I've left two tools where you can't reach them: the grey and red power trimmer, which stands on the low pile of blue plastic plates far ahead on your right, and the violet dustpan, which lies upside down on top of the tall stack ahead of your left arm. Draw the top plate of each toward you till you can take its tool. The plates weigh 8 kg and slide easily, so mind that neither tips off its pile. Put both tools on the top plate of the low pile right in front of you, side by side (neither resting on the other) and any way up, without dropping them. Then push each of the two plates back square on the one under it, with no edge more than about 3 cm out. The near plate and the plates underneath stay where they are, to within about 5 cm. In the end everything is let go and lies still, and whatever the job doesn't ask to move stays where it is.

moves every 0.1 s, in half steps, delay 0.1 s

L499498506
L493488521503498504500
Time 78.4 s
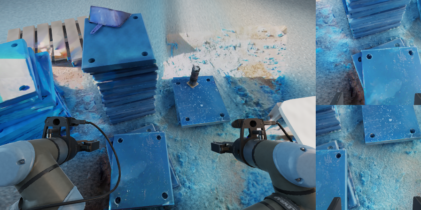C556 R564648304498588547600500503087 L432648305502587549600499498087

L489476543509496507500
L486460567515494510500
L489450587521492511500
L497438606525492511500
L507432618531490510500
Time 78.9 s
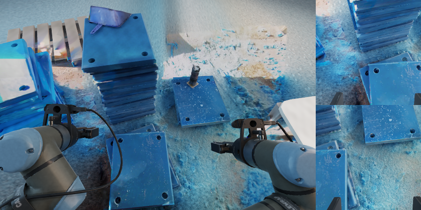C556 R564648304498588547600500503087 L430641318494582557600506502087

L521424624535492508500
L535422623538490503500
L548422619538492499500
L557426608537494495500
L561434592535496494500
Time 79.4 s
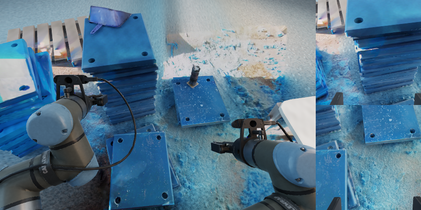C556 R564648304498588547600500503087 L436624345487563577599507512087

L557444574531498494500
L548458554525498493500
L530472532515500496500
L514486514506500497500
L503494504
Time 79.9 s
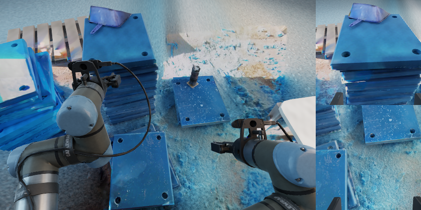C556 R564648304498588547600500503087 L446614359488547587599500514087

hold
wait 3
R497498506
R491492521504500500500
R482484546508500503500
R473474571511502505500
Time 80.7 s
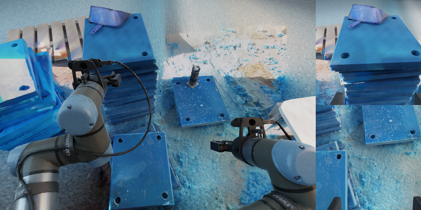C556 R563647306498587549600501503087 L447613359488547587599500514087

R464468596515502508500
R455462615519504508500
R445460634523502509500
R437458647525502511500
R432458659527502513500
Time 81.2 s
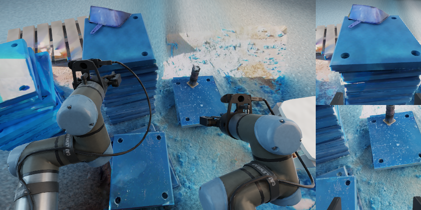C556 R553639330494580560600507501087 L447613359488547587599500514087

R424462668529504514500
R418466673530504516500
R414474675532504516500
R412482672532502518500
R410492668532502518500
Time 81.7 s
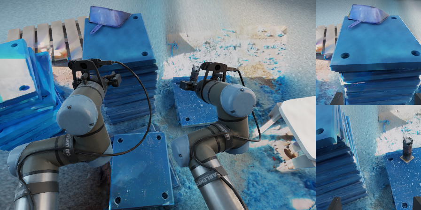C556 R536632368487562577598518502087 L447613359488547587599500514087

R411500660532502520500
R411510650532502520500
R414520638532500520500
R418530625530500520500
R424538611530500522500
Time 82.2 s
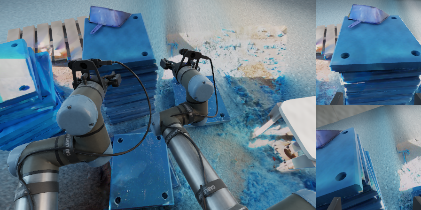C556 R516633403480538590594532507087 L447613359488547587599500514087

R428544594528500522500
R435550581526500519500
R443552565524500517500
R451552554520500517500
R459552541518500514500
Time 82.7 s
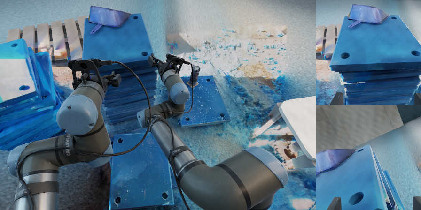C556 R501643422476515596588544515087 L447613359488547587599500514087

R466546530515498512500
R473540521513498510500
R482530516509498509500
R489518509505500505500
R495508505
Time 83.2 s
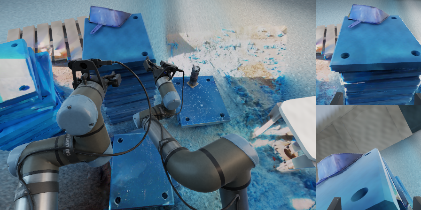C556 R495652428474503597584550521087 L447613359488547587599500514087

hold
hold
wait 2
R495500511
R489500521
R486500531
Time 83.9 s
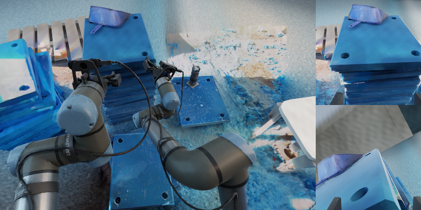C556 R494653430474502597584550521087 L447613359488547587599500514087

R488502531
R488500531
R488500529
R490500531
R490500531
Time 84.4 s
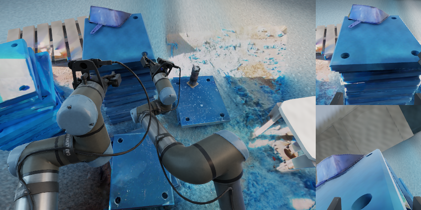C556 R491652436474502597584550521087 L447613359488547587599500514087

R492502519
R493502507
R494502497
R492502497
R495502495
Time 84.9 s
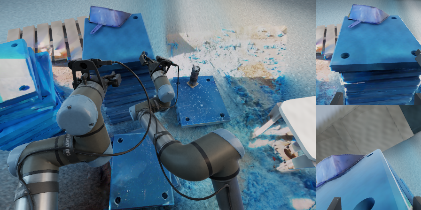C556 R489652439474502597584550521087 L447613359488547587599500514087

R497498496
R497498494500502500500
R495494493
R493496491
R489496491502502502500
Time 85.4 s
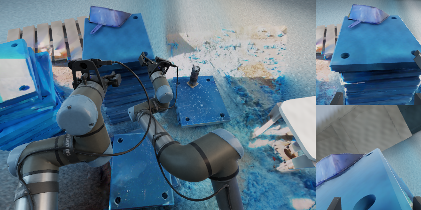C556 R488653438476503597584550520087 L447613359488547587599500514087

R487496488
R483494488
R482496486500502500500
R480496485
R478496483
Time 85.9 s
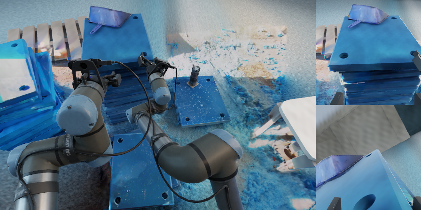C556 R487653437478502598585550518088 L447613359488547587599500514087

R480496483500502500500
R478496483
R478494483
R480494483500502500500
R478494483
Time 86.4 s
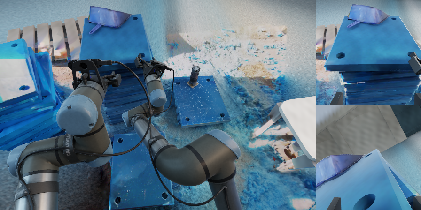C556 R484653434481502598585550516088 L447613359488547587599500514087

R478494483500504500500
R478494483
R478494483502502502500
R480494485502502502500
R480494485
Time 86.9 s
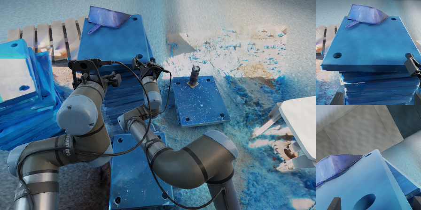C556 R481653431484502599586550513088 L447613359488547587599500514087

R478496485500502500500
R478498483
R478496483500502500500
R483496488
R483496490
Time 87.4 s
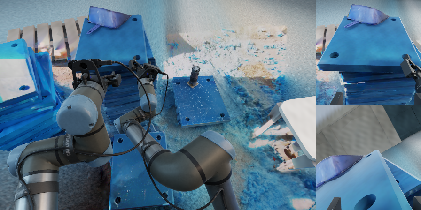C556 R478653428487502599586550511088 L447613359488547587599500514087

R483496490500502500500
R483496488
R483496490
R485496490
R485496490500500500500
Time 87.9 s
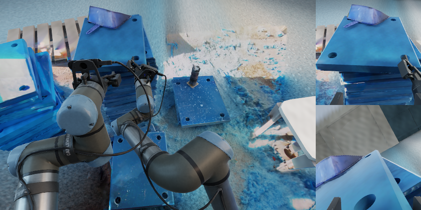C556 R476653427489502599586550509088 L447613359488547587599500514087

R485496490
R485496492
R487496492500500502500
R487496492
R487496492
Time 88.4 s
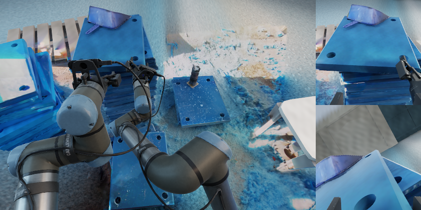C556 R475652426490502599586550508088 L447613359488547587599500514087

R487496492
R487496492
R489498493500500500500
R489498495
R489498495
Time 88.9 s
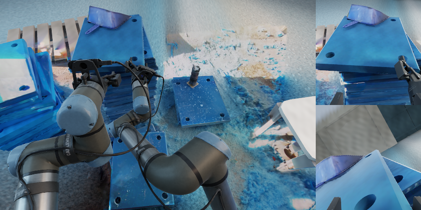C556 R474652425491502600586550507087 L447613359488547587599500514087

R489498495
R487498492
R487498492
R487498492500500500500
R489496495
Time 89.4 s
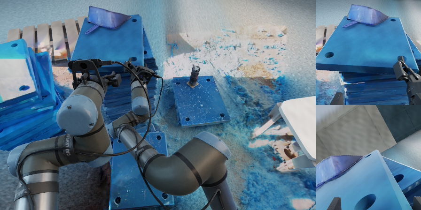C556 R473652424491502600586550507088 L447613359488547587599500514087

R489496495
R490498497
R490498497
R490498497
R490498497
R490496497
R492498497
R492498497
R492498497
R492498497
R492498497
R492498497
R492498497
R490498497
R489498495
R487496492
R485498492500500500500
R485498492
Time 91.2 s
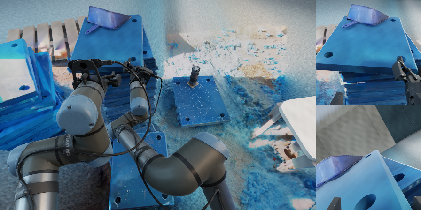C556 R472652424492502600586550506088 L447613359488547587599500514087

R485496492
R483498492500502500500
R481498490
R481498488
R481498490500500500500
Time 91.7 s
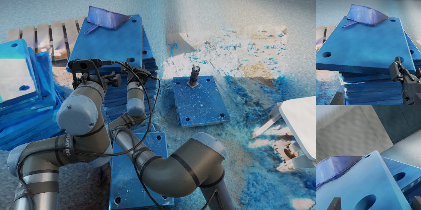C556 R470652422494502600587550504088 L447613359488547587599500514087

R485498492
R487498494
R500498496
R509496493
R511496493
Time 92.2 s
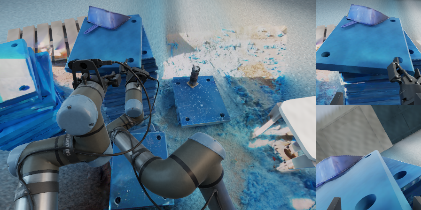C556 R469652421495502600587550504087 L447613359488547587599500514087

R515494492
R515494490
R516492486
R511492491
R507492491
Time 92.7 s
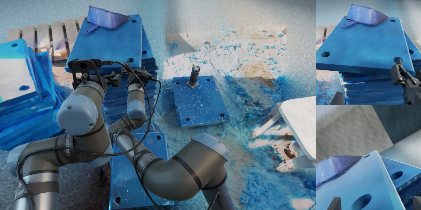C556 R471652419494502600587550504087 L447613359488547587599500514087

R505492491
R506492487
R504492486
R503494488
R503492490
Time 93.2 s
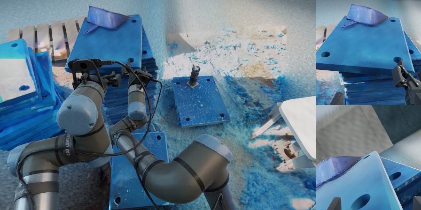C556 R472651417494502600587550504087 L447613359488547587599500514087

R503494492
R501494492
R501494492
R501494492
R501494492
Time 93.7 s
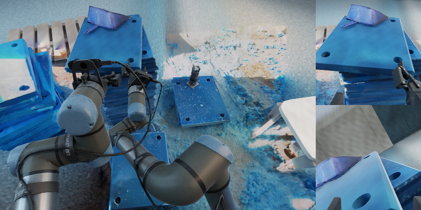C556 R472650415494502600587550504087 L447613359488547587599500514087

R501494492
R501494492
R503494494
R501494494
R501494494
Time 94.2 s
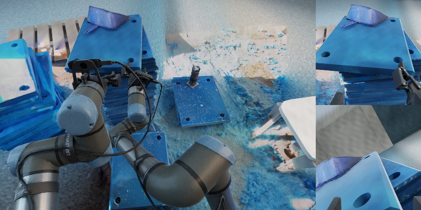C556 R472650414494502600587550504087 L447613359488547587599500514087

R501494492
R503494492
R501494492
R501496494
R500496496
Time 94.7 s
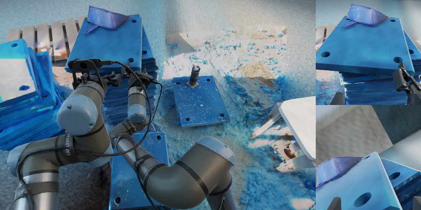C556 R472650413494502600587550504087 L447613359488547587599500514087

R502496496
R502496498
R502496498
hold
hold
hold
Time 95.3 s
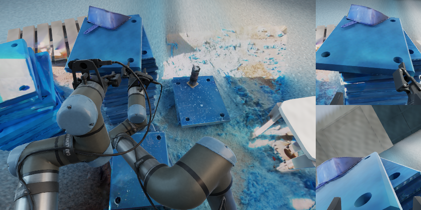C556 R473649412494502600587550504087 L447613359488547587599500514087

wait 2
R516506500499500496500
R559522497490502483500
R620546489480502467500
R675570474470504454500
R706590451464502447500
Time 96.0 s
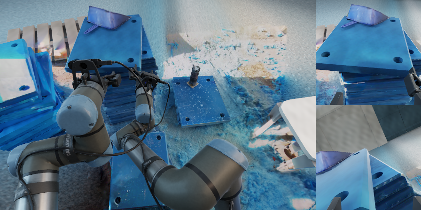C556 R486654411496511599592538500087 L447613359488547587599500514087

R713602428460500447500
R699606412459498455500
R662592414464498465500
R605564437476498479500
R548528470489498491500
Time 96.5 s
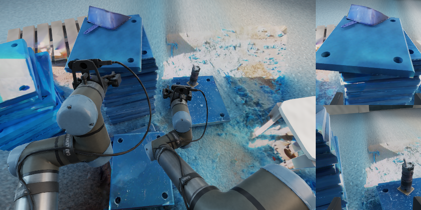C556 R528675395504539592600503494087 L447613359488547587599500514087

R511510493
hold
hold
hold
R505508509
R522530533496502500500
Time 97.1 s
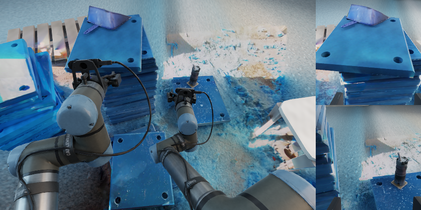C556 R532678392504541591600501495087 L447613359488547587599500514087

R550562567490502503500
R582598599483502506500
R618632618476502511500
R658664625474504515500
R697692617473506519500
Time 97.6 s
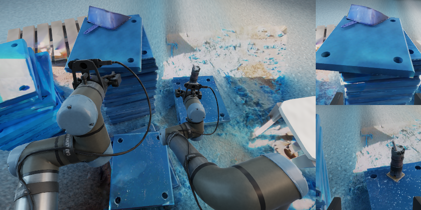C556 R548696411503551586600505493087 L447613359488547587599500514087

R636634570482506512500
R656648556482506516500
R686672542481506522500
R671650536485506520500
R670652509487506521500
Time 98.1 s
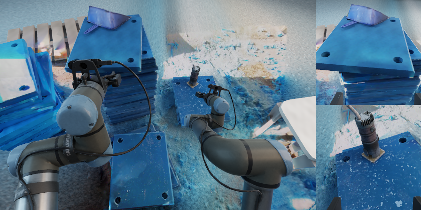C556 R589734428499564577598518487087 L447613359488547587599500514087

R687666489487508525500
R669646489489508521500
R649636468491506521500
R649634454493506521500
R685662437495508528500
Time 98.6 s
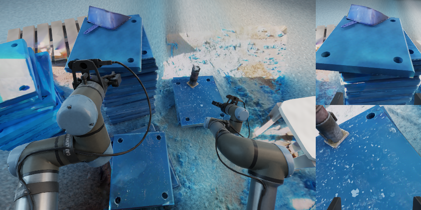C556 R624764425492569572593532480087 L447613359488547587599500514087

R634624440495508522500
R582578458498506514500
R535536480497502506500
R509512493
R500504498
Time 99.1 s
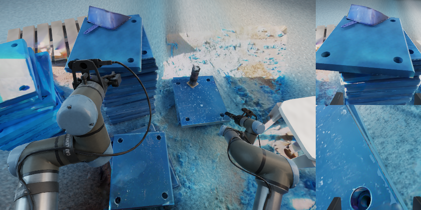C556 R647785416486570571587542475087 L447613359488547587599500514087

hold
hold
L495502507502498498500
L484502534505498495500
L463506568512496487500
L439510603519496480500
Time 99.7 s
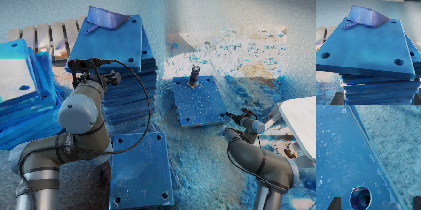C556 R647785416486570570587542475087 L445614363488545588599498514087

L418520625523496475500
L396530636528496473500
L378544636530498471500
L363560628530498470500
L355574613530500471500
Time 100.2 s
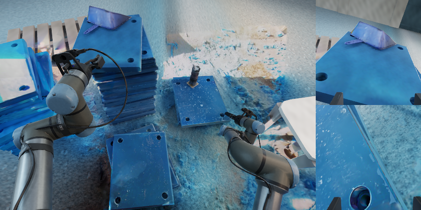C556 R647785415486570570587542475087 L424620391493529596596475514087

L353588592528502473500
L357600567527504477500
L368604544523506479500
L384602524520504482500
L406590510516504488500
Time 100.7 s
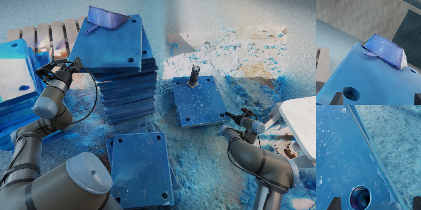C556 R647785415486570570587542475087 L393641408500509600589455504087

L431574501511504491500
L458546499507504495500
L480520499
L494504499
hold
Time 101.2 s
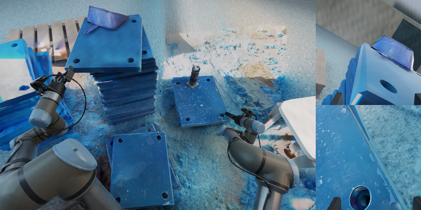C556 R647785415486570570587542475087 L381653409502502600587450499087

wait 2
L499500512
L501500524
L501500524
L505500525
L503500527
L505500525
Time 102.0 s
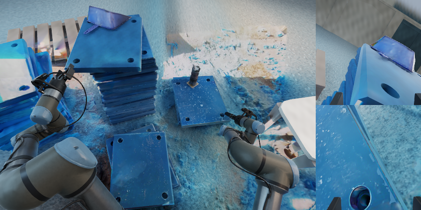C556 R647785415486570570587542475087 L381653413502502600587450499087

L503500525
L505500527
L503500525
L505500525
L505500527
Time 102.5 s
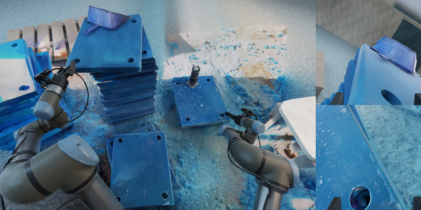C556 R647785415486570570587542475087 L381653418502502600587450499087

L505500525
L504502513
L508500503
L510500501
L510500499
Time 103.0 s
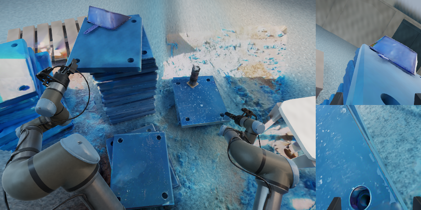C556 R647785415486570570587542475087 L382653421502502600587450499087

L508498497500498500500
L508496497
L508496497
L511496495
L511496495500498500500
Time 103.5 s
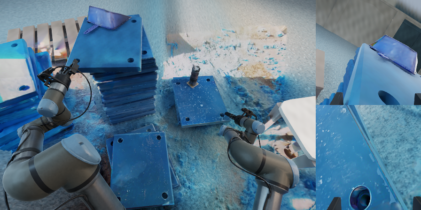C556 R647785415486570570587542475087 L383653421501502600586450500087

L513496494
L517496494
L521496493502498500500
L523494493
L525494493
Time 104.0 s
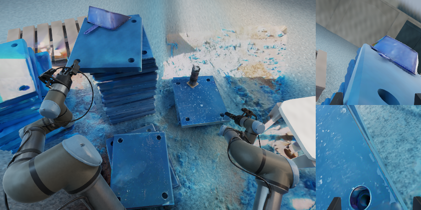C556 R647785415486570570587542475087 L384653419499502600586450502087

L525496493500500500500
L527496491500498500500
L527496491
L527494491500498500500
L525494491500498500500
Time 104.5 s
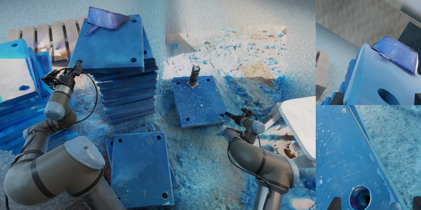C556 R647785415486570570587542475087 L388653417496502600586450505087

L527494491502496502500
L527494491
L527494491502498500500
L527494491
L527494491500498500500
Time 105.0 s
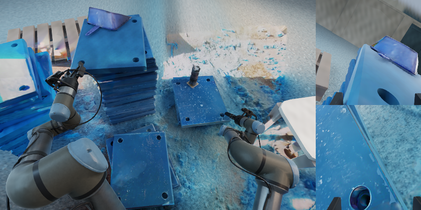C556 R647785415486570570587542475087 L392653415493502600586450507087

L527494491
L527494491500498502500
L527494493500498500500
L527494491
L527494491502498500500
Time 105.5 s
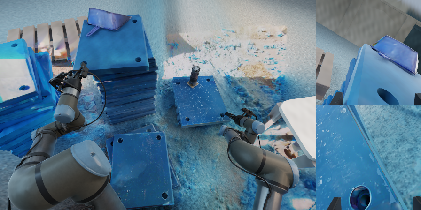C556 R647785415486570570587542475087 L395653413490503599586450510087

L527496491
L527496493502496500500
L527496493
L523496495
L521496497
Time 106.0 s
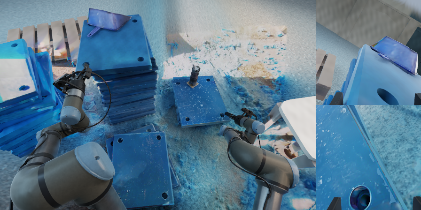C556 R647785415486570570587542475087 L399653411487502599586450512087

L521496497500500500500
L521496497
L521496495
L519494496500500500500
L521494497
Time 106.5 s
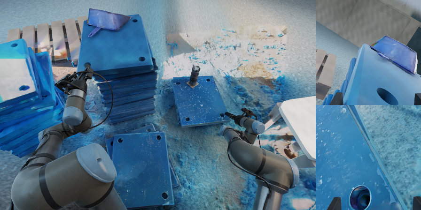C556 R647785415486570570587542475087 L401653410486502599585450513087

L518496498500498500500
L519496496
L517496496
L516496498
L514496498
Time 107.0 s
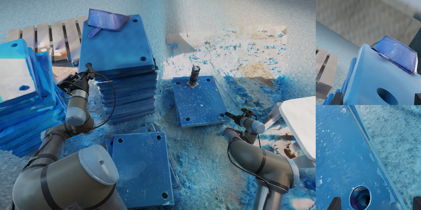C556 R647785415486570570587542475087 L403653409484503599585450515087

L516496498
L516496498502500500500
L514496500
L514496500
L514496500
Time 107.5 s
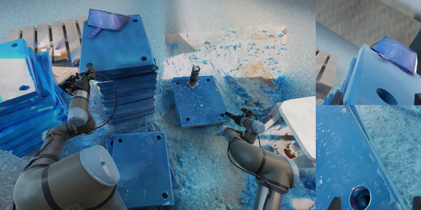C556 R647785415486570570587542475087 L404653409483502599585450515087

L514496498
L514496498
L514496498500500500500
L516496500
L516496498
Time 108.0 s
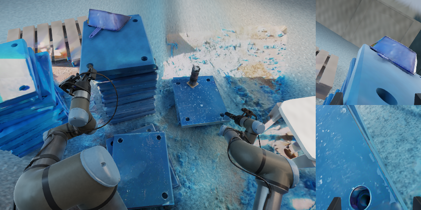C556 R647785415486570570587542475087 L405652409483502599585450516087

L514496500
L512498500
L510498501
L510496501
L510496501
L510498501
L510498501
L510496501
L510496501
L510498501
L510498501
L510496501
L510496501
L512498500
L514498500
L516496498500500500500
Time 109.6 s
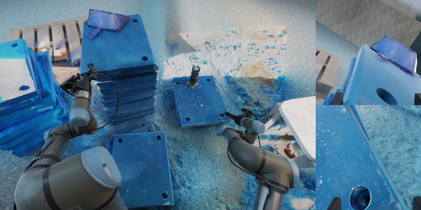C556 R647785415486570570587542475087 L406652408483502598585450516087

L516496498
L518496498
L518496498502500500500
L523496497
L525496495500498500500
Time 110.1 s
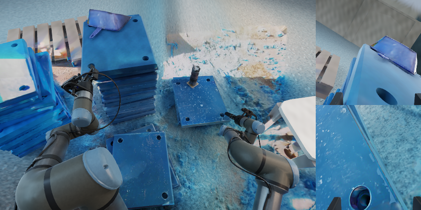C556 R647785415486570570587542475087 L407652408481502598585450517087

L525498495
L525498495500498500500
L527496495
L529496496500498500500
L529496496
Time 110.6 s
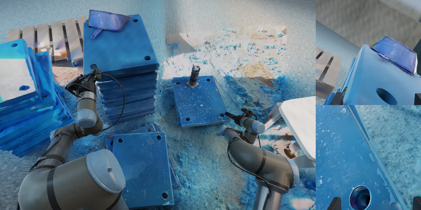C556 R647785415486570570587542475087 L411652406479502598584450520087

L529496496500498500500
L527496495502498500500
L529496494
L529496496500498500500
L529496496
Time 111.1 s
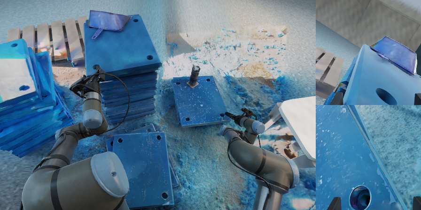C556 R647785415486570570587542475087 L415652405476502597584450522087

L527496495500498500500
L527496493502498500500
L527496495
L529496496500498500500
L529496496500498500500
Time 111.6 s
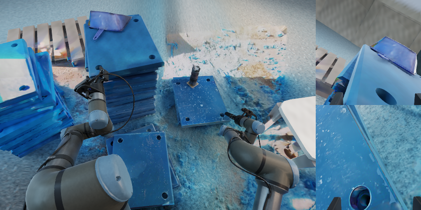C556 R647785415486570570587542475087 L419652404473502596583450524087

L529496496
L527496495502498500500
L527496495
L529496496500498500500
L527498497500498500500
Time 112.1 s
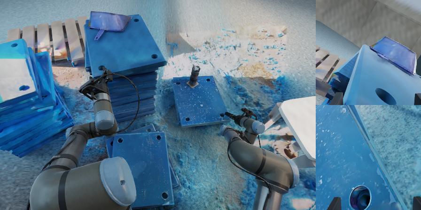C556 R647785415486570570587542475087 L423652403471502596582450526087

L529498496
L529496496500498500500
L527498497
L529498498500496500500
L527496497
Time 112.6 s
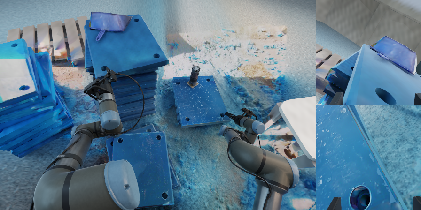C556 R647785415486570570587542475087 L427652402468503595582450529087

L529496498
L527498497500498500500
L529498498
L529498498500498500500
L526496499500498500500
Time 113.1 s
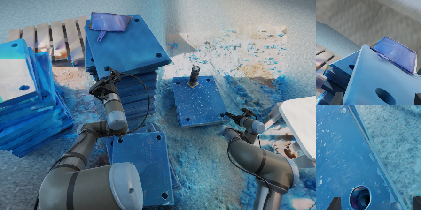C556 R647785415486570570587542475087 L431652401465502594581450532087

L529496498
L526496499502498500500
L520498501
L520498501
L520498501500500500500
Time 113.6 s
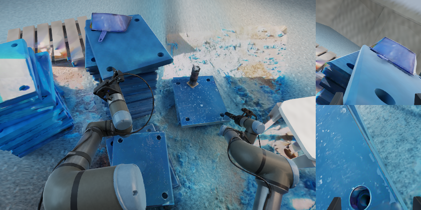C556 R647785415486570570587542475087 L435652400462502593580450533087

L520498501
L520498501500498500500
L518500500
L520500501
L516500500
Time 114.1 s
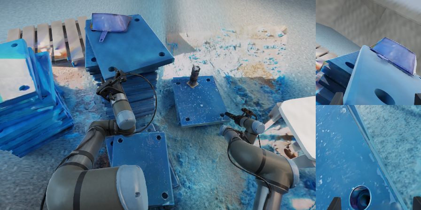C556 R647785415486570570587542475087 L437651400461502592579450535087

L516500500500500500500
L516500500
L516500500
L514500502
L514500502
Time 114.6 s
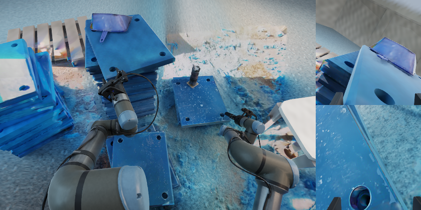C556 R647785415486570570587542475087 L439651400460502592579450536087

L516500502500500500500
L514500502
L514500502
L512500501
L514500502
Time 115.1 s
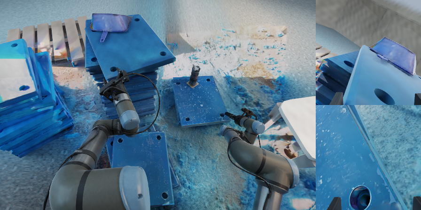C556 R647785415486570570587542475087 L440651400459502591579450536087

L514500502500500498500
L514500502
L514500502
L514500502
L514500502
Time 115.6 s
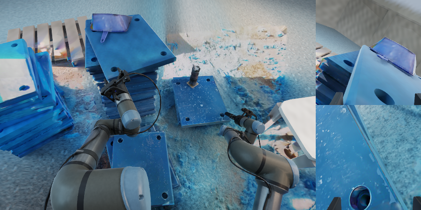C556 R647785415486570570587542475087 L441651400458502591578450537087

L512500501
L510500501
L508500501
L508500501
L508500501
L508500501
L508500501
L508500501
L508500501
L508500501
L508500501
L508500501
L510500501
L512500501
L514500502500500500500
L516500500
L516500500
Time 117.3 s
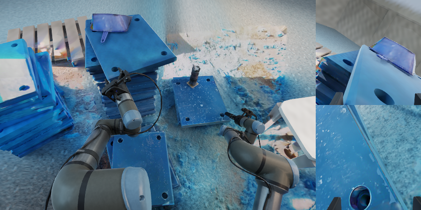C556 R647785415486570570587542475087 L442651399458502591578450537087

L516500500500500500500
L518500502
L520500502
L522500503500500500500
L522500501500498500500
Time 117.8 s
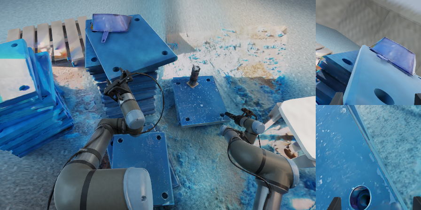C556 R647785415486570570587542475087 L444651399457502590578450538087

L518500500
L512500501
L504500499
L499500494
L495498491
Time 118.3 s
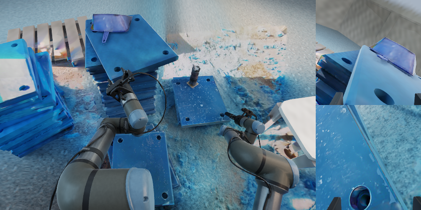C556 R647785415486570570587542475087 L446651399456502590577450539087

L493496493
L495496491
L497496490
L498496488
L497494490
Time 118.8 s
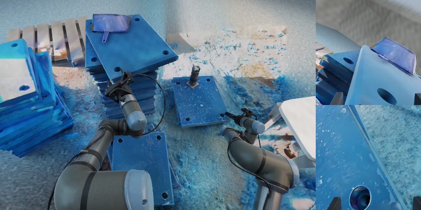C556 R647785415486570570587542475087 L445651397456502590577450539087

L497496490
L497496490
L499496492
L501494492
L503494494
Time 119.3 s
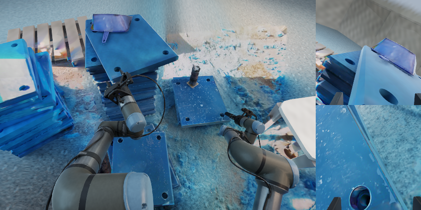C556 R647785415486570570587542475087 L444651395456502590577450539087

L503496494
L503496494
L503496492
L505496493
L505496495
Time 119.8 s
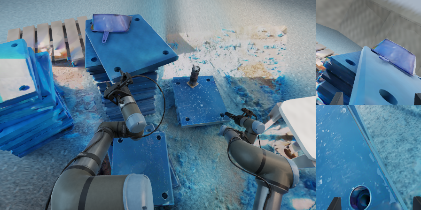C556 R647785415486570570587542475087 L444650394456502590577450539087

L505496495
L503496494
L503496494
L503496494
L505496495
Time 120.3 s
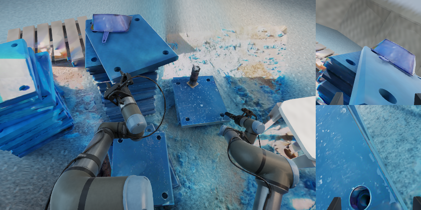C556 R647785415486570570587542475087 L445650393456502590577450539087

L504498497
L502496498
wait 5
L497496506496502503500
L489486521489508509500
L475472539478516515500
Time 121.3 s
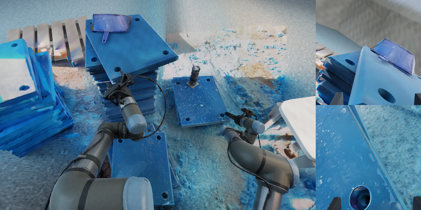C556 R647785415486570570587542475087 L445649393457503590578451539087

L463460552471524521500
L457454551467530524500
L455450539467532522500
L459452525469530518500
L466458512478524513500
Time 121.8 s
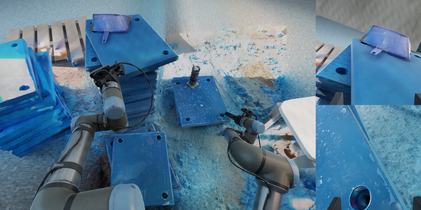C556 R647785415486570570587542475087 L437641403474519595591473530087

L479472505487516508500
L488486500496508503500
L496494500
hold
hold
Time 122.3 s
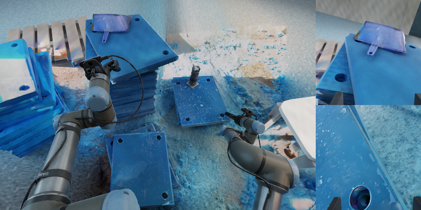C556 R647785415486570570587542475087 L434636404483526595595480523087

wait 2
L497500508498500502500
L493498527496502503500
L487498557493504505500
L481498584491508507500
L477500604487510508500
L471502617485512510500
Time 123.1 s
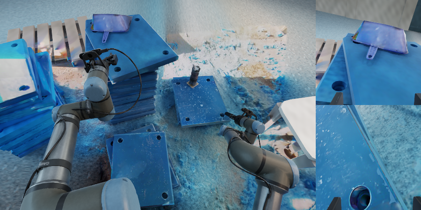C556 R647785415486570570587542475087 L431635414485529594597484521087

L470506623485514510500
L468512623485514510500
L471518617485516510500
L472520607485514510500
L474522595487514508500
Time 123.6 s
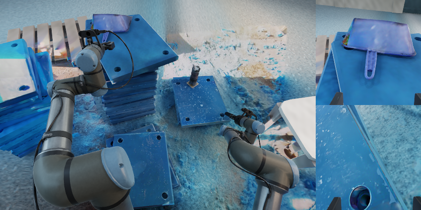C556 R647785415486570570587542475087 L425637441492540591599494511087

L478524580489512507500
L482526562489512505500
L486522545491510505500
L491514527496506503500
L496510514
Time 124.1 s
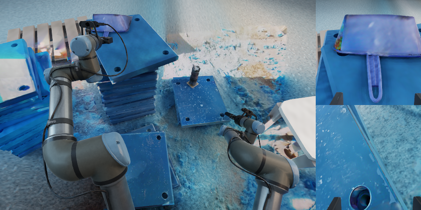C556 R647785415486570570587542475087 L421641457498547588600500502087

L500506504
hold
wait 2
L501508510498498500492
L501516520498496500492
L502520529500496500485
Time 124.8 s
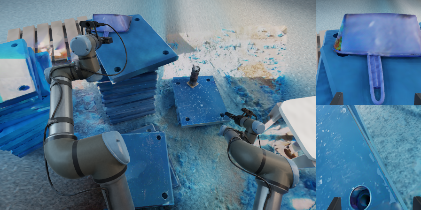C556 R647785415486570570587542475087 L420642458497547588600500503083

L504520529500496500492
L502518529500496500485
L504518529500496500492
L504520529500496500485
L504520529500496500492
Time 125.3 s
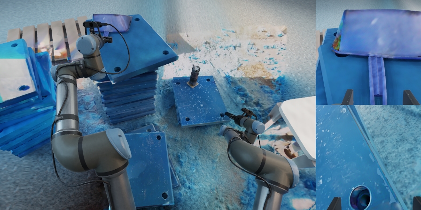C556 R647785415486570570587542475087 L420646464494547588600500506064

L503518527500498498488
L501518526500500498495
L501516526500500500491
L499514524500500500495
L502512518500500500491
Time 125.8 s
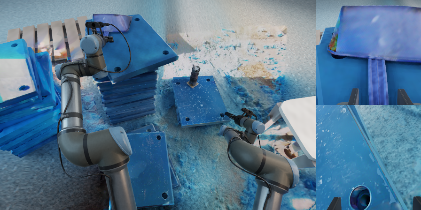C556 R647785415486570570587542475087 L420650470493547588600500507050

L502510514498500500495
L503506508498500500478
L503504504500500500482
L504502500500500500483
hold
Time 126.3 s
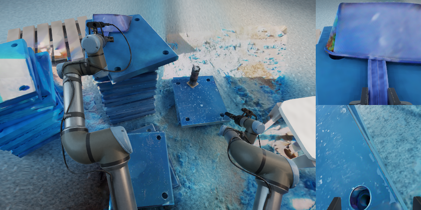C556 R647786415486570570587542475087 L420652473493547588600500507026

L502496500
hold
hold
hold
hold
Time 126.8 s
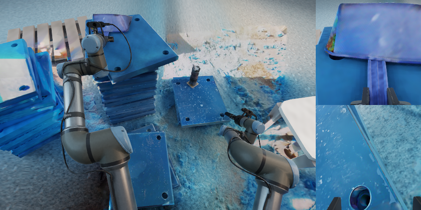C556 R647786415486570570587542475087 L420651473493547588600500508025

hold
hold
L500500500500500500474
L500500500500500500474
L500500500500500500475
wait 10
L500492500
L500486498
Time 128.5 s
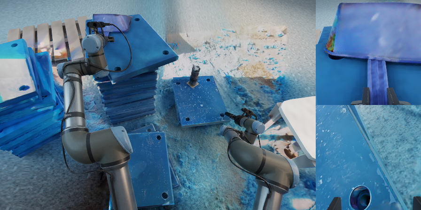C556 R647786415486570570587542475087 L420651473493547588600500508025

L500476496
L501472494
L501462490
L500462486
L500468486
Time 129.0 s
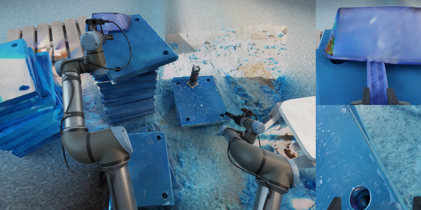C556 R647786415486570570587542475087 L421647472493548588600500508024

L500468484
L498470482
L499468480
L498478486
L497486494
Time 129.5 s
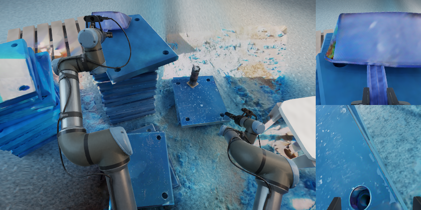C556 R647786415486570570587542475087 L421642468493548588600500507024

L496492498
L496492498
L496494498
L496494498
L496494498
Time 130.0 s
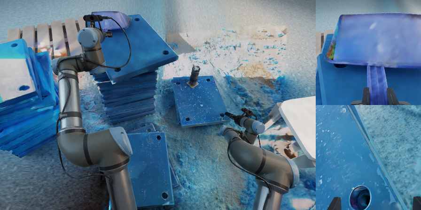C556 R647786415486570570587542475087 L421641468493548588600500507024

L498496500
hold
hold
L500506500
L500506500
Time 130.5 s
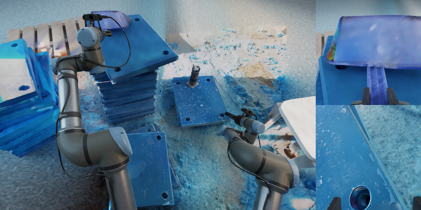C556 R647786415486570570587542475087 L421640468493547588600500508024

hold
L500496500
hold
hold
hold
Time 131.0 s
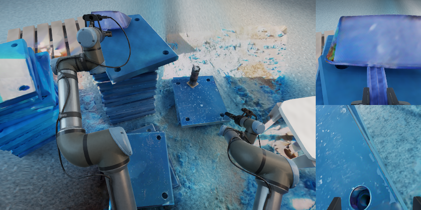C556 R647786415486570570587542475087 L421640468493547588600500508024

hold
L491498495
L465484477496500503490
L424460450491502505490
L386432415487502508490
L358416381483502510490
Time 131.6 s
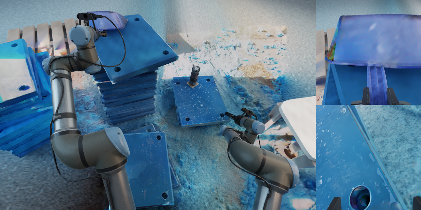C556 R647786415486570570587542475087 L412637462493550586600502507024

L342404343478502511490
L337396306476502511490
L344390267475504509490
L364394235475506507490
L422430321484504502490
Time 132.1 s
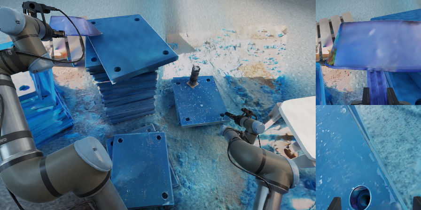C556 R647786415486570570587542475087 L377616422490565576599511503024

L444436307486504500490
L464438276484504498490
L467448298486504500490
L499452302490506499490
L525462283491506495490
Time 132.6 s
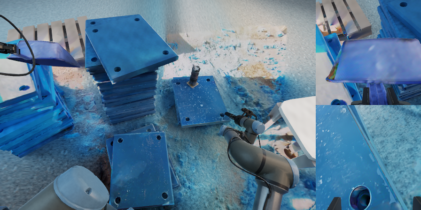C556 R647786415486570570587542475087 L365602375493573567599511499024

L555458209489506493490
L591470237495506491490
L613492272499506492490
L629506309503504490490
L634518348505502493490
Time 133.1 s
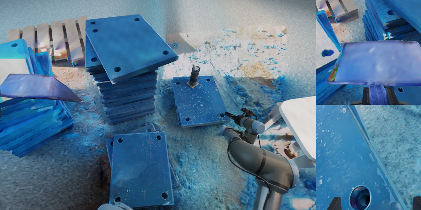C556 R647786415486570570587542475087 L382596320501577564600505493024

L630528383507500493490
L620532414509500495490
L604534441509500495490
L583530462508500497490
L563526478508498499490
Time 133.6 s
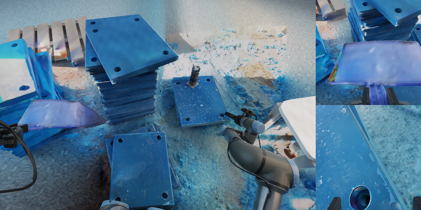C556 R647786415486570570587542475087 L409603297505573568600500493024

L538516489
L517506494
L504500499
hold
hold
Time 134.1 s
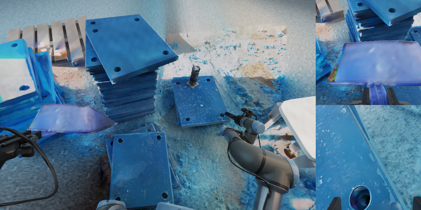C556 R647786415486570570587542475087 L415606295504571570600500494024

hold
L492506501500502500490
L461524503498506500490
L415556505496512498490
L372594506494518497490
L342634506494522497490
L326676502494528497490
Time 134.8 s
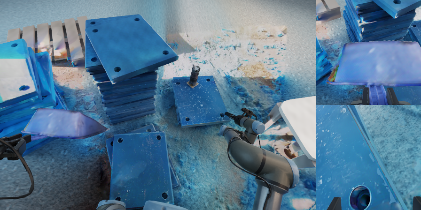C556 R647786415486570570587542475087 L399617296510573568599499486024

L325718500495532493490
L341758496495538491490
L406676496497524494490
L427698491501526494490
L445738485503532494490
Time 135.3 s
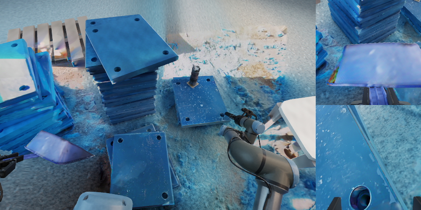C556 R647786415486570570587542475087 L367662296528574561593494463025

L453716486503528492490
L488716482503530492490
L517740478507532491490
L523716479507530491490
L551700476509528491490
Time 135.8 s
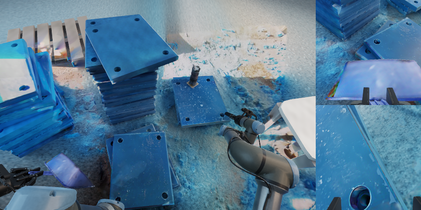C556 R647786415486570570587542475087 L362715292547570554580491441024

L584708470511532489490
L580684474509526489490
L598656474513524490490
L621648471515526490490
L676684460522534485490
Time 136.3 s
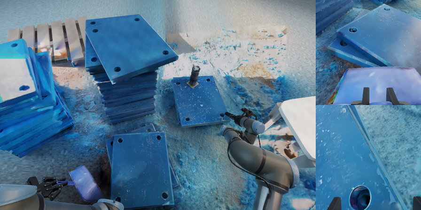C556 R647786415486570570587542475087 L379754287562561549566492426025

L500500500500500500473
L500500500500500500474
L407406515489486509470
L438440508491490505470
L498496502500500500471
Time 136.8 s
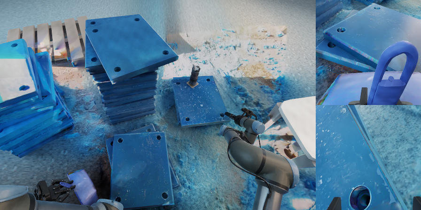C556 R647786415486570570587542475087 L382758285564560548564493423029

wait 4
L502500500498500498490
L506498503494500497490
L513496508489498495490
L519492512481496494490
L522488515475494493490
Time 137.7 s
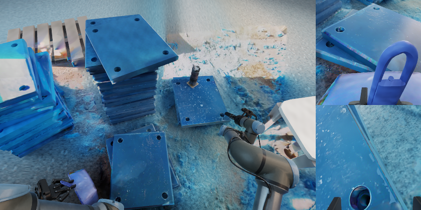C556 R647786415486570570587542475087 L383757286565560546564488424029

L528486518469494492490
L532484520467492494490
L535482523463490493490
L537480523460488495490
L541480523456488497490
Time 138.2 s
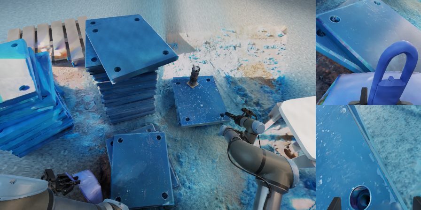C556 R647786415486570570587542475087 L390754290567567534567466434029

L541480523456486498490
L542478521456484500490
L542478521457482503490
L542476519459482505490
L540478519463482507490
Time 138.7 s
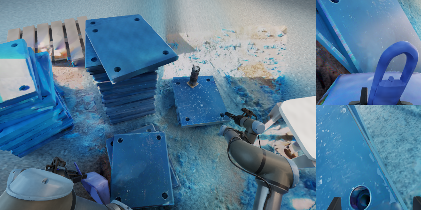C556 R647786415486570570587542475087 L400750295564575517574447458029

L536478517465482510490
L534480516468482510490
L531480514473484509490
L527482511479486509490
L523486507481488508490
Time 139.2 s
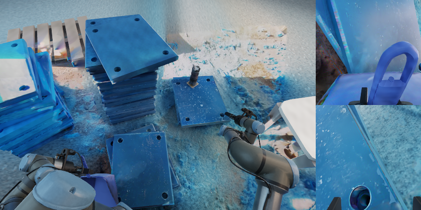C556 R647786415486570570587542475087 L408745299557582505581444483029

L517490506487490506490
L510494503492494503490
L504496502
hold
hold
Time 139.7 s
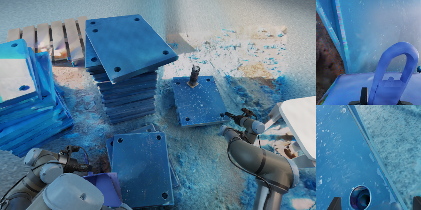C556 R647786415486570570587542475087 L411743300554584502584446492029

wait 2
L500500500
L504504502496496501490
L509510505491494505490
L517516508485490508490
L523520509483486510490
L527524511480482512490
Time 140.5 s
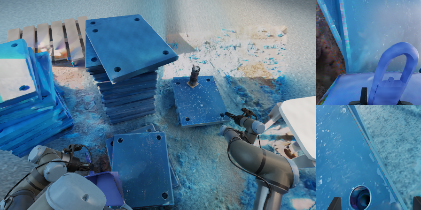C556 R647786415486570570587542475087 L413745301551586499586449499029

L531526514478478513490
L534528516476476515490
L536530517476474517490
L538530517477472519490
L540530517479470522490
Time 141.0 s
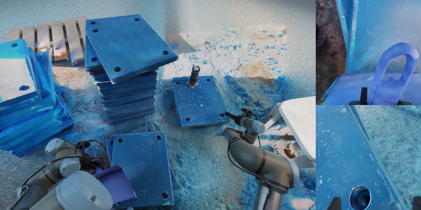C556 R647786415486570570587542475087 L419750305541591492590462523029

L542530517481470522490
L542530515481470522490
L540528515483468522490
L540524515487468523490
L538522515491470521490
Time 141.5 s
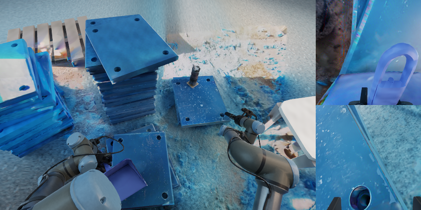C556 R647786415486570570587542475087 L428756309527595487586482548029

L537520513492472519490
L533518510494474517490
L529516508496478516490
L526512505496482514490
L518510504497488510490
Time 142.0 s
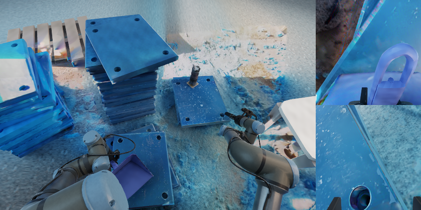C556 R647786415486570570587542475087 L436760312515598487576497565029

L512506501497492506490
L504504502
hold
hold
hold
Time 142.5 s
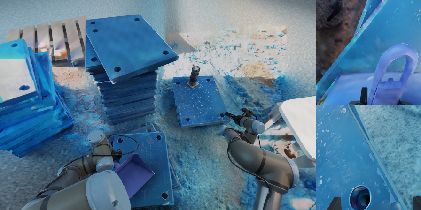C556 R647786415486570570587542475087 L438761312512598487572500569029

hold
L500512500
L498520500500500498490
L498528500
L500528500499500496490
L500530500
L498528502496500498490
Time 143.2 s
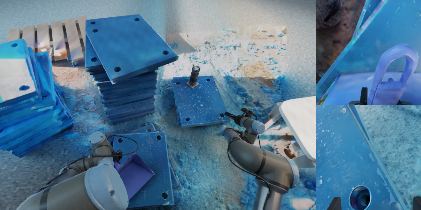C556 R647786415486570570587542475087 L438766313514598486572500569029

L496528501
L498528502496500498490
L500524500
L500522500
L498518500
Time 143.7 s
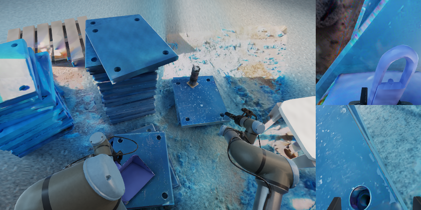C556 R647786415486570570587542475087 L438772313515598484573500569029

L498516500
L498514498
L500512498
L500510498
L500508498
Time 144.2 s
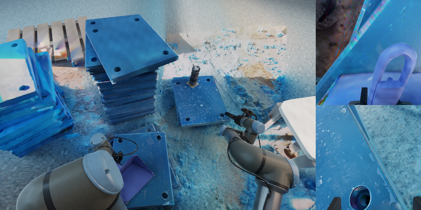C556 R647786415486570570587542475087 L437775313515598484573500569029

L500504498
L500504498
L500502496500500500514
L500502496500500500514
L500502496500500500514
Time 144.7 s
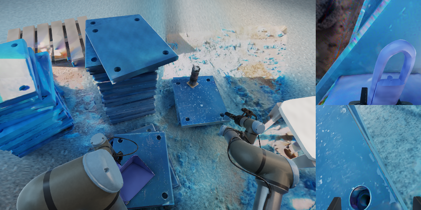C556 R647786415486570570587542475087 L437776313515598485573500569031

L500502498498500500511
L500500498
hold
hold
hold
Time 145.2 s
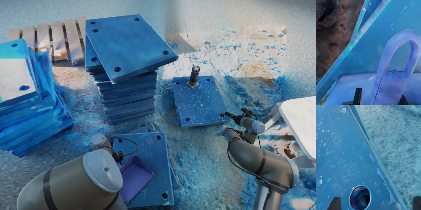C556 R647786415486570570587542475087 L437776313515598484573500569043

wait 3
L500500500500500500522
L500500500500500500522
L500500500500500500522
L500500500500500500509
hold
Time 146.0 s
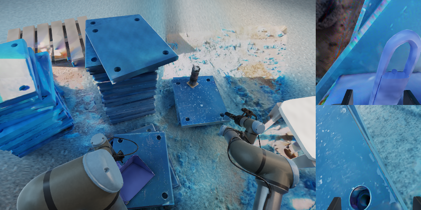C556 R647786415486570570587542475087 L437776313515598484573500569065

hold
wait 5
L500494500500500500522
L500488500500500500522
L500478500500500500522
L500472500500500500509
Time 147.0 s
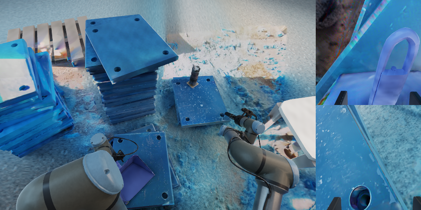C556 R647786415486570570587542475087 L437774313515598484573500569087

L500478502
L500478502
L500476502
L500476502
L500476502
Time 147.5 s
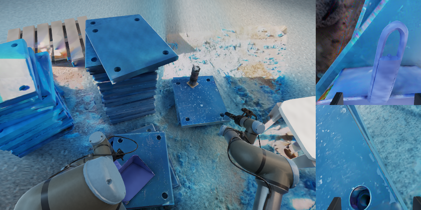C556 R647786415486570570587542475087 L437769313515598484573500569087

L500474502
L498476502
L498488502
hold
hold
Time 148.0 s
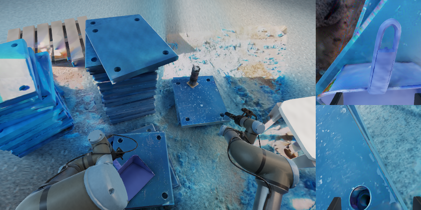C556 R647786415486570570587542475087 L437765313515598484573500569087

hold
L494484515506504501500
L483440554522516505500
L469374603541536509500
L462306638556552517500
L468254645563562524500
L480224627563564530500
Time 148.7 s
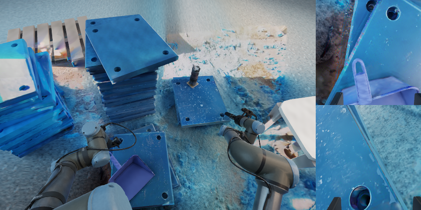C556 R647786415486570570587542475087 L432740331507599507587490549087

L492226596558560534500
L502264561547550530500
L508342531530532522500
L506426513513516510500
L504482502
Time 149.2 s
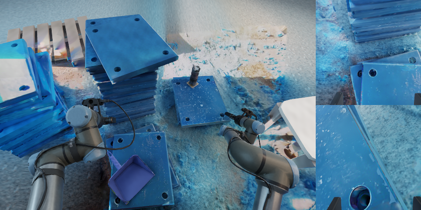C556 R647786415486570570587542475087 L431689349496590543600500509087

hold
hold
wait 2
R499508510
R496516518
R496516516
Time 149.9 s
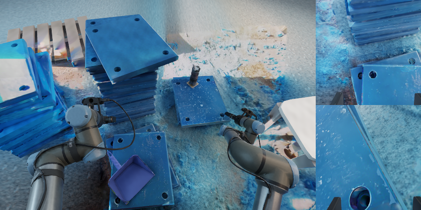C556 R648786416486570570587542475087 L431688349496590543600500509087

R494518515
R494520517
R494518515
R494520513
R496520516
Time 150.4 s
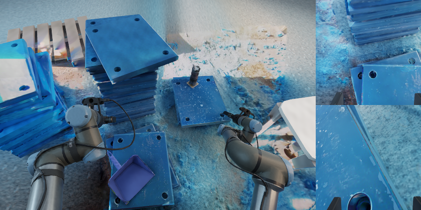C556 R647789420486570570587542475087 L431689349496590543600500509087

R496518516
R494518515
R494522517
R494518515
R493510507
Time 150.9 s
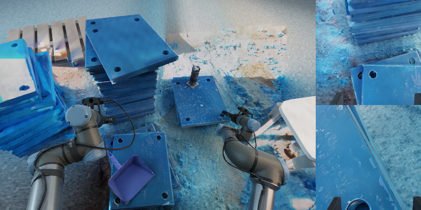C556 R646793424486570570587542475087 L431689349496590543600500509087

R492504499
R490502499
R490500497
R492496497502502500500
R494496499
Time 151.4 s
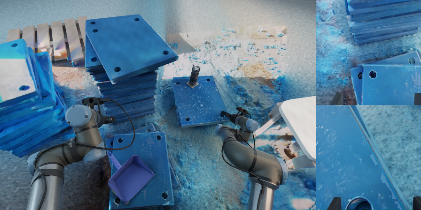C556 R645795423486570570587542475087 L431689349496590543600500509087

R494496499
R492496499
R491496495500502500500
R489496495
R485498494500502500500
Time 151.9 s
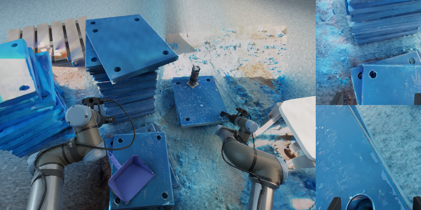C556 R644794422487569571587542474087 L431689349496590543600500509087

R485498494
R481498494500502500500
R481498494500502502500
R479498491500504502500
R477498491
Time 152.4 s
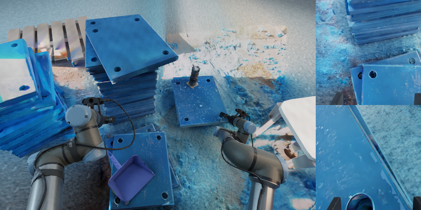C556 R642794420489570571586542472088 L431689349496590543600500509087

R475498491500504500500
R477498491
R475498491500504500500
R477498491
R475498491500502502500
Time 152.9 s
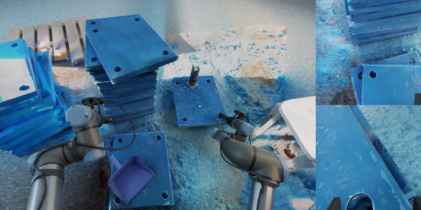C556 R639794417492570571585542469088 L431689349496590543600500509087

R477498491500502502500
R475498491
R475498491500504500500
R475498491
R475498491500504500500
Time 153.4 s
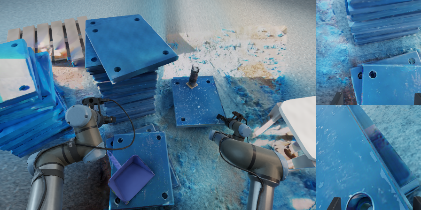C556 R635794415494570571584542466088 L431689349496590543600500509087

R477498493
R475500491500504502500
R475500491
R473500491500504502500
R475498493
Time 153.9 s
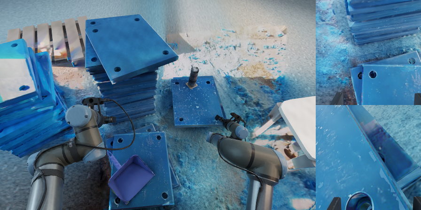C556 R632794412496570572583542463088 L431689349496590543600500509087

R475498493500502500500
R480498496
R482500496
R482500496500502502500
R481500494
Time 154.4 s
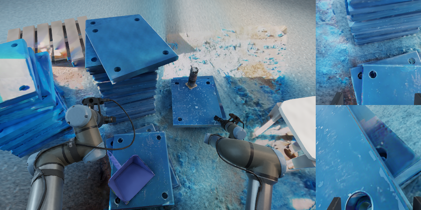C556 R629794411498570572582542462088 L431689349496590543600500509087

R481502494
R482502496500500500500
R482500496
R482500496
R484500496500500502500
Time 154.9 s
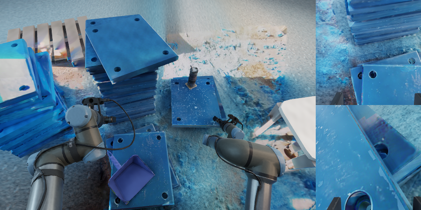C556 R627794409499569572582542461088 L431689349496590543600500509087

R484502498
R484502498500502502500
R484502498
R486500498
R486500498
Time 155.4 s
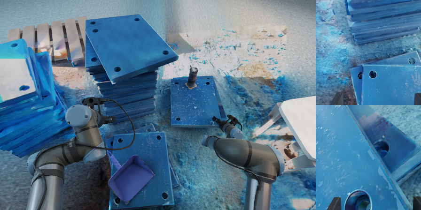C556 R625794408500569572581543459088 L431689349496590543600500509087

R488502499
R488502499
R486502498498500500500
R486502496
R486502496
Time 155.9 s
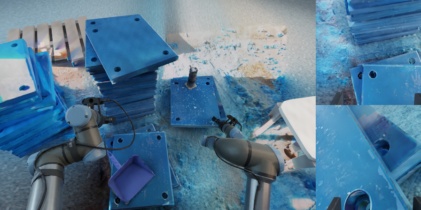C556 R624794408500569572581542459088 L431689349496590543600500509087

R486502498
R486504498500500502500
R486504498
R486502498
R488504499
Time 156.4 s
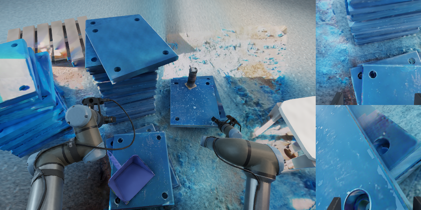C556 R624794407501569572581542459088 L431689349496590543600500509087

R490502499
R492502501
R490502501
R492502501
R492502501
R492502501
R492502501
R492502501
R492502501
R490502501
R490502501
R492502501
R490502499
R488502499500500500500
R484502496
R484502496500502500500
R482502496
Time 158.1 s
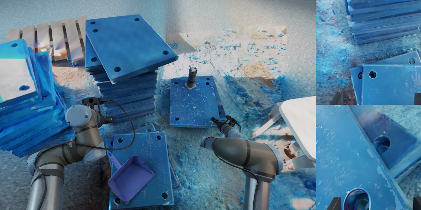C556 R623794407502569572580542458088 L431689349496590543600500509087

R484502496
R482500496498500502500
R480500496500502502500
R478500495
R478500495500502500500
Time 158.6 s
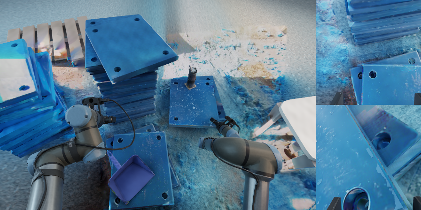C556 R621794405503569572579542456088 L431689349496590543600500509087

R477500493
R475500493500502502500
R475500493500504502500
R474500495
R475500493
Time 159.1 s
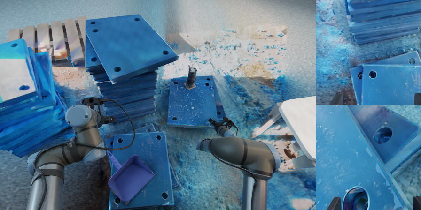C556 R617794404505570572578542454088 L431689349496590543600500509087

R475498493500502500500
R475498493
R474498495500504500500
R474498495
R472498495502504502500
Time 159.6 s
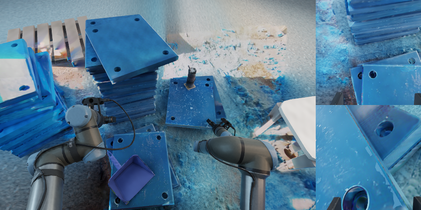C556 R613794402507570571577542452088 L431689349496590543600500509087

R474498495
R474498495500502502500
R474498495500502500500
R474498495
R474498495500504500500
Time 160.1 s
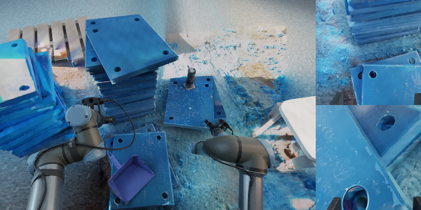C556 R609794400509570571575542449088 L431689349496590543600500509087

R474498495
R474498495500502502500
R474498495502502502500
R474498495
R472498495500502500500
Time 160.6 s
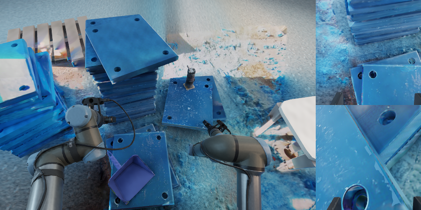C556 R606795398511570571574542447088 L431689349496590543600500509087

R474496497500502500500
R474496497
R474496497502504500500
R474496497
R474498497500504500500
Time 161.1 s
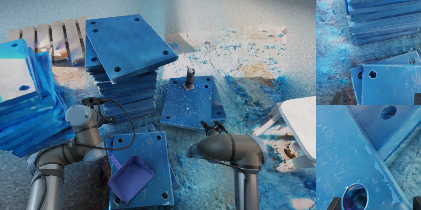C556 R602794396513569571572542445088 L431689349496590543600500509087

R474498497
R474498497500502502500
R472498497
R474496497502504502500
R472496497
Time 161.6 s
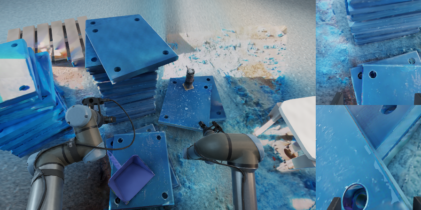C556 R598795395515570570571542443088 L431689349496590543600500509087

R480496499
R488496500
R500494500
R506490499
R512490498
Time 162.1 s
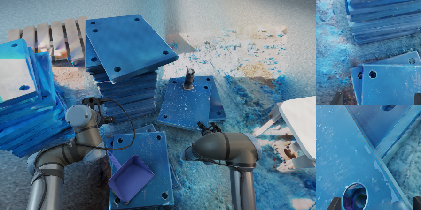C556 R596794394515570570570543443087 L431689349496590543600500509087

R512480498
R509472495
R504472497
R503472494
R501472494
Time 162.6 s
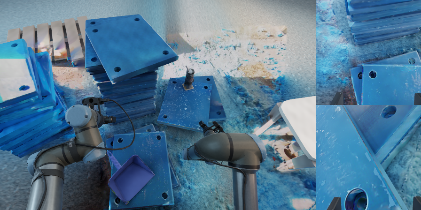C556 R598790393515569570570543443087 L431689349496590543600500509087

R501468492
R500480496
R500490498
hold
hold
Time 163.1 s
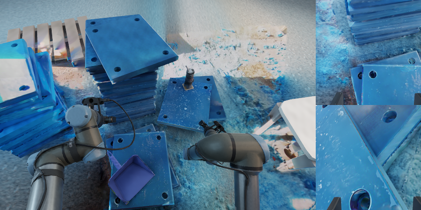C556 R598786392515569570570543443087 L431689349496590543600500509087

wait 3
R475492507497494492500
R409468521491478475500
R327438531486458452500
R275416526484444437500
R281416511486444438500
R343436500491460457500
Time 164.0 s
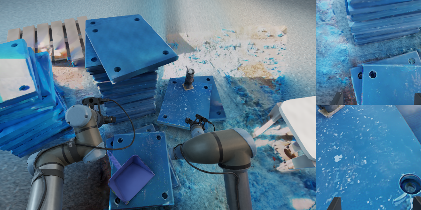C556 R568775397518570569591514461087 L431689349496590543600500509087

R424468496497480479500
R480492498499496494500
hold
hold
hold
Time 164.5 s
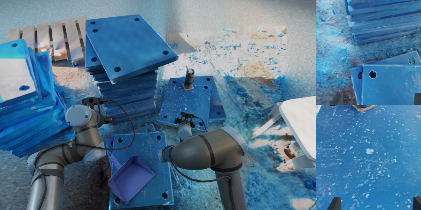C556 R553769396520570569596500473087 L431689349496590543600500509087

hold
R476508517499492494500
R413530554493476477500
R335556590486458454500
R280572599479446439500
R278566581482448437500
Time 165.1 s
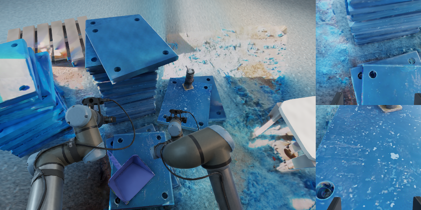C556 R534774407520570569598481490087 L431689349496590543600500509087

R337548548488462454500
R421524518495482477500
R481510504497494496500
R502504498
R502504500
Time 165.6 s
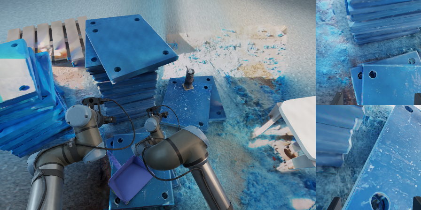C556 R508782415523570568590458513087 L431689349496590543600500509087

hold
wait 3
R504512502
R505524507
R507532511
R504532513
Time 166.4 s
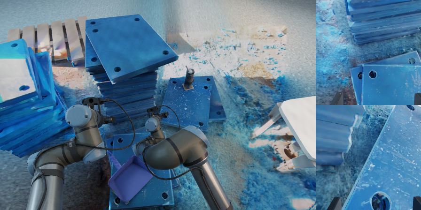C556 R509784416523570568590458513087 L431689349496590543600500509087

R505532511
R505532511
R507532511
R504530513
R505532511
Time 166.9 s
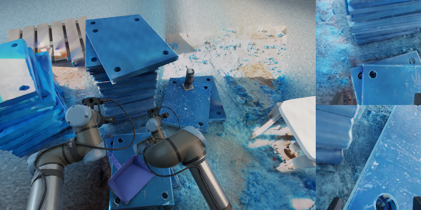C556 R510791419523570568590458513087 L431689349496590543600500509087

R505532511
R507532511
R504530513
R505520507
R506510501
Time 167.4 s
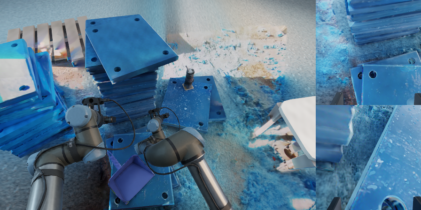C556 R511797422523570568590458513087 L431689349496590543600500509087

R509502495
R507500495
R504498497
R502496498
R504496497
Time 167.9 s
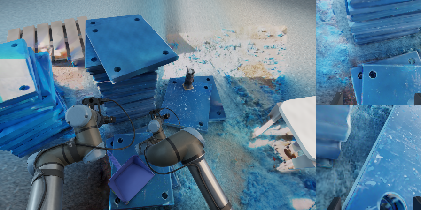C556 R513799421523570568590458513087 L431689349496590543600500509087

R505496495
R509496493500498498500
R511496493
R511498491500496498500
R513498492
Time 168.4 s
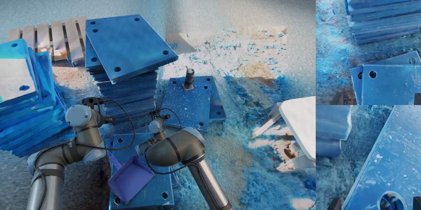C556 R513798419522570568589458515087 L431689349496590543600500509087

R515498490
R518498488500498500500
R520498486
R520498486500496500500
R520498486
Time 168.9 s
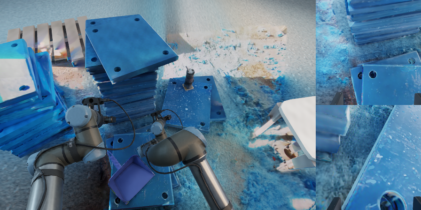C556 R516798417520570569589458517088 L431689349496590543600500509087

R520498486500496500500
R520498486
R522498487500496498500
R522498487
R522498487500496498500
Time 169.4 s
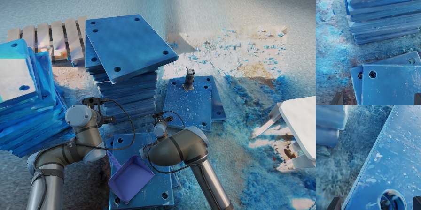C556 R518798414518570570589458519088 L431689349496590543600500509087

R522498485
R522498485500496500500
R522498485
R520498486500496500500
R522498487
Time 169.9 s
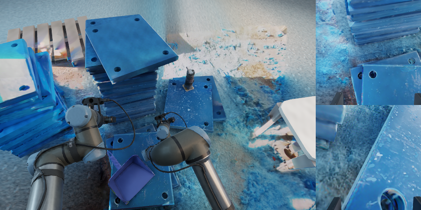C556 R522797411515569570588458522088 L431689349496590543600500509087

R520498488500496500500
R517498492
R517498492
R517500490498498498500
R517500490
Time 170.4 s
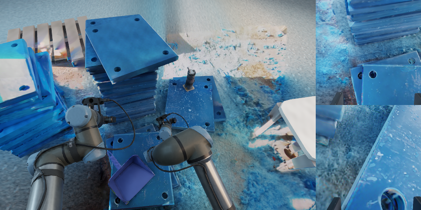C556 R524797409513569571588458524088 L431689349496590543600500509087

R515500492
R515500492
R515500492500498500500
R515500492
R515500494
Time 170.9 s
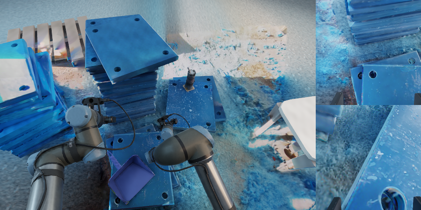C556 R526797407512570571587458526088 L431689349496590543600500509087

R513500494
R513498496
R513498496
R513500496500498498500
R513500496
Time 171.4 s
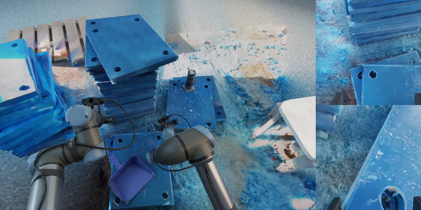C556 R527797406512570571587458527088 L431689349496590543600500509087

R511500495
R511500495
R511500495
R513500496
R513500496
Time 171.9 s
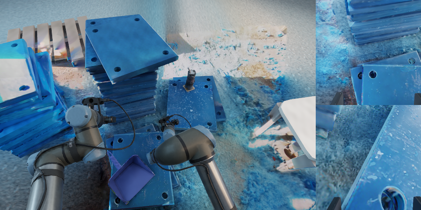C556 R528797405511569571587458527087 L431689349496590543600500509087

R513500496
R513500496500500500500
R513500496
R511500495
R508500497
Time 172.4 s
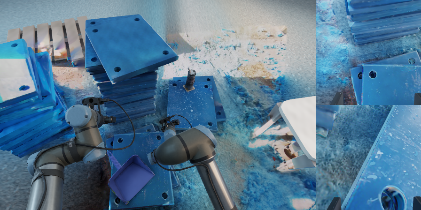C556 R529797405510569571587458528088 L431689349496590543600500509087

R508500499
R508500499
R508500499
R508500499
R508500499
R508500499
R508500499
R508500499
R506500499
R508500499
R508500499
R508500499
R508500497
R510500497500498498500
R513500496
R513500496
R515500494
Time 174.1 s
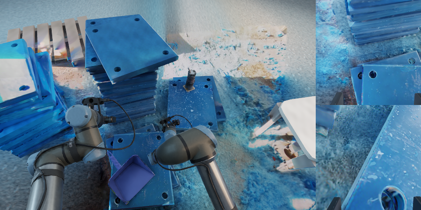C556 R529796404510569572586458529088 L431689349496590543600500509087

R517500492498500500500
R519500492
R519500492498498500500
R519500492500498498500
R521500491
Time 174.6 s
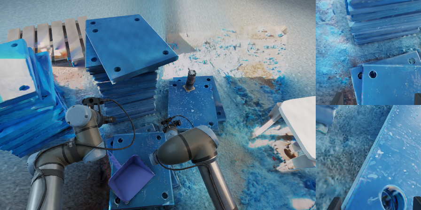C556 R531797403509570571586459530088 L431689349496590543600500509087

R521498491500498498500
R524500489500496500500
R526498489
R526498489500496500500
R524498489
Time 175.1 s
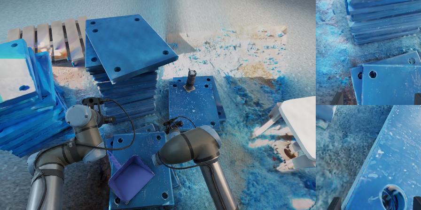C556 R535796401506570571585458533088 L431689349496590543600500509087

R524498489500496498500
R523498491
R523498491500498498500
R525498491500498500500
R526498489
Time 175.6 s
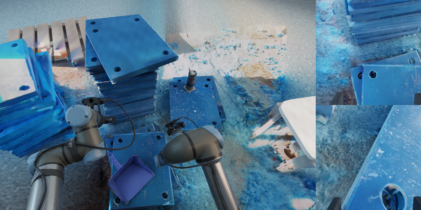C556 R538796398505570572584458535088 L431689349496590543600500509087

R526498489500496500500
R523498491
R525498491500496498500
R525498491
R525498491500498498500
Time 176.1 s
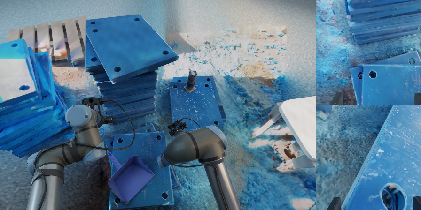C556 R542796396502570572582458538088 L431689349496590543600500509087

R525498491500498500500
R525498491500496500500
R526498489
R525496491500498498500
R525496491500498498500
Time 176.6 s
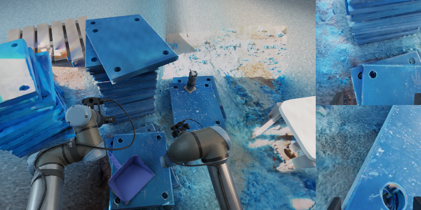C556 R546796394500570572581458541088 L431689349496590543600500509087

R525496493500496500500
R523496493
R525496493502498500500
R525496491502498498500
R525496493500496498500
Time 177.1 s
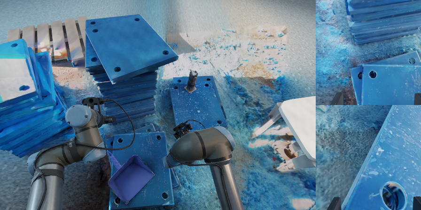C556 R550796393498570572580458543088 L431689349496590543600500509087

R525498493
R525500491500498500500
R525498491500498500500
R525498491502496500500
R523498493
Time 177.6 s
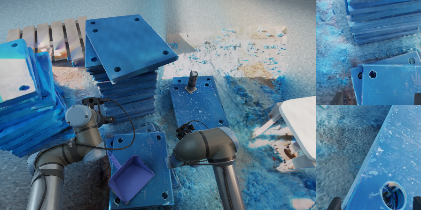C556 R554795391495570572579459546088 L431689349496590543600500509087

R519498496
R517498496500500498500
R519498494
R521498495500498498500
R519500494
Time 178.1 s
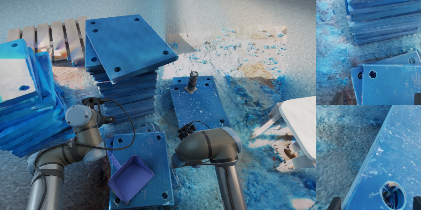C556 R556795390494569572578458547088 L431689349496590543600500509087

R517498496
R517498496500500500500
R517500496
R517500496500498500500
R514498498
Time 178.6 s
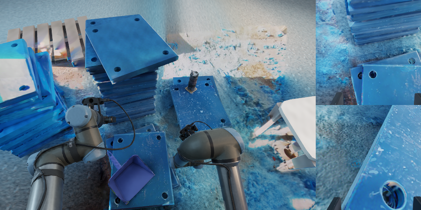C556 R559795389493569572577458548088 L431689349496590543600500509087

R514498498
R512500498
R514500498
R514498498500500498500
R512498498
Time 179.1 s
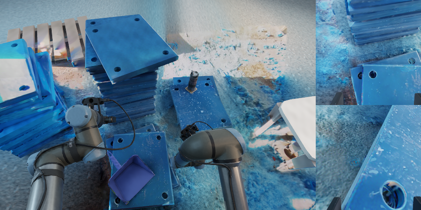C556 R560795389492569572577458549088 L431689349496590543600500509087

R512500498
R512500498
R512498498
R513498496500500498500
R512500498
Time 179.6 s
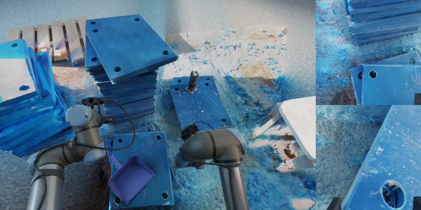C556 R561795388492569572576458549088 L431689349496590543600500509087

R512498498
R512500498500500500500
R512500498
R510500499
R508500499
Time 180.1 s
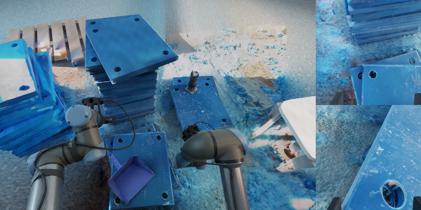C556 R562795388491569572576458550088 L431689349496590543600500509087

R506500499
R506500499
R506500499
R506500499
R506500499
R506500499
R506500501
R506500499
R506500499
R506500499
R498500498
R488500497
R487502506
R488504519
R493506527
R493508525498498500500
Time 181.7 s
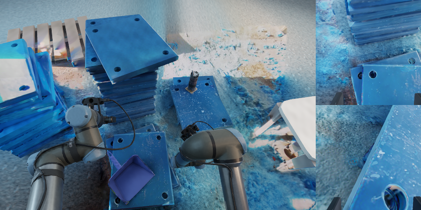C556 R561795389492569572576458550087 L431689349496590543600500509087

R493508525
R493508527
R498506518
R503504508
R506502499
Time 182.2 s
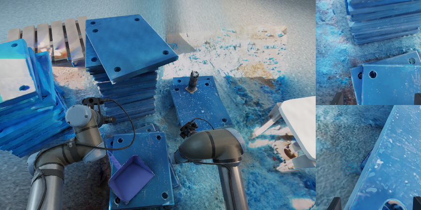C556 R559796395491570571575458550087 L431689349496590543600500509087

R508502497500498500500
R506502497
R506502497
R506502497
R509502495500498500500
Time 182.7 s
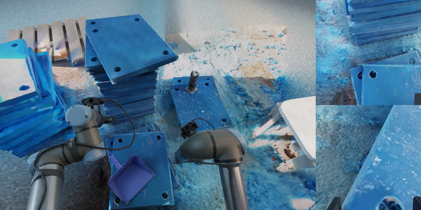C556 R561796395490570571575458551087 L431689349496590543600500509087

R513502496
R515502494
R517502494500498500500
R519502492
R521502493
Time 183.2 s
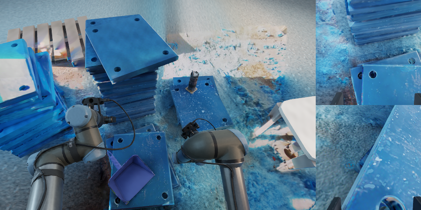C556 R562796394488569571574458553088 L431689349496590543600500509087

R523500493500498498500
R525500493
R525500491500496498500
R525500493
R525500493500498500500
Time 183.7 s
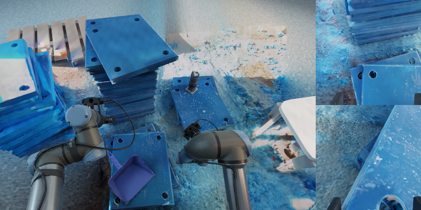C556 R566796392486569571572458555088 L431689349496590543600500509087

R527498493500498500500
R527498493
R527498493500496498500
R525498495
R525496495500496498500
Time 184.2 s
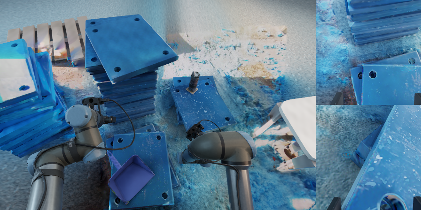C556 R569796391485569570571458557088 L431689349496590543600500509087

R525496495
R527496495500498500500
R525496495500498500500
R527496495500496500500
R525494497
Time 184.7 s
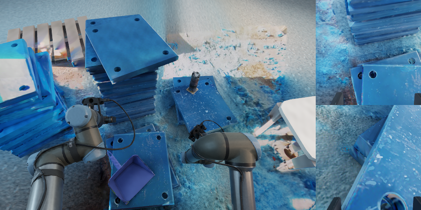C556 R574796390482570570569458559088 L431689349496590543600500509087

R527494497500498498500
R525494497502498498500
R527494497502496498500
R525494497
R518496500
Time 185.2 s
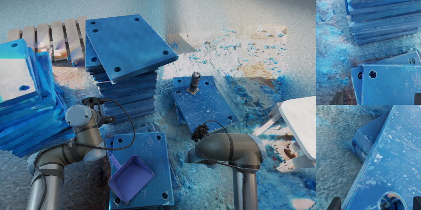C556 R578796388480570569567458561088 L431689349496590543600500509087

R518496500500500500500
R518496500
R520496499500498500500
R518496500
R518496500
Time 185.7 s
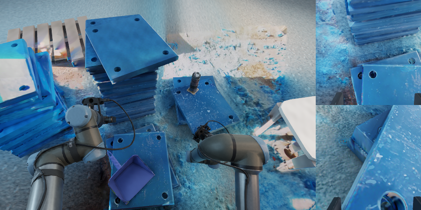C556 R580796388479570568566459563088 L431689349496590543600500509087

R518496500500498498500
R516496500
R516496500
R514494500
R514494500
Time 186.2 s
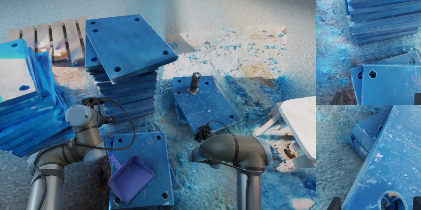C556 R582796387478570568565459564088 L431689349496590543600500509087

R514494502
R512496501502500498500
R514496502
R512496501
R512496501
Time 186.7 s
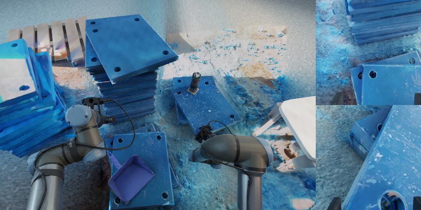C556 R584796387478570568564458564088 L431689349496590543600500509087

R510496501502500500500
R512496501
R512496501500498500500
R512496501
R514498502
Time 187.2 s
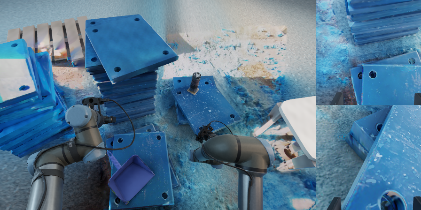C556 R585796387476570568564459565088 L431689349496590543600500509087

R514496502
R512496501
R510496501
R508496501
R508496501
R508496501
R508496501
R508496501
R508496501
R508496501
R508496501
R508496501
R508496501
R508496501
R510496501
R512496501
R514496500502500498500
R514496500
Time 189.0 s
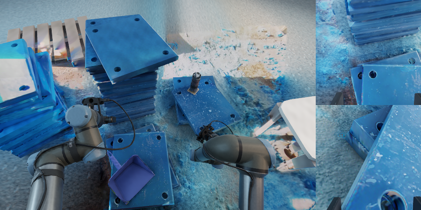C556 R586796387476570567564459565088 L431689349496590543600500509087

R516496500
R514498502500498500500
R518498500
R518498500
R520496499502500498500
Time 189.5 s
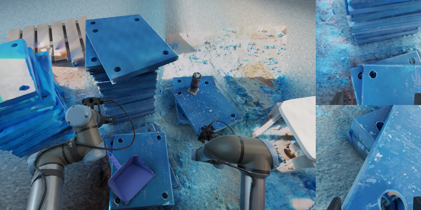C556 R588795386475570567563459566088 L431689349496590543600500509087

R520496501502498498500
R522496501
R522498501500498498500
R524498501500498498500
R526498499
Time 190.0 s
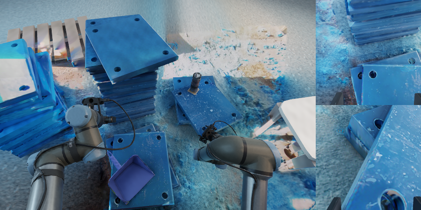C556 R590795386474570567561458567088 L431689349496590543600500509087

R526496499500498500500
R524496499500498500500
R518496500
R514496502
R500492500
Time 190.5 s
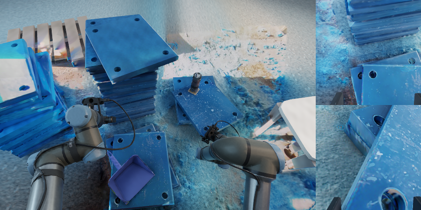C556 R594795386472570566560459569088 L431689349496590543600500509087

R494490497
R491488495
R489480495
R491470495
R495470495
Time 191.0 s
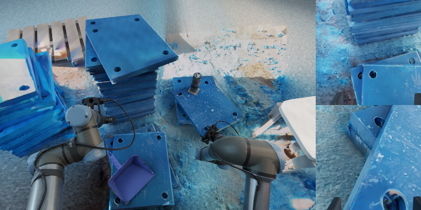C556 R593793384473570566560459568087 L431689349496590543600500509087

R497472496
R499472494
R501468494
R500480496
R500490498
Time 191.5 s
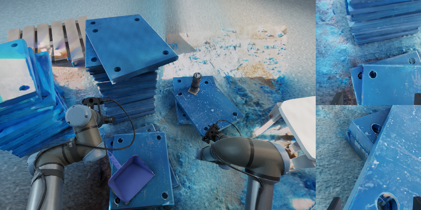C556 R593787383473570566560458568087 L431689349496590543600500509087

hold
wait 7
R512498516500504504500
R544494548494520513500
R588486590487538525500
R623478612482554534500
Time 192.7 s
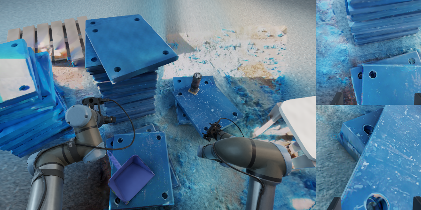C556 R597785388474570567566463565087 L431689349496590543600500509087

R637466614481558536500
R625462594484552532500
R587472561489536523500
R541488525495516511500
R512502503498504504500
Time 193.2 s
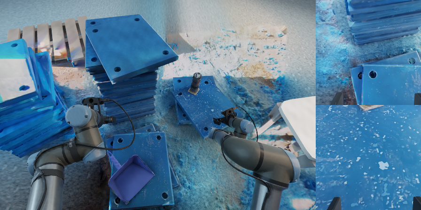C556 R622777409482572567591487538087 L431689349496590543600500509087

R500506498
R502504498
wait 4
R505504505500502500500
R520508517500508504500
R542512534497516510500
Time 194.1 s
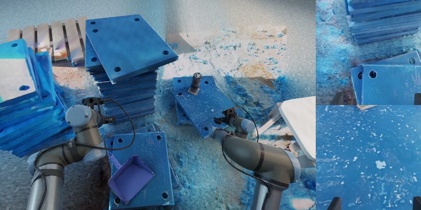C556 R623778410482572567592488537087 L431689349496590543600500509087

R564516548494526515500
R582518557492532519500
R597522561491536523500
R607522560491540525500
R612520554491542527500
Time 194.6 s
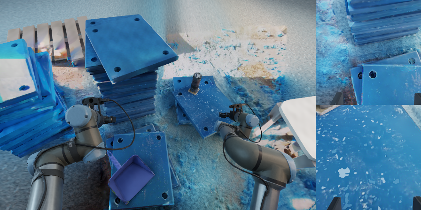C556 R640781421487574566599503516087 L431689349496590543600500509087

R611518544491542527500
R609514534493542525500
R600512525495540524500
R589510513495536522500
R574508507496530520500
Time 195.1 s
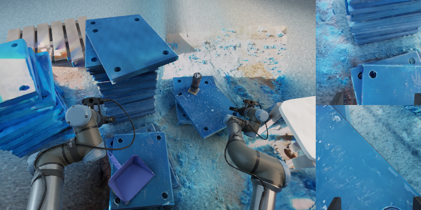C556 R664785430493576565596523483087 L431689349496590543600500509087

R556506503496522516500
R534504500497514510500
R516502498498506504500
hold
hold
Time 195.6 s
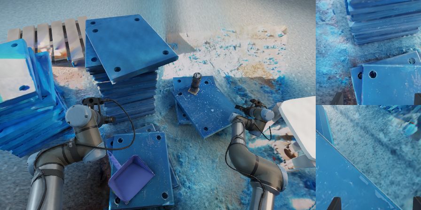C556 R674786431495577564591530470087 L431689349496590543600500509087

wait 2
R499510506
R499522510
R499522510
R497526508
R499526510
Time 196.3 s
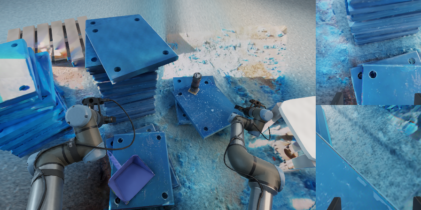C556 R674788432495577564591530470087 L431689349496590543600500509087

R497526508
R497526510
R497528510
R499524510
R496514501
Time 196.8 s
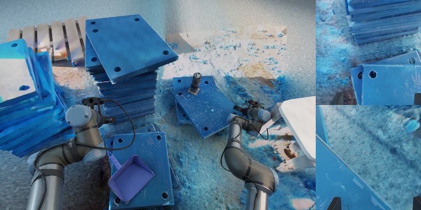C556 R674794434495577564591530470087 L431689349496590543600500509087

R492506497
R491502495
R492494499
R494494497
R496494498
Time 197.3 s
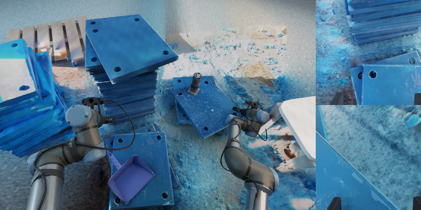C556 R673796433495577564590530470087 L431689349496590543600500509087

R497494496
R495494495
R493496493
R493498491
R491498489
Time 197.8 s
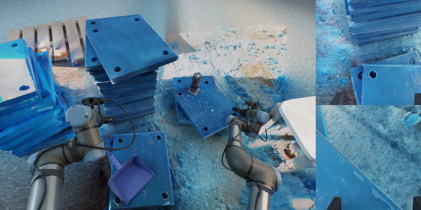C556 R672795432496577564591530470087 L431689349496590543600500509087

R491498489
R490500487
R490500485
R488500482
R486500480
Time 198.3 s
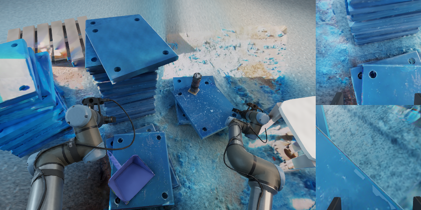C556 R671795429496577564591530470087 L431689349496590543600500509087

R486502480
R484502480
R486502482
R484502480
R484502482
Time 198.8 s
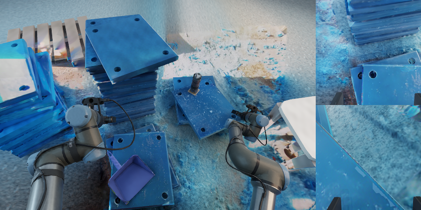C556 R668794424496577564591530470087 L431689349496590543600500509087

R482502480
R484502482
R482502482
R482502482
R482502482
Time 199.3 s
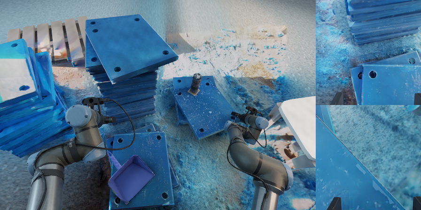C556 R666794420496577564591530470087 L431689349496590543600500509087

R482502482
R482502482
R482502482
R482502482
R482502484
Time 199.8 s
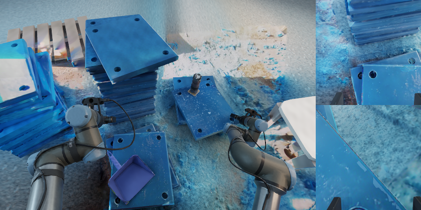C556 R663794416496577564591530470087 L431689349496590543600500509087

R480502483
R480502483
R480502483
R485502488
R487502490
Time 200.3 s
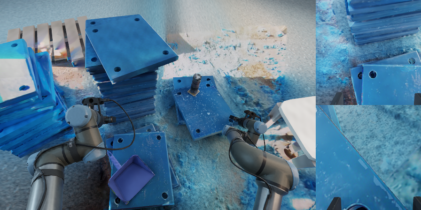C556 R661794412496577564591530470087 L431689349496590543600500509087

R487500490
R485500488
R485502488
R487500490
R487502492
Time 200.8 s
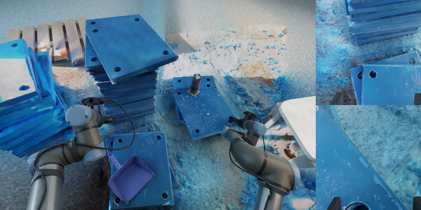C556 R659794409496577564591530470087 L431689349496590543600500509087

R487502492
R489500495
R487500492
R489500495
R489502495
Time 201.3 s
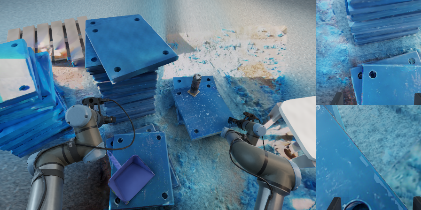C556 R658794408496577564591530470087 L431689349496590543600500509087

R490502497
R490502497
R490502497
R490502497
R491502495
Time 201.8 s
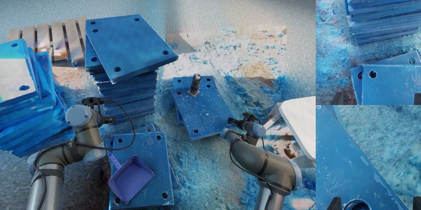C556 R657794407496577564591530470087 L431689349496590543600500509087

R491502495
R489502495
R490502497
R490502497
R490502497
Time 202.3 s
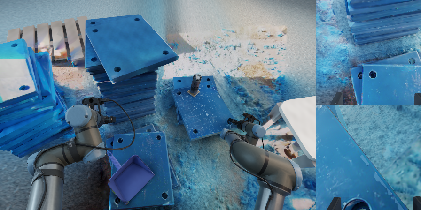C556 R656794406496577564591530470087 L431689349496590543600500509087

R489502495
R490502497
R492502499
R494502501
R494502499
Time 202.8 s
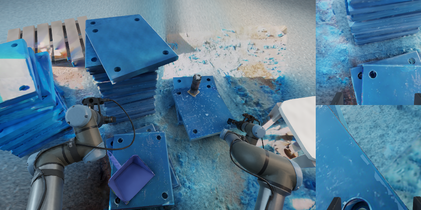C556 R656794405496577564591530470087 L431689349496590543600500509087

R494502499
R494502499
R494502501
R494502501
R494502501
R494500499
R494502499
R494502499
R494502501
R494502501
R492502499
R490502499
R488500497
R489502495
R487502492
R485500492
R483502492
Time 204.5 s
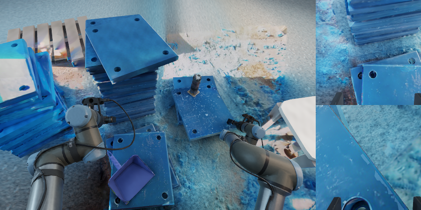C556 R655794404496577564591530470087 L431689349496590543600500509087

R483500492
R483500492
R479500489
R479500487
R477500487
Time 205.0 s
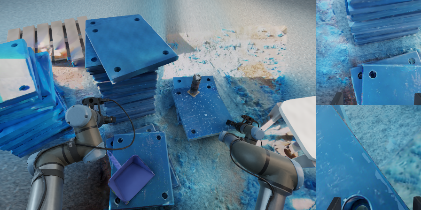C556 R652794401496577564591530470088 L431689349496590543600500509087

R477500487
R477500487
R477500487
R477500487
R477500487
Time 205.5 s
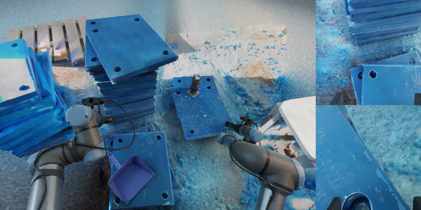C556 R649794398496577564591530470088 L431689349496590543600500509087

R477500489
R477500489
R477500489
R477500487
R477500487
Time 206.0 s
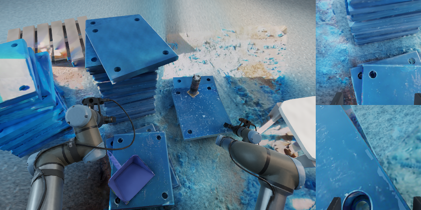C556 R646794395496577564591530470088 L431689349496590543600500509087

R483500492
R488500499
R500496504
R505494505
R511490505
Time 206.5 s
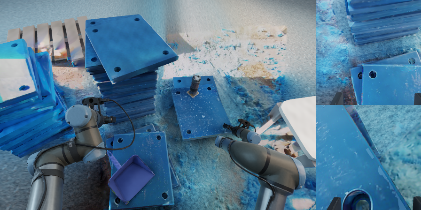C556 R644794394496577564590530470087 L431689349496590543600500509087

R512492501
R508482499
R504472499
R504472499
R503472494
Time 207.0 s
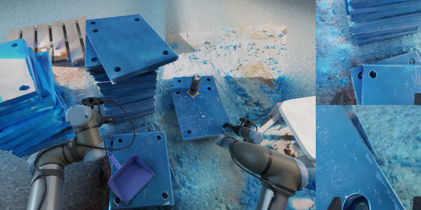C556 R646791394495577564591530470087 L431689349496590543600500509087

R503470492
R503470492
R502484496
R500494498
hold
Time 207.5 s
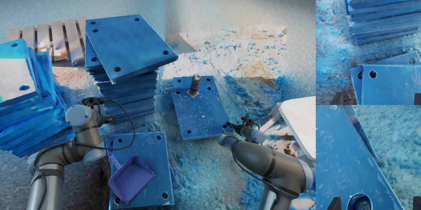C556 R646787393495577564591530470087 L431689349496590543600500509087

hold
R500496502
R500496502
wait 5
R489494523502500496500
R459478584508496485500
R409452666516492470500
R349426727523488459500
R385446659518492472500
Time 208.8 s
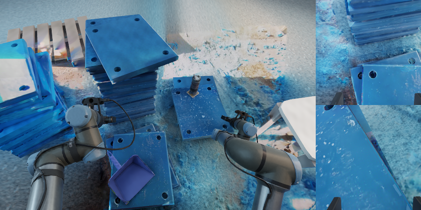C556 R636780412502573569594521475087 L431689349496590543600500509087

R353430663522494472500
R314412666528494473500
R330422646525494477500
R337426611522496483500
R350432588522498487500
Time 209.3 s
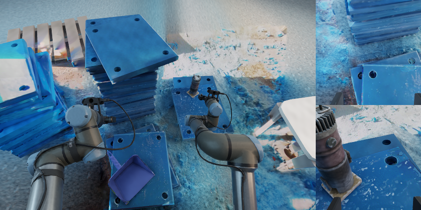C556 R601761449512556582598504482087 L431689349496590543600500509087

R340428587522498487500
R427474535511500495500
R481500506
R500508500
R500506498
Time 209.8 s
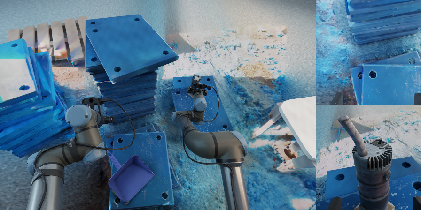C556 R580751460515547587599501483087 L431689349496590543600500509087

R500506500
R500506500
R500504500
R500504498
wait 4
R502504512
R503508523
R503506521
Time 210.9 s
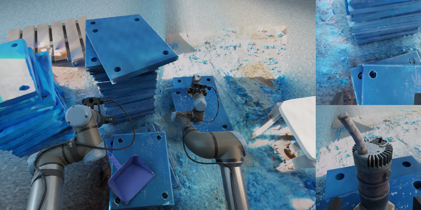C556 R580752461515547587599501483087 L431689349496590543600500509087

R506506519
R505506523
R506508533
R506510533
R505506521
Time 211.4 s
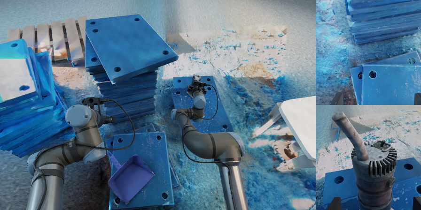C556 R580754467515547587599501483087 L431689349496590543600500509087

R506508519
R505508521
R505506521
R505504521
R505504523
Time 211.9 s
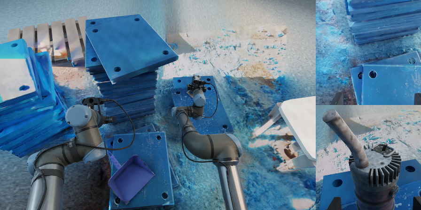C556 R581755472515547587599501483087 L431689349496590543600500509087

R506506531
R506506529
R506506529
R506506529
R506506531
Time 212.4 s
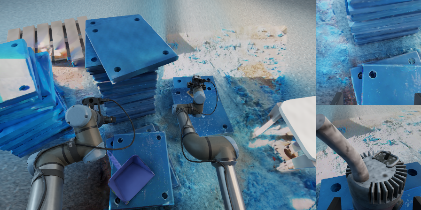C556 R582756478515547587599501483087 L431689349496590543600500509087

R508506531
R507506525
R506502517
R503502508498500500491
R502500502498500500491
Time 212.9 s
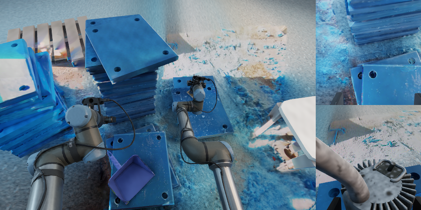C556 R583757484515547587599501483087 L431689349496590543600500509087

R502502500500500500492
hold
R502490502
hold
hold
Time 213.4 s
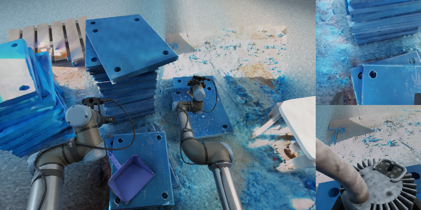C556 R583758484515547587599500483078 L431689349496590543600500509087

R500490502
R500494502
R500496502
R500498500500500500491
R500510498498500500491
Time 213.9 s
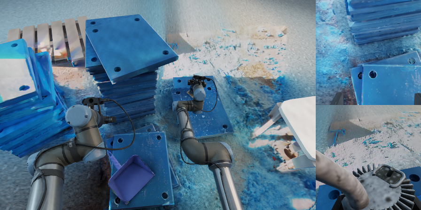C556 R583756484515547587599501483078 L431689349496590543600500509087

R500506498498500500491
R500494502
R500506498
hold
hold
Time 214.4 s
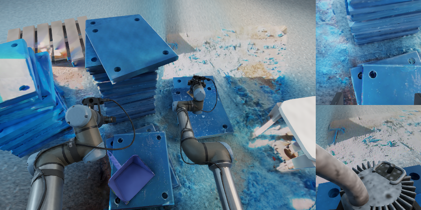C556 R583758484515547587599500483070 L431689349496590543600500509087

R500494502
R500494502
hold
R500508498500500500491
R500506498500500500491
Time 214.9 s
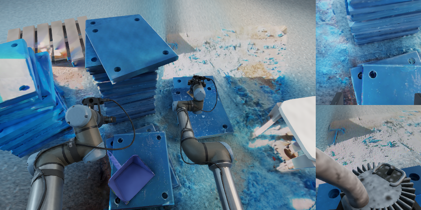C556 R583757484515547587599500483069 L431689349496590543600500509087

R500504500500500500492
R500504500498500500493
R500502500500500500493
R500504498500500500493
hold
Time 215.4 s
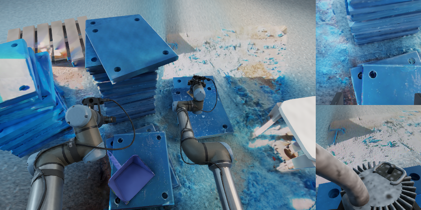C556 R583757484515547587599501483068 L431689349496590543600500509087

hold
hold
hold
R500504500498500500460
hold
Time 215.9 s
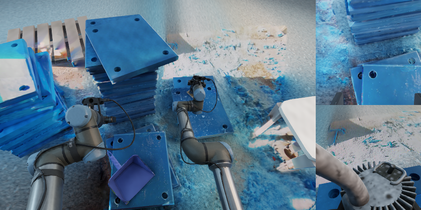C556 R583757484515547587599501483068 L431689349496590543600500509087

hold
hold
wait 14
R500498498
R500492498
R500482496
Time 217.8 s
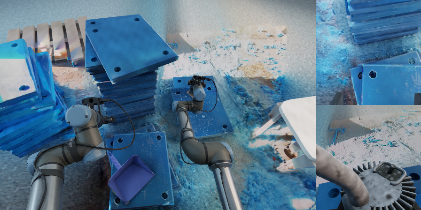C556 R583757484515547587599500483068 L431689349496590543600500509087

R500470496
R500470496
R499458496
R497450494
R497450494
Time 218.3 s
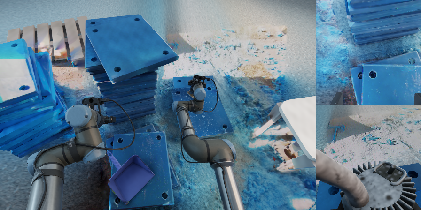C556 R583755482515549586599500483068 L431689349496590543600500509087

R495450491
R493452489
R494452487
R495458495
R496470501
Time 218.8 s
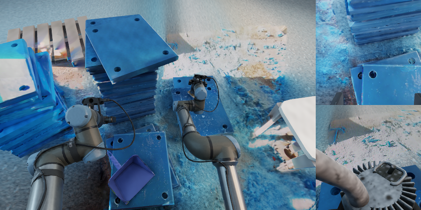C556 R583750479515549586599500483068 L431689349496590543600500509087

R497476506
R497476506
R497478506
R498480504
R498482504
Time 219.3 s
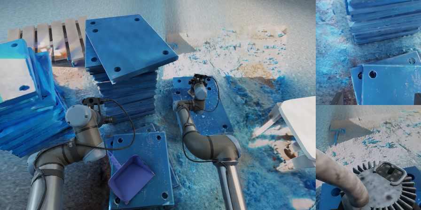C556 R583748479515548586599500483068 L431689349496590543600500509087

R498486502
R500494502
R500496500
hold
R500504498
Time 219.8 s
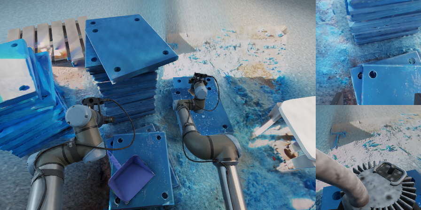C556 R583746479515547587599500483068 L431689349496590543600500509087

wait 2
R496500500
R480500496500496500490
R459502487500490500490
R436502478500484500490
R418502465500480500490
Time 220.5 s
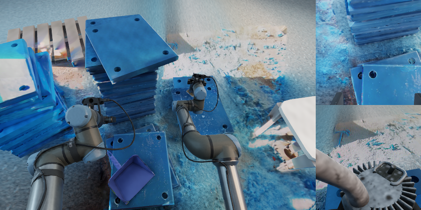C556 R578747478512548587599500487068 L431689349496590543600500509087

R403500454498478500490
R389500438498474500490
R383496423498472500490
R377496406500468500490
R375492390500466500490
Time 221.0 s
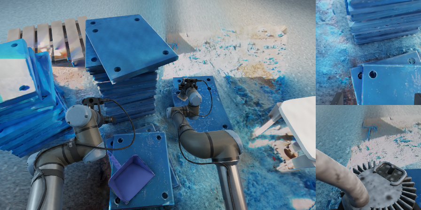C556 R555746465495548587600500506068 L431689349496590543600500509087

R375490373500466500490
R381486358498466500490
R388484345500466500490
R398480336500466500490
R408478333502468500490
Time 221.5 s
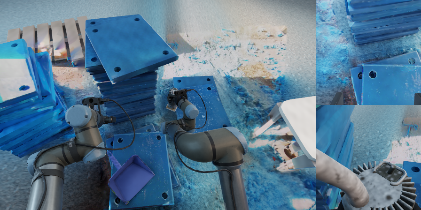C556 R528743434472548583595500532068 L431689349496590543600500509087

R420478335500470500490
R431478340502472500490
R444478350500474500490
R456480368502476500490
R468484389500482500490
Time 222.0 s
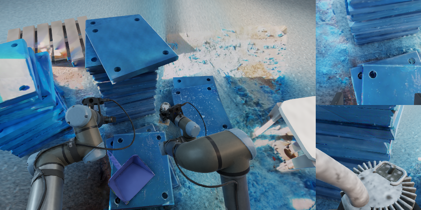C556 R512738398454547575585500553068 L431689349496590543600500509087

R476488416500486500490
R486494448500492500490
R495498475
R499504492
R500504498
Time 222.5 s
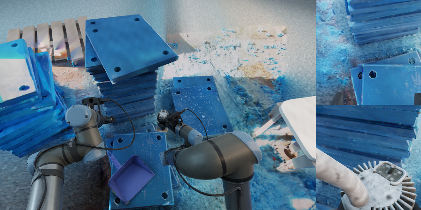C556 R508735384448547571581500559068 L431689349496590543600500509087

R500504498
R500504498
R500504498
R500504498
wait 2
R463510493498496500490
R372530474498484502490
R264554440498470504490
R202568404498462504490
R302546427498476502490
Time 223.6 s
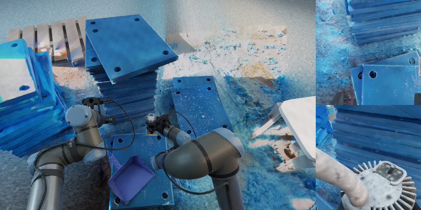C556 R481741377439547564573502568068 L431689349496590543600500509087

R332540424498480502490
R390528444500486502490
R500500500500500500490
R500500500500500500490
R577484542502512498490
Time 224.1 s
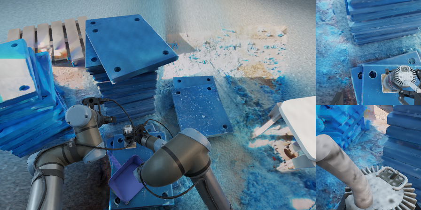C556 R457747367432547556565503576068 L431689349496590543600500509087

R494502497
R513494508
R517494510
R507496505
R500496502
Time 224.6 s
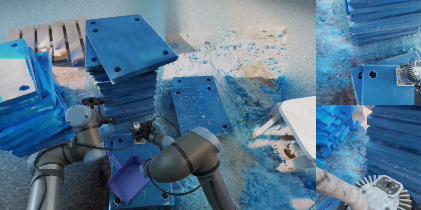C556 R464746370433547558567502575068 L431689349496590543600500509087

R500496502
R496498500
R492498499
R485500494501500504490
R479502491
R473506489501500506490
R473508489501500506490
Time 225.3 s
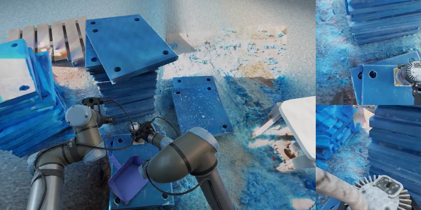C556 R461746369432545558566503575068 L431689349496590543600500509087

R471508488501500506490
R471508486501500506490
R473508489
R477508489501500506490
R487512494
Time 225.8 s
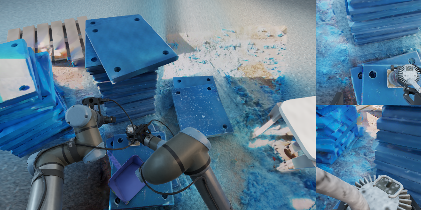C556 R455748366431542558566506575068 L431689349496590543600500509087

R492516497
R498518500
R498514500
R500512500
R500510500
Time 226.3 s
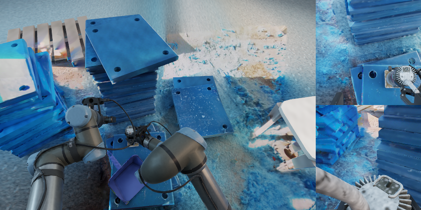C556 R454751365430541559566506575068 L431689349496590543600500509087

R500508500
R500508500
R500506500
R500506500
R500504500
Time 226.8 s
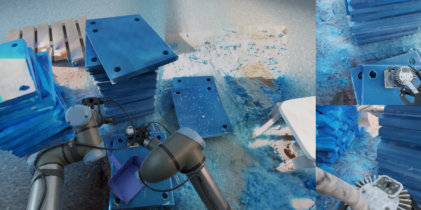C556 R454752365430541559566506575068 L431689349496590543600500509087

R500506500
hold
hold
R498500500500500500514
R498500500500500500507
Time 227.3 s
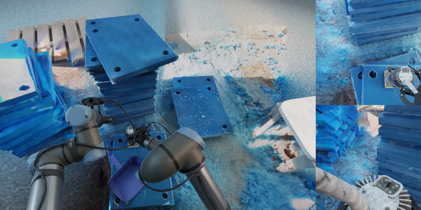C556 R454753365430541559566506575068 L431689349496590543600500509087

R500500500500500500507
R500504500
R500504500
R500504500
R502504500
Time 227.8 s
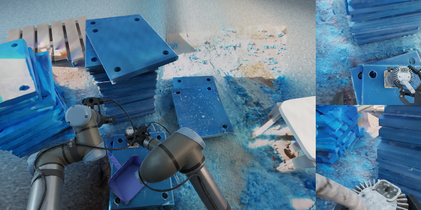C556 R454753366430540559566506575075 L431689349496590543600500509087

hold
hold
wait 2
R500502500500500500513
R500500500500500500513
R500500500500500500512
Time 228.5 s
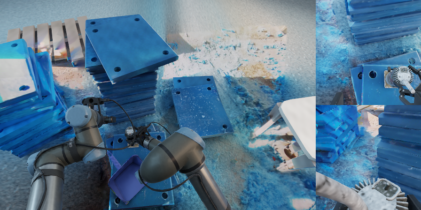C556 R454753365430541559566506575081 L431689349496590543600500509087

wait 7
R504498497
R509496493
R511496489
R509496491
R509498491
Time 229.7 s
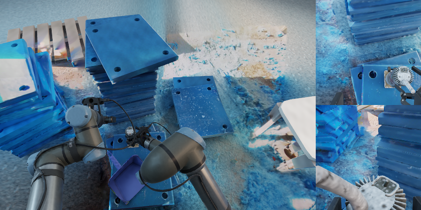C556 R455753364430541559566506575087 L431689349496590543600500509087

R509496493
R509496493
R507496495
R507498495
R507498495
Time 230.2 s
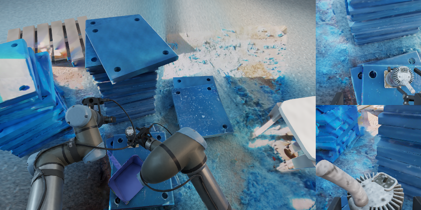C556 R457752363430541559566506575087 L431689349496590543600500509087

R507498495
R504498497
R504498497
R504498497
R505498495
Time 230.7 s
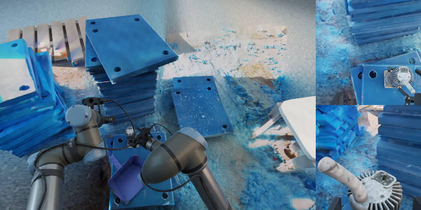C556 R458752362430541559566506575087 L431689349496590543600500509087

R504498497
R504498497
R504498497
R504498497
R504498497
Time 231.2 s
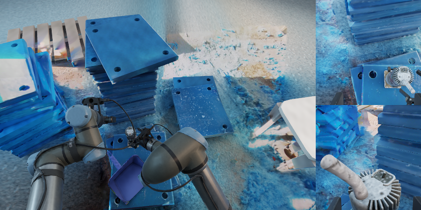C556 R459752361430541559566506575087 L431689349496590543600500509087

R504498497
R504500497
hold
hold
hold
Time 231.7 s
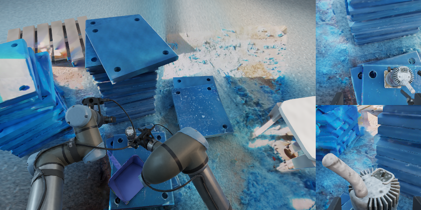C556 R460751361430541559566506575087 L431689349496590543600500509087

hold
R520496482
R565484448
R603470416
R595468421
R550480456
R514492488
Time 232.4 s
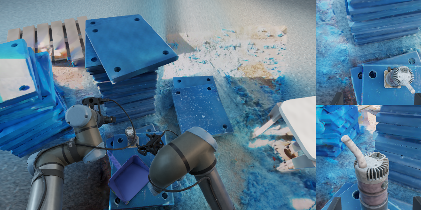C556 R475747348430541559566506575087 L431689349496590543600500509087

hold
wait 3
R511506509500502498500
R542522532499506494500
R593544564498512488500
R648570589494518483500
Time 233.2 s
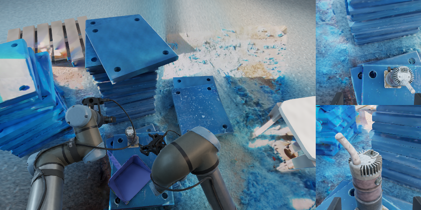C556 R480749351432542560568505573087 L431689349496590543600500509087

R697586601491522479500
R741600601487526476500
R777606587485526478500
R685572549490518487500
R698572531489518489500
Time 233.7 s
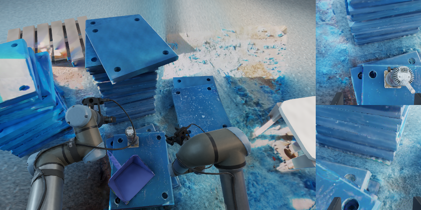C556 R529768372452557566580498560087 L431689349496590543600500509087

R728580515485520488500
R706568512487518490500
R696564492487516494500
R705566475486516496500
R765582457484522496500
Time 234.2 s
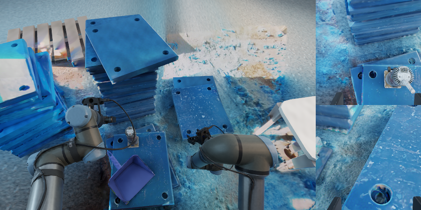C556 R579784373466567566588498547087 L431689349496590543600500509087

R717568445486518498500
R664552448490514499500
R601532464494508499500
R542516483
R509508495
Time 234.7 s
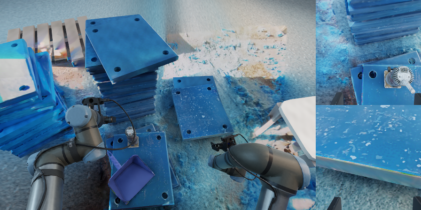C556 R613794364473572564592500539087 L431689349496590543600500509087

R498504498
R498504500
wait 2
L505506509
L521520529502502500500
L545540558502508502500
L578564586504512502500
L609590608506516503500
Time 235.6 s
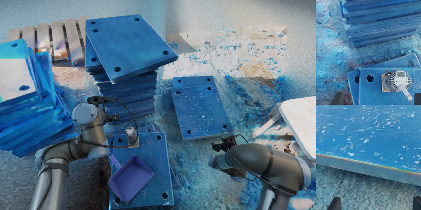C556 R613795364473572564592500539087 L437695357497590544600501505087

L647618617508518501500
L681642613508522501500
L715666600508522501500
L741686575508524501500
L660624538506516501500
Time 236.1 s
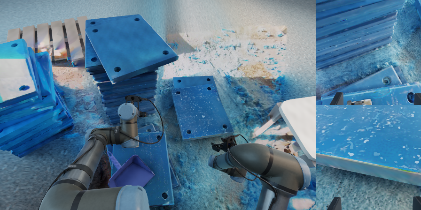C556 R613795364473572564592500539087 L479727381504586550599502489087

L667632515506516499500
L693650492508516497500
L673638489506516499500
L663634466506516499500
L668644445506516497500
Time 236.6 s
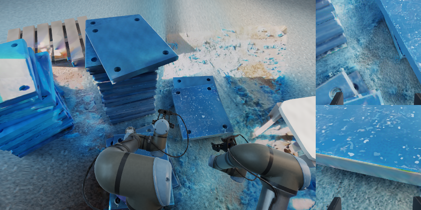C556 R613795364473572564592500539087 L514755381510584553597502478087

L652628447504514497500
L627616435504512497500
L620612426504512497500
L646642399506514497500
L603606416504510497500
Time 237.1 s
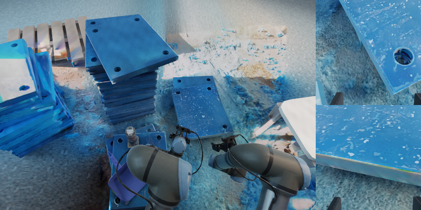C556 R613795364473572564592500539087 L550787364520581555594500466087

L560566443502508498500
L525528475
L507508493
hold
hold
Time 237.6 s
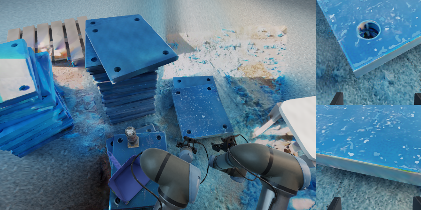C556 R613795364473572564592500539087 L557795357522580556593500463087

hold
R497506506500502500460 L503506504500500500460
R495510511500502500460 L507512511500500500460
R492514515500500500460 L508516515500500500460
R492514515500500500460 L506518515500500500460
R492514515500500500460 L506518515500500500460
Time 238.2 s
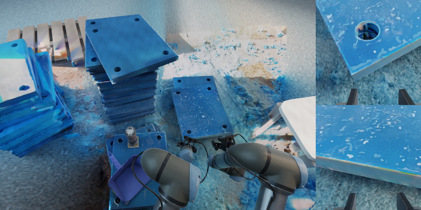C556 R612796366474572564593500538050 L558797359522580556593500463051

R492516517500500500460 L506518515500500500460
R492514517500500500465 L506516515500498500466
R492514517500500500480 L506516515500498500482
R494512517500500502493 L502516518500500500492
R495512522 L499514522
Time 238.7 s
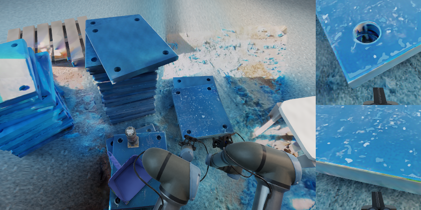C556 R611800370474572564593500538000 L560801362522580556593500464000

R496508518 L496508520
R496504514 L496504516
R499502508 L497502510
R499502506 L497502508
R499502506 L495500507
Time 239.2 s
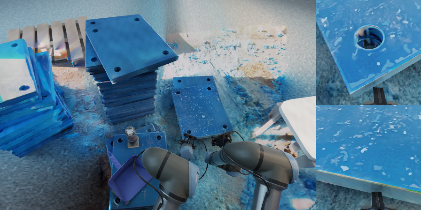C556 R610801373473572564592500538000 L560802366522580556593500463000

R499500506 L497500510
R499500508 L497500512
R499500508 L497502510
R499500510 L495500511
R499498510 L495500511
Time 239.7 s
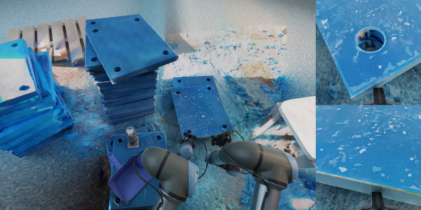C556 R610801374473572564593501538000 L560802367523580556593500463000

R500500500 L500500500
R500500500 L500500500
R499500492 L501498494
R499502496 L502496496
L499500492
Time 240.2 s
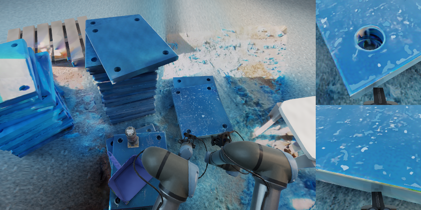C556 R610801374473572564592500538000 L560803366522580556593500463000

hold
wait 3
R510498499 L498494500
R522498501 L496492500
R530496502 L498492500
R532494504 L498496502
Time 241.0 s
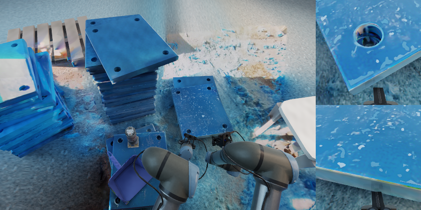C556 R612801374473572564592501538000 L560802365522580556593500463000

R530496502
R530494504
R530494502
R530494502
R530494504
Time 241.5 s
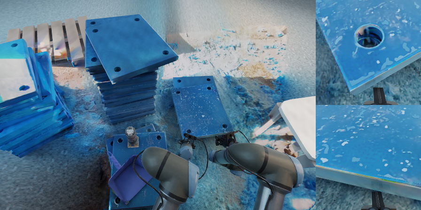C556 R618801374473572564592501538000 L560802366522580556593500463000

R530492504
R519494506 L500500504
R509496509 L499500508
R500496512 L499500510
R499498510 L499500508
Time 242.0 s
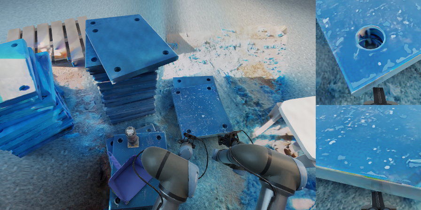C556 R622800375473572564592501538000 L559802367522580556593500463000

R499500506 L499502506
R499500508 L499504506
R499500508 L499504508
R499500508 L499502510
R499500508 L497500512
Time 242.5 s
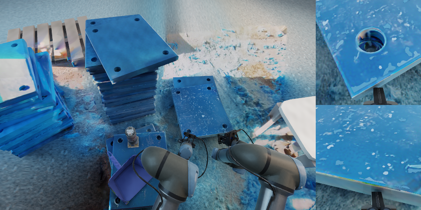C556 R622800377473572564592501538000 L560802368523580555593500463000

R499500508 L496500514
R499500510 L496500516
R499500512 L498500516
R500500514 L496500516
R500500514 L496500518
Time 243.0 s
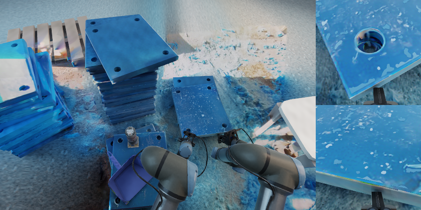C556 R622800378473572564593501538000 L559802370522580555593500463000

R498498514 L496500518
R498498516 L498500518
R498498516 L498500518
R498498516 L498502518
R498498516 L496502518
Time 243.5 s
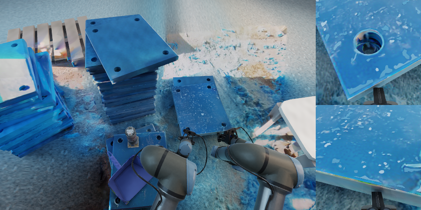C556 R622800381473572564593501538000 L559801373522580555593500463000

R498498516 L496502518
R498498516 L496500518
R498498516 L496502518
R498498516 L496500518
R498498516 L498502518
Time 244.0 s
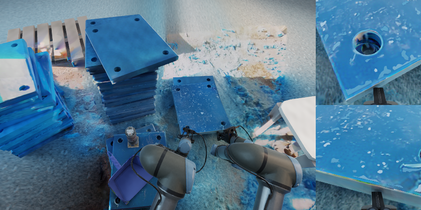C556 R622800384473572564593501538000 L559802376522580555593500463000

R498498516 L498502518
R498498516 L498502518
R498498516 L496500518
R498498516 L496500518
R498498516 L496500518
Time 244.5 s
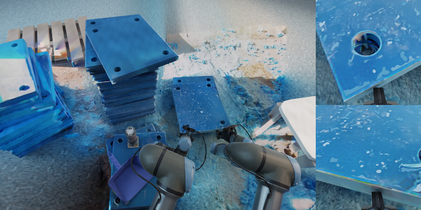C556 R622800387473572564593501538000 L559802379522580555593500463000

R500498516 L496502518
R499498510 L497502512
R499498510 L497502512
R499498510 L497502512
R499498512 L498502514
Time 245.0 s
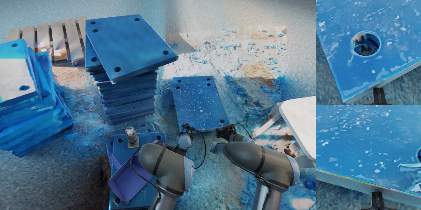C556 R622800389473572564593501538000 L559802382522580555593500463000

R500500500 L500500500
R500500500 L500500500
R503496508 L496500481
L500500486
L503498490
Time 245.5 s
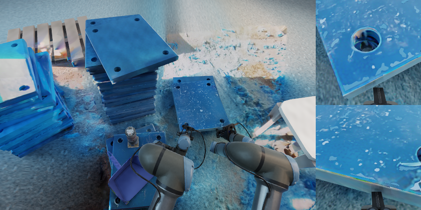C556 R622800389473572564593501538000 L558802381522580556593500463000

hold
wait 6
R488500497 L490502501
R477500493 L478504501
R467500490 L468504502
R469494492 L468504502
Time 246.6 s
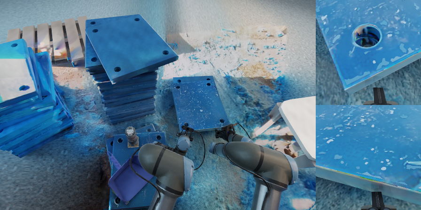C556 R619801388473572564592501538000 L556802380522580556593500463000

R471494492 L480502501
R471494492 L490502501
R480494499 L497500506
R491494507 L497500510
R501494510 L497500512
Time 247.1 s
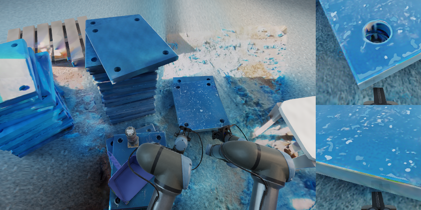C556 R613801386473572564592501538000 L553802380522580556593500463000

R501494510 L497502508
R499498508 L497504508
R499498508 L497504508
R501498508 L497506510
R501500506 L497506508
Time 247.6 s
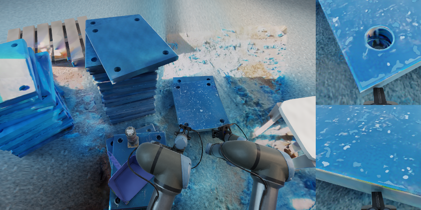C556 R613800388473572564592501538000 L553802382522580556593500463000

R501500508 L497504512
R501498508 L497502512
R499498510 L496502516
R500500500 L500500500
L500500500
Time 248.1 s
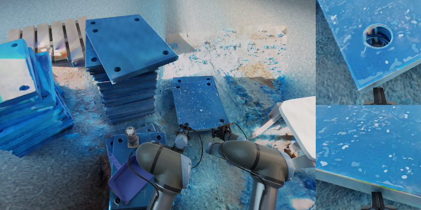C556 R613801389473572564592501538000 L554802384523580556593500463000

R501496494 L497502479
R502496496 L500502486
R502496496 L501500492
R504496502
R502496502
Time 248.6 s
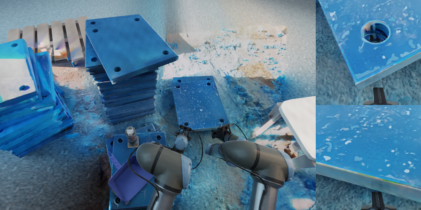C556 R613801388473572564592501538000 L553802381522580556593500463000

R502496502
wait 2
R508494501 L494500501
R514490500 L489502505
R512492503 L491502509
R505496509 L495500511
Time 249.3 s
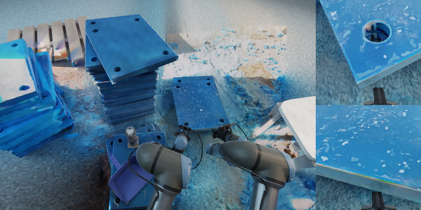C556 R615800388473572564592501538000 L553802381522580556593500463000

R500498512 L497502510
R499502508 L497504506
R497504506 L497506508
R497504506 L497506508
R497504506 L497506508
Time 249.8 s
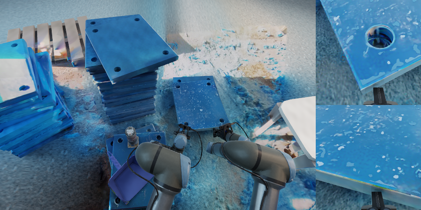C556 R615799390473572565593500538000 L552802383522580556593500463000

R497504508 L497504508
R500500500 L500500500
R500500500 L500500500
R498502484 L500502488
R499500490 L501500490
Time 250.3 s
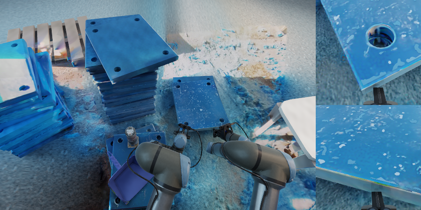C556 R615800389473572564592501538000 L553802384522580556593500463000

R499500492 L501502492
hold
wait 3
R509502505
R521504509 L500504498
R519504510 L500504502
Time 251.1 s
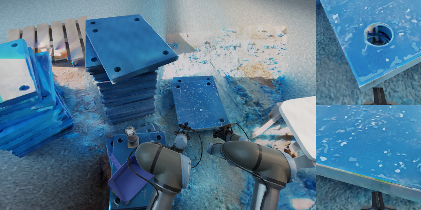C556 R616799389473572564592500538000 L553802383522580556593500463000

R507508507 L499504506
R498506504 L499502508
R498506504 L497502506
R498506502 L498502504
R500506502 L497502506
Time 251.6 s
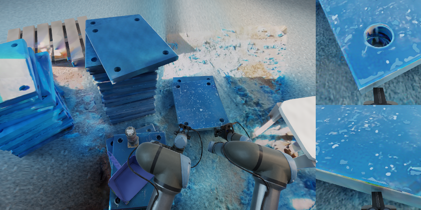C556 R618799390473571565592500538000 L553802384522580556593500463000

R498508502 L497502506
R498506502 L497502506
R500506504 L498502504
R499504506 L497500506
R499504506 L497500508
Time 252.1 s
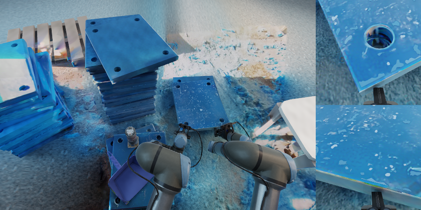C556 R618800391473572564593501538000 L553802384522580556593500463000

R500500500 L500500500
R500500500
R499500496
hold
hold
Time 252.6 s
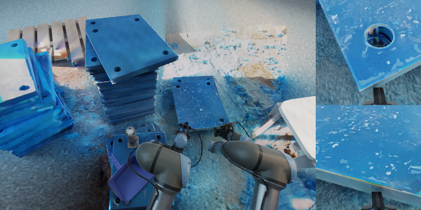C556 R618799391473572564592501538000 L553802384522580556593500463000

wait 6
R502504496 L501506494
R507508493 L500510488
R509514491 L500510488
R511518489 L497508492
R506512497 L498506502
R502508502 L497506506
R499504506 L499504510
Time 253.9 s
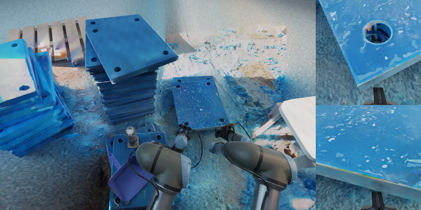C556 R620801390473572564592500538000 L553803383522580556593500463000

R498506504 L497506506
R498506504 L497506506
R498506504 L495506507
R497506506 L495504509
R498504504 L495504509
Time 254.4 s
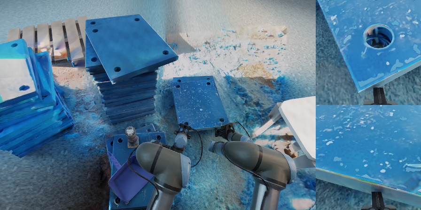C556 R620801391473572565592500538000 L553803385523580556593500463000

R497504506 L495502511
R500500500 L500500500
R500500500 L500500500
R498504484
R501502490
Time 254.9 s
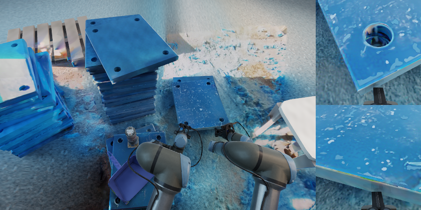C556 R619801391473572564592501538000 L553803385522580556593500463000

R501502490
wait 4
R508500501 L497504494
R514502502 L494506487
R520502502 L494506487
R520504501 L497502494
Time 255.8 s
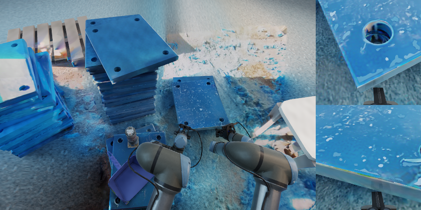C556 R621801390473572565592500538000 L553804384522580556593500463000

R512506503 L498498504
R505506507 L499498508
R497506506 L499498510
R497506506 L497500510
R496506503 L495502507
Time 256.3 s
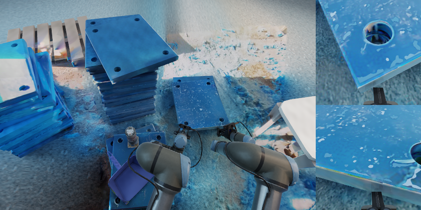C556 R624800392473571565592500538000 L553804384522580556593500463000

R495506505 L495500507
R493506505 L495500509
R495506507 L495500509
R493506507 L494498513
R493504509 L492496517
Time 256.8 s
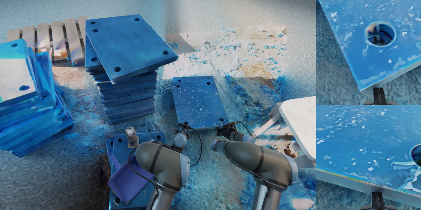C556 R623800393473572564593500538000 L553804386522580555593500463000

R491502511 L490496519
R491502511 L489496521
R490502513 L487494521
R490502513 L489494523
R490502513 L487494523
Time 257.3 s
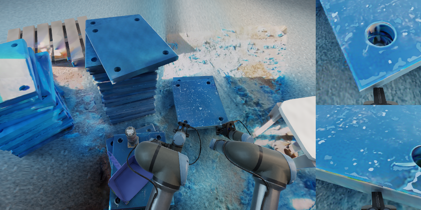C556 R622800395473572564593500538000 L551804389522580555593500463000

R488502513 L489494525
R488502513 L489496525
R490504513 L489496525
R490504513 L489494523
R490504513 L489494523
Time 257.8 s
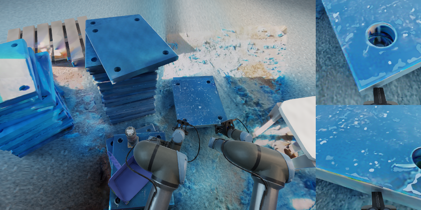C556 R621800398473572564593500538000 L550803393522580555593500463000

R490502513 L489494525
R490502513 L489494525
R490502513 L489494525
R490504513 L489494523
R490504513 L489494525
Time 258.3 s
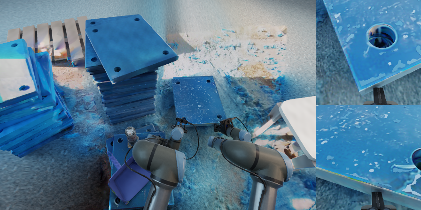C556 R619799400473572564593500538000 L549803397522580555593500463000

R490504513 L489494523
R490502513 L489494525
R490502513 L489494523
R490502515 L489494525
R490502513 L489494523
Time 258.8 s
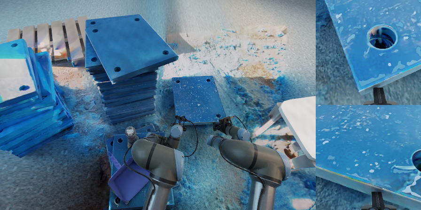C556 R618799403473572564593500538000 L547803401522580555593500463000

R490502513 L489494525
R490502513 L489494523
R492502515 L489494525
R492504513 L489494523
R493504509 L492496517
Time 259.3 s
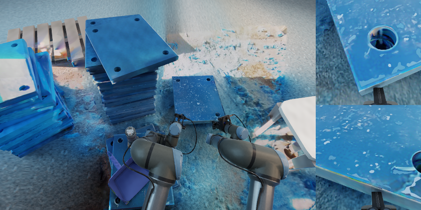C556 R617798406473572564593500538000 L546802405522580555593500463000

R493504507 L492496515
R493504507 L492496517
R493504509 L492494517
R493504507 L492494517
R493506505 L492494515
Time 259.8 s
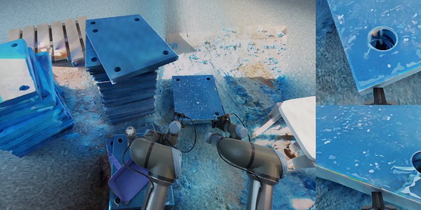C556 R616798408473572565593500538000 L545802407522580555593500463000

R493504507 L492494517
R495506505 L492494515
R495506505 L492494515
R496506503 L494496513
R496506503 L494496513
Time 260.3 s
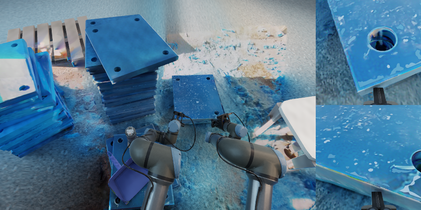C556 R615798409473572565592500538000 L544802409522580555593500463000

R496506503 L495496511
R500500500 L500500500
L500500500500500500500
R503502490 L502506480
R503504490 L505500489
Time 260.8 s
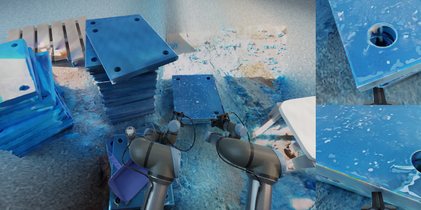C556 R615798410473572564592501538000 L544803409522581555593500463000

R503502492 L503498492
L500494502
L500494502
L500494502
L500494502
L500496502
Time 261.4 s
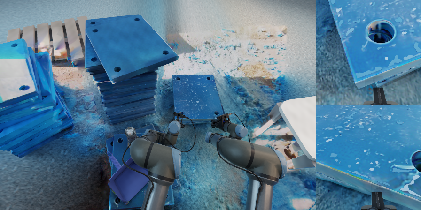C556 R615798408473572564592501538000 L544803407522581555593500463000

hold
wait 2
R499498492 L488498499502492500500
R500496484 L476496497502484500500
R501490476 L467494494502480498500
R501484476 L469494492502480498500
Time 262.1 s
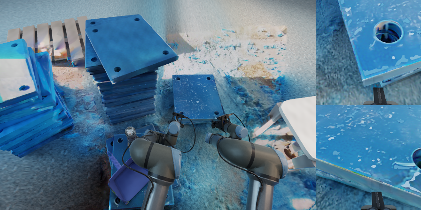C556 R615798407473572564592501538000 L542802407519580557595500468000

R500488484 L478496495502488500500
R500486486 L478498497502486500500
R500482484 L480498496502488500500
R498480482 L480498496502486498500
R499488490 L487498508502494500500
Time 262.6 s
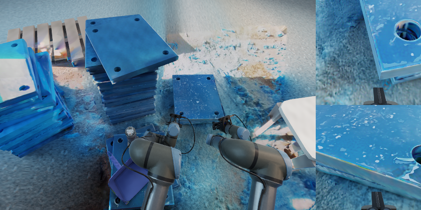C556 R615794402473572564592501538000 L536801406512579560598500480000

R500496498 L489500521
L494502530
L497508526
L503506527
L501506524
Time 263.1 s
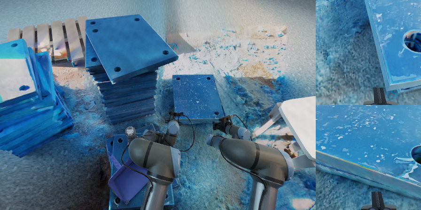C556 R615793401473572564592501538000 L535800411512578561598500481000

L501508526
L501508524
L504508519
L507506509
L508508501
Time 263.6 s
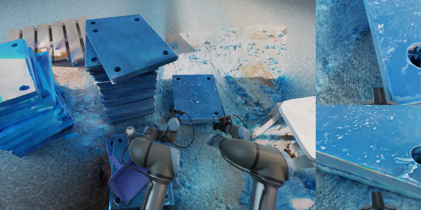C556 R615793402473572564592501538000 L536800417511578561598500481000

L510506499
L511506495
L513506496
L515504494
L517504494
L521504493
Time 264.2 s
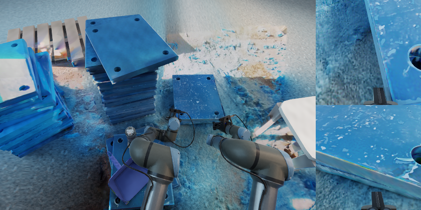C556 R615793402473572564592501538000 L536801417511578561598501482000

L523504493
L523504491
L523504493
L525504491
L527504491
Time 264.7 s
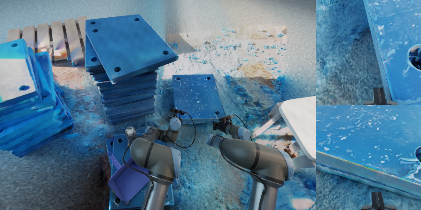C556 R615793402473572564592501538000 L538801417510578561598501482000

L527502491
L527502493
L527502493
L527504493
L527504493
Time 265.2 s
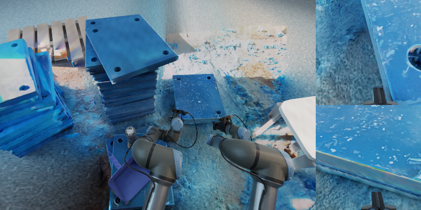C556 R615793402473572564592501538000 L541800416511579561598501482000

L527504493
L523502493
L517502494
L505500493
L497498490
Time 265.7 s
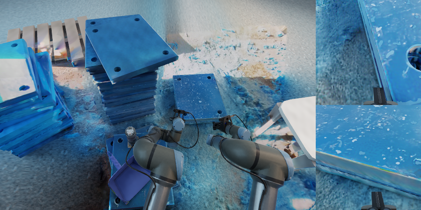C556 R615793402473572564592501538000 L543800416511579561598501482000

L497498490
L495492495
L494490497
L495486495
L495488493
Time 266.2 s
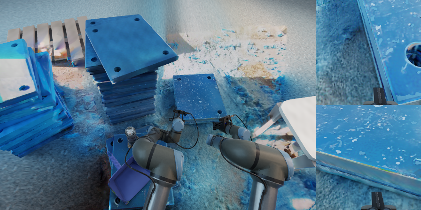C556 R615793402473572564592501538000 L543799414511579561598500481000

L495490493
L497492496
L498494498
L498494498
L499494496
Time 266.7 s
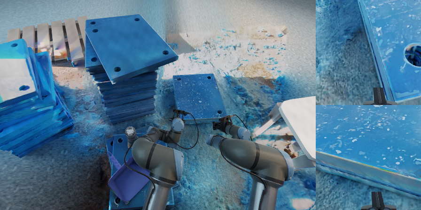C556 R615793402473572564592501538000 L542797413511579561598500481000

L499494496
L499494496
L498494498
L500494498
L500496498
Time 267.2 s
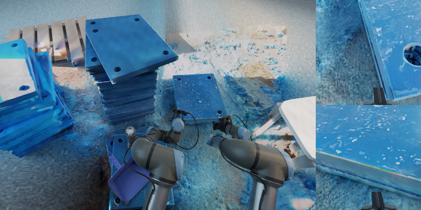C556 R615793402473572564592501538000 L542795412511579561598500481000

L499498496
L499496496
L500496496
L500494498
L500496496
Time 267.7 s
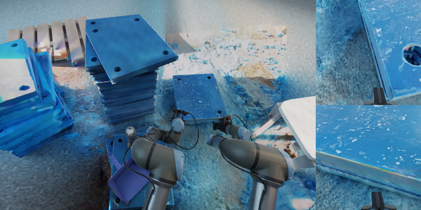C556 R615793402473572564592501538000 L542794412511579561598500481000

L500496496
L500496496
L500496498
hold
hold
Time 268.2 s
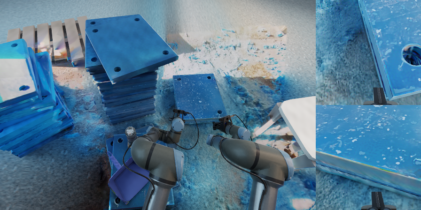C556 R615793402473572564592501538000 L542793411511579561598500481000

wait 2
L498488502
L482450512504498499500
L461396525508496497500
L433340538515494494500
L410296539519492492500
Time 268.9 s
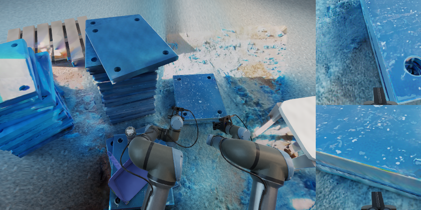C556 R615793402473572564592501538000 L538781414511576564598500483000

L389260530523492493500
L373234516525492493500
L360218494527492493500
L406318490519494496500
L403320472520492499500
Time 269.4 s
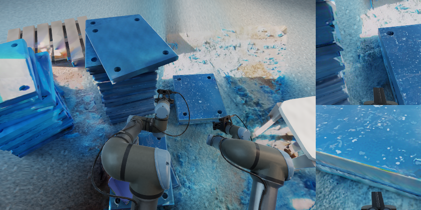C556 R615793402473572564592501538000 L512726418511563577599497488000

L393304452522492499500
L403326454520494499500
L410336442520494499500
L407338424522494501500
L377288388528490502500
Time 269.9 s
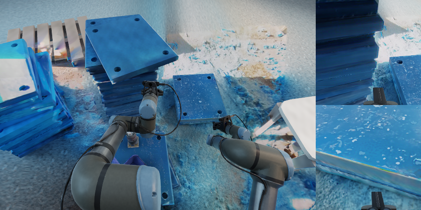C556 R615793402473572564592501538000 L492688408507550586600497493000

L395318386526492501500
L415352391522492503500
L434386403520494502500
L453420424516494504500
L471454454510496501500
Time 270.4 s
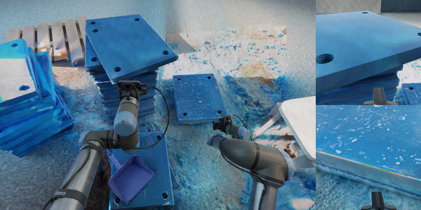C556 R615793402473572564592501538000 L471652383501533594600499499000

L488482480
L494498497
hold
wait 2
R485470526506498501500
R439386597517494506500
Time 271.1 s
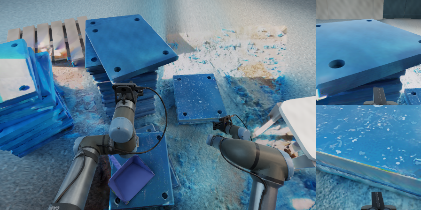C556 R615793402473572564592501538000 L469647379500530595600500500000

R368262681532486514500
R389304643527488511500
R342238651532484516500
R399340584519490510500
R306194629534478520500
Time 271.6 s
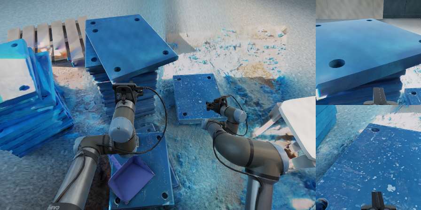C556 R591750432462555574589500546000 L469648379500530595600500500000

R383324562519486512500
R292184581532476520500
R383326532517486512500
R308212532526476519500
R331248501522478517500
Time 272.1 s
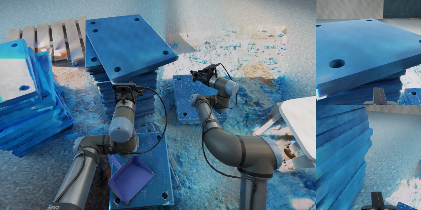C556 R556695448445534577581500558000 L469648379500530595600500500000

R351280499518480514500
R421380488511488507500
R472464497502496502500
R478476497
hold
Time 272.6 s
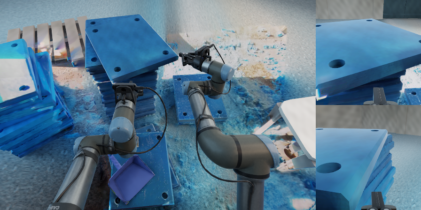C556 R533660448435521573575500567000 L469648379500530595600500500000

hold
hold
R495500493
R492498487
R490498481
R490498483
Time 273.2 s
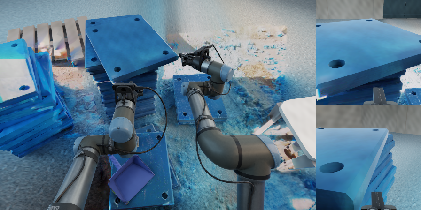C556 R533660446435522573575500566000 L469648379500530595600500500000

R490498487
R489498493
R491500495
R493500495
R491500493500500502500
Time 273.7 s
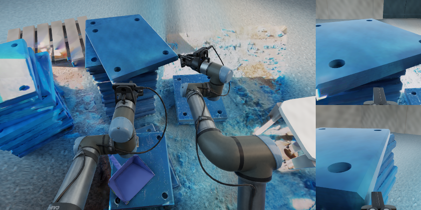C556 R531660444435522573575500566000 L469648379500530595600500500000

R489500493
R487500492
R485498492502500500500
R483498492
R483498490
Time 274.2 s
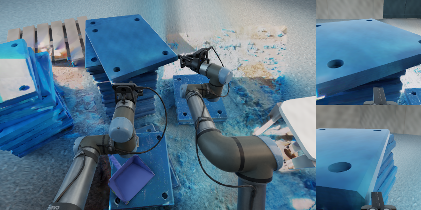C556 R531660443436521574576500565000 L469648379500530595600500500000

R481500490
R481500488
R479498487500500500500
R480498485
R478498485
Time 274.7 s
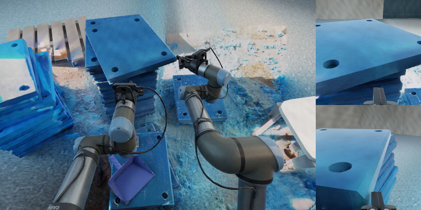C556 R528660441437521575577500564000 L469648379500530595600500500000

R478498485500500500500
R476498485
R474498483500502500500
R474498483
R474498483
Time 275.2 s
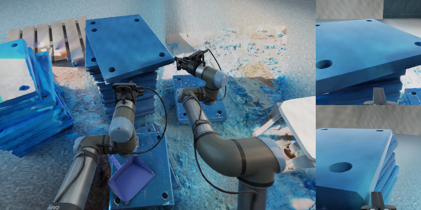C556 R525660438438521576578500563000 L469648379500530595600500500000

R476498485
R474500485500500500500
R474500485
R474498483500502500500
R474498483
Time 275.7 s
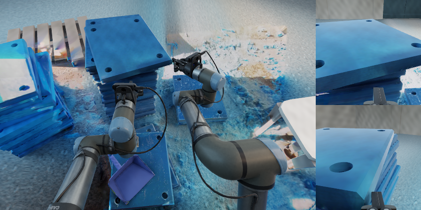C556 R522660435439521577579500562000 L469648379500530595600500500000

R474498483
R474498485500500500500
R474498485
R474498485500502500500
R474498485
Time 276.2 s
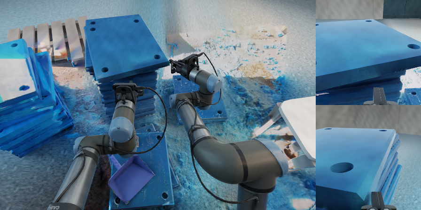C556 R518660432441521578580500560000 L469648379500530595600500500000

R474500485
R474498485
R474500485502500500500
R474500485
R474498485500502502500
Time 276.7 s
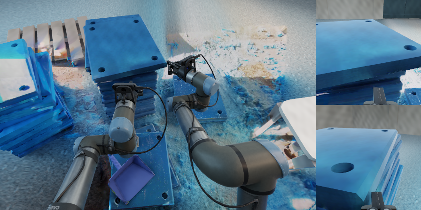C556 R514659429442521579581500559000 L469648379500530595600500500000

R473498487
R479498489
R481498492
R481500490
R479500489500500500500
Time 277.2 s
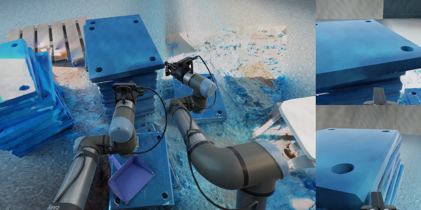C556 R511659427443521580581501558000 L469648379500530595600500500000

R479500489
R481500492
R481500492
R481500492
R483500492500500500500
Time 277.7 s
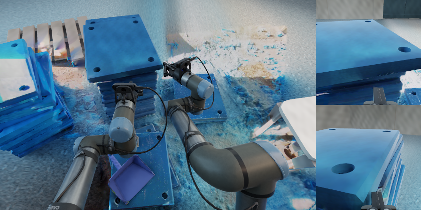C556 R509659426444521580582501557000 L469648379500530595600500500000

R483500492
R485500492
R485500494
R485500494
R485500494
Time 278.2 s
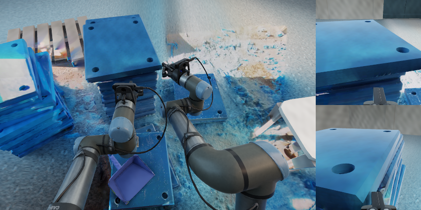C556 R508659425445521581582500557000 L469648379500530595600500500000

R487500494
R487500494
R487500494
R487500494
R487500494500500500500
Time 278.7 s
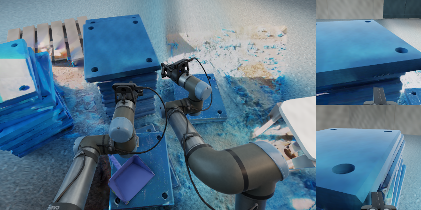C556 R506659424445521581582500557000 L469648379500530595600500500000

R487500494
R485500494
R485500494
R487500494
R488500497
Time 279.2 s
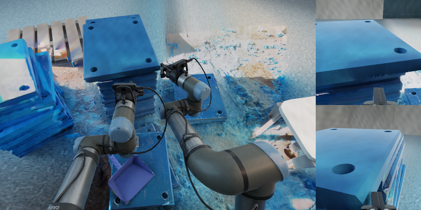C556 R505659423445521581583500556000 L469648379500530595600500500000

R490500497
R490500497
R490500497
R490500497
R490500497
R490500497
R490500497
R490500497
R490500497
R490500497
R490500497
R490500497
R503500494500506500500
R515502492498512500500
R515500492500510500500
R514500486498510500500
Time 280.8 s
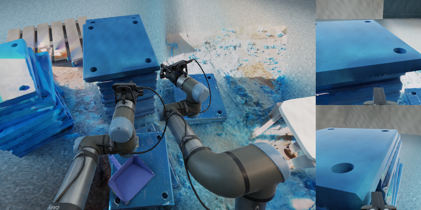C556 R506659422449522583585501552000 L469648379500530595600500500000

R509500477498512498500
R506502481498512498500
R500500482500512500500
R494500481498512500500
R495502477498512500500
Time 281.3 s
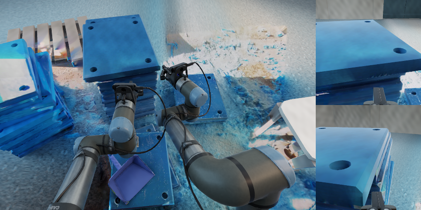C556 R508659418456523587589500545000 L469648379500530595600500500000

R490500485498510500500
R485502488498510500500
R481500490498510500500
R487502490498508498500
R489502495500506500500
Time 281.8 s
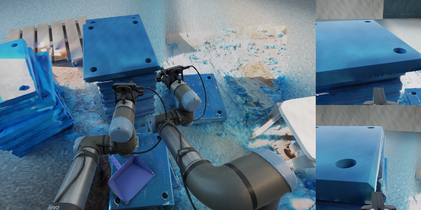C556 R505659415464524590593501537000 L469648379500530595600500500000

R488502497500506500500
R486502498500506500500
R486502496498506500500
R488502497498506500500
R490502497
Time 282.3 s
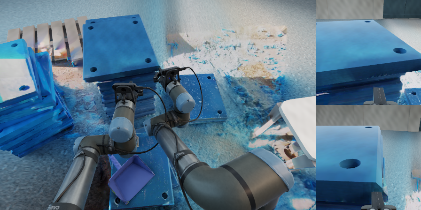C556 R503659414468525592595500532000 L469648379500530595600500500000

R494502499
R494502499500502500500
R494504497500504500500
R492506497
R494506497498504498500
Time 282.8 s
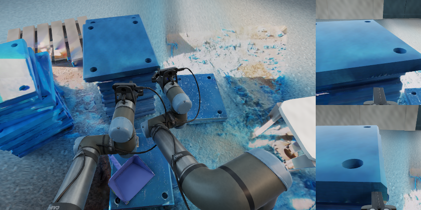C556 R501659413471525592595501530000 L469648379500530595600500500000

R494504499
R494506499
R494504499
R494506499500502500500
R494506499
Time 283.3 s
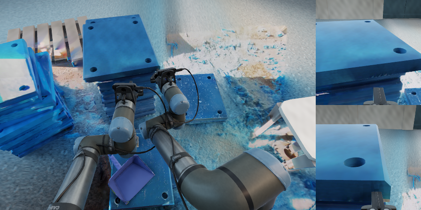C556 R500660413473526593596500528000 L469648379500530595600500500000

R494506499500504500500
R494508499
R494508499
R496508500498502500500
R494508499
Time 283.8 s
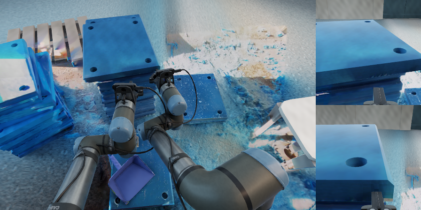C556 R499660413474525593596500526000 L469648379500530595600500500000

R496510500
R496506500
R500504500
hold
R500504500
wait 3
L468506510500496500500
L385526534502486500500
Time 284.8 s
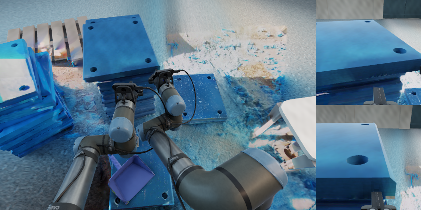C556 R499661413475526593597500526000 L468648380500530595600500500000

L282552553504472500500
L211568550506464501500
L303546526504474500500
L328540509504478500500
L381528499502486500500
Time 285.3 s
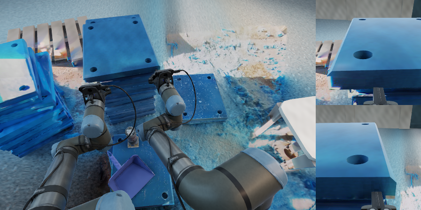C556 R499661413475526593597500526000 L424658388481527594598500520000

L395526499502488500500
L476506499
hold
hold
hold
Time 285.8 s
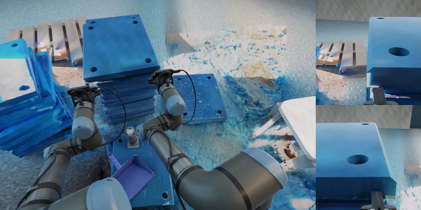C556 R499661413475526593597500526000 L411661387476526593597500525000

R498502500 L499500512
R496502500 L493500523
R496502503 L493498525
R497500508 L496500518
R497498510 L499500510
R499498508 L499500508
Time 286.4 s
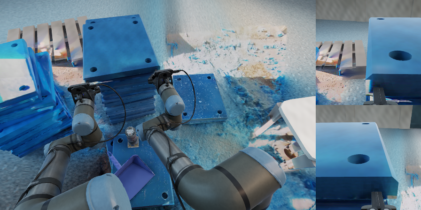C556 R498661413475526593597500526000 L410661391476526593597500525000

R499498508 L497498506
R499498508 L497498508
R499498510 L497500510
R499498510 L497500512
R499498512 L497500512
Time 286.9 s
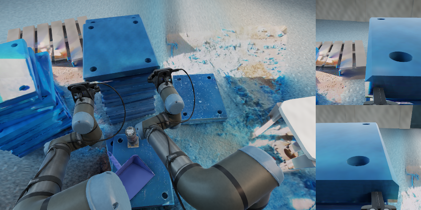C556 R497661415475526593597500526000 L409661393476526593597500525000

R497498512 L496498514
R496498514500502500500 L496498516
R496498516 L496498516
R496498518 L496498518
R496498518 L496498518
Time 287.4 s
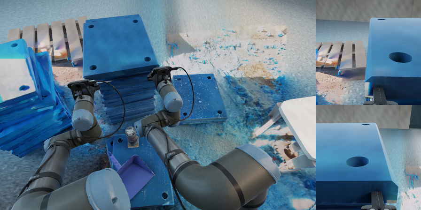C556 R497661418476526593597500525000 L408661396476526593597500525000

R496498518 L494498519
R496498518 L496500520
R496496518 L494500519
R496496518 L496500520
R496496518 L496498520500502500500
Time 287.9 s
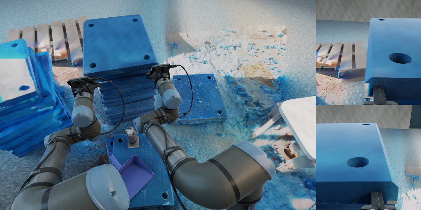C556 R495661421476526593597500525000 L407661400476526593597500525000

R496496520 L496498520
R496498520 L496498518
R496498518 L492498517
R496498518 L492500517
R496498518 L494498519
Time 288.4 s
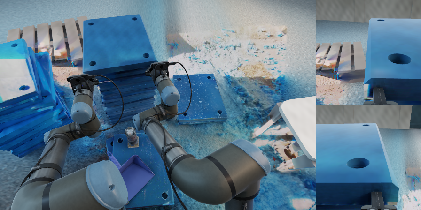C556 R494660425476526593597500525000 L406660404476526594597500524000

R496496520500502500500 L494498519
R496498518 L494498519
R496496518 L494498519
R496498518 L496498520
R496496518 L496500520
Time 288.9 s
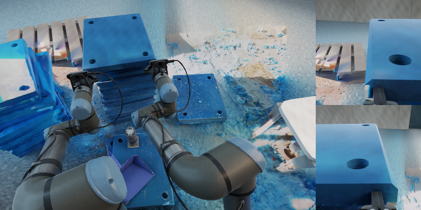C556 R493660429477526594597500524000 L404660408476526594597500525000

R496498518 L496500520
R496498518 L496500520
R500500500 L500500500
R500500500 L500500500
L509506475
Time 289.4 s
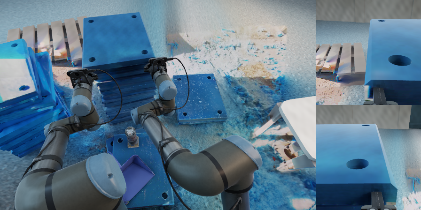C556 R492660432477526594597500524000 L404660411476526594597500525000

R500492504 L506500483
L501496492
L496496500
L496498500
L498498500
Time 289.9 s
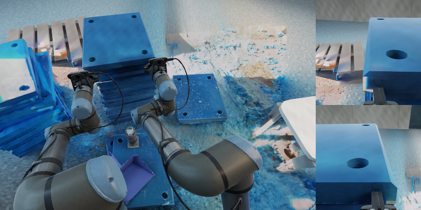C556 R492660432477526594597500524000 L405661408476526594597500524000

L500498500
L500498500
R500500496 L495496505
R503500492500504500500 L491494511500504500500
R502500498 L490498515
R498496504 L492504513
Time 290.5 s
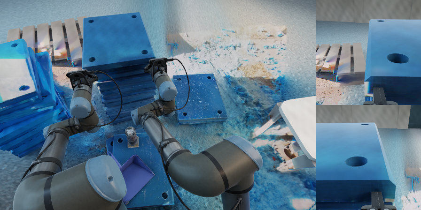C556 R493660431478526594597500523000 L404659409477526594597500523000

R495496507 L497506510
R497502506 L499504508
R497500506 L499504508
R497500508 L499504508
R497500510 L499504510
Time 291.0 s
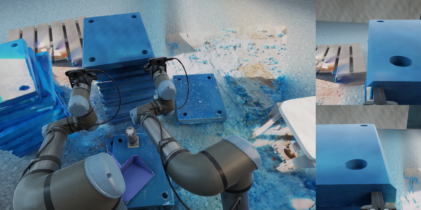C556 R492660432478526594597500523000 L403659411478526594597500523000

R497500510 L499504512
R497500512 L498504514
R496500514 L500504514
R496500516 L500504516
R496500516 L500504518
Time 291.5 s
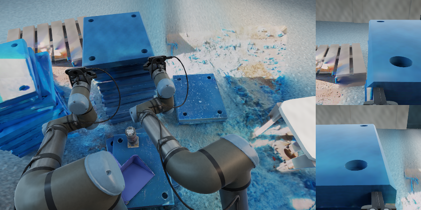C556 R492659435478526594597500522000 L402659414478526594597500523000

R496500516 L498502518
R496500518 L498502518
R496500518 L498504518
R496500520 L498504520
R496500518 L498504520
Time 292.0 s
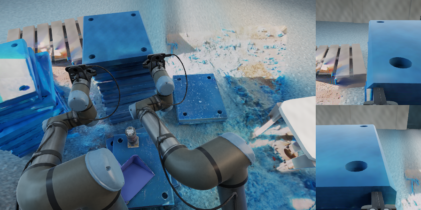C556 R491659439478526594597500523000 L401658417478526594597500523000

R496500518 L498504520
R496500518 L498504518
R496500518 L498504518
R497500512 L500504512
R499502506 L501504508
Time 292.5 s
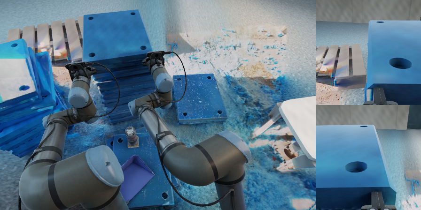C556 R490659443478526594597500522000 L400658421478526594597500523000

R503502490 L505504493
R504500480 L506502483
R504498482 L506502483
R502490484502500500517 L504498484500500500517
R502492482502500500517 L504498484500500500517
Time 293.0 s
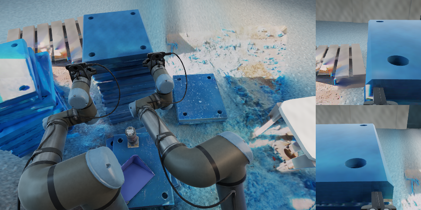C556 R491659441478526594597500522000 L401658419478526594597500523000

R503492476502500500516 L505498478500500500517
R500492482 L502498482
R500492484500498500535 L502498484500500500535
R502490486500498500535 L504496486500500500535
R502490484500500500534 L504496486500500500535
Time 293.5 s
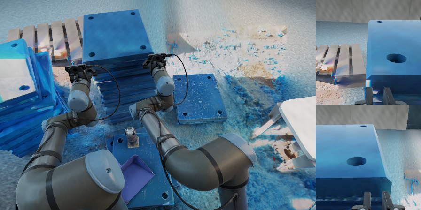C556 R491658437478526594597500523024 L402657416478526594597500523024

R504492486500500500521 L504498486500500500522
R502492486500500500509 L501498488500500500509
R500494488 L501500490
R501494490502500502535 L501498492498500500535
R499494490502500502535 L501500490498500500535
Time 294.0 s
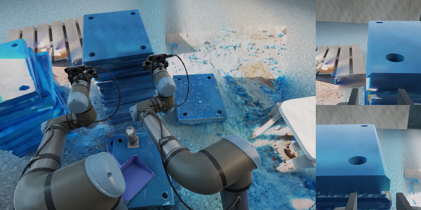C556 R492657435478526594597500523053 L403656413478526594597500523052

R499492490500500500534 L501500490500500500534
R499492490500500500521 L501502492500500500522
R501494492500500500508 L503500494500500500509
R499496492 L501500494
R499494492 L501500494
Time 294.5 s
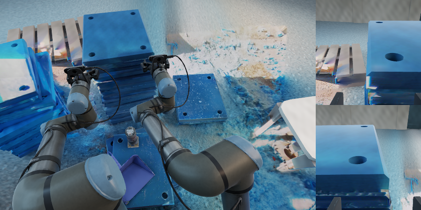C556 R493657433478526594597500523087 L403656412478526594597500523087

R499494492 L501500494
R499494492 L501500494
R499494494 L501502492
R499494494 L501500494
R501494494 L503500494
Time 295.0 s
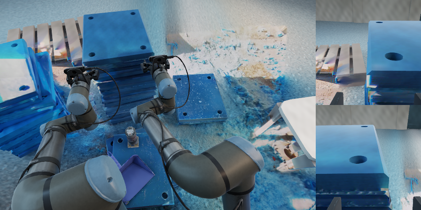C556 R493656432478526594597500523087 L403655410478526594597500523087

R501494492 L501500494
R499494492 L501500494
R499494492 L501500494
R499496494 L500500496
R499496496 L500502496
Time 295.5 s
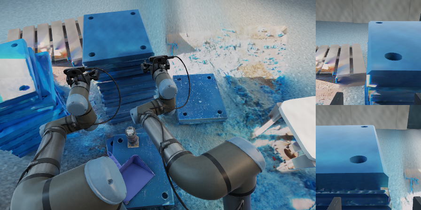C556 R493656431478526594597500523087 L403655409478526594597500523087

R498496498
R498496498
hold
hold
hold
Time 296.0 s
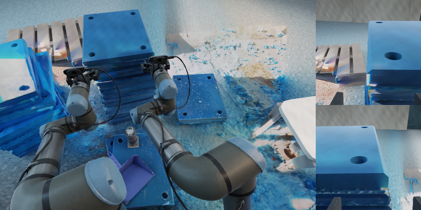C556 R493656430478526594597500523087 L404655409478526594597500523087

hold
hold
hold
hold
hold
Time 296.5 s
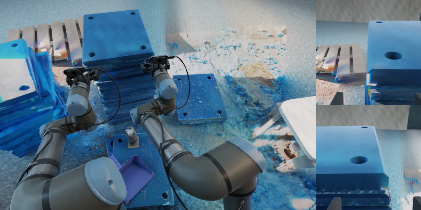C556 R493655430478526594597500523087 L404655409478526594597500523087

hold
hold
hold
hold
hold
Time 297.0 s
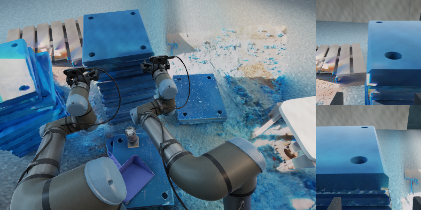C556 R493655430478526594597500523087 L404655409478526594597500523087

done
